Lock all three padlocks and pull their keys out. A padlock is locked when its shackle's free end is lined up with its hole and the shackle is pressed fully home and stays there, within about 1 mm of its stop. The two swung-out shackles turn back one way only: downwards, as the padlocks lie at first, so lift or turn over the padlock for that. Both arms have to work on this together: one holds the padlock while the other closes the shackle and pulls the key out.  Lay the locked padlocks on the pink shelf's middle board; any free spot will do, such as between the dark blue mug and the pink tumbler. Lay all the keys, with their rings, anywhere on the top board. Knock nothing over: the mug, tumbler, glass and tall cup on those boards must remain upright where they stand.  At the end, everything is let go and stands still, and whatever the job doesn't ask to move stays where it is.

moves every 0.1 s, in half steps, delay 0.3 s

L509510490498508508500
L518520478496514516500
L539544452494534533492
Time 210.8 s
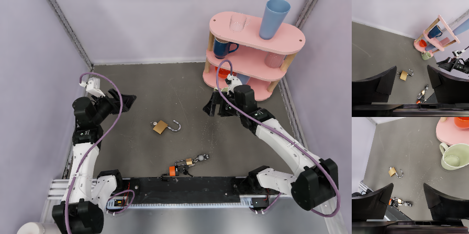C562 R531692367450555567586543528092 L442671367542517589577441475091

L560562428492550549492
L575576408490566563489
L582582397490574572495
L579584392489578576492
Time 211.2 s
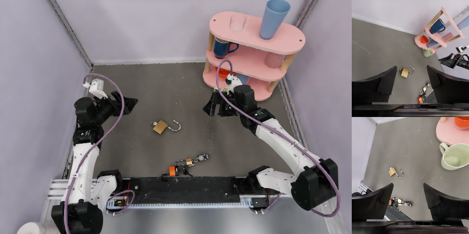C562 R531692367450555567586543528092 L444676364546524586579445473087

L570582394492576579495
L561588398492574580492
L554590402492570580495
L548592409492566580494
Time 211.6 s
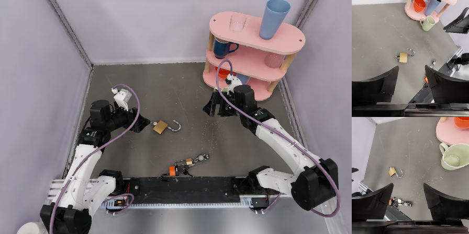C562 R531692367450555567586543528092 L461690347564549559576470442075

L545588414492564579500
L543578422496558571500
L543568430498552564500
L542560439501546554500
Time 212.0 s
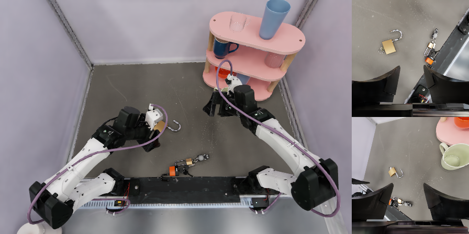C562 R531692367450555567586543528092 L473706329558577527554489417068

L545554443501542546500
L547550446500538541500
L549548446498536539500
L541534459499528529500
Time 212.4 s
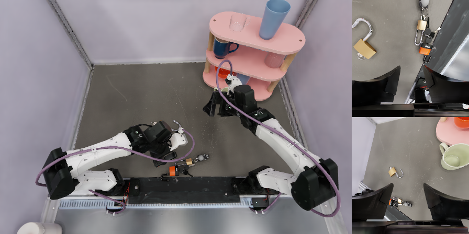C562 R531692367450555567586543528092 L480720316535593509529498404068

L533522469498520522500
L516504486501510513500
L509492496501504504500
L501488502
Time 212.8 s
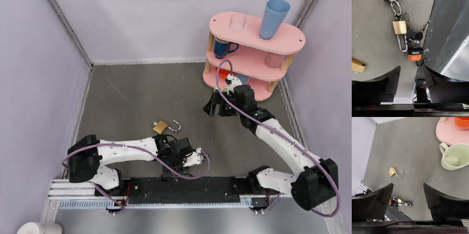C562 R531692367450555567586543528092 L487728308518598502510500401068

L500488500
L500488500
L500488500
L502488500
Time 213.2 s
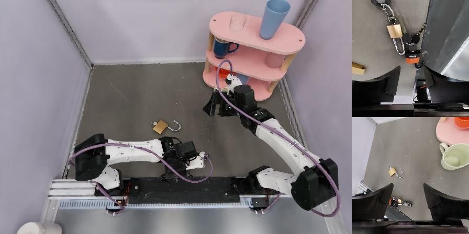C562 R531692367450555567586543528092 L488729307516599502509501400068

L502490500
L502494500
hold
hold
hold
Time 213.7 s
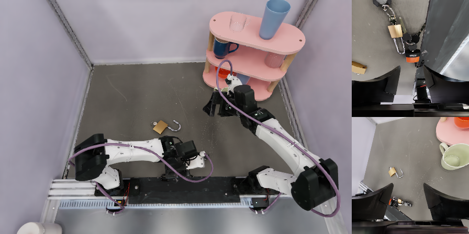C562 R531692367450555567586543528092 L488728308516599502509501400068

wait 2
L502500500
L504504499
L507512498501500496500
L509522496501500494500
L509534496502500492500
L505542497501498494500
L499546498
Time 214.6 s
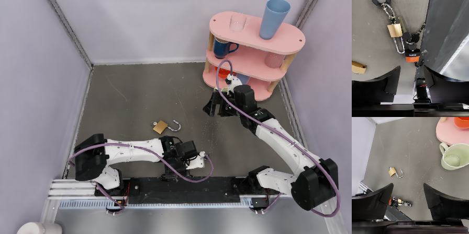C562 R531692367450555567586543528092 L488728307516599502509501400068

L500540498
L502540499
L499542498
L497544497
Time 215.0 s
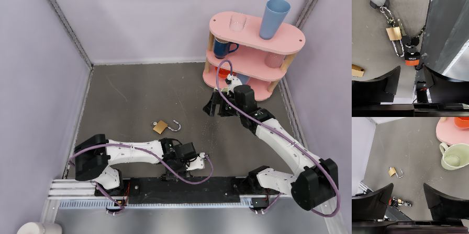C562 R531692367450555567586543528092 L489731307519598503509501400068

L493542496
L493540496
L493534496
L493530496
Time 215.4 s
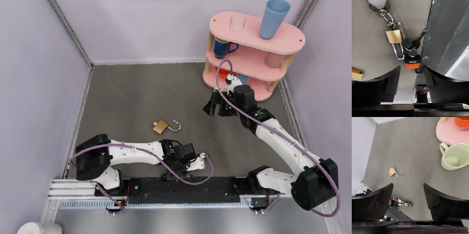C562 R531692367450555567586543528092 L490734307520598503509501400068

L493526496
L491526496
L491522496
L495514497
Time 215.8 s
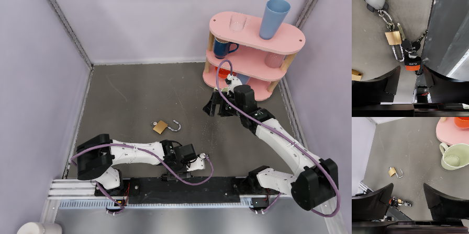C562 R531692367450555567586543528092 L490735308521598503509502400068

hold
hold
hold
hold
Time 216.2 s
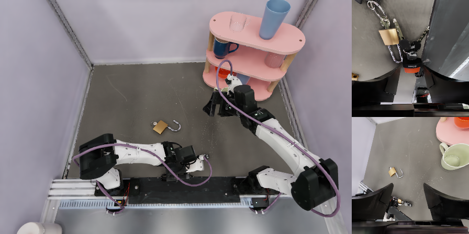C562 R531692367450555567586543528092 L489738307519598503510501400068

hold
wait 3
L498500500500500500460
L498500500500500500460
L498500500500500500460
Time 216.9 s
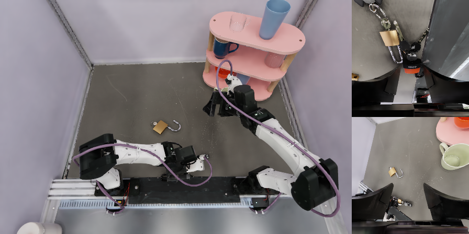C562 R531692367450555567586543528092 L489738307519598503510501400068

L498500501500500500460
L498498501500500500460
L498498501500502500460
hold
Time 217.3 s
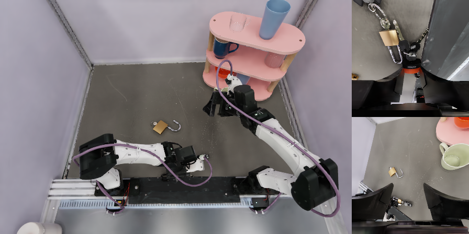C562 R531692367450555567586543528092 L489738307519598503510501400043

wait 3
R496496491506494491480 L498492500
R492494482512490485480 L498484500
R485484461526478463464 L498458500500502502490
R480474441541466446478 L498434500499500504490
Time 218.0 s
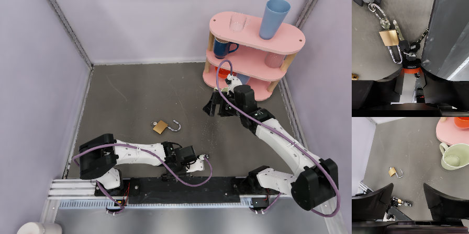C562 R531692366450555567586543528087 L489738307519598503510501400043

R485464430551458430464 L501404504495490503490
R495460429559456422478 L511382513493480496490
R510460438562458417481 L511374523486456490490
R517454449565458413495 L499380529476434488490
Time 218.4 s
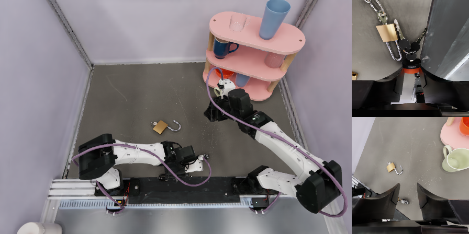C562 R527691360449556566586527543049 L487736306515599502509500400043

R527448466567458414500 L490388531466418487490
R533442477570460413500 L489394528460410486490
R519446484570458413500 L494404525457406481490
R501448482570458413500 L497410526458404479490
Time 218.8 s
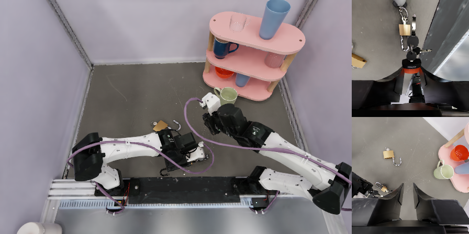C562 R523687346451555567568477569028 L488719312519598500533494406043

R482450481569456414500 L501424527459402475490
R471452482569458414500 L504432532459402475490
R460460479569458414500 L510436535460402471490
R450464477569458416500 L512438540460402471490
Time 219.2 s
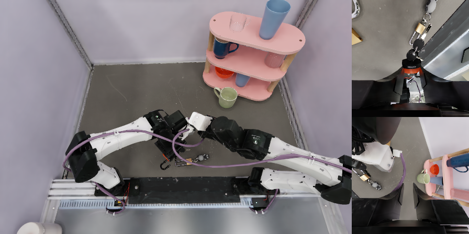C562 R522682341453552571538439570028 L484712318524597495567480429043

R426482467568458418500 L514438541462402470490
R405496459569458423500 L516438543462402470490
R393508460562462435500 L515438545463402468490
R393514465557466446500 L515442547465402468490
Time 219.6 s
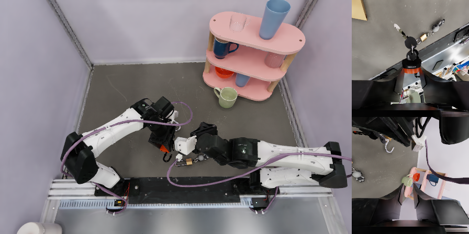C562 R515681335454550573489415551028 L481708326532594494591467473043

R420504482544478466500 L514446549465404468490
R442494493532488481500 L516446550467406467490
R469482500522496493500 L520448544475424469490
R483478502515500500500 L522450536480438472490
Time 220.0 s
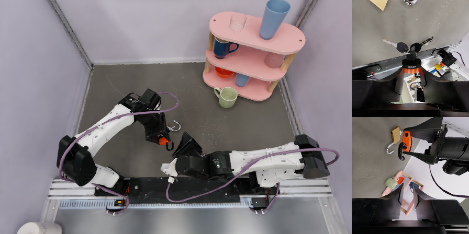C562 R499688328454548575448417521028 L479704332541591498589461524043

R490476499512502503500 L525454525490462475490
R494478499509502504500 L525460517495478478490
R494480499507502504500 L522464512499490479490
R496482499505502503500 L520466509501494482490
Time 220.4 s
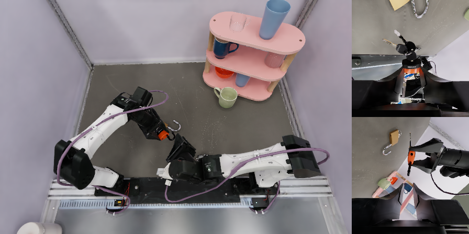C562 R494689328453545576442420511028 L478701338545589504570462561043

R496486499505502503500 L520466509503496482490
R496488499 L518466509504498483490
R498492500 L516468508504498483490
R498496500 L513472507505500487490
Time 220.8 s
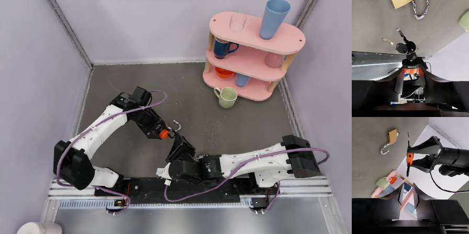C562 R494688328453543577442419510028 L479701338546589504567463564043

L509480506504500491490
L507490506
L505494505
L503496505
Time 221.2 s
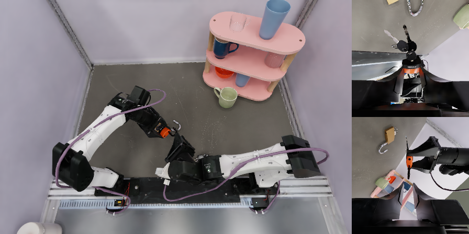C562 R494687327453541578443418509028 L480698339552586505564458565043

L501496504
L501496504
hold
hold
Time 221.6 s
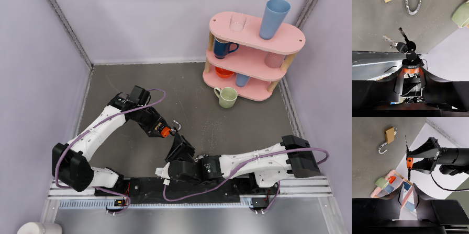C562 R494687327453541578443418509028 L481697339553585505563456564043

L498504500
L498506500
L498504500
R496502507 L498504500
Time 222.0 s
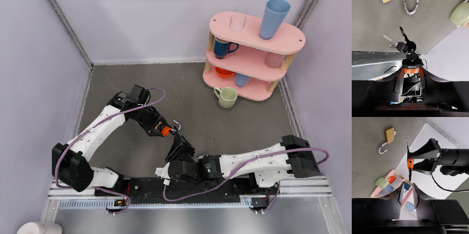C562 R494687327453541578443418509028 L481696339553584506563455564043

R494502517 L498504500
R490502524500500502500 L498504500
R489504526 L498504500
R487504526 L498504500
R488506524 L498504500
R489506518500498502500 L498504500
R489508518 L498504500
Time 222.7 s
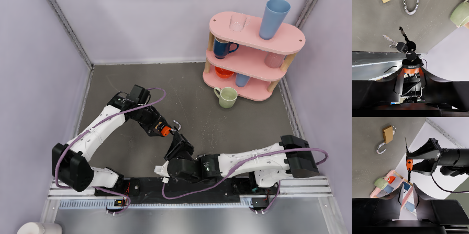C562 R492687330454540579444418509028 L481696339553584506563455564043

R487510517 L498504500
R490512516 L498504500
R493512513 L498504500
R496510507 L498504500
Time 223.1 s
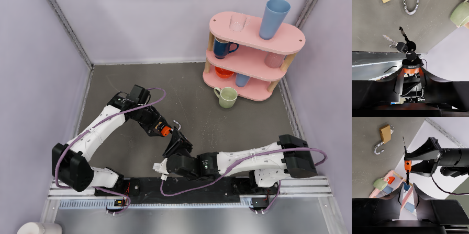C562 R491686332453539579445417508028 L481696339553584506563455564043

R499508506 L499504498
R499508506 L499504498
R500508506
R501508504
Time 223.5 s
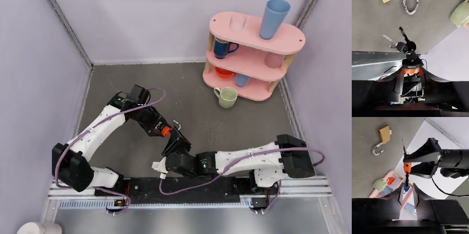C562 R490687333453539579445417508028 L481696339553584506563456564043

R501508502
R502508500
R502506500
R504506501499500498473
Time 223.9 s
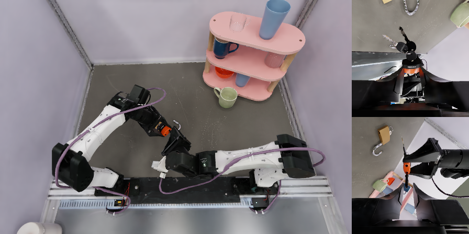C562 R490687334452539579445417508028 L481696339553584506563456564043

R504506499499500498473
R504504499500500498483
R502502499500500500494
R502502499500500500494
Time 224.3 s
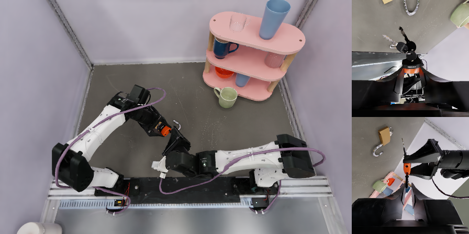C562 R490688334452540578445417508007 L481696340553585507563456564042

R502502499500500500494
hold
hold
hold
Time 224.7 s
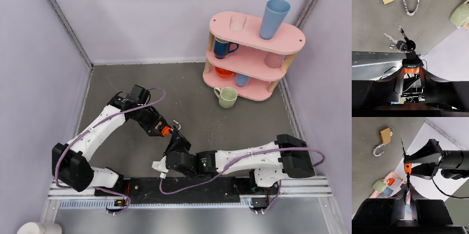C562 R490688334452540578445417508007 L481697340553585507563456564042

hold
R504498501
R504498501
R504498501
hold
R504500501490508514494
R506502501482516529494
R506504500465530557494
R506504500451542580494
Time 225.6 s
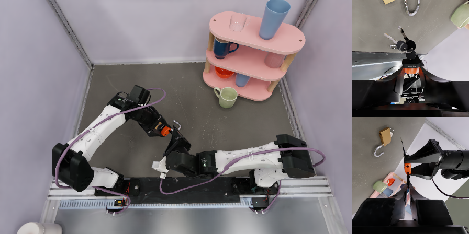C562 R490688334452540578445417509007 L481697339553585506563456564042

R506504500440552596494 L502496500
R504504499434556605494 L501496502
R502504499431558608494 L501496502
R500504498430558612494 L501496502
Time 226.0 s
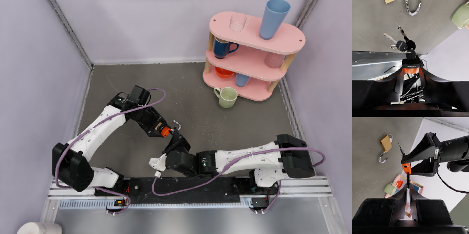C562 R490689333451540578468409526007 L481697339552585506563457565042

R499502498430558614494 L501496502
R497502495430558614494 L501496502
R495500497428558614494 L501496502
R495498497428558612494 L500496502
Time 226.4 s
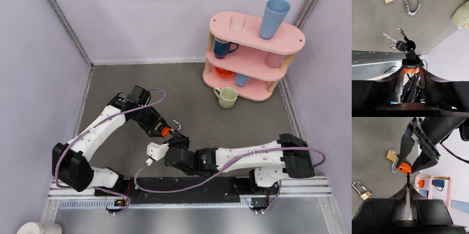C562 R490691332452540578522419555007 L481697339552585506563457565042

R493496496430556612494 L500496502
R493494496430558612494
R493494496430558612494
R492492498432558613494
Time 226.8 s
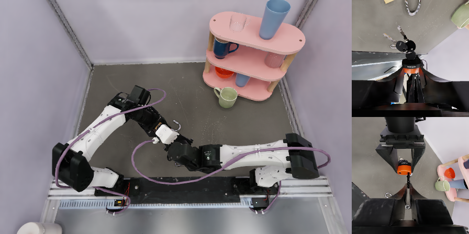C562 R489692331452541577573471561007 L481697339553585506563457565042

R492490500433558611494
R494490500433558609494
R496490501441550594494
R495492503448544582494
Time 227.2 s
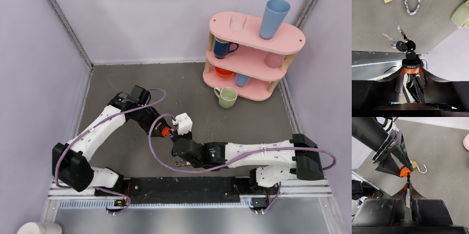C562 R488691331451542577587523543007 L481697339553585506563456564042

R496496507462532560494
R495498511472524544494
R492502516482516529494
R491506520490510516494
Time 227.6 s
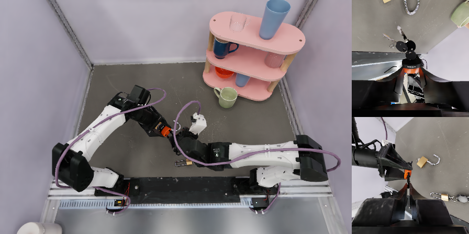C562 R487690330451541577573568511007 L481697339553584506563456564042

R492508523491508510494
R490510522494508509494 L503502495
R491512520493508511494 L503504495
R491512518493510511494 L503504495
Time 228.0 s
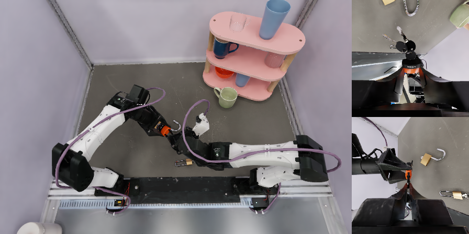C562 R486690331450541577562578499007 L480697340553584507562455564042

R493512519491510512494 L501504494
R493512519491510510494 L503502495
R490514522494508507494 L503502495
R489514526497506503494 L504500493
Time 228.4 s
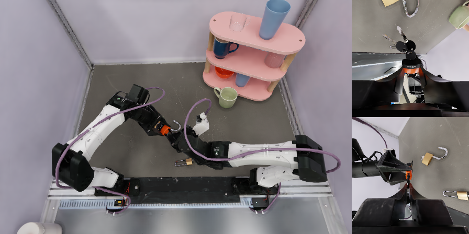C562 R485690332450541576558581495007 L480697340553585507562456565042

R487514528500504500494 L504500493
R486514531503502497494 L506498491
R488512530 L509496490495502497490
R489510528503502497494 L509494488495504495490
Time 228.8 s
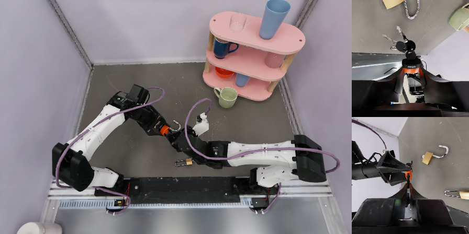C562 R485691333450542576556582492007 L480697341551586508563456565042

R495504519 L512490486494504492490
R499498510 L512488485496504491490
R509492498504506499494 L512488485496504491490
R516486487504506499494 L512488485496504491490
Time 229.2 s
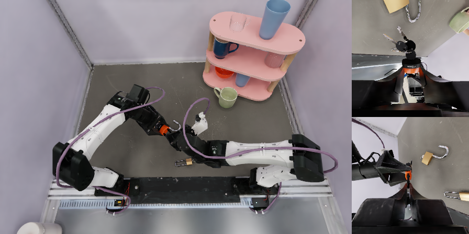C562 R484692334450542575558581493007 L479698342549587509563458565042

R519482482504506499494 L512488485496504491490
R522480485504506499494 L509490488496504493490
R517486492502506500494 L501492496
R511490499502506500494 L498496501
R507494504504506501494 L495496503
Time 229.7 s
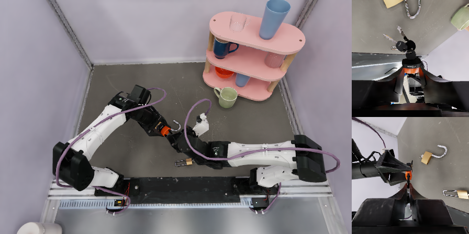C562 R486691332450542576558581493007 L481698340551586507564457564042

R507494506504506499494 L495498505
R506494508504506499494 L495498505
R506494508504506499494 L497498503
R506494508504506499494 L497498503
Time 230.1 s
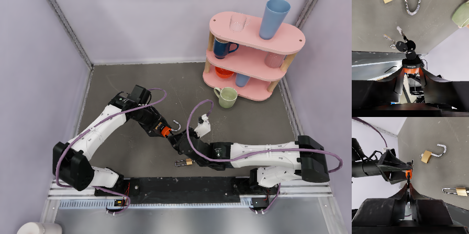C562 R487690330450542575558581493007 L481697339552585505564457564042

R506494508504506499494 L497498503
R504496507504506499494 L497498503
R504496507502506499494 L497498503
R504496507 L497498503
R504498507 L497500503
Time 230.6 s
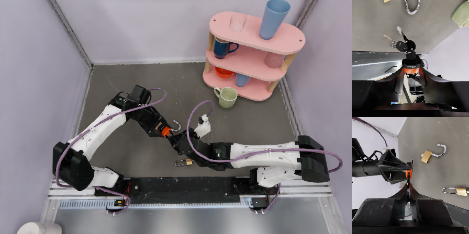C562 R487690330450542576557582493007 L481697339553585505564457564042

R505498505 L496502501
R503498505 L496502501
L496502501
L496504501
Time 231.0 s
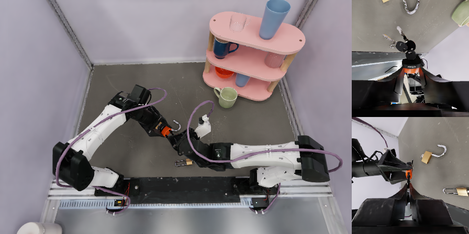C562 R487689330451541576557582493007 L481697339553585505564456563042

L496504501
R501502502503498495494 L496506501
R501504504506496491494 L496506501
R501504504510494486494 L495506503
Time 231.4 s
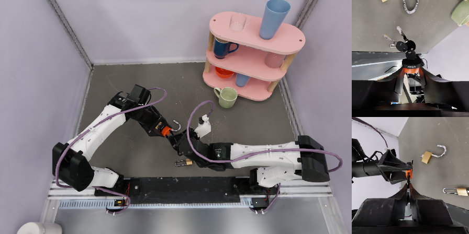C562 R487689330451541577557582493007 L482696339554584506564455563042

R500506506513492481494 L496506501
R497508512511492482494 L496506501
R494510517510494484494 L495506503
R491512520507496489494 L496506501
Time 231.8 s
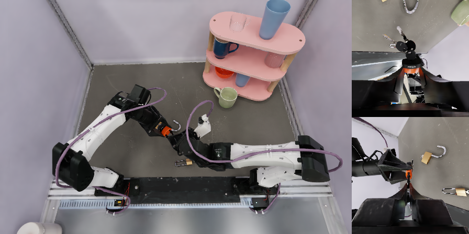C562 R487689330451541577559580495007 L482696339554584505564455563042

R487514526504498493494 L498506501
R488514524500500500494 L500504498
R488512522497502503494 L503502497
R491510518494502509494 L503502497
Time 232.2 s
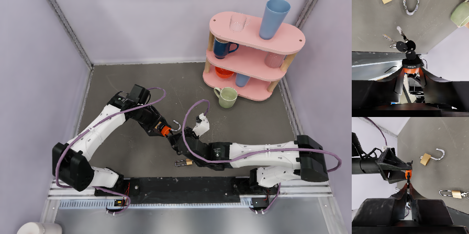C562 R486690331451541577564577499007 L481696340553585506563456564042

R492508516493504513494 L503502495
R490508516490506516494 L503500497
R490508516487508519494 L503500497
R488508515486508521494 L503500497
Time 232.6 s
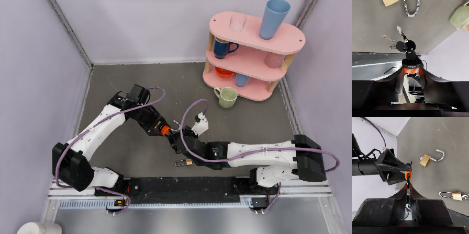C562 R486690332452541578564577498007 L480697340552585507563456564042

R488508515486508523494 L503500497
R490508514486508523494 L503500497
R488508515485508525494 L503500497
R490508516489506520494 L503500497
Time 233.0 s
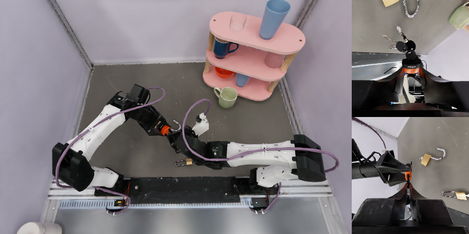C562 R486690333453542578560580494007 L480697340552585508563456565042

R489508518492504516494 L503500497
R489508518496500509494 L505498497
R489508520499498504494 L505498497
R487512526 L505498497
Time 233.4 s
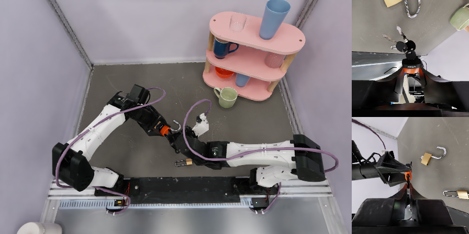C562 R485691333452542577559581492007 L480697340551586507563457565042

R484514529500498502494 L505498495
R481516532 L505498495
R479516534 L508498494499504496490
R482514529 L508498492499504496490
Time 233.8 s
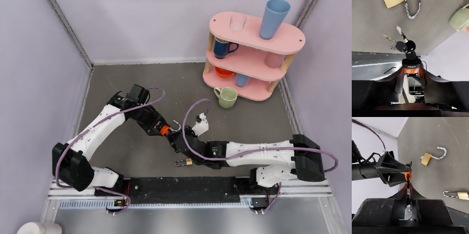C562 R485691333452542577559580493007 L480697341551586508562457565042

R485512525 L511496490498506493490
R493506513 L514494487496508493490
R500500502 L514494485496508493490
R504496493 L514494485496508493490
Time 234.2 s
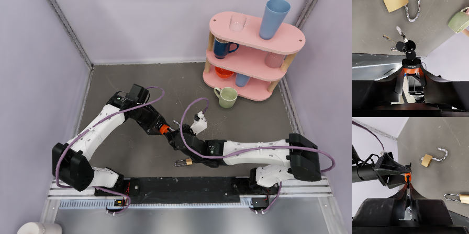C562 R484692335453541578559580493007 L479697342549586510562457566042

R509494488 L514494485496508493490
R513492483 L514494485496508493490
R513490481 L512496486498508493490
R511492482 L506498491499506496490
R510494484
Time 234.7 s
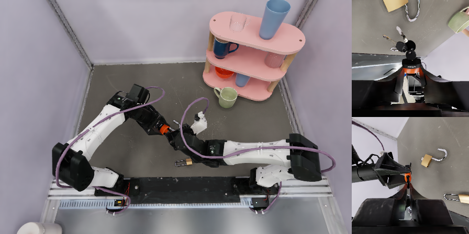C562 R485691335453542578560580493007 L480697341551586509562457566042

R510494484 L498502501
R513492483 L495504505
R512494486 L494504507
R509496490497500505494 L494506509
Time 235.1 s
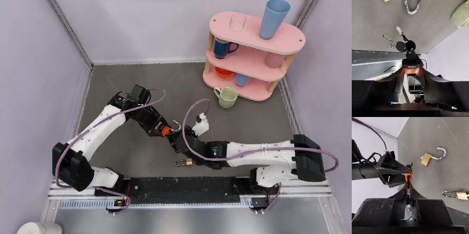C562 R486690333452542577560580494007 L481696339553585505563457565042

R506498493497498505494 L491508512505498503490
R506498493497500505494 L491508512505496505490
R506498493497498505494 L491508512505496505490
R505498495497498505494 L490508514505496505490
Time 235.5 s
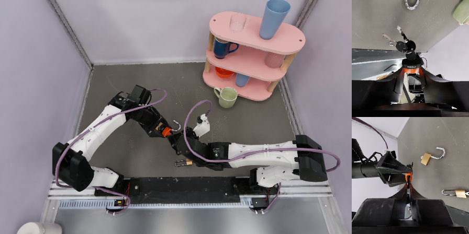C562 R486690331453541578560580494007 L482696338555584503563457564042

R505498495497498505494 L490508514507496506490
R505500495497498505494 L490510514507496506490
R505498495497498505494 L490510514507496506490
R505498495497498505517 L490508514507496506490
R506498493497498505517 L490508514507496506490
R509496488497498505516 L491506510505498505490
R500494475494494507500 L497504514504496501490
R498490467490490506500 L501500513504500499490
R501488463487488503500 L504498509505506497490
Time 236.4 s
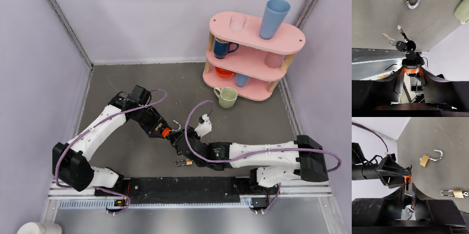C562 R489689332455541580560580493022 L482696337554584502564457564042

R502480461479484501500 L504498509510520494490
R501470465473482501500 L505498512514532493490
R492468475466478506500 L506500518519548490490
R490478483458476510500 L507498522523558489490
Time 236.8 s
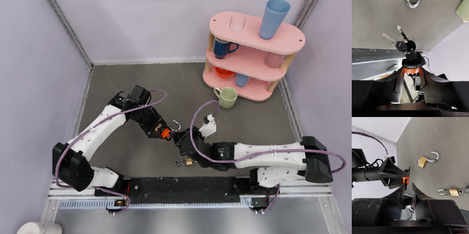C562 R493688332458542581560579490023 L481696336554584501566457561042

R488496491455474513505 L507494522528566487490
R482502489452470517505 L505494520530570487490
R473504491455470524500 L503494513530574487490
R468500496458470528500 L501496513530578487490
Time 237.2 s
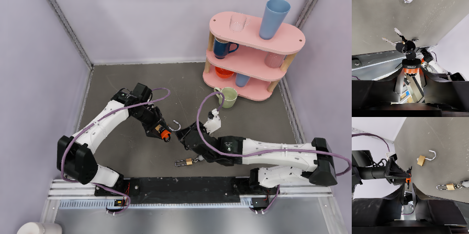C562 R497684334458551575560578481024 L481697337556582492578451539042

R464502503462472534500 L500500508530582487490
R460508510468474537500 L500502506530584487490
R456512511472476538500 L501502502528580488490
R450516510476476539500 L500502500526576488490
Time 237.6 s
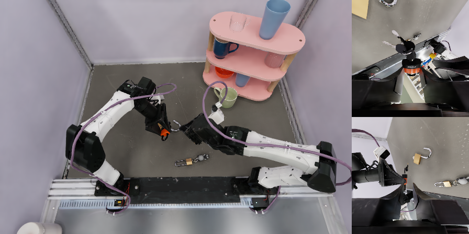C562 R500687340455561565557576468027 L481697339556581482582443502042

R441512504482476537500 L501500496519562490490
R436510500487478534500 L499500496514552493490
R436504492491478529500 L501500496509536496490
R440494491494480525500 L502500499505526497490
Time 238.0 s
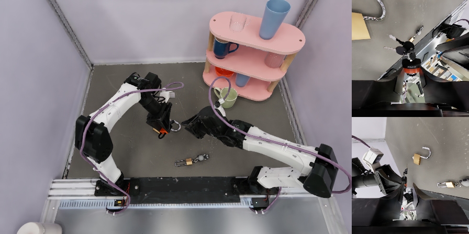C562 R502691345450563560549577460027 L481697340553581475574441468042

R450488487496482524500 L502502499502514500490
R456488487497482520500 L502502500500506502490
R461490484496482517500 L504502501
R461490484496482517500 L504502501
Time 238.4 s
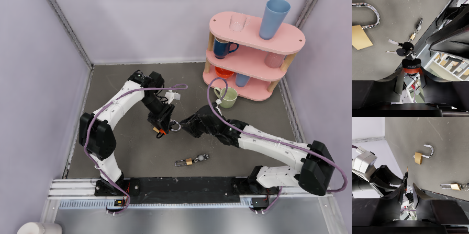C562 R499694347446562557545579458027 L481697340551581470565441451042

R461490482496482516500 L504502501
R463492482496482516500 L504502501
R467492483497482514500
R473492485495484511500
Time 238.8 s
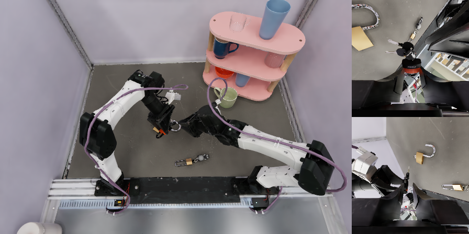C562 R498693347445560557544580458027 L481697340550581469563441449042

R479490486498488510500
R488492489499492506500
R493494494
R499498496
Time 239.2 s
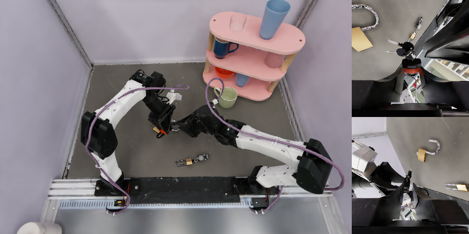C562 R495693346439559554542581459027 L482697340550581468563441449042

hold
hold
hold
R500502502499500498500
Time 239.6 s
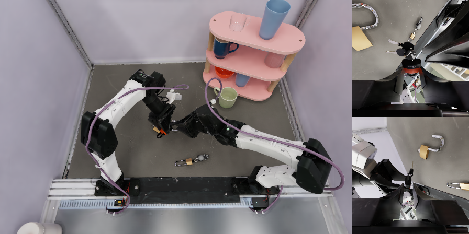C562 R493692345436557552541582460027 L482697340550581468564441450042

R497504505
R492508508495498497500
R485510511493496494500
R480508513495498497500
R478500513
R481496512
R481492512
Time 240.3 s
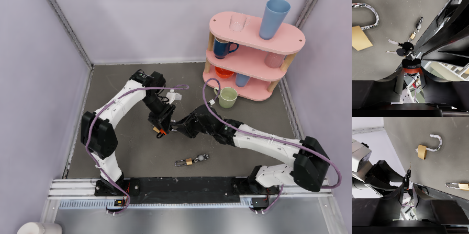C562 R492696346437561549544579458027 L481697340549581469564442450042

R478488513
R476490514 L504496499
R478488513 L507494498
R482486514 L509494496498500493490
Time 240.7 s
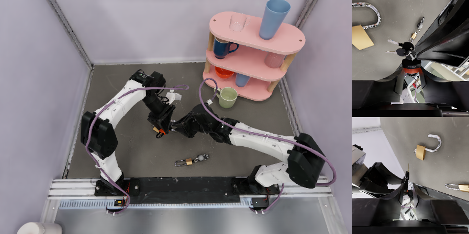C562 R491697347438562548545578457027 L481698340548582469565443450042

R485486511 L509492496496500493490
R487486509 L510490494496500493490
R487486509 L510490494498500493490
R487486509 L509492496498500493490
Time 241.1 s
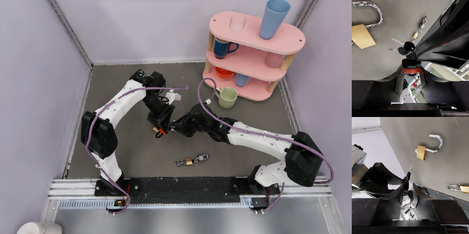C562 R490698347438562548545578457027 L480698341546583470566445449042

R487488509 L509492496498500493490
R492490506 L505496497
R498490501 L493504502
R500490500 L488508505502500507490
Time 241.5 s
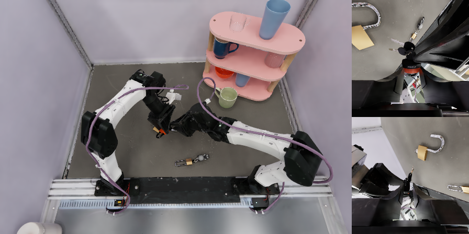C562 R489697348438561548544579457027 L482697340550581468564441450042

R500494498 L486508505504500507490
R502494499 L488508505504500507490
R502494499 L489508503502500507490
R502494499 L489508503502500507490
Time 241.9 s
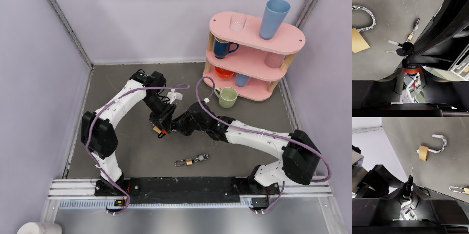C562 R488697349437561549544579457027 L483696339552579467562439451042

R502494499 L491506504502500507490
R500494498 L494506500
R500494498 L496504501
R500496498
hold
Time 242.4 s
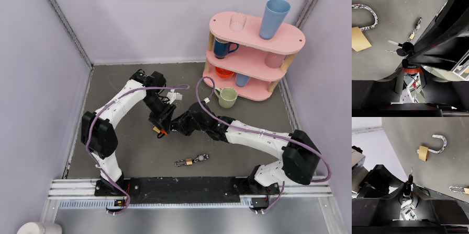C562 R488697349438561549544579457027 L482697340549581468564441450042

hold
hold
hold
hold
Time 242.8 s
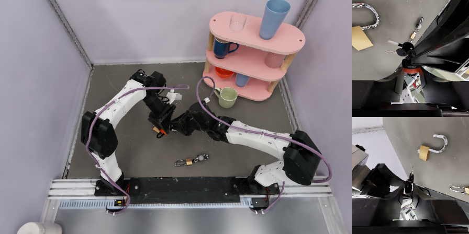C562 R488696349437560549543580458027 L482697340549581469564442450042

R500502500500500500474
R500502500500500500474
R500502500500500500482
hold
hold
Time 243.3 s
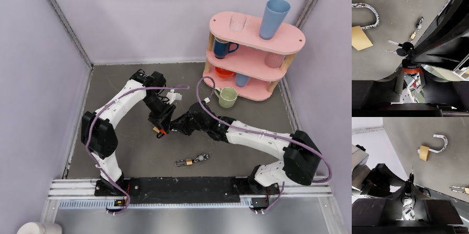C562 R488696349437560549543580458011 L482697340549581469564442450042

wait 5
R503502503 L500500498
R507504506500502498497 L499500496
R511506513501506496497 L498500491496500501490
R517506523501510494497 L495500488
R523508531503512495497 L493500486493500502490
R527510538504516493497 L490500483491500504490
R533510541504516493497 L490498481491500504490
R537510549504516493497 L490498481491500504490
R548506547505514489497 L493498480491500504490
R556502541507512487497 L495498480491500504490
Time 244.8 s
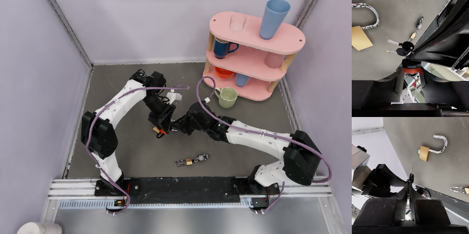C562 R488696349438560550543580458004 L481697340548582469564442449042

R579486520515510473497 L497496481489492503490
R600470497522506462497 L499496489491486502490
R620444498531506444497 L503496497493474502490
R633428513537506429497 L506492500496464501490
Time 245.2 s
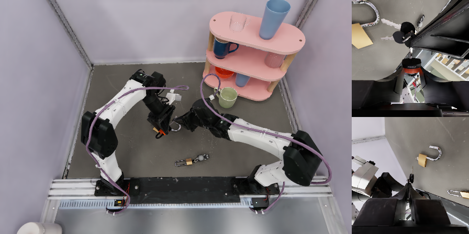C562 R494696355443561555543579456004 L480697339547582467565443450042

R635416545540508415497 L511488507500454500490
R638416564541510403497 L513484514502448499490
R648422577539512394497 L513482522504442499490
R649426579538514390497 L514486524502438500490
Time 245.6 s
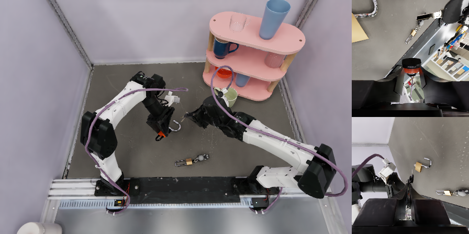C562 R507684355456560567556577468004 L480699337546582466571443460042

R644428582536514390497 L512490526499430504490
R640426581534512389497 L510494527497424505490
R630414589533512397497 L507494529496418507490
R620404597533512403497 L506496533498414508490
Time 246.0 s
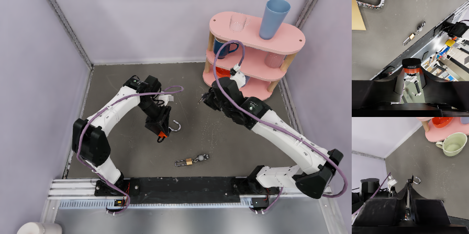C562 R523665366482553583580557481004 L481697336551582476580444479042

R603394605530510413497 L505494536498412510490
R591388612531508419497 L507496539498412510490
R581384611531508425497 L506496541498414508490
R575384610530506429497 L507498539500416508490
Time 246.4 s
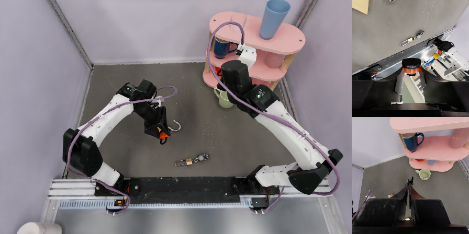C562 R542650381509536593597517483004 L480697334553584489585449516042

R560404588525504442497 L507496539502430507490
R544422571520502454497 L509492537505442503490
R524452545512500470497 L510492542510460501490
R509472529507498481497 L509496539513474499490
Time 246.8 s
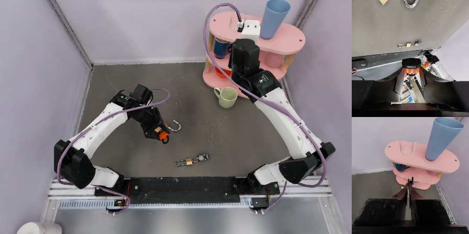C562 R552636394521520596598492481004 L479698335549587500578457545042

R501486521504496491497 L508494535515484498490
R500494516501498494497 L508494533517488498490
R500498516 L509494531517492498490
R500500516 L509494531517492498490
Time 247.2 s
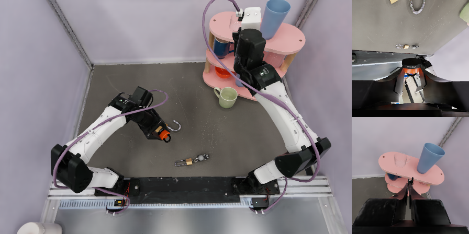C562 R557629400524511596595479478004 L479697336546589505570460559042

R500500515 L507492529517494496490
R499502510 L506492524514496495490
R499500506 L506492518509498496490
R498496501 L505494512505500497490
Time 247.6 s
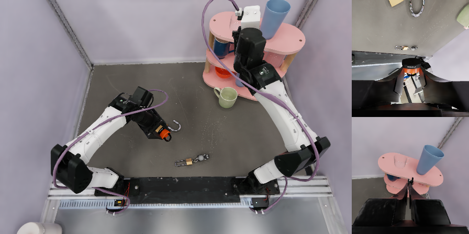C562 R557629401525510596595478478004 L480698337545589508569460561042

L502498507
hold
hold
hold
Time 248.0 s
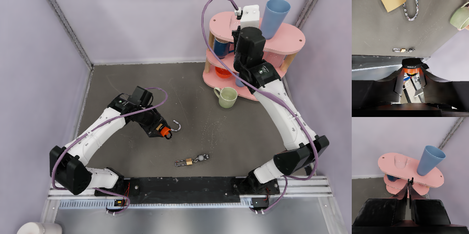C562 R557629402524510597595477479004 L480697339546588514567455559042

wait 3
R505504512499500496497
R510504525498498491497
R518506552496498483497
R522504574496496476497
R518502568495496478497
R518504568496494476497
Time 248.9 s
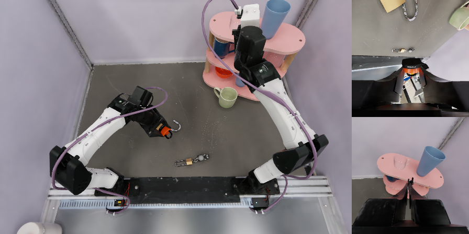C562 R558629404524510597595476479004 L480697340546588514567455559042

R515504562495492478497
R514498557499492481497 L500496498
R512504549500494485497 L502496499
R507510539501496490497 L500496498
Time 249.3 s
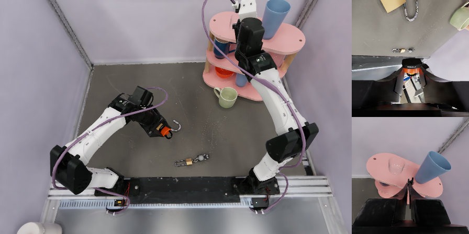C562 R562632415525511596592465480004 L481697340546588513567456559042

R503512530500496492497
R502506523503496495497
R502504515
R502504509
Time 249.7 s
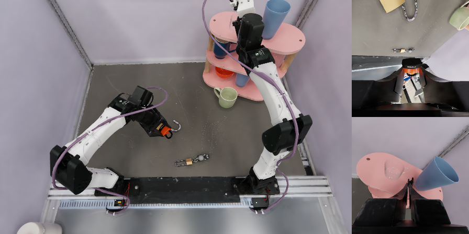C562 R564635423524511596589458482004 L481697340546588514567455559042

R500510506
R499522506
R501524504
R500520500
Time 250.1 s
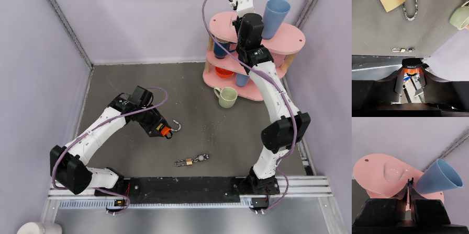C562 R565635426524509597589458482004 L481697339546588513567456559042

R500514498
R500512498
R501508496
R501508494
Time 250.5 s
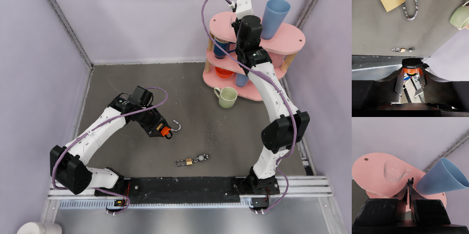C562 R564637427523509597589458482004 L481697339546588513567456559042

R501508494
R501508494
R501506494
R502504492
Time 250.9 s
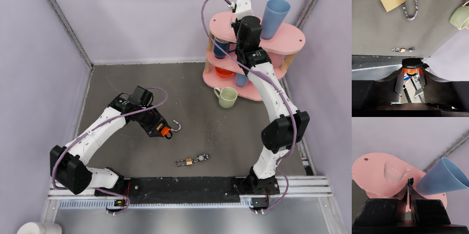C562 R564638427523509597589458482004 L481697339546588513567456559042

R502504492
R502504492
R501504494496500501516
R501504494496500499516
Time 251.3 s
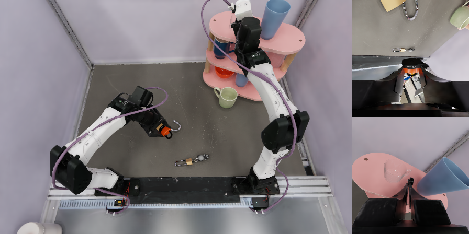C562 R564638427523508597589457482004 L481697339546588513567456559042

R501504496496502499515
R500496498
R502492499
R500488500
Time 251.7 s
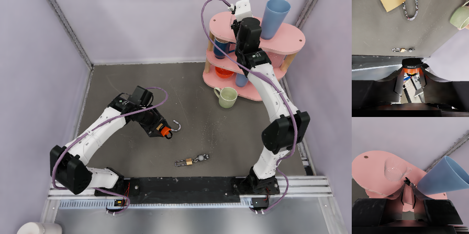C562 R564640427523511597588456484019 L481697339546588513567456559042

R500488500
R500488500
R500488500
R500486494
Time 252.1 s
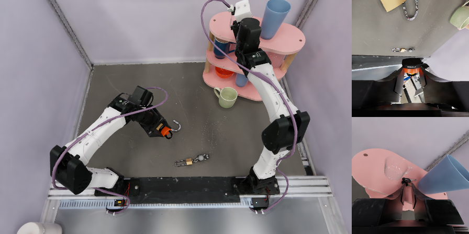C562 R565640426523511597588456484019 L481697339546588513567456559042

R498484485
R492476457
R489472431
R468482393500496502507
R448498371498492501507
R428534362492486498511
R415564365488482497506
R406588373485478494510
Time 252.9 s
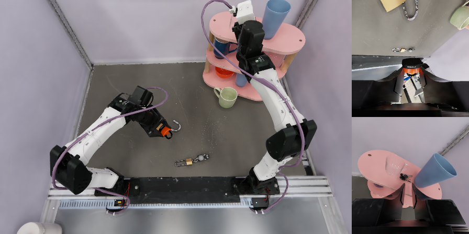C562 R562634413521508597589457484025 L481697339546588513567456559042

R403598378485478494506
R403598380485478494510
R406594377487478495506
R406590375487480495510
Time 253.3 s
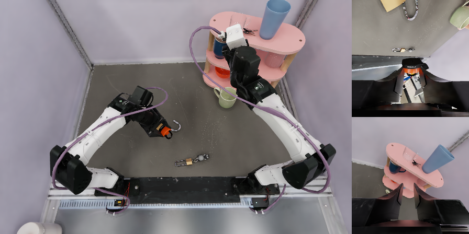C562 R549640392509511599590456497034 L481697339546588513567456559042

R410594374487482495507
R413596372485482492511
R415602373484484490507
R417604373485484488509
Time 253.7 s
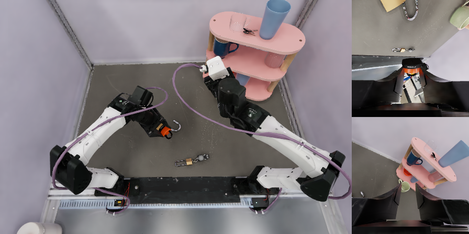C562 R532650371492515598588455514045 L481697339546588513567456559042

R419604372486486488505
R414614383487484484500
R409622394488482482500
R406630416488478481500
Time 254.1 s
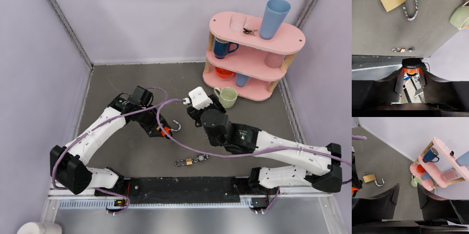C562 R516660349475521595584456531055 L481697339546588513567456559042

R404630430488474482500
R410620450489476487500
R405608459490476491500
R421584471491480496500
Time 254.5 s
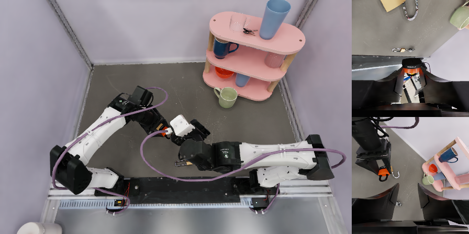C562 R500676332463529588575454547057 L481697339546588513567456559042

R438566478493484496500
R463546484497488497500
R478536488497492495500
R488534491500494492500
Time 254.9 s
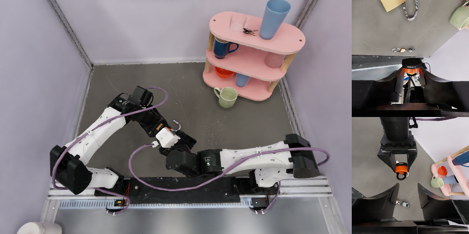C562 R489687328456533584570455555057 L481697339546588513567456559042

R492536490501494490500
R494536492501496488500
R496538493501496488500
R498534491501496488500
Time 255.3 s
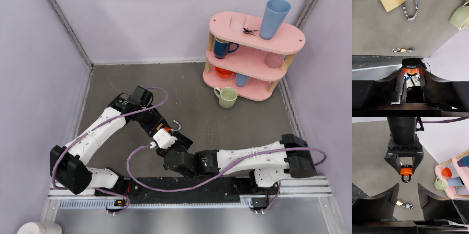C562 R487687328454533583571458556057 L481697339546588513567456559042

R500524494501496490500
R499508496
hold
hold
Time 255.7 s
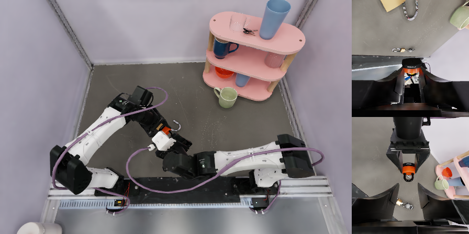C562 R486692327454535582568454557057 L481697339546588513567456559042

hold
R496496509499498504500
R491496518499496506500
R487498526499496506500
R486500530
R488500530
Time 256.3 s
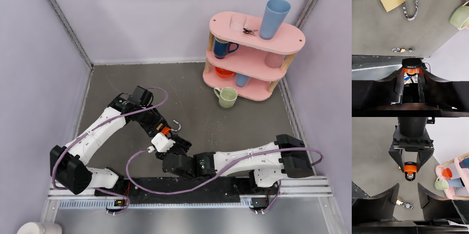C562 R486692326453535581567454559057 L481697339546588513567456559042

R489502526
R491502520
R490500522
R490498524
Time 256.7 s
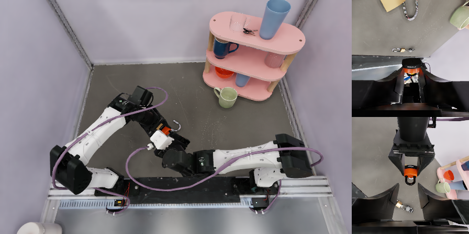C562 R484692329451535580566455560057 L481697339546588513567456559042

R490498522
R493494519
R495490513500500506500
R495488511500502506500
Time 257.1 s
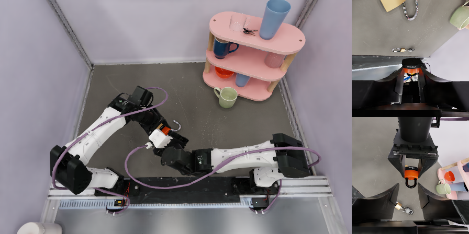C562 R483693331451535580565454561057 L481697339546588513567456559042

R497488512500502506500
R499490512500502506500
R499492510
R500494506
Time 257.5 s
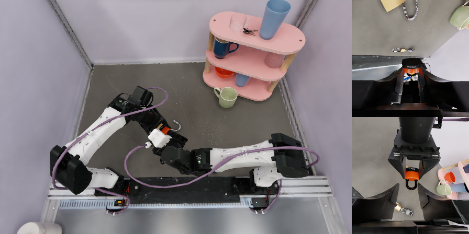C562 R482694331450535579565454561057 L481697339546588513567456559042

R500496502
hold
hold
hold
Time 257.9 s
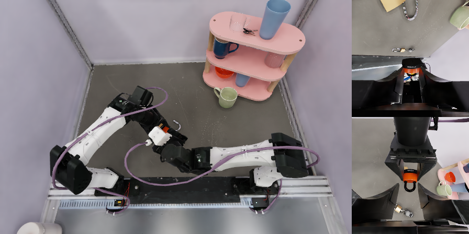C562 R482693333450534580566456560057 L481697339546588513567456559042

hold
hold
hold
hold
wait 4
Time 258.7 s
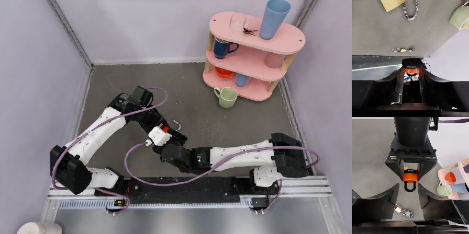C562 R482693333450534580566456560057 L481697339546588513567456559042

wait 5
R502498500500500500460
R502498500500500500460
R502500500498500500460
R499502498498500500468
R499502498498500500468
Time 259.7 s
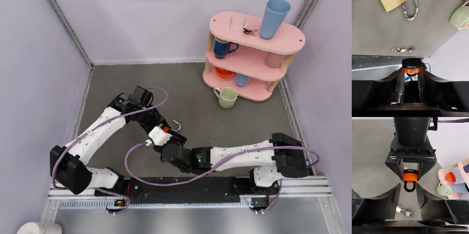C562 R482693333450534580566456560040 L481697339546588513567456559042

R499502498498500500468
hold
hold
hold
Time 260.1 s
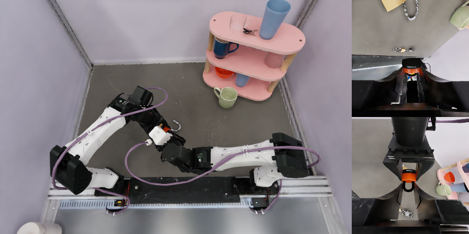C562 R482692333450534580567455560033 L480697339546588513568456559042

hold
L501500502502500500521
L501500502502500500521
L501500502502500500521
R495492503 L498504501
R493484504504502507490 L496508499
R492482506504504507490 L496508499
R492482506504504507490 L496508499
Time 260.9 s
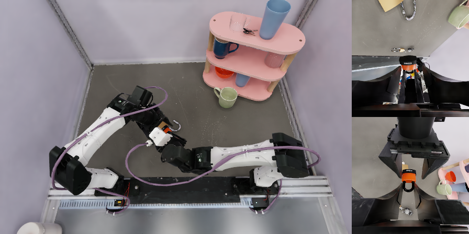C562 R483695332451538578564455562033 L481696340548587514567454558063

R494484507504504507490 L496506501
R494484507505502505490 L494506500
R497488505505502505490 L487496501
R499492504 L481484501
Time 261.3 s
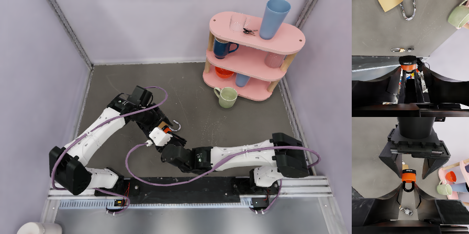C562 R483695332450537578565455562033 L481696340548587514567454558063

R507494506504504501490 L470470503
R513496505502506500490 L458462504
R538492514503514505490 L454468503495500505506
R559484521504522509490 L457478499492502508506
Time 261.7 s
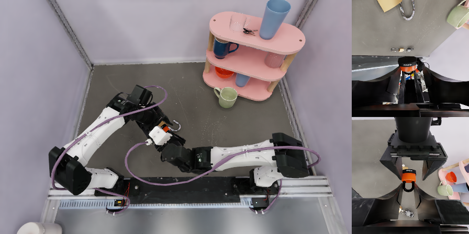C562 R482692333450534580567457561033 L481694340548587515567453558063

R593474540506534518490 L463524507488496522516
R621464558508546525490 L468562521485490533512
R645456580511554532490 L468616544482478553520
R652454592512558534490 L468652562480468569512
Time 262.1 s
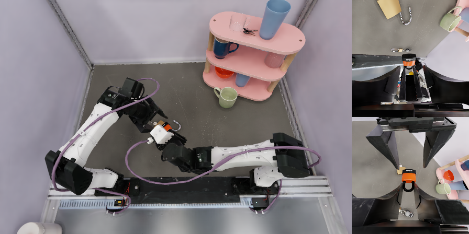C562 R485691335454531583571457556033 L475687344547586519565452559070

R654460599512558534490 L467664572485464575509
R654464601512556534490 L468662578489462574500
R648466600512552534490 L464638577498464565500
R643470596511550532490 L465618574502468558500
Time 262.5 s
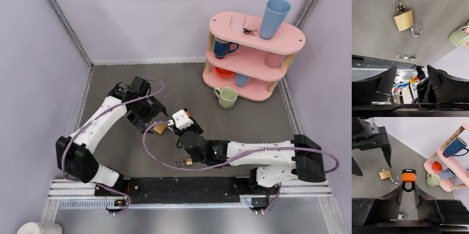C562 R507682350477519596590468528033 L472704351521597512568477569091

R633474594509542529490 L471584559505476545500
R623480591508534527490 L475560543505482536500
R609486592507522522490 L477534525504488526500
R596484595507510522490 L481518512504492517500
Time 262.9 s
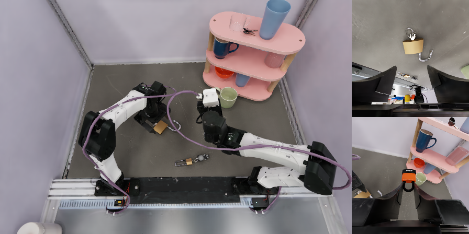C562 R532674368509510599598482493033 L470724361493599509561497579091

R579482594507502520490 L483512504500496515500
R566480597508496518490 L482512497499498512500
R537488582504490516490 L483512496497498512500
R515494564503484513490 L483512494497498512500
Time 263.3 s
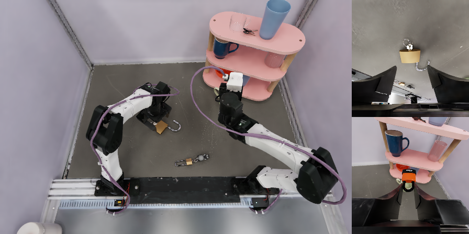C562 R553673381528509596596489473033 L469727364487599511558499581091

R488498538503480511490 L485512494498498510500
R474496520504480509490 L487510493496500509500
R470498513502482507490 L492506492497500505500
R473496510502484507490 L494504490
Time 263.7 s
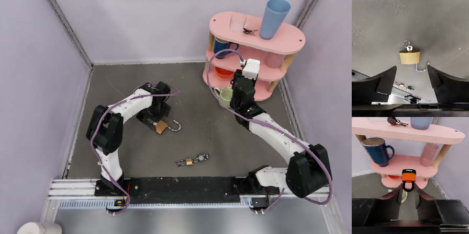C562 R566671393535509593594494465033 L468727365485598512557499582091

R475496508502484507490 L498502493
R475496508502486507490 L498500493
R478496507503488505490 L498500493
R484496504503490505490 L498500493
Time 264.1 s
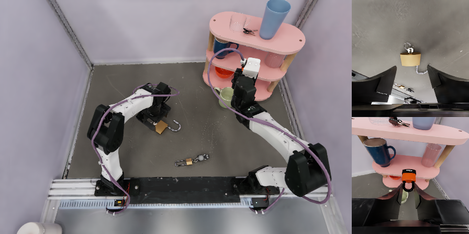C562 R565671394533509594595495468033 L467728365482598512557501582091

R491498504501494502490 L499500496
R494500500 L499500496
R500500500
hold
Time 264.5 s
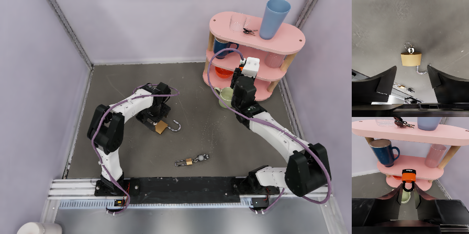C562 R562671395527509596596498473033 L467728364482598511557501582091

hold
hold
hold
hold
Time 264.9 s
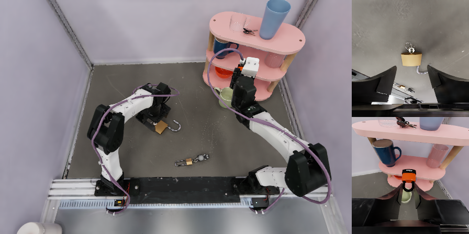C562 R562671395526509596597499474033 L467728364482598511557502582091

hold
R503506511 L504500501
R507510522 L504502499
R512518551 L507510498
R517524572500498498490 L509516498
R515514564 L508514502
R512514565504496501490 L509522506
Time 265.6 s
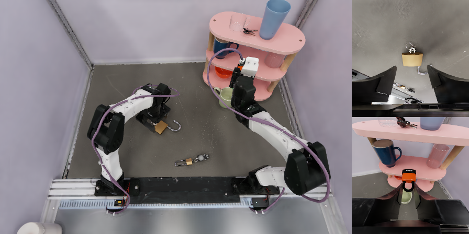C562 R562672396526509596597498474033 L467729363481598510557503582091

R509508568506494501490 L510530511
R507496562508494502490 L510530511
R510504565506494500490 L512534511
R512510557504496499490 L511534513
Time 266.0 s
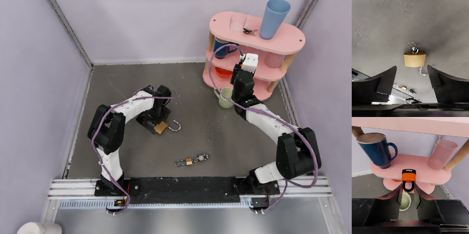C562 R565678407527511596596498473033 L467731362481598509557504582091

R509504554506496500490 L510536511
R507508547506496500490 L508534510
R505508536504496499490 L508528510
R505504530506498500490 L508524510
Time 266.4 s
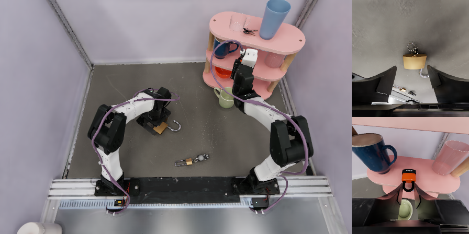C562 R567681416526511596596499474033 L467733362481598510557503582091

R505498522506498500490 L508522510
R502498515506498500490 L506520508
R501498511 L506518508
R502502509 L506518508
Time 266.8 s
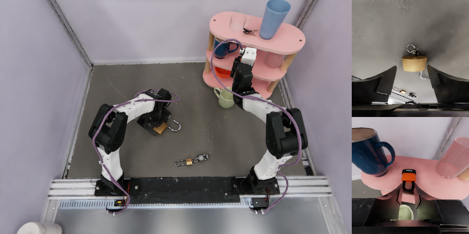C562 R568685421526511596597499474033 L467735362482598510557502582091

R504508507 L506518508
R505512505 L505516505
R505514505 L505508505
R503514503 L503500503
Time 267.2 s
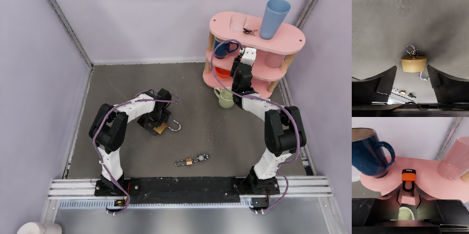C562 R568686423525509596597500475033 L467736362482598510557502582091

R504512501
R502512499
R503512497
R503512497
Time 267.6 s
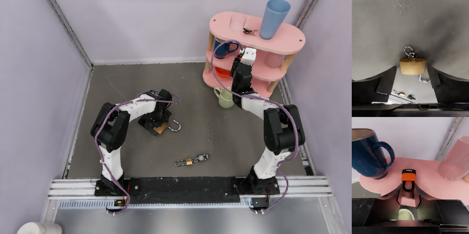C562 R568686424525508596597501475033 L468738363482598510557502582091

R503512497
R503512497
R503512497
R503512497
R501512496
R503512497
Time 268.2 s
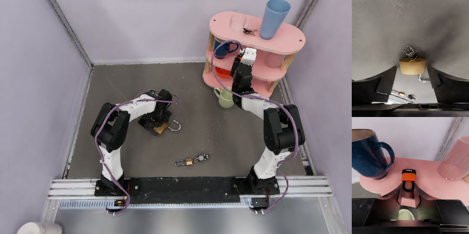C562 R568686424525507597597501475033 L468738363482598510557502582091

R502510499
R500510498
R500510498
R500510498
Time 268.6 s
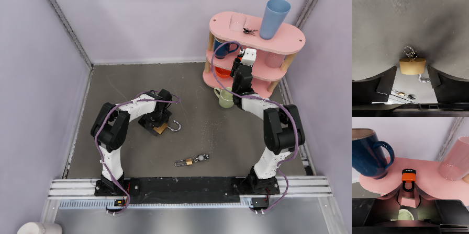C562 R569686424525506597597501475033 L468738363482598510557502582091

R500510498
R500510498
R500510498
R500510498
R500508498
R500508498
R500508498
R500508498
R500508498
R500508498
R500508498496500499514 L500498502500500500460
R500508498496500499512 L500498502500500500460
R500508498496500499511 L500498502500500500460
R500504500 L500498500500500500460
R500504500 L500500500500500502460
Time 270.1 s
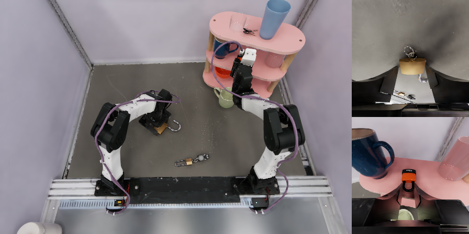C562 R568687424524507597597500476043 L468738363482598511557501582066

R500504500 L500500500500500502460
R500504500
R500504500
R502504500
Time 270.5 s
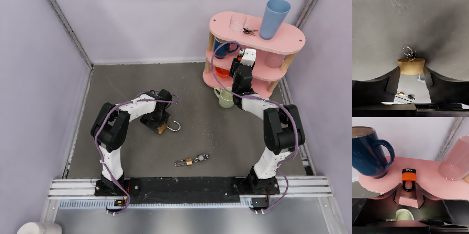C562 R568687424524507597597500476044 L468738363482598510557502582066

R500504500
hold
L501498504
L499498504
L501498504
L501498504
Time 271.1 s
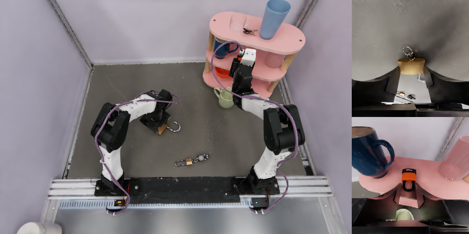C562 R568687424524507597597500476044 L468738362482598510557502582066

R498502491 L500492506
R496500483 L501484504
R490496460 L499460504
R488492435 L500438502
R479484404499502498500 L503408497501502494490
R468476384 L504386491503504488490
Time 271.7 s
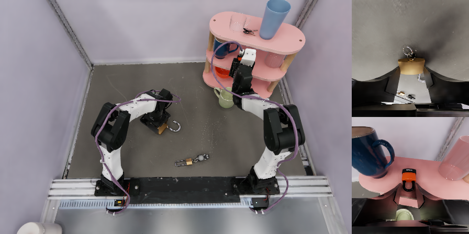C562 R568687423524507597597500476044 L468737363481598510557503582066

R451466368503492482493 L509362473504510474490
R443454360508484467493 L517342457506516462490
R432436353514472446488 L530344431504526443490
R427424349518464428493 L541356413503534433490
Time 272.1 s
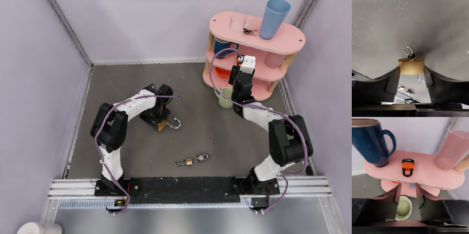C562 R566688409524512596597496476043 L469729364481598509557503582066

R423426348519460416491 L551382397502538420490
R425432351519458408500 L554410384499542415490
R428440362518460404500 L552438400498538425490
R432448371515462401500 L555448429501534432490
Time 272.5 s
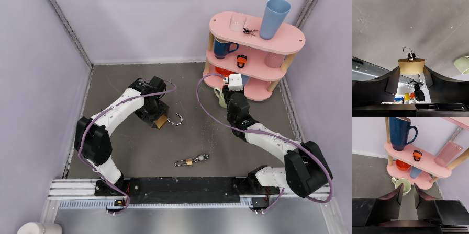C562 R553685385509508599595470494031 L472707356504599514564487576066

R437456385514464398500 L551458470505524448490
R436464393512464398500 L541470492508516461490
R439466400512464398500 L531476502507510471490
R436458401513462400500 L526478503508508475490
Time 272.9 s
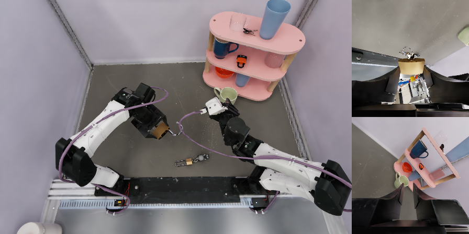C562 R537677360480503598566426516028 L476699340533594507568471567066

R432454404514462405500 L522480502508508475490
R427464407514462406500 L522480503508506477490
R414494416511466408500 L520480503507506479490
R404520422509466409500 L519480505506504483490
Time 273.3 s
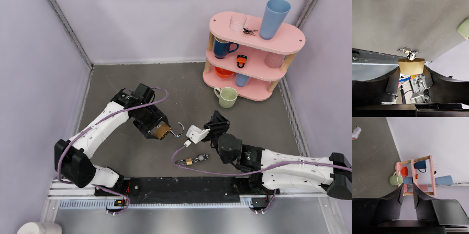C562 R525674343460515590515404522028 L477699340536593507568468566066

R406538439507472423500 L516486502503504486490
R411538451506474437500 L510492501500502492490
R435524471504482462500 L504498499
R449508481501486482500
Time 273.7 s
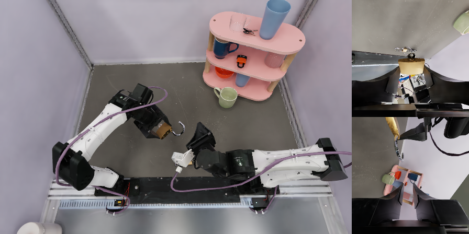C562 R509678330454534582462409516028 L479696340543590510567461563066

R466492487500490500500
R474482489498494510500
R478478490498496514500
R478478490498496516500
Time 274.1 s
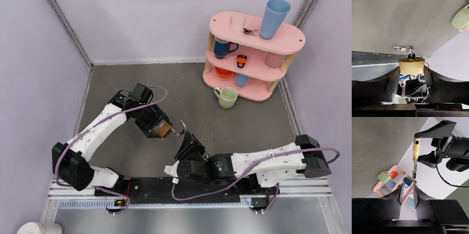C562 R503684328458543580440421511028 L480696340545589509567459563066

R478478490498496516500
R480478491498496516500
R480478491498498516500
R483482494498498514500
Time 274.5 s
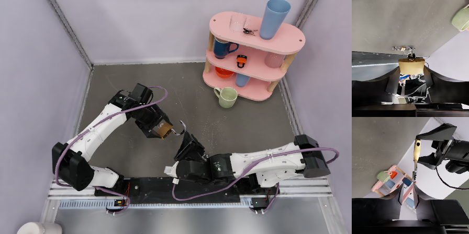C562 R503684328458543580439421511028 L480696340545589509567459563066

R490488498498500510500
R496496499
hold
hold
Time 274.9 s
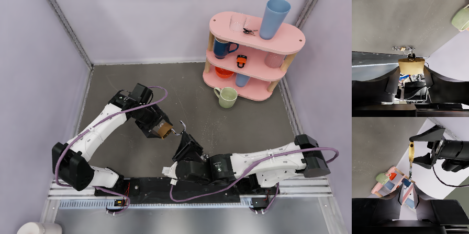C562 R501681327454541579443418510028 L480696340545589509567459563066

hold
hold
R498506508500502502500
R494510515501502504500
R490512522
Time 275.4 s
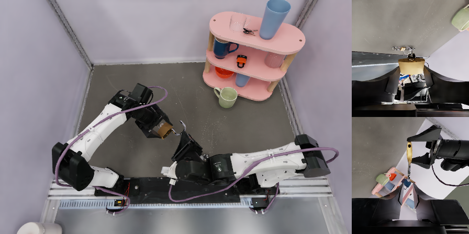C562 R500681326454541579445417511028 L480696340545589509567459563066

R491516527
R497522528502502499500
R498524524
R499524520
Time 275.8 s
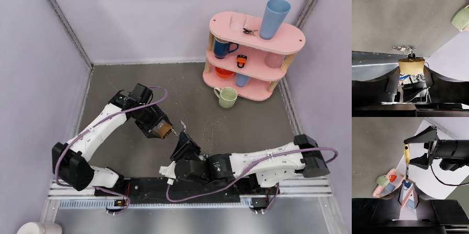C562 R498680327452539578449415511028 L480696340545589509567460563066

R499522520503500495500
R499524520504500493500
R501524519502500492500
R505522514502500492500
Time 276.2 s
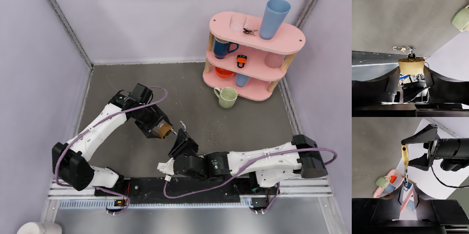C562 R497681330452538579450414512028 L480696340545589509567460563066

R508518510502500492500
R508518508502500492500
R510518509502500492500
R510518509502500492500
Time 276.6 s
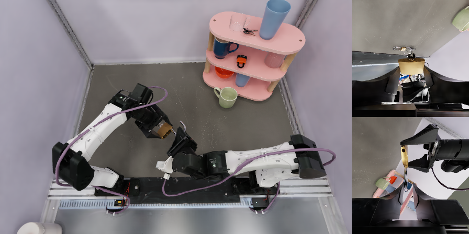C562 R496682331452538579451414512028 L480696340545589509567460563066

R511516507502500492500
R505508503
R501500502
hold
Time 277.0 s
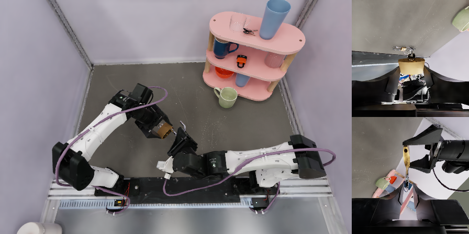C562 R496684332452539579449415511028 L480696340545589509567460563066

hold
hold
hold
R500498498500500500473
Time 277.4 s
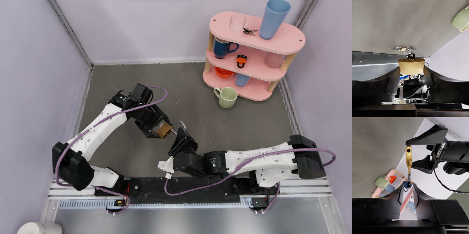C562 R497685332453539579447416511028 L480696340545589509567460563066

R502498499500500500473
R502498500500500500483
R502498500500500500494
R502498499500500500494
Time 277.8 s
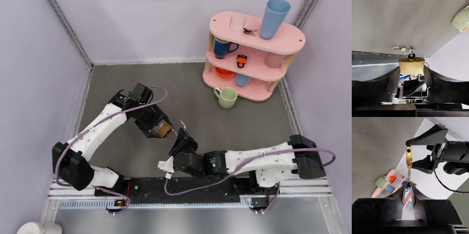C562 R497685332453539579447416510013 L480696340545589509567460563066

R502500499500500500494
R502500499
R502500500
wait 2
R502502499492508515494
R502504499482514530494
R505510497464528559494
R505516495450540582494
R504518493440548598494
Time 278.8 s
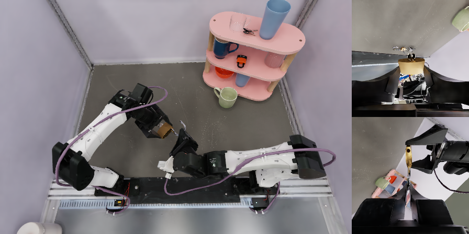C562 R497685332453539579449415512008 L480696340545589509567460563066

R501518490434552607494
R497516487431554610494
R495514486430556612494
R491512485428556612494
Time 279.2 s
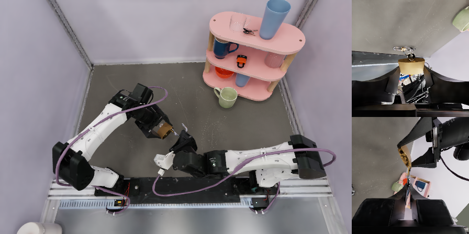C562 R497687332452539579490409539008 L480696340544589509567461563066

R487510484428556612494
R486506484428556612494
R484502483428556612494
R481498485428558612493
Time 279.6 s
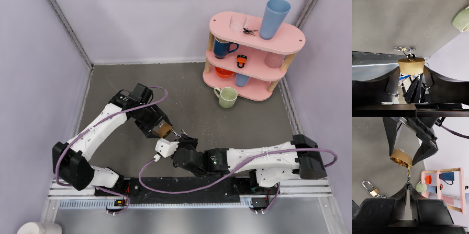C562 R496690330452540578538429559008 L480696340544589509567461563066

R479496486430558612494
R478492488430558612494
R478490490430558614494
R477488492430556612493
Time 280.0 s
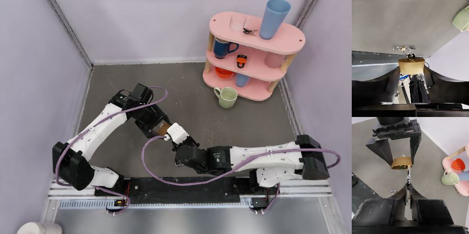C562 R494690328452541577581488557008 L480696340545589508567460563066

R479486495432556613494
R482484497440550598494
R484486500450542584493
R486490505461532562493
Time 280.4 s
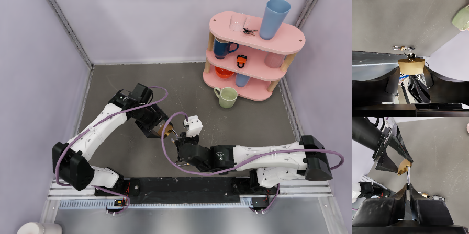C562 R491689326451541577584545529008 L480696340545589508567460563066

R487494511472524546493
R485498517482516530493
R484504523489512520493
R484504523492510515493
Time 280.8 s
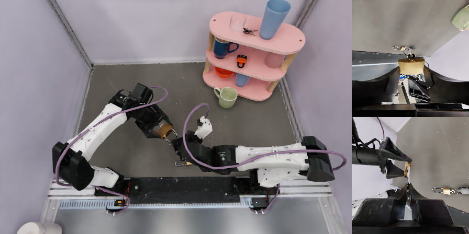C562 R490688326450541576569572506008 L480696340545589508567460563066

R484504521495510513494 L501502496
R483504518494510515494 L501502494
R485502517494510517494 L501502494
R485502517492510516494 L501500494
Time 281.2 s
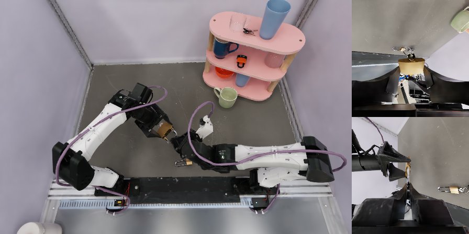C562 R489688328450542576562579497008 L480696341545589510566460564066

R485500517492512516493 L501500494
R482504520495510513493 L501500494
R482506522498506508493 L501500494
R481508524501504502493 L501500494
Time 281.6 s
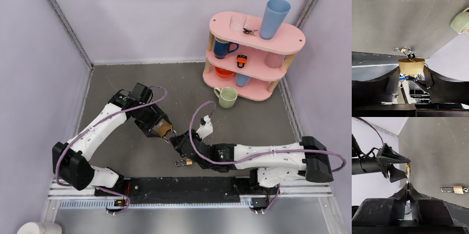C562 R488688329450541576558581494008 L479696341544589510566460564066

R481510526504502499494 L501500494
R484508523 L503500495
R486506521 L504500493
R493502511 L506498491
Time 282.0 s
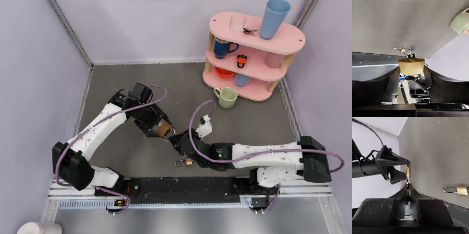C562 R487689330450542576556583492008 L479696341544589510566460564066

R498498501 L507500489
R505492489 L507498489
R514486477 L507498489
R519484476 L505498489
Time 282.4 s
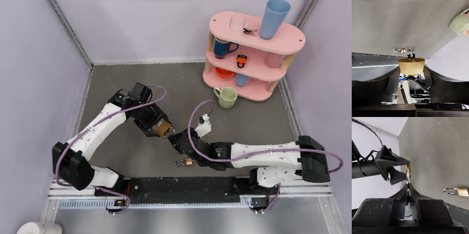C562 R487689331450541576556583492008 L479696342543589511566460564066

R519482474 L502500492
R513486483 L494502500
R509492490 L490504506
R507494496 L487506509503496505490
R507496496 L489508512505496505490
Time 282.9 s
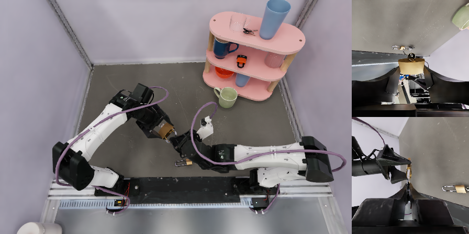C562 R489688328450541576556583492008 L481695339547588507567459563066

R507496496 L489508512505496505490
R507496496 L489506512505496505490
R507496498 L489506512505496505490
R507496498 L489508512505496505490
R507496498 L489508512505496505490
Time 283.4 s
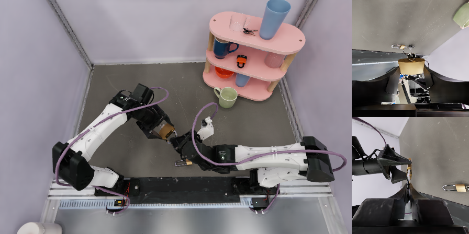C562 R489687327450540576555583492008 L482695338547588506567460563066

R507496498503502497516 L489506512505496505490
R507496498503502497516 L490506514505496505490
R510492492501502496515 L491506512503496505490
R509488490 L502500500
R514480487497502497500 L513496491501510496490
R518468486494502499500 L518492488500516494490
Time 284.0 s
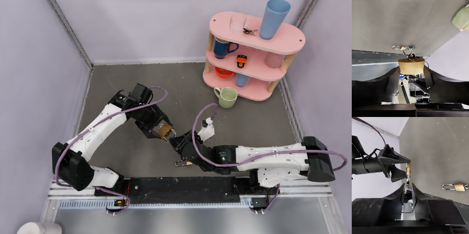C562 R490687326450541577556582493022 L479696340545589509566460564066

R524456496484500498500 L517492490504530491490
R530452504477498494500 L517492492509544488490
R526468519470494496500 L518492492514558487490
R520488528464490497500 L522490495516568486490
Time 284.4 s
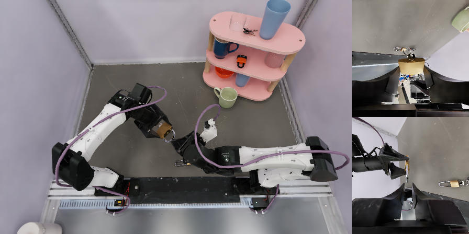C562 R492685324451543576558581491022 L479696340545589509568460562066

R511512532461486500506 L521486499519574482490
R497518528459480506505 L519484497521580481490
R489518526464478513500 L516486494521584481490
R484514529466478518500 L515486489521586483490
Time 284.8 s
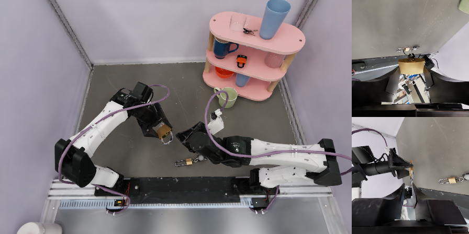C562 R497679328452551572557580481023 L479697340547588505579455541066

R482516530473480524500 L516486487519590482490
R479522534477482527500 L514488485519592482490
R475530535481484526500 L515488481517588482490
R468528537485486527500 L514490477515584483490
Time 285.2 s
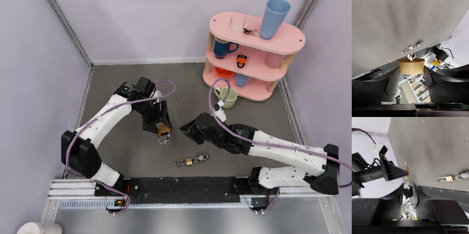C562 R501682337449561560553578466027 L480697342552586497586448499066

R456524534492486525500 L513488474510570484490
R448528532495488521500 L513488472505558487490
R450520525499490518500 L514488470499544487490
R458510520500492516500 L516490471492532490490
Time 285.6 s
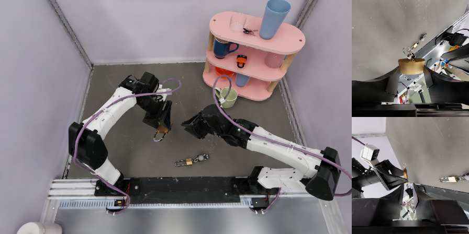C562 R501687342444562554547578459027 L480697344552585490578448466066

R469500517502494515500 L515490473490522491490
R476496514501496513500 L517490475487514493490
R482498512501496511500 L519488476485510492490
R485502511500496508500 L519488476485508492490
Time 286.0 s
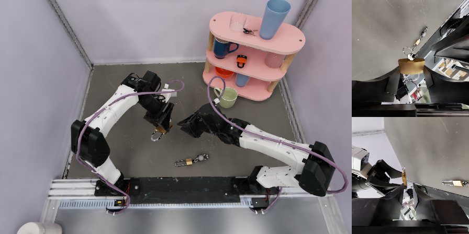C562 R497691345440560552544580459027 L479697344551585486568450447066

R485504509499496506500 L519488476484506492490
R485506509499496506500 L518490478485506494490
R488506507499496504500 L511492482489504495490
R491502504 L505494489493502496490
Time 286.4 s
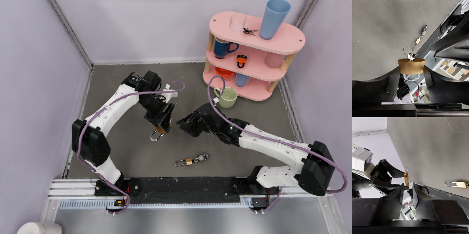C562 R496690346438559553543581460027 L480696343552584483566448446066

R496496501 L501496496
R498496500
hold
hold
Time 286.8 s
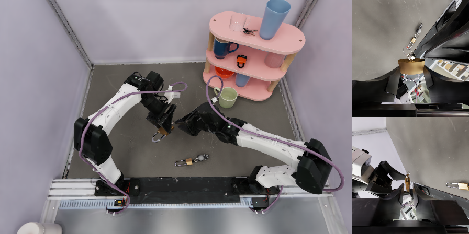C562 R494691347436558551542581460027 L482695341554581478563444447066

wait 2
R500502500
R498502500502500499500
R494504500507500498500
R490506499509500498500
R484510504509500498500
R480512507509500496500
R480508505509500498500
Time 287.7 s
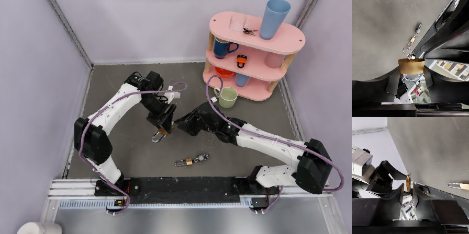C562 R494691347436557551541582460027 L482695340554581478563443447066

R482506506507500498500
R484500506508500500500
R482502508506500500500
R482502506507500498500
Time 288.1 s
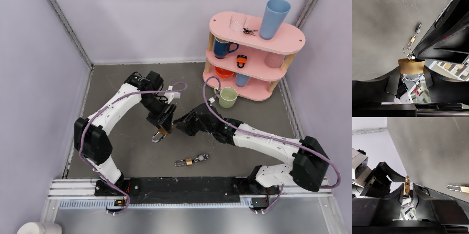C562 R492693348436557552542582461027 L482695340554581478563443447066

R483502504507500498500
R483498504506500500500
R484492504506500500500
R486490505506500501500
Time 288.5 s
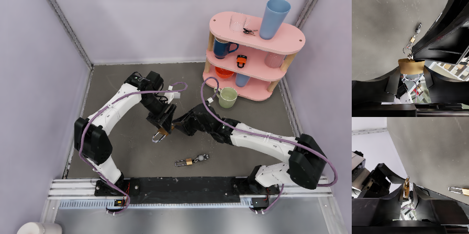C562 R491695348437557552542582461027 L482695340554581478563443447066

R489488503506500501500
R489484503508500502500
R489486501506500501500
R491486502506500500500
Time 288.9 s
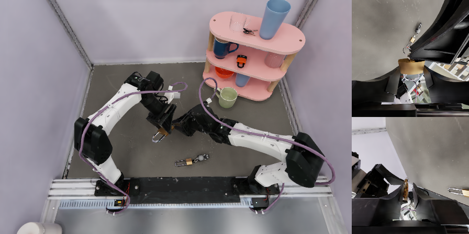C562 R490696349437558552542582461027 L482695340554581478563443447066

R491488502
R493488502
R495488503
R499492504
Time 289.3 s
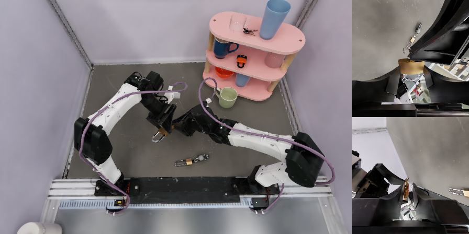C562 R489696348437557553542582462027 L482695340554581478563443447066

R500496502
hold
hold
R500500500500500502473
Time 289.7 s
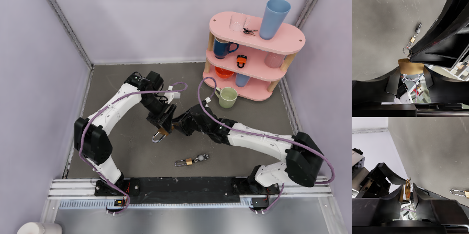C562 R488695349437556554542583464027 L482695340554581478563443447066

R500500500500500502473
R500500500500500500483
hold
hold
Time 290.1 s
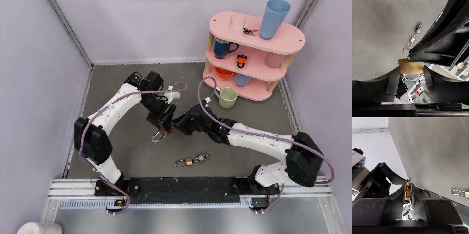C562 R488694349437556554542583464010 L482695340554581478563443447066

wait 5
R503502503 L499502498
R507502506500504500500 L497502497500500502490
R511502513500508498500 L496502493497500503490
R517504523503512497500 L493502488495500505490
R523504531503514497500 L491502487495500505490
R527504538503516497500 L489502485492498506490
R531504541503514497500 L491502485493498504490
R536502544503514497500 L492502483493500504490
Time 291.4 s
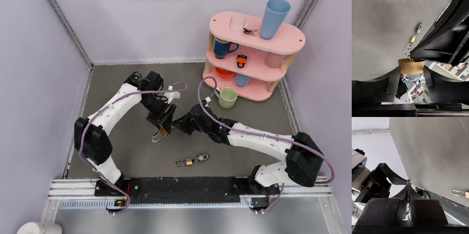C562 R489694350438555555542583464002 L482695340553582478564444447066

R549498535506512491500 L494500484493500504490
R561492522510510486500 L494500482491498502490
R584470503521506468500 L497498487491492502490
R606450488530504454500 L500498494494486500490
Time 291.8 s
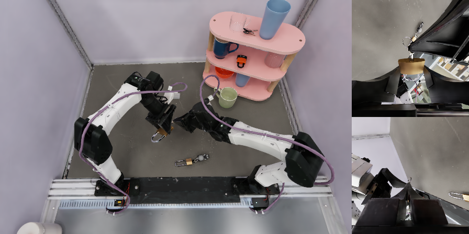C562 R492695354441556559542583463002 L481696340552583478565445447066

R616420513544504433500 L500498498492474500490
R617400544552504416500 L504498501492464500490
R612390580556506401500 L503496505492456500490
R614400595557508389500 L505490512496450499490
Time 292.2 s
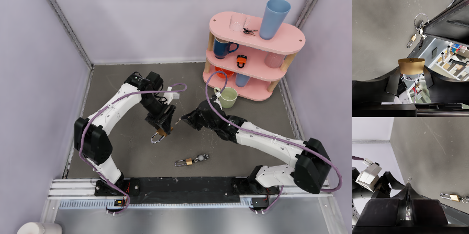C562 R501690355449556565551581470002 L481696339551583477567445450066

R616412604555512382500 L504486516498444500490
R613414605552512377500 L504488517498438501490
R604404611550510385500 L502492515495430503490
R593390614548510393500 L500494516495424505490
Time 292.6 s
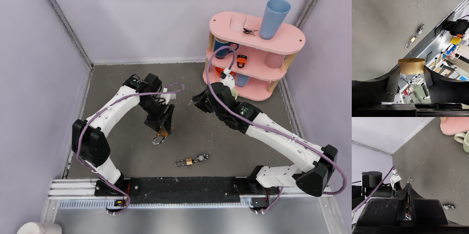C562 R514665368473545585580559494002 L481696339553583482576444468066

R578384621545508404500 L499494518493418504490
R561376627545508414500 L499494520493416504490
R548372626543506422500 L500494523495414505490
R542372620541504428500 L502496525495414505490
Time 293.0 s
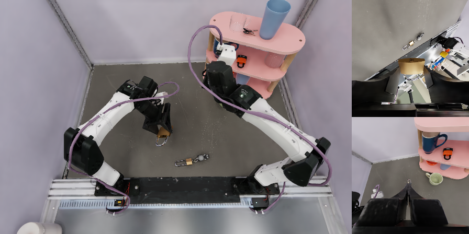C562 R524652383493533594598520500002 L481696338553584492584446492066

R534394593533502442500 L502496525495416505490
R530414570528500456500 L504496526497418505490
R517446537518498471500 L506496526500430502490
R508466518513496483500 L506494526502442500490
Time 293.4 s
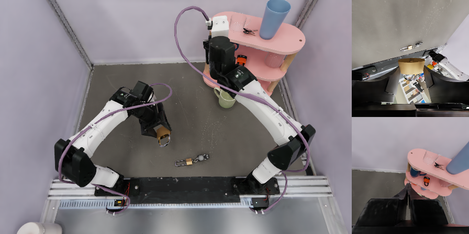C562 R530636403504514599599484498002 L479696338548588505584453528066

R500482508506496491500 L505494528507460498490
R498488508505496497500 L505494528509474496490
R498492508 L506494526512486495490
R498494508 L507494522514490495490
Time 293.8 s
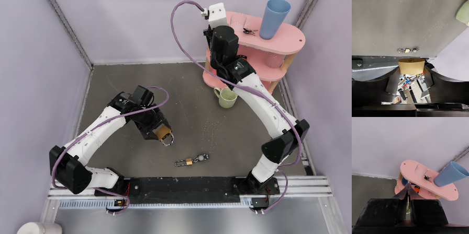C562 R533628409508505600595469494002 L478696338540591513574459554066

R497494505 L507494522514494495490
R499496504 L507494522514494495490
L507492520514496495490
L508492517512498495490
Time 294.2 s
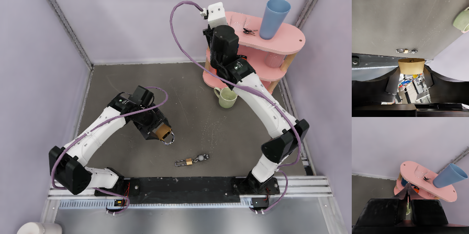C562 R533628409507504600595468495002 L478696339539591515571461559066

L507492512509500496490
L506496508507500498490
L503498505
hold
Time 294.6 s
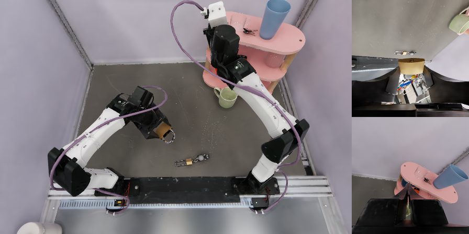C562 R532627409506503600595469496002 L479696341540590520569457558066

hold
hold
hold
R502504515500500494500
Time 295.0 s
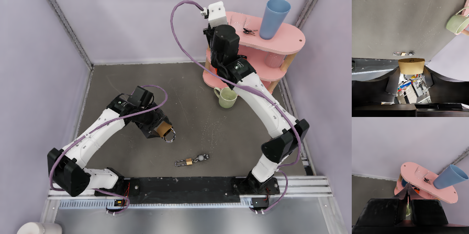C562 R532627410506503600595468496002 L479696341540589521568455558066

R504506532501500490500
R506512559503502482500
R504516580503500474500
R502516581503500472500
R502514583504498468500
R502508581504498468500
R503500577505498470500
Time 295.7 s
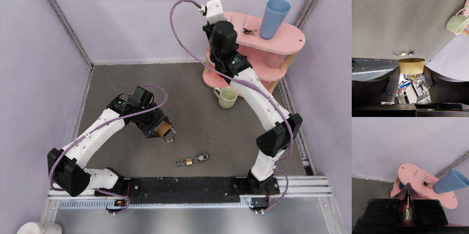C562 R534630419508502600592462494002 L479696341540589521568455558066

R503496554506498477500
R501506544503498482500
R499508535503496486500
R499502535505496489500
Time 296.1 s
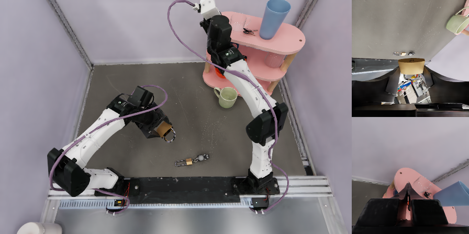C562 R535633432508500600586449493002 L479696341540589521568455558066

R502506533504498491500
R502506525502498492500
R499506518
R498506510
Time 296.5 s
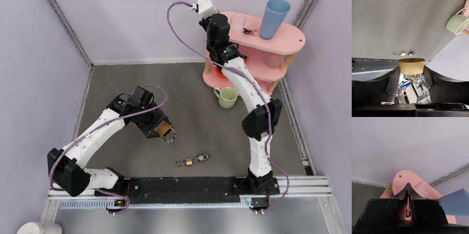C562 R535636439508499600582443493002 L479696341540589521568455558066

R498506508
R498508508
R500514508
R498524508
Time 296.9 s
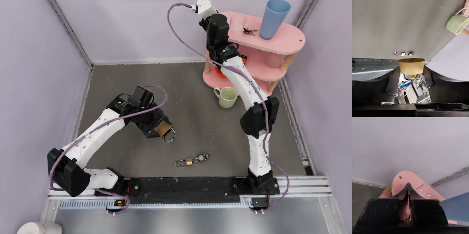C562 R535638441507499600581442494002 L479696341540589521568455558066

R498532508
R497532505
R497524503
R500514502
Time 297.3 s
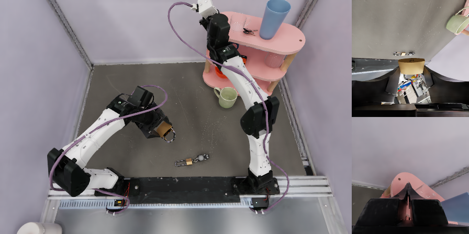C562 R535637442507497600582443492002 L479696341540589521568455558066

R498512501
R500514502
R500514500
R498514500
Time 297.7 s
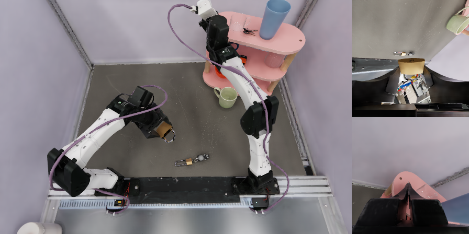C562 R535639442507497600582443493002 L479696341540589521569456558066

R500512500
R500512498
R500512498
R500512498
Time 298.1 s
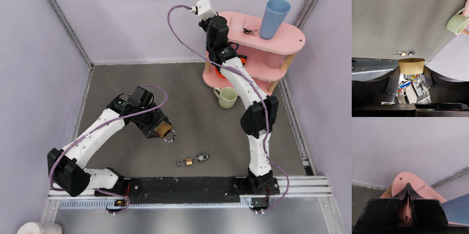C562 R535639443507496600581442492002 L479696341540589521569456558066

R500512498494500499516
R500510498494500499516
R500510498496500499515
R501490496
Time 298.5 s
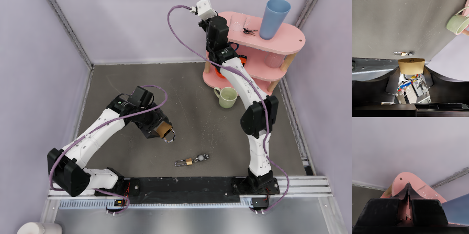C562 R535639443507496600581442492002 L479696341540589521569456558066

R503482497505500503500
R503482497505500503500
R503484497505500503500
R503484497505500503500
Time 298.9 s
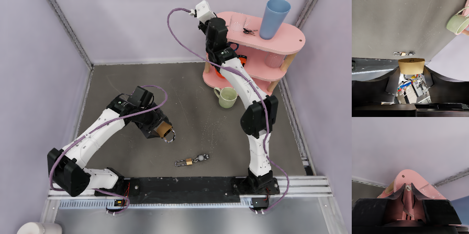C562 R535643443506500600580440495016 L479696341540589521569456558066

R501484496
R502482490
R502482486
R500476459
R498472435
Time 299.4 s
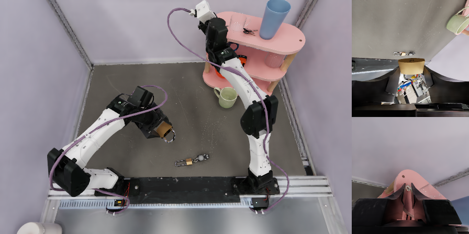C562 R535643443506500600580441495017 L479696341540589521569456558066

R493468399504502501506
R487462373503502503506
R472472352503496505513
R464482342503492505509
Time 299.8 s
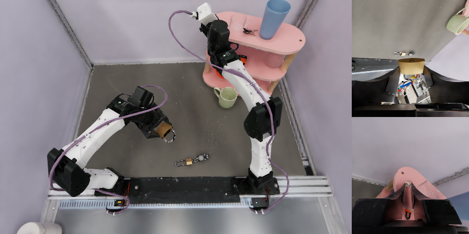C562 R537643436506502600580440496018 L479696341540589521569456558066

R464506340500490506515
R463528346497490505510
R458544349494488507516
R455552352490488506510
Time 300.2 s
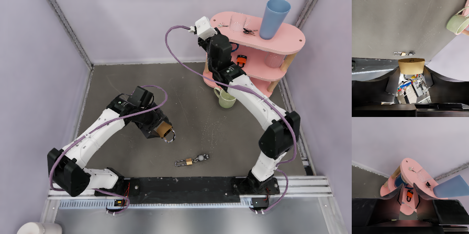C562 R533642415501504600580440502031 L479696341540589521569456558066

R455556352488488505515
R458554351489490503510
R462562350485490500516
R466570349484490498510
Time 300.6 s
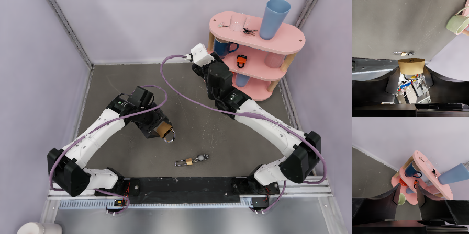C562 R524649387488508599580442515050 L479696341540589521569456558066

R468574349482492497515
R470578350483494496509
R472578352483494494513
R473582355484496492507
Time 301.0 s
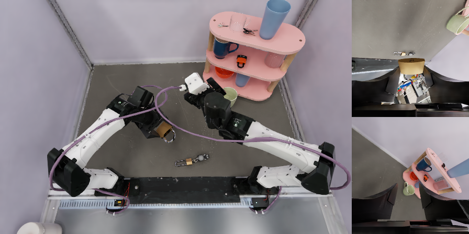C562 R517656365477513596579445527066 L479696341540589521569456558066

R467588372484496492505
R456592388485494492500
R437602416486492490500
R420610432485488488500
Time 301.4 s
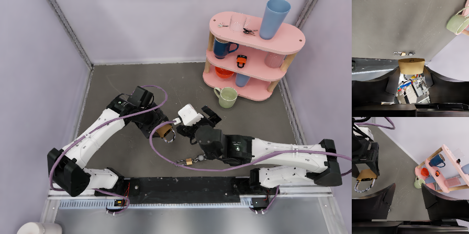C562 R509665340464521591576450541079 L479696341540589521569456558066

R419602455488490491500
R416592464487488493500
R430566474492490498500
R443544481494490500500
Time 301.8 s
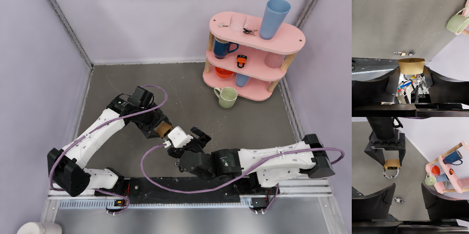C562 R498680325458531585571452552079 L479696341540589521569456558066

R462524486498494501500
R476514490
R484514492
R487516493
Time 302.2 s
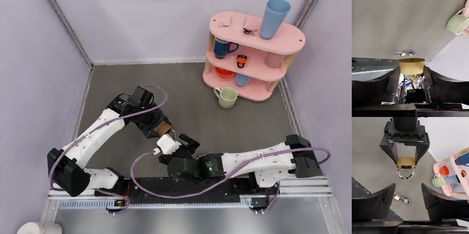C562 R491688323455534582568454557079 L479696341540589521569456558066

R489516493503500495500
R491514494503500495500
R495504495
hold
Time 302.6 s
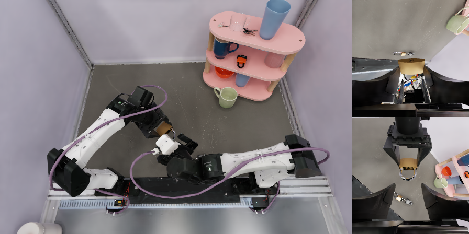C562 R490688323453534581568456558079 L479696341540589521568456558066

R501494502
R503494503
R503494503
R503496503
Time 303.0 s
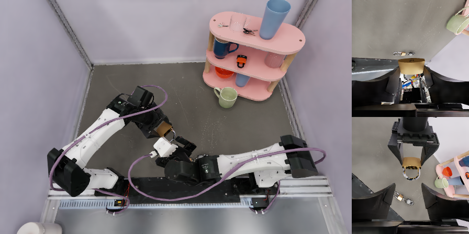C562 R488690322453535581567454559079 L479696341540589521568456558066

R501496502
hold
hold
hold
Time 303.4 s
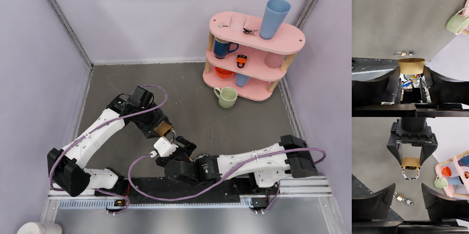C562 R489690322454534582568454558079 L479696341540589521568456558066

R494498509
R489500520501498502500
R481500534501498504500
R475504541501498504500
R475512543501498504500
R475516535
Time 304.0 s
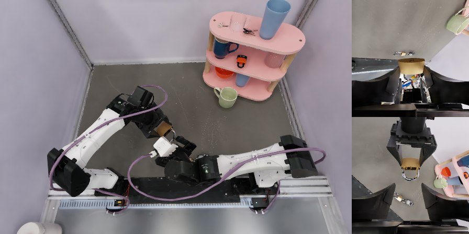C562 R488689323453532582568454557079 L479696341540589521568456558066

R477518525498492501500
R480516522498492500500
R483518518496492499500
R486520515497494497500
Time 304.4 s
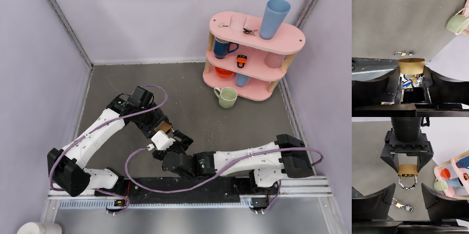C562 R485689329454530584571455555079 L479696341540589521568456558066

R486520515497494497500
R485518517496494499500
R486514515496494499500
R489512512496494499500
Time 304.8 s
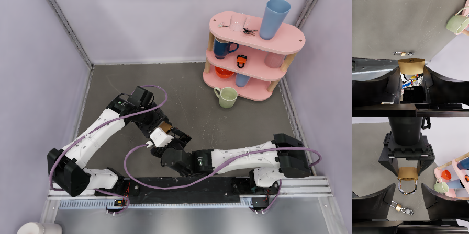C562 R483689331454530584570455555079 L479696341540589521568456558066

R490510506496494499500
R491508504496494501500
R491506504498494501500
R491506504498494501500
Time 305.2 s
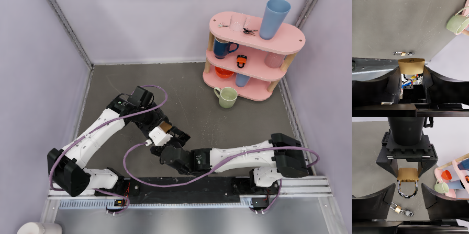C562 R483690333454530584570454555079 L479696341540589521568456558066

R493506502
R496508501
R500508500
R502508499
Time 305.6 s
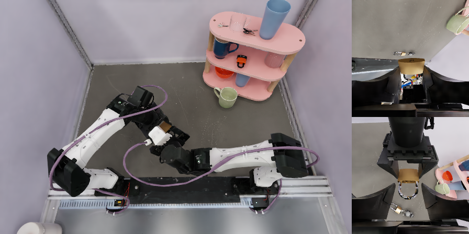C562 R482690333452530583570456556079 L479696341540589521568456558066

R504506501
R504504501
hold
hold
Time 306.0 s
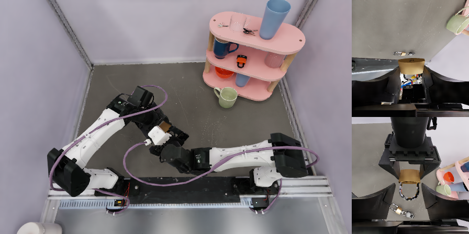C562 R481691333451531582569456558079 L479696341540589521568456558066

R502500500500500500460
R502500500500500500460
R502498500500500500460
R499500498498500500460
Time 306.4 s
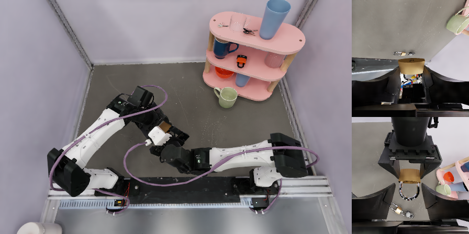C562 R482691333451531582569456558074 L479696341540589521568456558066

R499500498498500500460
R499500498498500500460
hold
hold
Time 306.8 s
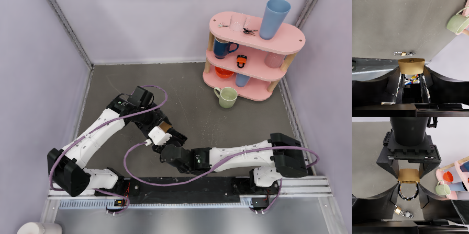C562 R482691333452531582569455557056 L479696341540589521569456558066

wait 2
L502500500500500498521
L502500500500500498521
L502500500500500498520
R497486503502502507490 L498508500
R495470505505502514490 L494516499497500505500
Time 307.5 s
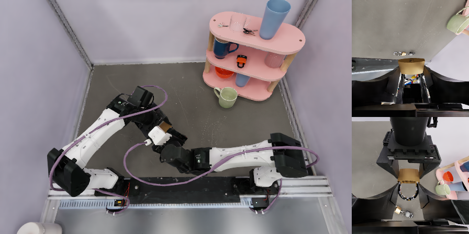C562 R482693333452534581567454558056 L480695341541588522568454557084

R494466507506504516490 L493518496494500507500
R494466507507504514490 L493518496494500507500
R496468507505504512490 L493516496494500507500
R500474506504504509490 L491516496494500507500
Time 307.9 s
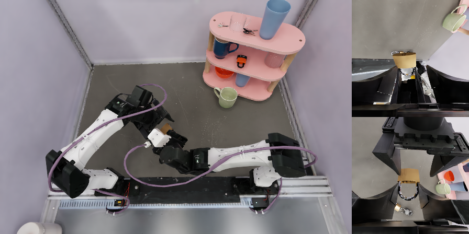C562 R482696332452536580565453560056 L480693342543587523567452556086

R504478507505504505490 L484502498494500507500
R503480505505504505490 L476490498495500505500
R507480506504504507490 L465472501
R509482504502506507490 L458456504
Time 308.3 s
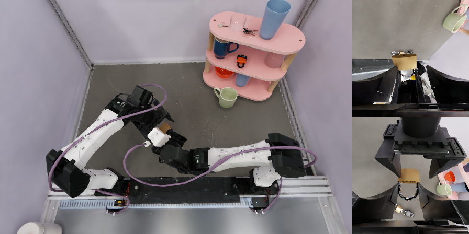C562 R481694333452534580566454559056 L480694341543588523567452556086

R532484512502512507490 L463454501501508502500
R552488515504520509490 L470462495501514502500
R585486530505530514490 L491494479504534507491
R613486543506540518490 L507520471509552513491
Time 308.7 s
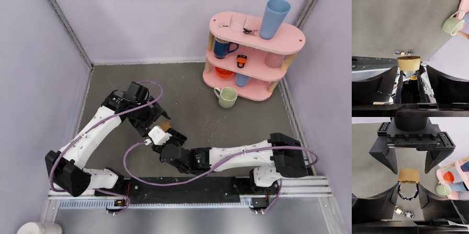C562 R482691334452530582570456557056 L476690343541588523567454558086

R635484561505546520490 L528544462516576517487
R646482574507550522490 L544558456522592518493
R651484578506550524490 L551570455528602520489
R651488580505548522490 L552576459532604519493
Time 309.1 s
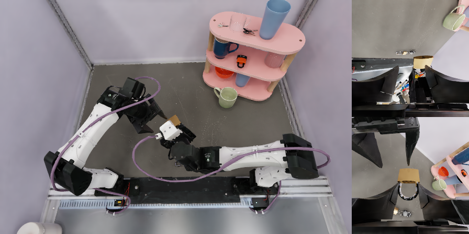C562 R496684339463522590582462542056 L475689342541589520578455544076

R646492576505544522490 L550576467535604517489
R640494575503540521490 L548574473537604516493
R632500575503536519490 L548574475539604516489
R625502575502532517490 L548576475539604516494
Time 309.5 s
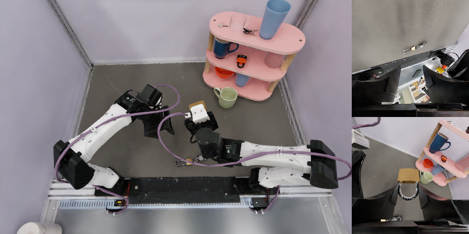C562 R518678352485513598595474518056 L482697335540591509591460502065

R610508578500522515490 L548578475539604516494
R595514580497512514490 L547578477539604516500
R582520585495500511490 L547580477537600516500
R570524590493492511490 L549580477537596516500
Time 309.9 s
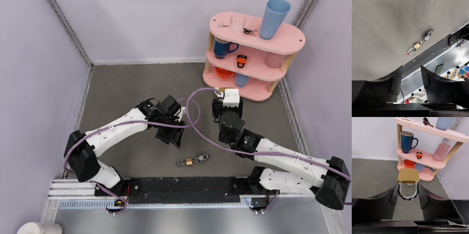C562 R546671364516506599598487485056 L491707328536593503582470451053

R559520593495486511490 L549578477536590513500
R550516597495484511490 L549576479534586513500
R523510586497478512490 L538560487527570509500
R502500573501476513490 L528546495523554508500
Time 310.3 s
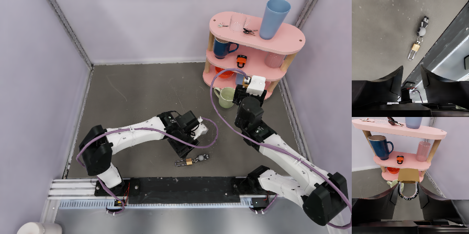C562 R569670375534506594594493467056 L500719322529596500550485415052

R476494552503474511490 L516524504516532502500
R461492540506474510490 L510510509513520499500
R459492533506476510490 L505502512509510498500
R464494528504478509490 L502502507504506499500
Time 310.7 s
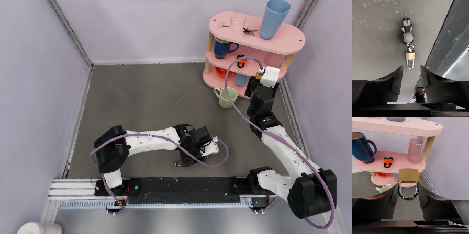C562 R582673384538510592593493463056 L505728318523597501519496402052

R466496527502482507490 L501502504
R467498525502482507490 L501502504
R470498521502484507490 L500502502
R480498515503488505490 L500502502
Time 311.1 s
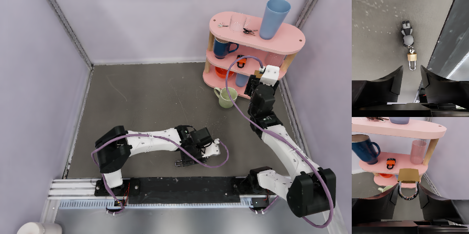C562 R580672386534509594594495467056 L506728319524597503514499401052

R485496509501492502490
R493492504
R498494501
L496502499
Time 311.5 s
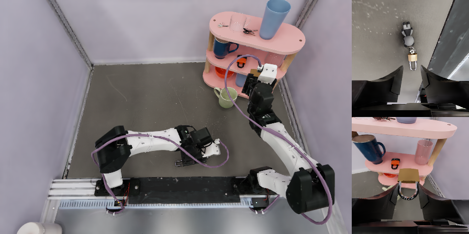C562 R577673388528510596596498473056 L507728319525597503513500401052

R502502499 L496502499
R502502499 L496502499
R503502497 L496502499
R503502497
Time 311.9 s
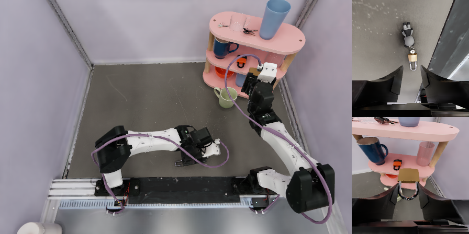C562 R576672389526509596596498474056 L506728319525597503513500401052

R502502499
R502502499
R502502499
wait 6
R506506510 L502502499
R509508523 L504504499500496500500
R514516551 L506510500500494498500
R518520575500496500490 L511516499500490498500
R512510567 L510516501500490498500
R507506570506492501490 L513522499500490498500
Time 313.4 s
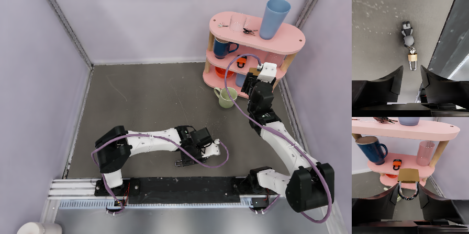C562 R577674391528511595596498472056 L506729319524597503513500401052

R504498575508492500490 L513528499500492498500
R503488569510492501490 L511528499500494498500
R505498571510492501490 L508532500
R509504560508494500490 L510530501
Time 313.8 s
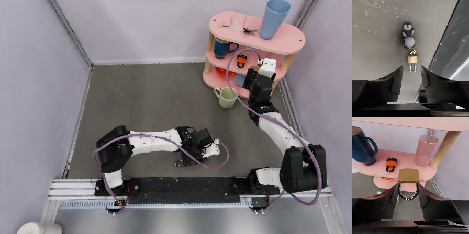C562 R581679401529514595596497471056 L507731319524597504516500401052

R508500556508494500490 L510526501
R506502551508494500490 L510522501
R502502540508494500490 L510516501
R499498535511494499490 L510510501
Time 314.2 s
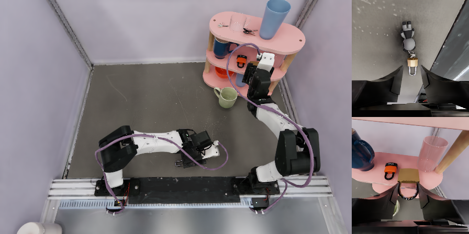C562 R583683410528514595596497472056 L507736319524597504517500401052

R497494526509494498490 L510508501
R497494520509494498490 L508506500
R498496516508494500490 L506506500
R498502514506494500490 L504504499
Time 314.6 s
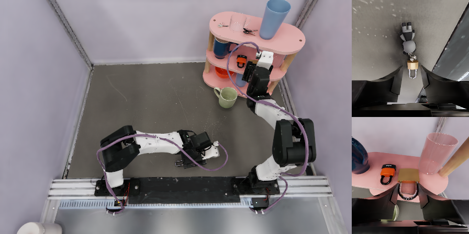C562 R584686414528514595596498472056 L507737319525597504517500401052

R499508512506496500490 L504504499
R498510510504496499490 L502504499
R496514507 L502504499
R497514505
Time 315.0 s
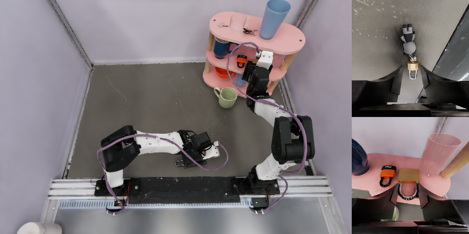C562 R584686416527512595596498473056 L508738319525597505517500401052

R497514503
R496514501
R496512499
R496512499
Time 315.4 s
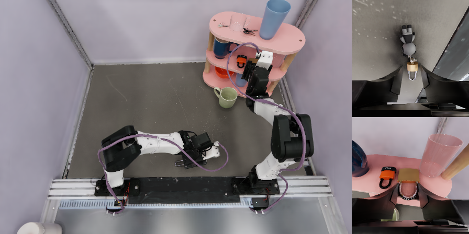C562 R584686417527510596596499473056 L508738319525597505518500402052

R496512499
R499512498
R499512498
R500512498
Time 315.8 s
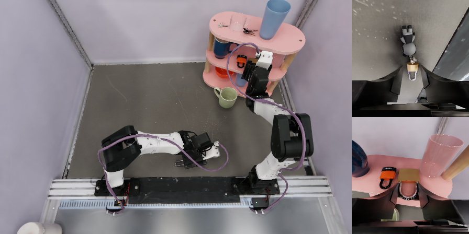C562 R584686418526509596596499474056 L508738319525597505518500402052

R500510498
R500510498
R500510498
R500510498
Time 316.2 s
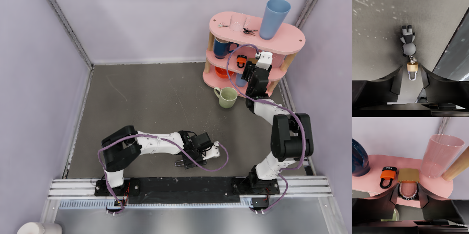C562 R584686418526508596597499474056 L508738319525597505518500402052

R500510498
R500510498
R500510498
R500510498
R500510498
R500510498
R500508498
R500508498
R500508498
R500508498
R500508498
R500508498
R500508498496500499514 L500500500500500500460
R500508498496500499511 L500500500500498500460
R500508498498500500510 L500500500500500500460
R500508498 L500500500500500500472
R499508498 L500500500500500500472
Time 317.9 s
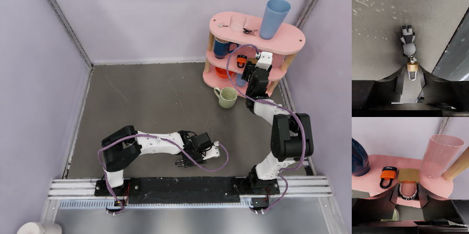C562 R584686418526508596597499474066 L508738319525597505518500402029

R498506500 L500500500500500500472
R500506500
R500506500
R500506500
R500506500
R500506500
R500506500
R500504500
R500504500
R500504500
R500504500
R500504500
R500504500
R500504500
R500504500
R500504500
R500504500
R500504500
hold
R500504500
hold
R500504500
R500504500
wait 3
R498502491 L500492500
R496500484 L500484500
R490496460 L500460500
R483492438 L500436500
R477486405 L497406503498492500490
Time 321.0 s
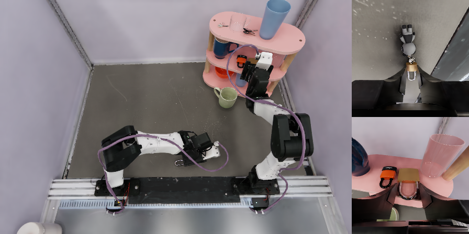C562 R584687417526508596597499474067 L508738319525597505518500402029

R465478388496500501500 L500380508497482495490
R445472375494498509484 L492366516490460489490
R435464368494496517484 L481362520483440485490
R417454365495494530476 L466368527475422483490
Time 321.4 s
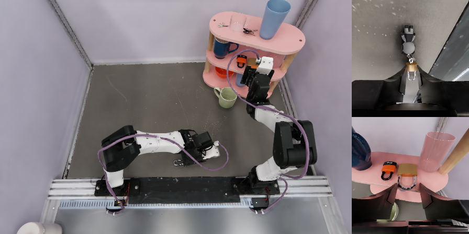C562 R582687409525509596597498475067 L507735319522598504519499402029

R404456360492492541487 L461376525470410482490
R396470358486492548480 L460390519466406481490
R394488357479494550488 L463400517464406478490
R395494362476494554490 L463414517465404477490
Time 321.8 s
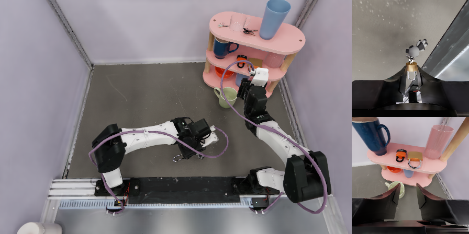C562 R570683389518516597598501482044 L504720323525597504544493410029

R396484366475498556500 L464424522465404475490
R393470376478500561500 L464432522465404475490
R392462382477502564500 L460442519465404475490
R390462389477502566500 L459450516463404476490
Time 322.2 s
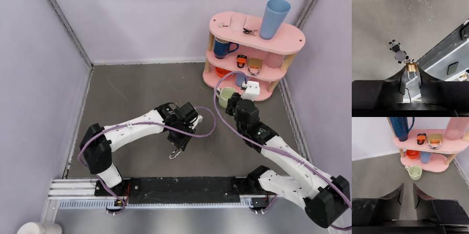C562 R546683365498531595598521495028 L497709329530595504581477447029

R388466395474502568500 L461452517463406476490
R385472401474502568500 L462448521465406475490
R382474406474502570500 L464448522465406475490
R383484418476504568500 L464448520467408475490
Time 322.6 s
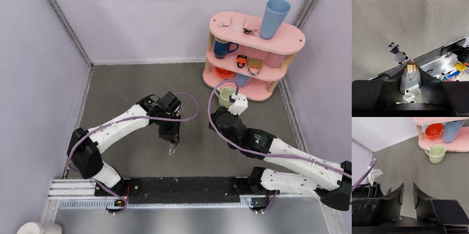C562 R527680348481541589591541501028 L490705334535594506593466487029

R380492430478504569500 L466450520467410475490
R387498449482504563500 L474456514472428479490
R392498464486504563500 L482462508476442481490
R416494481491506553500 L494468499483466485490
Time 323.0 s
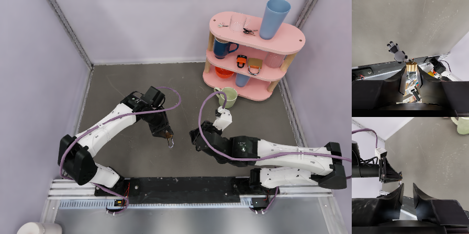C562 R506685329464549579580560499028 L482701339538592511583461540029

R433486487493504546500 L500474492489480487490
R454468493494504538500 L502476490495490488490
R468462494496502532500 L502476490499494489490
R481464495498502524500 L500476492501496490490
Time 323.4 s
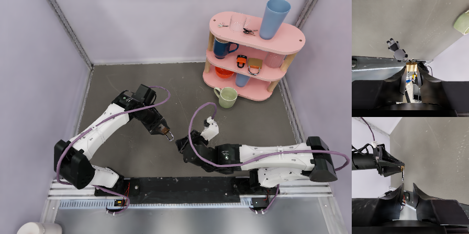C562 R495690325457548577571570495028 L480699341539591512570462560029

R485468494499502520500 L502474492501498490490
R489470495499502518500 L501478494500500492490
R489470495499502518500 L501486494
R491474496500502516500 L501494496
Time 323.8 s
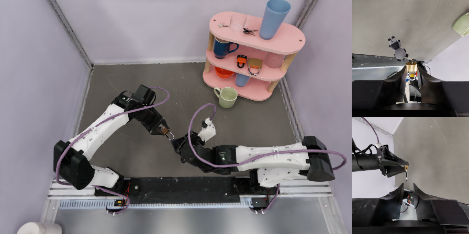C562 R492690325454546576566575494028 L480698341540591512568462563029

R494478499499502512500 L502496500
R500484500500502508500 L501496502
R503488503 L501496504
R503490503 L501496504
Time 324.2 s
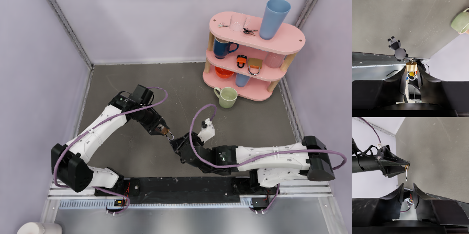C562 R490688324452544576562578493028 L480697340543590511566460563029

R503494503 L501496504
L501496504
L501496504
L501498504
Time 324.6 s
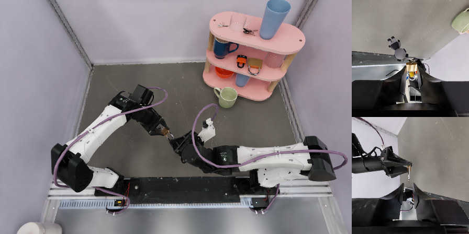C562 R490686324451543576559581493028 L480697339543590511566461564029

hold
hold
hold
R497504505503502497500
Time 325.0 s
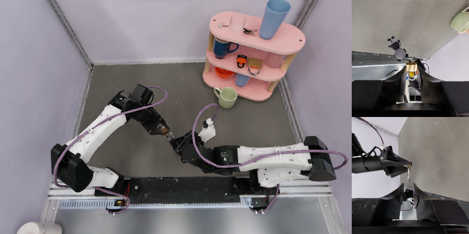C562 R490686324451543576559581493028 L480696340543590512566460563029

R491508510
R486512513505500495500
R481516516505500495500
R481518518505500495500
R483520518505500495500
R490518516503500495500
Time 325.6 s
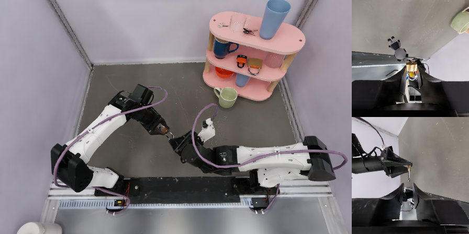C562 R489686325451542576558581494028 L480696340543590512566460563029

R490518516503500495500
R492520516501500494500
R492520515501500494500
R495520511500498492500
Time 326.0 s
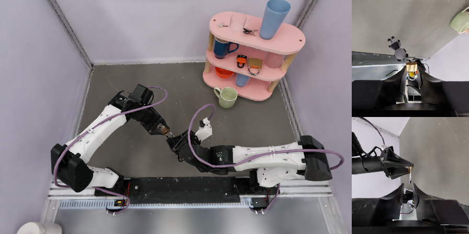C562 R487687326451540577558581495028 L480696340543590512566460563029

R495518505500498494500
R497518503500496494500
R495518503500496494500
R495518503500496494500
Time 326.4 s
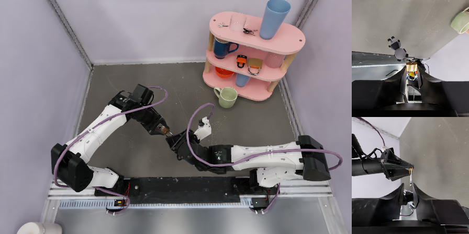C562 R487687328452540578558581495028 L480696340543590511566460563029

R496518501500496494500
R496516499499496496500
R499508498
hold
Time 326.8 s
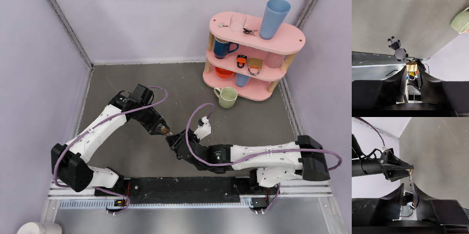C562 R487688328452540578559580495028 L480696340543590511566460563029

hold
hold
hold
R500498500500502500473
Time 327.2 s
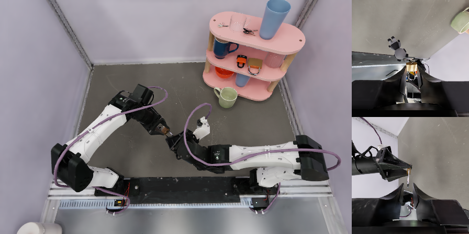C562 R486690328452541577561579496028 L480696340543590511566460563029

R500498500500502500473
R500498500500502500483
hold
hold
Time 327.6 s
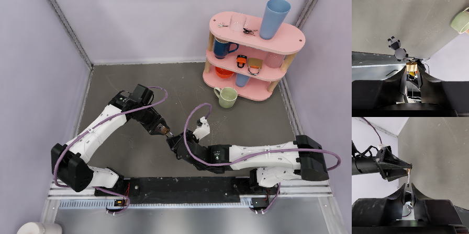C562 R486690328451541577561579496004 L480696340543590511566460563029

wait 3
R501498502
R501498502
R501498502
R501496502
R501496502
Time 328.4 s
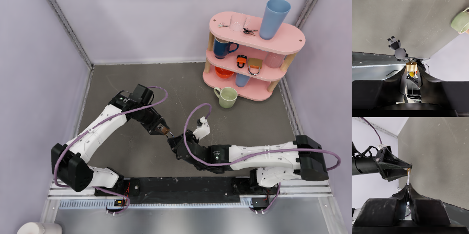C562 R486690328452541577561579496004 L480696340543590512567460563029

hold
hold
hold
hold
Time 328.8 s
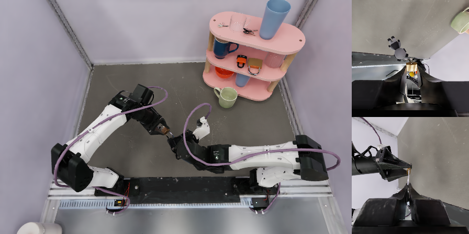C562 R486690328452541577561579495004 L480696340543590512567460563029

R501498502
R499500504502498499497
R498502508503498497497
R494504509503496495497
R491506512503496495497
R487508517503496497497
R488508515500498500497
R488508514497500505497 L501500494
R489506512496500509497 L502500490
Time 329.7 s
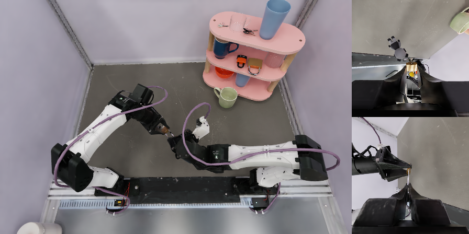C562 R486690329453541578562578496004 L480696341543590513566459563029

R489506512493502513497 L505498489
R489506512492504516497 L502498490
R489506512489506518497 L502498490
R489508512493504513497 L502498490
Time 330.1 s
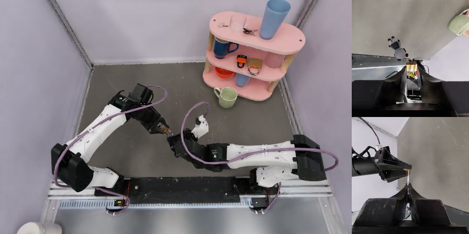C562 R485690330453541578562578496004 L479696342542590514566459563029

R488510514496500507497 L502498490
R488510515500498502497 L502498490
R488510515502496499497 L502498490
R488510514503496497497 L504498491
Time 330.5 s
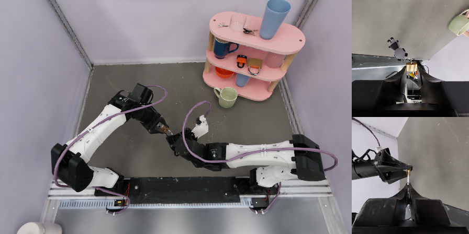C562 R485691331453542578558581492004 L479696342542590514566459563029

R488510514503496497497 L504498491
R495506505 L505496489
R499500498 L507496489495502497490
R504498493 L507496487495502495490
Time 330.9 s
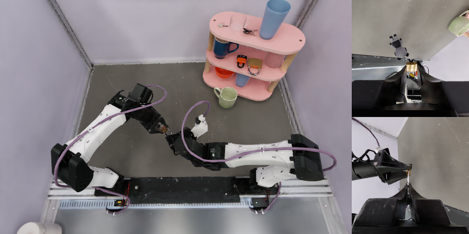C562 R484691332453542578559580493004 L479697342541590515566460563029

R507496487503496497497 L507496487495502495490
R510494484 L507496489495502497490
R515492483 L507496489495502497490
R514492485 L504496491
R514492485 L503498497
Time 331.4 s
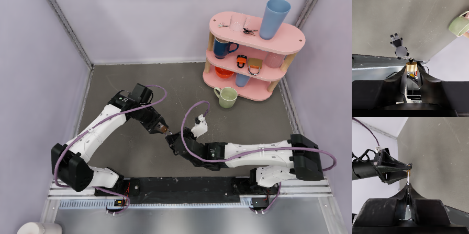C562 R484691331452542577559580493004 L479697342541590514566460563029

R514492485
R514492485 L497498503
R511492488 L497500505
R510494492 L496500509
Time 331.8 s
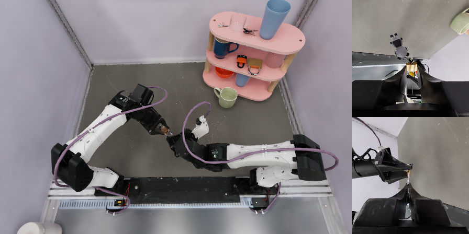C562 R485690330452542577560580493004 L480696340543590511566460564029

R510494494 L493502511505498503490
R510496494 L493502511505498503490
R510496494 L495502511505498503490
R508496494 L496502509505498503490
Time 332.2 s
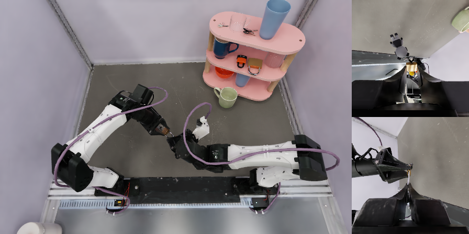C562 R486690329452542577560580493004 L480696339544589510566461564029

R507498496 L496504509505498503490
R505500497 L494506509505498503490
R503500497 L491506510505496505490
L491506510505496505490
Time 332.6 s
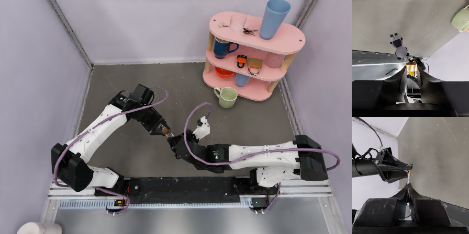C562 R486689329453542578560580494004 L481695339545589510566460563029

L492506508505498505490
R502502499502498499520 L492506508505498505490
R502502499500498498520 L492506508505498505490
R506498493500498498518 L494504507
R502500486 L502498499500502498490
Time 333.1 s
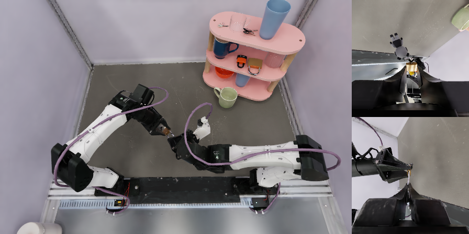C562 R487689328453541578560580494005 L481695339545589509566460563029

R505498481492498498500 L510494492498510491490
R509488480488498499500 L513490489499516489490
R512476493479498503500 L515490489503530486490
R511460507469498507500 L518490488506544485490
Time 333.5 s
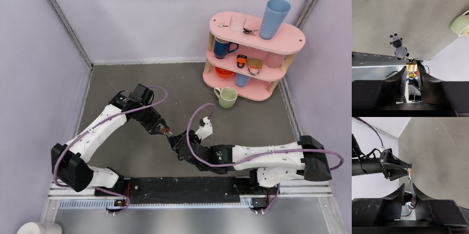C562 R489688327453541578562579496023 L479696341540591513567461564029

R504466517460494512500 L519490490511558482490
R502482525453492513500 L522490493515570481490
R497502526451488514505 L523488491518578480490
R489510520450482516505 L523486489520584478490
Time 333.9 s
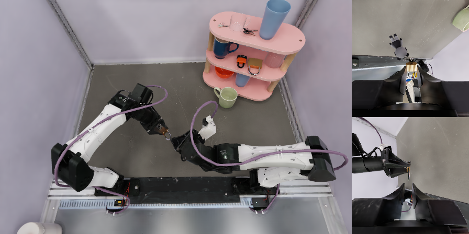C562 R492684326453545576563578493023 L478697341542590512572459555029

R481512520453482521500 L520486487522588479490
R476508521458482526500 L519486484522590479490
R471510524463486532500 L517488482522592479490
R470514529466488535500 L517488482520594476490
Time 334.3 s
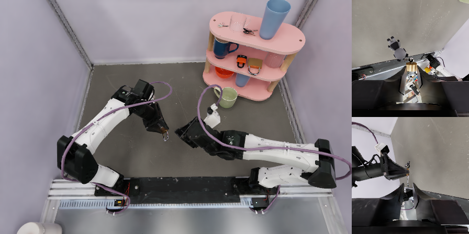C562 R496684334453556568561577479027 L479697342547588506584453526029

R467520531470490536500 L516488479518590478490
R465524530473492534500 L516488477516586477490
R459520523478492531500 L517488475511572480490
R456516518482494529500 L518488471507562481490
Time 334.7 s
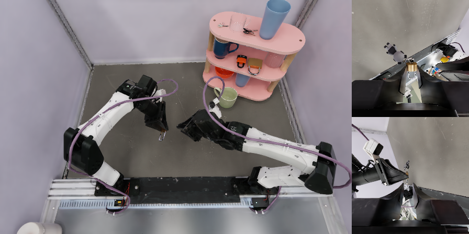C562 R498687341447561559554578468027 L480698343551586496584449480029

R460510512487494526500 L518488471503546482490
R464504511490496522500 L520486472498536483490
R468500511491496520500 L520486472494524484490
R471498509490498516500 L523484475491518485490
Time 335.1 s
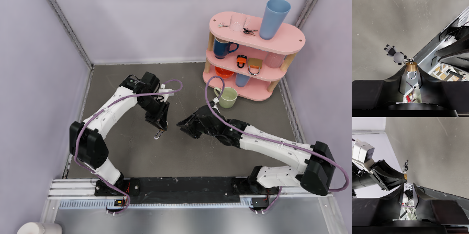C562 R496691344442560555548579463027 L479698344551586489574451454029

R475500508490498514500 L522486477489512487490
R478502507490498514500 L522486477487510486490
R478502507491496512500 L524486477487508486490
R478502505491496512500 L522488479489508487490
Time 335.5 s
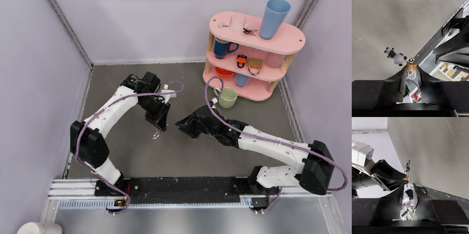C562 R495690344440559555546581463027 L479698344551585488570451448029

R481502503491496510500 L517488482490504489490
R485498500494496509500 L511490488494502492490
R490494498496498507500 L505494495495500495490
R496494499 L502498499
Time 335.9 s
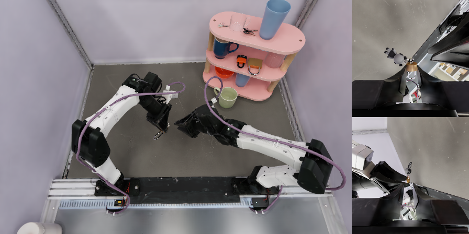C562 R494691345439559553544581461027 L481697341553583483566447447029

hold
hold
hold
hold
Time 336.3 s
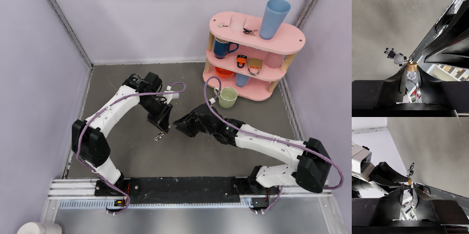C562 R492690345436557551541582460027 L482696340555581481564444448029

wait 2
R497506497
R493510494502498499500
R483516494
R480520497504500501500
R478520497
R480516499
R481508503
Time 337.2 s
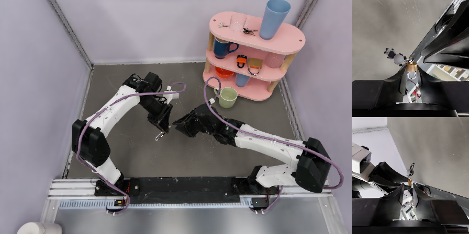C562 R492691345436557551541582460027 L482696340555581480564444448029

R480506507
R482506506
R480504505
R480502505
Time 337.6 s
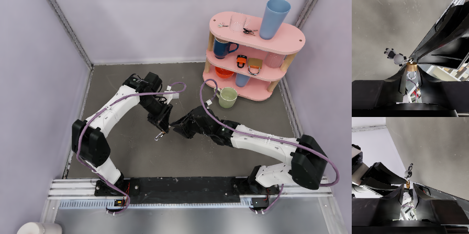C562 R489694345436557551541582460027 L482696340555581480564444448029

R483496504
R487492503
R489488501
R489486501
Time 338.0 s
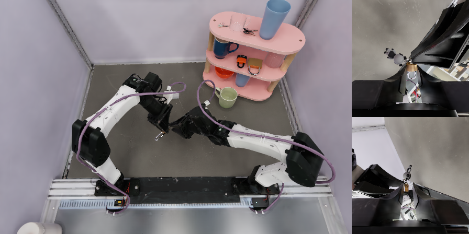C562 R488697346436558551542581460027 L482696340555581480564444448029

R491488502
R492488500
R492488500
R493490502
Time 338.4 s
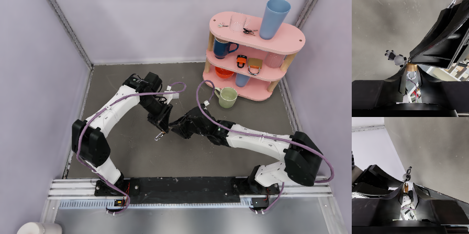C562 R487697346436558551542581460027 L482696340555581480564444448029

R495492503
R497492503
R498494501
R500496502
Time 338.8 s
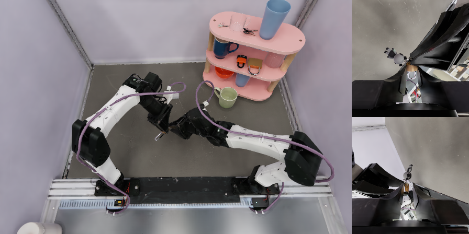C562 R486696346436557552541582461027 L482696340555581481564444448029

hold
hold
hold
R500500498500500500473
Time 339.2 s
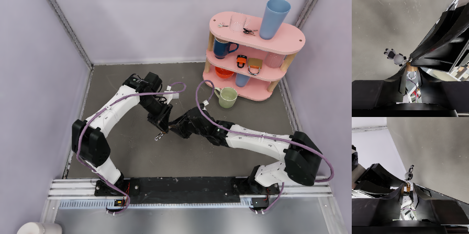C562 R486696346436556552541583461027 L482696340555581481564444448029

R500500498500500500473
R500502498500500500482
hold
hold
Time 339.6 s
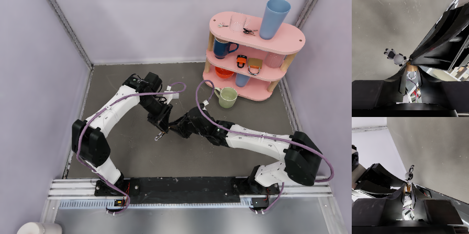C562 R486696346436556552541583461010 L482696340555581481564444448029

hold
hold
hold
hold
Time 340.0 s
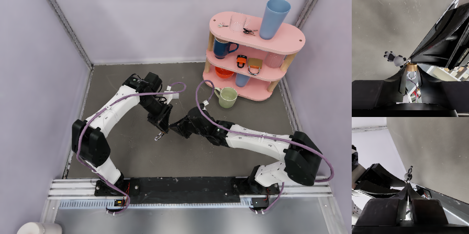C562 R486696346436556552541583461002 L482696340555581481564444448029

hold
R503500503 L500500498
R505502505500502498499 L499500498
R511502515500506498499 L498500493498500501490
R515504522503510497499 L494500490495500503490
R521504530503514495499 L493500486495500505490
R527506538505516495499 L490500483493500504490
R530506543503516495499 L490500483492500506490
R534506546503514495499 L490498483492500506490
R547500543506514493499 L490498483493500504490
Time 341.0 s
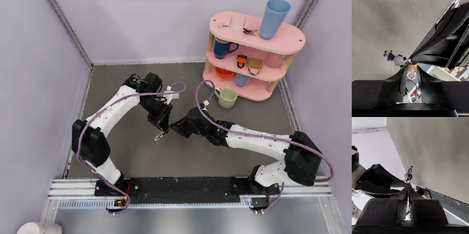C562 R487696347438557554541582461002 L482696340555581481565444448029

R553496534509512490499 L492496483491500504490
R579482506516508477499 L493496486493494504490
R607470484521508466499 L496494491493488502490
R641452482527512451499 L497492495493474502490
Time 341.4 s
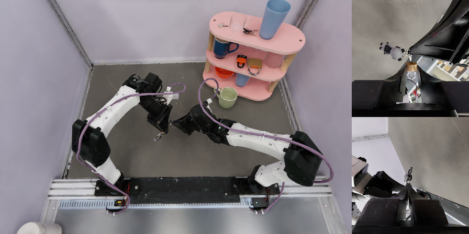C562 R490696351441557558540582459002 L481697340554582480565445448029

R661446492530514440499 L500490502493464502490
R673448511530518429499 L504484509498456501490
R677440527530518423499 L506476518502452500490
R681432534530518421499 L503476521502444500490
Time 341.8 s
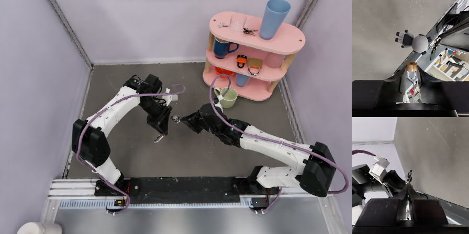C562 R504685350450553568547583469002 L481698338553582478571443457029

R684428532530518421499 L502478523502440500490
R681428528529516421499 L498482522499432504490
R677426525527514420499 L498482522497426503490
R674422524527514420499 L498482522497420505490
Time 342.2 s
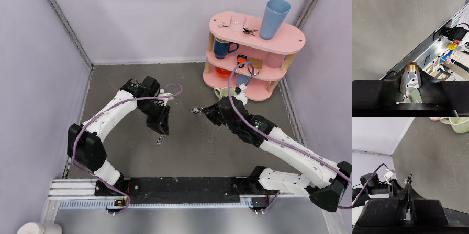C562 R523673355469551580563574477002 L481698338554583486579444473029

R669418525526512422499 L498484522497416505490
R662416527525510426499 L500484523496416507490
R651408530522508429499 L500484525496414507490
R633400538523502436499 L502484523497418505490
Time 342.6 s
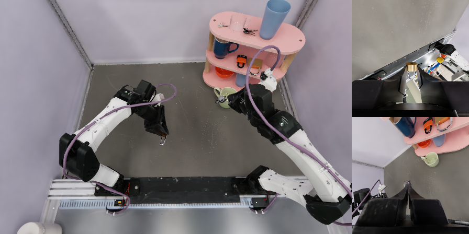C562 R551657362496540591582554480002 L480698338552586501585449508029

R616390546523496442499 L500486525497420505490
R609390557523494444499 L498486524499432504490
R604388562522492446499 L498484524501444502490
R596388560522490448499 L500486525506462501490
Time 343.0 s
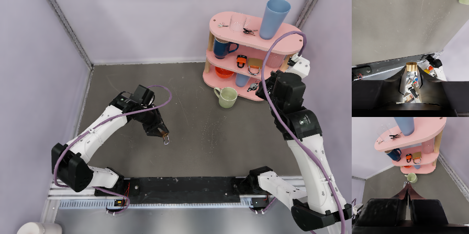C562 R576643367518528594591531474002 L479698338543589513580455541029

R591386556524490448499 L499486520508476500490
R567404544522488456499 L499486518509486498490
R547422533520488464499 L500484515511492497490
R518448519512488476499 L500484515511494497490
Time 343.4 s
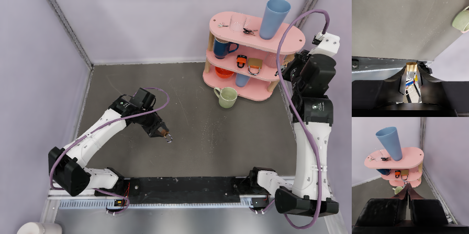C562 R593631376526517595595515471002 L479698339538591518571459557029

R504462509508488484499 L501484513511496497490
R497472503507490489499 L503484513511498497490
R498478501504492491499 L503488511509498498490
R500482500504496493499 L504494507
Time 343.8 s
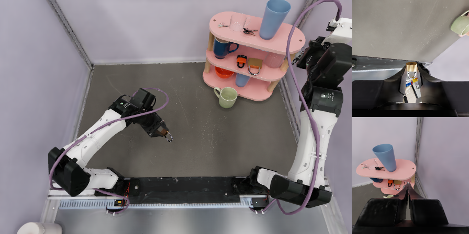C562 R602623381526507596596504473002 L479697339536591520569459560029

R502484499504496493499 L503498505
R502488499503498495499
R502492499
R500496500
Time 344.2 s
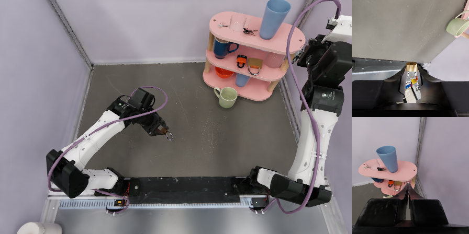C562 R601621381524505597597502476002 L479696341537590524568456559029

hold
hold
hold
hold
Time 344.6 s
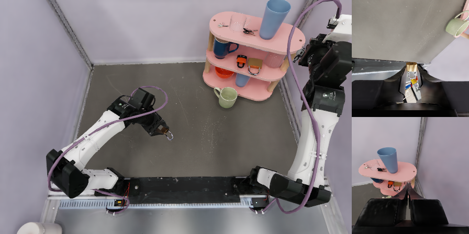C562 R601620381523503597597500477002 L479696341537590524568456559029

R504502516
R509502531
R514504559
R519508579500500500499
R520510584
R522508584504502499499
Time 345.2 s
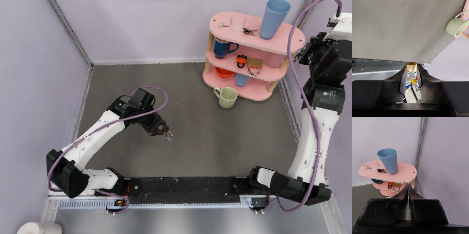C562 R602619384523502597597500477002 L479696341537590524568456559029

R518502583
R518492585509502498499
R511488563507500498499
R508492564506502500499
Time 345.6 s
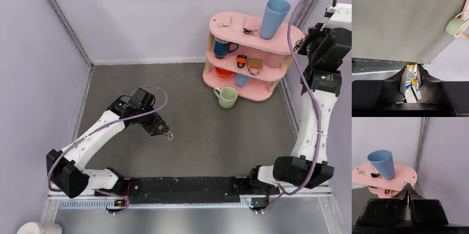C562 R606622397523504597597500477002 L479696341537590524568456559029

R508496566
R512494582506502500499
R508500564
R510512567
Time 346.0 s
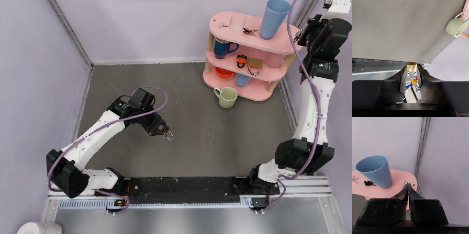C562 R609623408523502597597500477002 L479696341537590524568456559029

R509512568502502500499
R509500577
R509516579
R509532577
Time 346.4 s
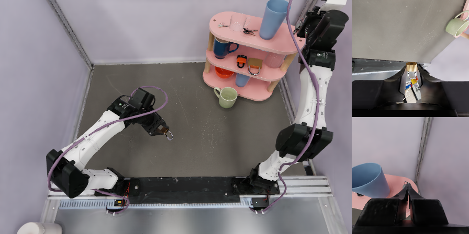C562 R612623419522500597597500478002 L479696341537590524568456559029

R501544546
R496544517
R486540482
R480546458
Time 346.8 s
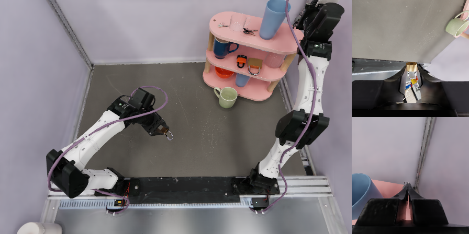C562 R615626431522499597597500478002 L479696341537590524568456559029

R475556444493502502499
R476562448491502504499
R481558460491502504499
R484532473
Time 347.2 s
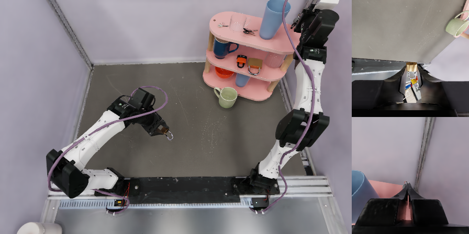C562 R615628430523494597597499477002 L479696341537590524568456559029

R485508471
R484494467
R482494465
R484498467
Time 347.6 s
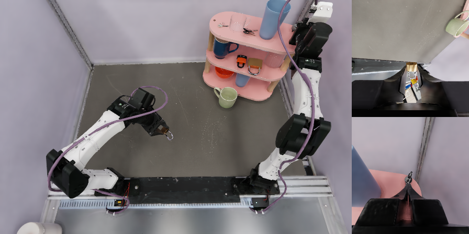C562 R614639426523500597597500477002 L479696341537590524568456559029

R485500469
R485506471
R486508474
R487504478
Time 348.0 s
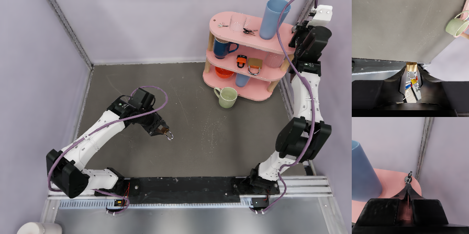C562 R613639423523499597597500477002 L479696341537590525568456559029

R488504482
R489504485
R489504485
R489504485
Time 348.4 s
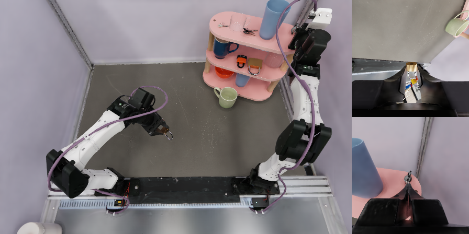C562 R613639421523498597597499477002 L479696341537590525568456559029

R489504487
R492504492
R497506497
R500508498
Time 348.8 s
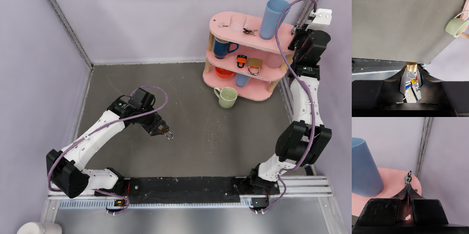C562 R612639420523497597597499477002 L479696341537590525568456559029

R502508500
R500506500
R500504500
hold
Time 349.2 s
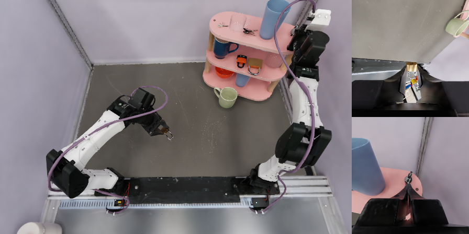C562 R611639419524497597597500476002 L479696341537590524568456559029

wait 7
R500502500498498500516
R500502500498498500516
R500502500498498500515
R500496502
R501492502
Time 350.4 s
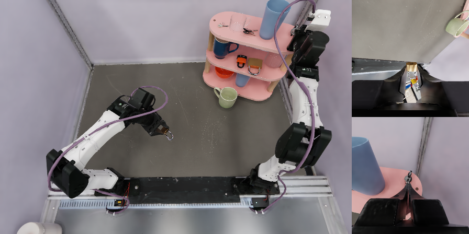C562 R611640419524498597597500476009 L479696341537590524568456559029

R501490502
R501490502
R501490502
R501490502
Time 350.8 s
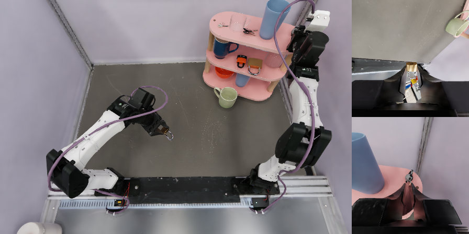C562 R611641419524500597597500476017 L479696341537590524568456559029

R497490495
R497488487
R489482456
R483478428
R471478387
R464480365
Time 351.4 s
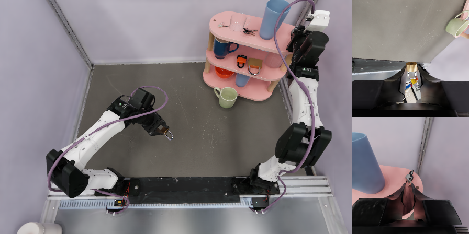C562 R611640418523500597597500477017 L479696341537590524568456559029

R444504362496496499505
R429528373490494498506
R401564394483486494508
R378590413476482488505
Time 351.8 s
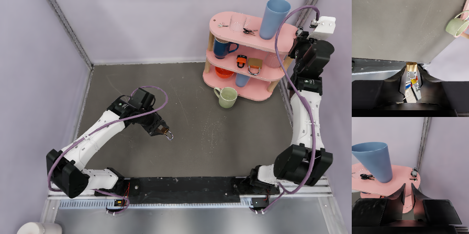C562 R606633402522494597597499478018 L479696341537590524568456559029

R365608424473480483507
R368610425472484480505
R375606423475488477508
R382602422475492475505
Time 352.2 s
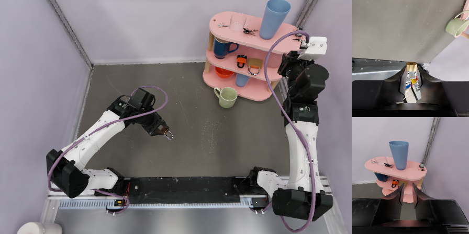C562 R588634382511492599599496489026 L479696341537590524568456559029

R388604422476494473508
R393604425476498471505
R395604426477502467508
R397602426480504466505
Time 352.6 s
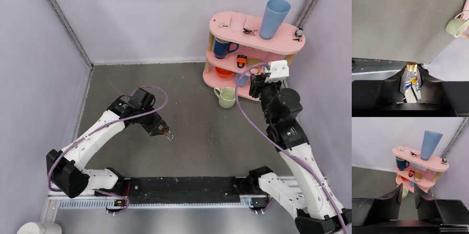C562 R558644366488497599598487512035 L479696341537590524568456559029

R397596426482506465507
R395596428484506465505
R388596428487504464507
R385590425489500468500
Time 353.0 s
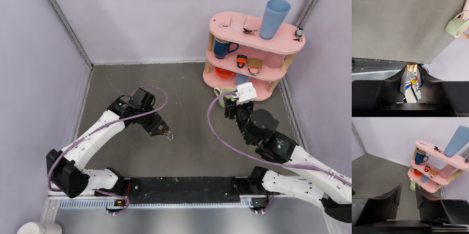C562 R538652352474504597595481526042 L479696341537590524568456559029

R389584426490494473500
R393576427491490477500
R399580435489484477500
R402594440488478472500
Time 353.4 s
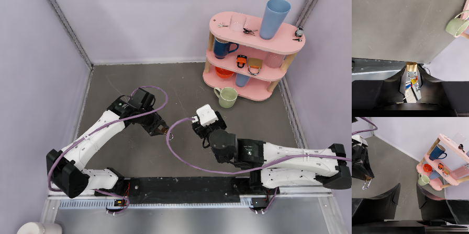C562 R512668337466518592585464538049 L479696341537590524568456559029

R412598455489476470500
R417594462490476473500
R434570475492482482500
R447546482494486490500
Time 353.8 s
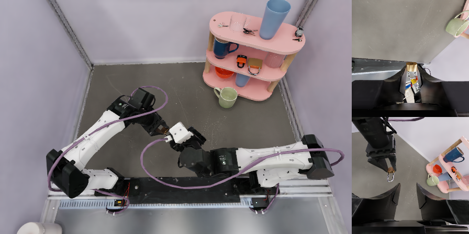C562 R496680328458527587576457550049 L479696341537590524568456559029

R468524490497492495500
R481510493
R491506496
R495510497
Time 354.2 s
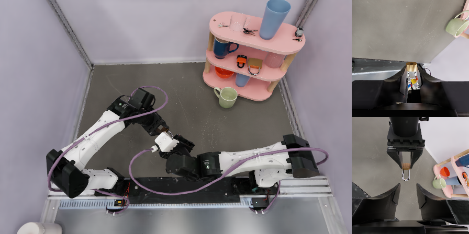C562 R488689326453534582568455557049 L479696341537590524568456559029

R497512497503500495500
R497512497503500495500
R499510498503500495500
R500508498
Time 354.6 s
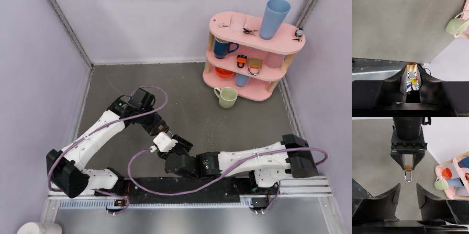C562 R487688325452534581568456558049 L479696341537590524568456559029

R502504499
R504502501
R505502503
R505502503
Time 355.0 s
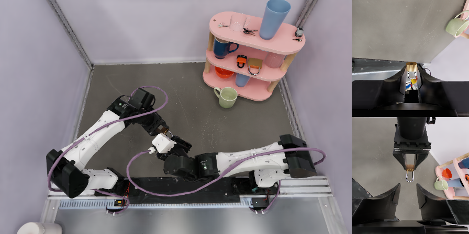C562 R487689325452534581567454559049 L479696341537590524568456559029

R505502503
R505502503
R503502503
R504504501
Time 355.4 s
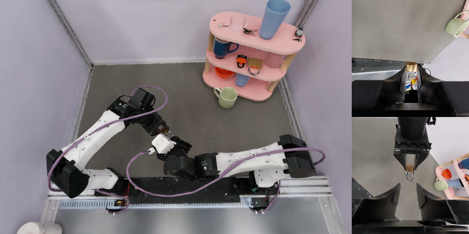C562 R487689325452534581567454558049 L479696341537590524568456559029

R504504501
R502504500
R502504500
R502504500
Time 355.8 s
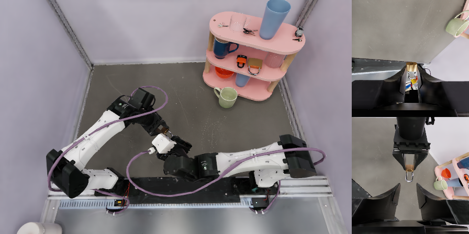C562 R487689325453533582567454558049 L479696341537590524568456559029

R502504500
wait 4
R493502511
R488506522501498502500
R482508530
R478510531503496503500
R474508528501494502500
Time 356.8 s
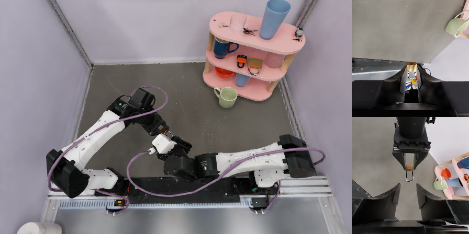C562 R487689325453533582567453558049 L479696341537590524568456559029

R474504520501492504500
R475502516499492504500
R481502512499494504500
R481504512498494501500
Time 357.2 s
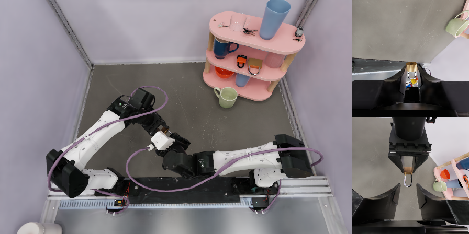C562 R485691330454531583568452556049 L479696341537590524568456559029

R481504512498494501500
R480504513498494501500
R483500510497494503500
R484498506497494503500
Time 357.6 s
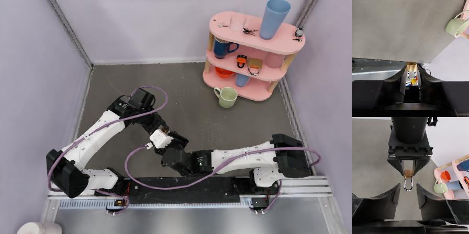C562 R484692332453530583568452556049 L479696341537590524568456559029

R485494502497494503500
R487496503497494503500
R487496503497494503500
R487496503497496503500
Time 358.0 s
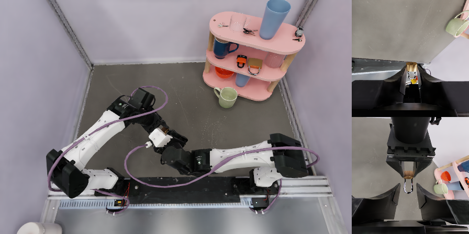C562 R483692333453531583567452556049 L479696341537590524568456559029

R489496501
R490494499
R492492500
R494490500
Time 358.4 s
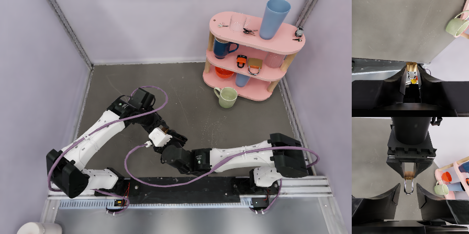C562 R483693333452531582567452557049 L479696341537590524568456559029

R498490501
R500494500
hold
hold
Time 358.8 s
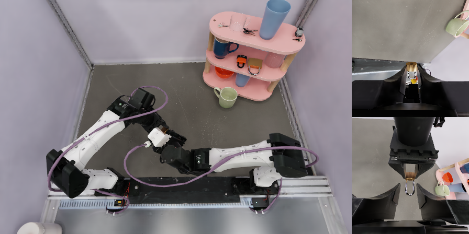C562 R482692333451531581566453558049 L479696341537590524568456559029

hold
R502498500500500500460
R502498500500500500460
R502498500500500500463
R499500498500498500477
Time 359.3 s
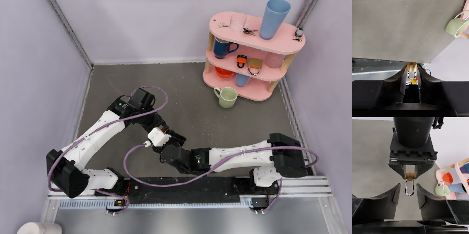C562 R481692333451531581566453558038 L479696341537590524568456559029

R499500498500498500477
R499500498500498500477
hold
hold
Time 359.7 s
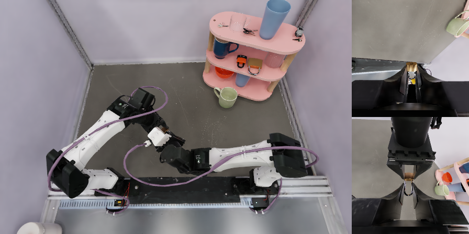C562 R482692333452531582567453557025 L479696341537590524568456559029

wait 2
L502498500500500498521
L502498500500500498521
L502498500500500498520
R503498503
R503498503
R505498503
R503498503
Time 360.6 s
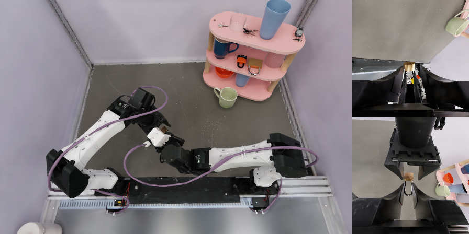C562 R481692333450532581566453559025 L479696341538589524568455559049

R503498503 L496500501
R503498503 L494498500
R504498501 L487488501
R503498503 L481476501
R507498504501504502490 L468462502
R511496505501506502490 L457454499
R531490510502512507490 L451454498
R549484517503520513490 L446460492495506503500
R579470537505534520490 L431468487495508505500
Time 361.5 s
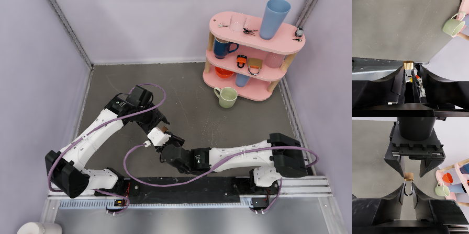C562 R481692333451531581566453558025 L478692343538589526566454559049

R599454556507544531490 L416472483493508504500
R613446584509554537490 L403474477493508504500
R620448603510558540490 L395474473493510502500
R621452616512558540490 L415478468495512503500
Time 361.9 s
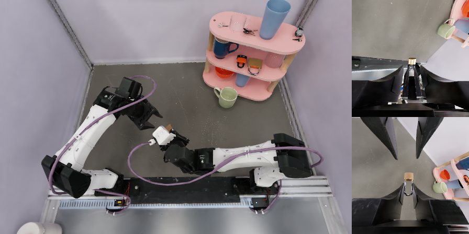C562 R488691336457528586572453552025 L470685346538588528565453560049

R618456619512558540490 L437482465494516500500
R614458618512556540490 L470490465494516500500
R611456617512552540490 L489494470494514499500
R605458615512546540490 L498500475494510499500
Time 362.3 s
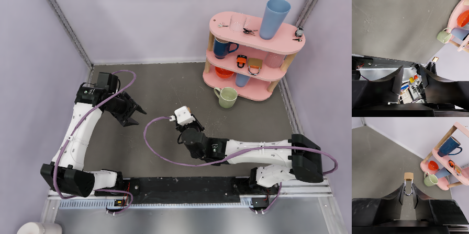C562 R506683353480517597590465525025 L454681347536589529564454562049

R599460614513540538490 L501500480494508499500
R585462612512528534490 L501500482494506499500
R570464615511516530490 L501502482494506499500
R558474614509508523490 L500500485494504499500
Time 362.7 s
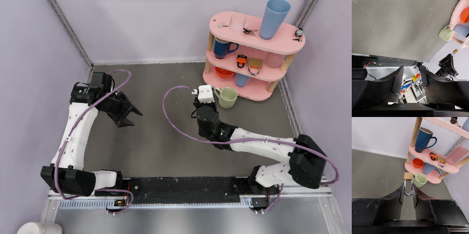C562 R527678372510510599597479492025 L452680345537589527567454559049

R550482612505502520490 L499500489
R528486592504496516490 L497500495
R512488573504492516490
R489492543503488511490
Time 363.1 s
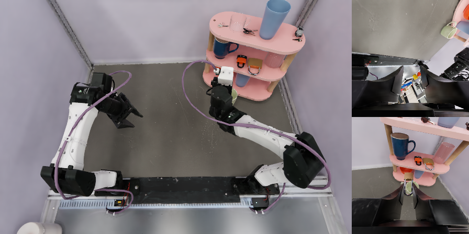C562 R547674391530508595595491471025 L452680343538589524568455558049

R475494527504486509490
R471494517502486507490
R474494514502488507490
R476494514502488507490
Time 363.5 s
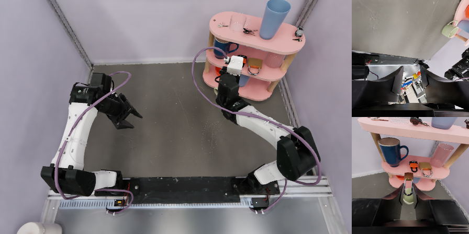C562 R552673399533508594595494468025 L452680343539589523568456558049

R478494515502490507490
R481496512502492507490
R486498507501494504490
R493498502
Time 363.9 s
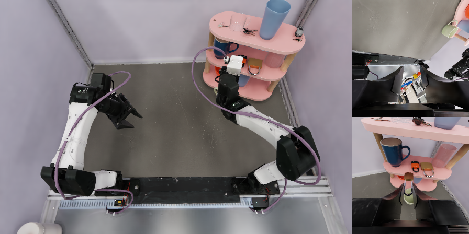C562 R550673400529508595596496471025 L452680343539589523568455558049

hold
hold
hold
R502502499
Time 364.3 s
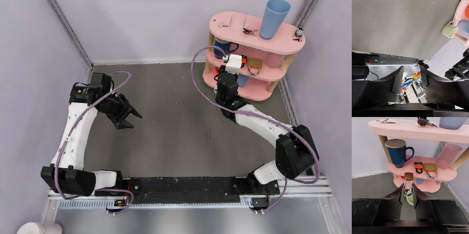C562 R548672401527508596596499474025 L452680343539589523568455558049

R502502499
R502502499
hold
hold
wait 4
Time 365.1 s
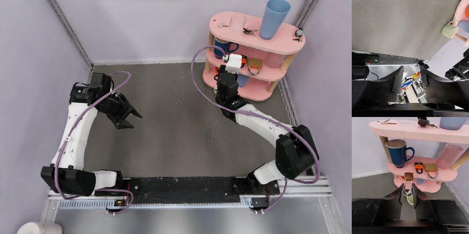C562 R548672401526508596596498474025 L452680343539589523568455558049

R503504511
R506506524
R512514551
R517522572
R515518564
R514516567
R511508571506494501490
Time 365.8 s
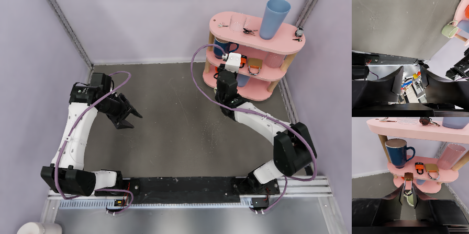C562 R550675406528510596596497473025 L452680343539589523568456558049

R506498564508494502490
R510504567508496502490
R512510559506496501490
R508506556508496502490
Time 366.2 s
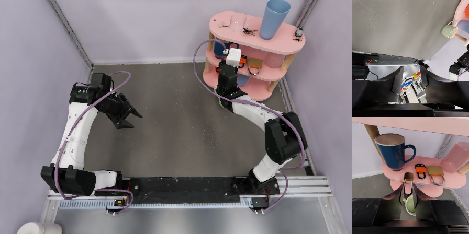C562 R552679415528512595596496473025 L452680343539589523568455558049

R509508548508496502490
R507508537508496500490
R504504532508496500490
R502498523510498501490
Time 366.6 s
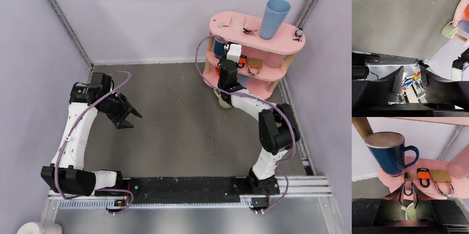C562 R554683423527512595596497473025 L452680343539589523568455558049

R501496519510498501490
R503498513508498500490
R503504511506498500490
R506508510
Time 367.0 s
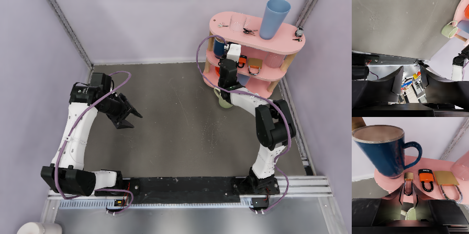C562 R555686427526512596596497474025 L452680343539589523568455558049

R504512509
R504516507
R505516505
R503516503
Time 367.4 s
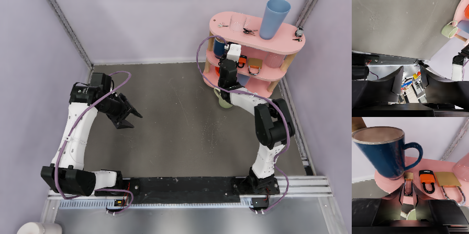C562 R555687428526510596597498474025 L452680343539589523568455558049

R504516501
R504516501
R504516501
R504516501
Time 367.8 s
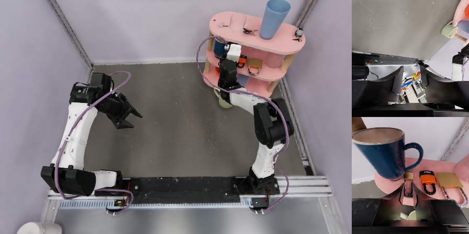C562 R555687429526509596597499474025 L452680343539589523568455558049

R504514499
R504514499
R503514497
R503514497
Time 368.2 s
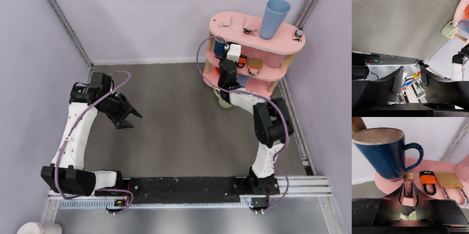C562 R555687430526508596597499474025 L452680343539589523568455558049

R503514497
R503512497
R503512497
R503512497
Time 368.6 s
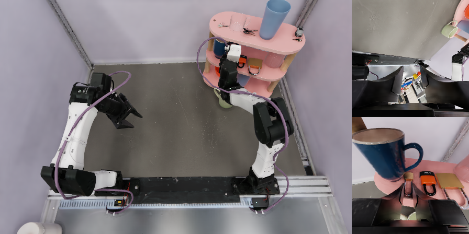C562 R555687430525507597597499475025 L452680343539589523568455558049

R503512497
R503512497
R502512499
R500512498
R500512498496502499514
R500512498496502499511
R500512498496500499511
R499510498
R497510497
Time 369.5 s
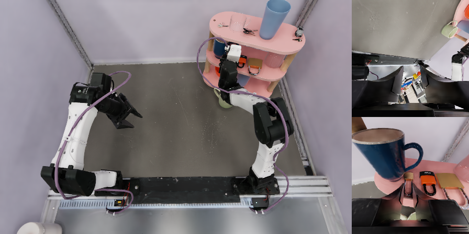C562 R555687429525507596597499475030 L452680343539589523568455558049

R497510497
R497510497
R497510495
R496508484
R493506471
R487500445
R481494427
R479492437
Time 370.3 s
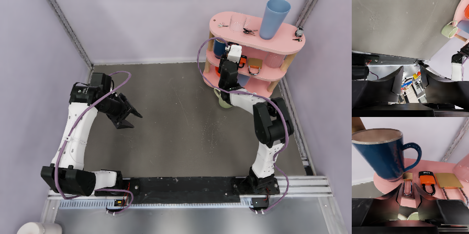C562 R556687429526506596597500474035 L452680343539589523568455558049

R477488443
R479486451
R482484450
R482468456505502503500
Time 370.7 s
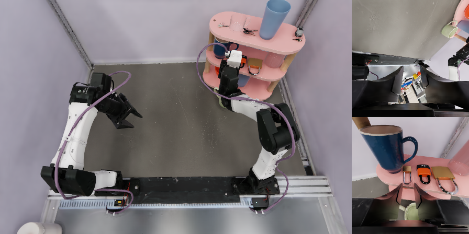C562 R554687421525508596597498475035 L452680343539589523568455558049

R487422470520504511500
R490396483529506516500
R493392488533506517500
R491400487531506516500
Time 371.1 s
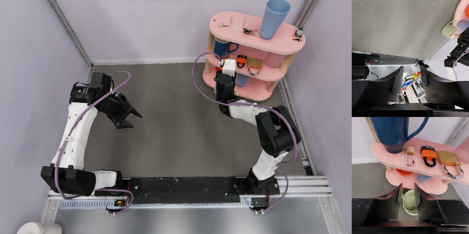C562 R552698412525520595597488477035 L452680343539589523568455558049

R489410485529504516500
R487408486529504516500
R489404487531504516500
R489406493530504518500
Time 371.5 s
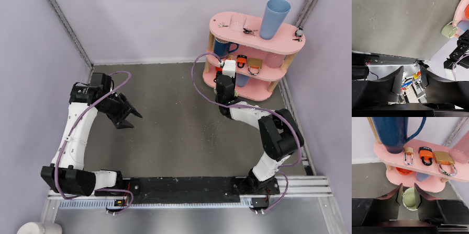C562 R552696409526519595596487476035 L452680343539589523568455558049

R492408498529504518500
R493410502529504518500
R493412502529504518500
R493410504530504518500
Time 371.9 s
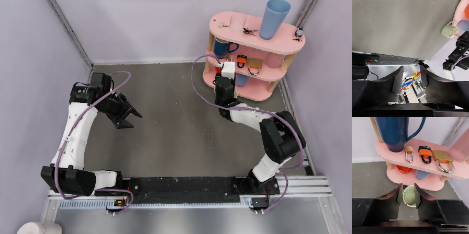C562 R551695407526519595596487476035 L452680343539589523568455558049

R493410504530504518500
R492414506529502518500
R494428509525502515500
R495450511520502511500
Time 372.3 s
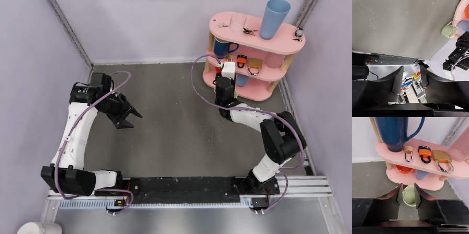C562 R551693407526518595596488476035 L452680343539589523568455558049

R493470511513500507500
R494488507505500503500
R497500503
R498506501
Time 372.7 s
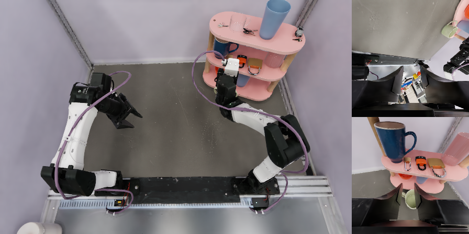C562 R551684407527510596596496473035 L452680343539589523568455558049

R498512501
R498512501
R500512502
R500510502
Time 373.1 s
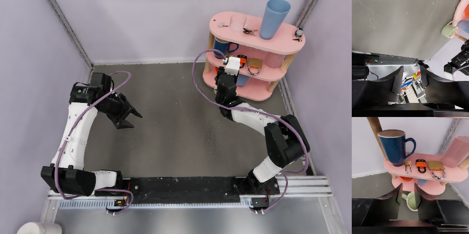C562 R550682408527507596596499473035 L452680343539589523568455558049

R500510500
R500510502
R500510500
R500510500
R500510500
R500508500
R500506500
R500504500
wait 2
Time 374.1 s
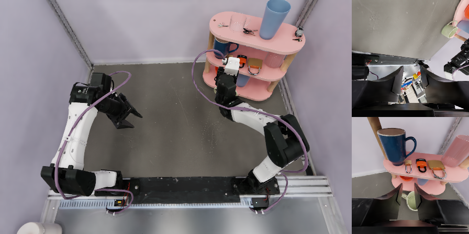C562 R550683408527508596596498473035 L452680343539589523568455558049

hold
hold
hold
hold
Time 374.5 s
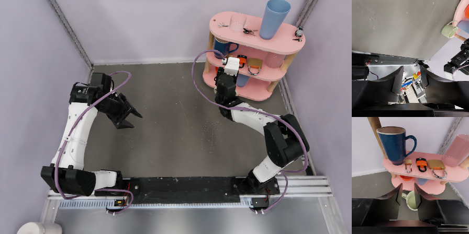C562 R550683408527509596596498473035 L452680343539589523568455558049

hold
hold
hold
hold
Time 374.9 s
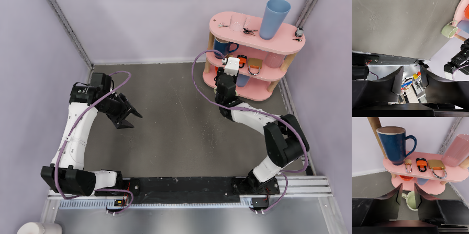C562 R550683408527509596596498473035 L452680343539589523568455558049

hold
hold
hold
hold
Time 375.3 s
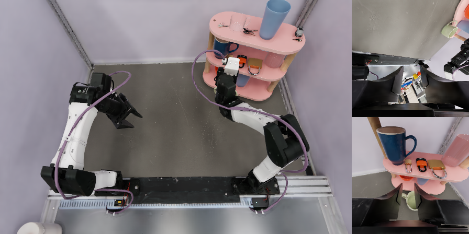C562 R550683408527509596596498473035 L452680343539589523568455558049

done
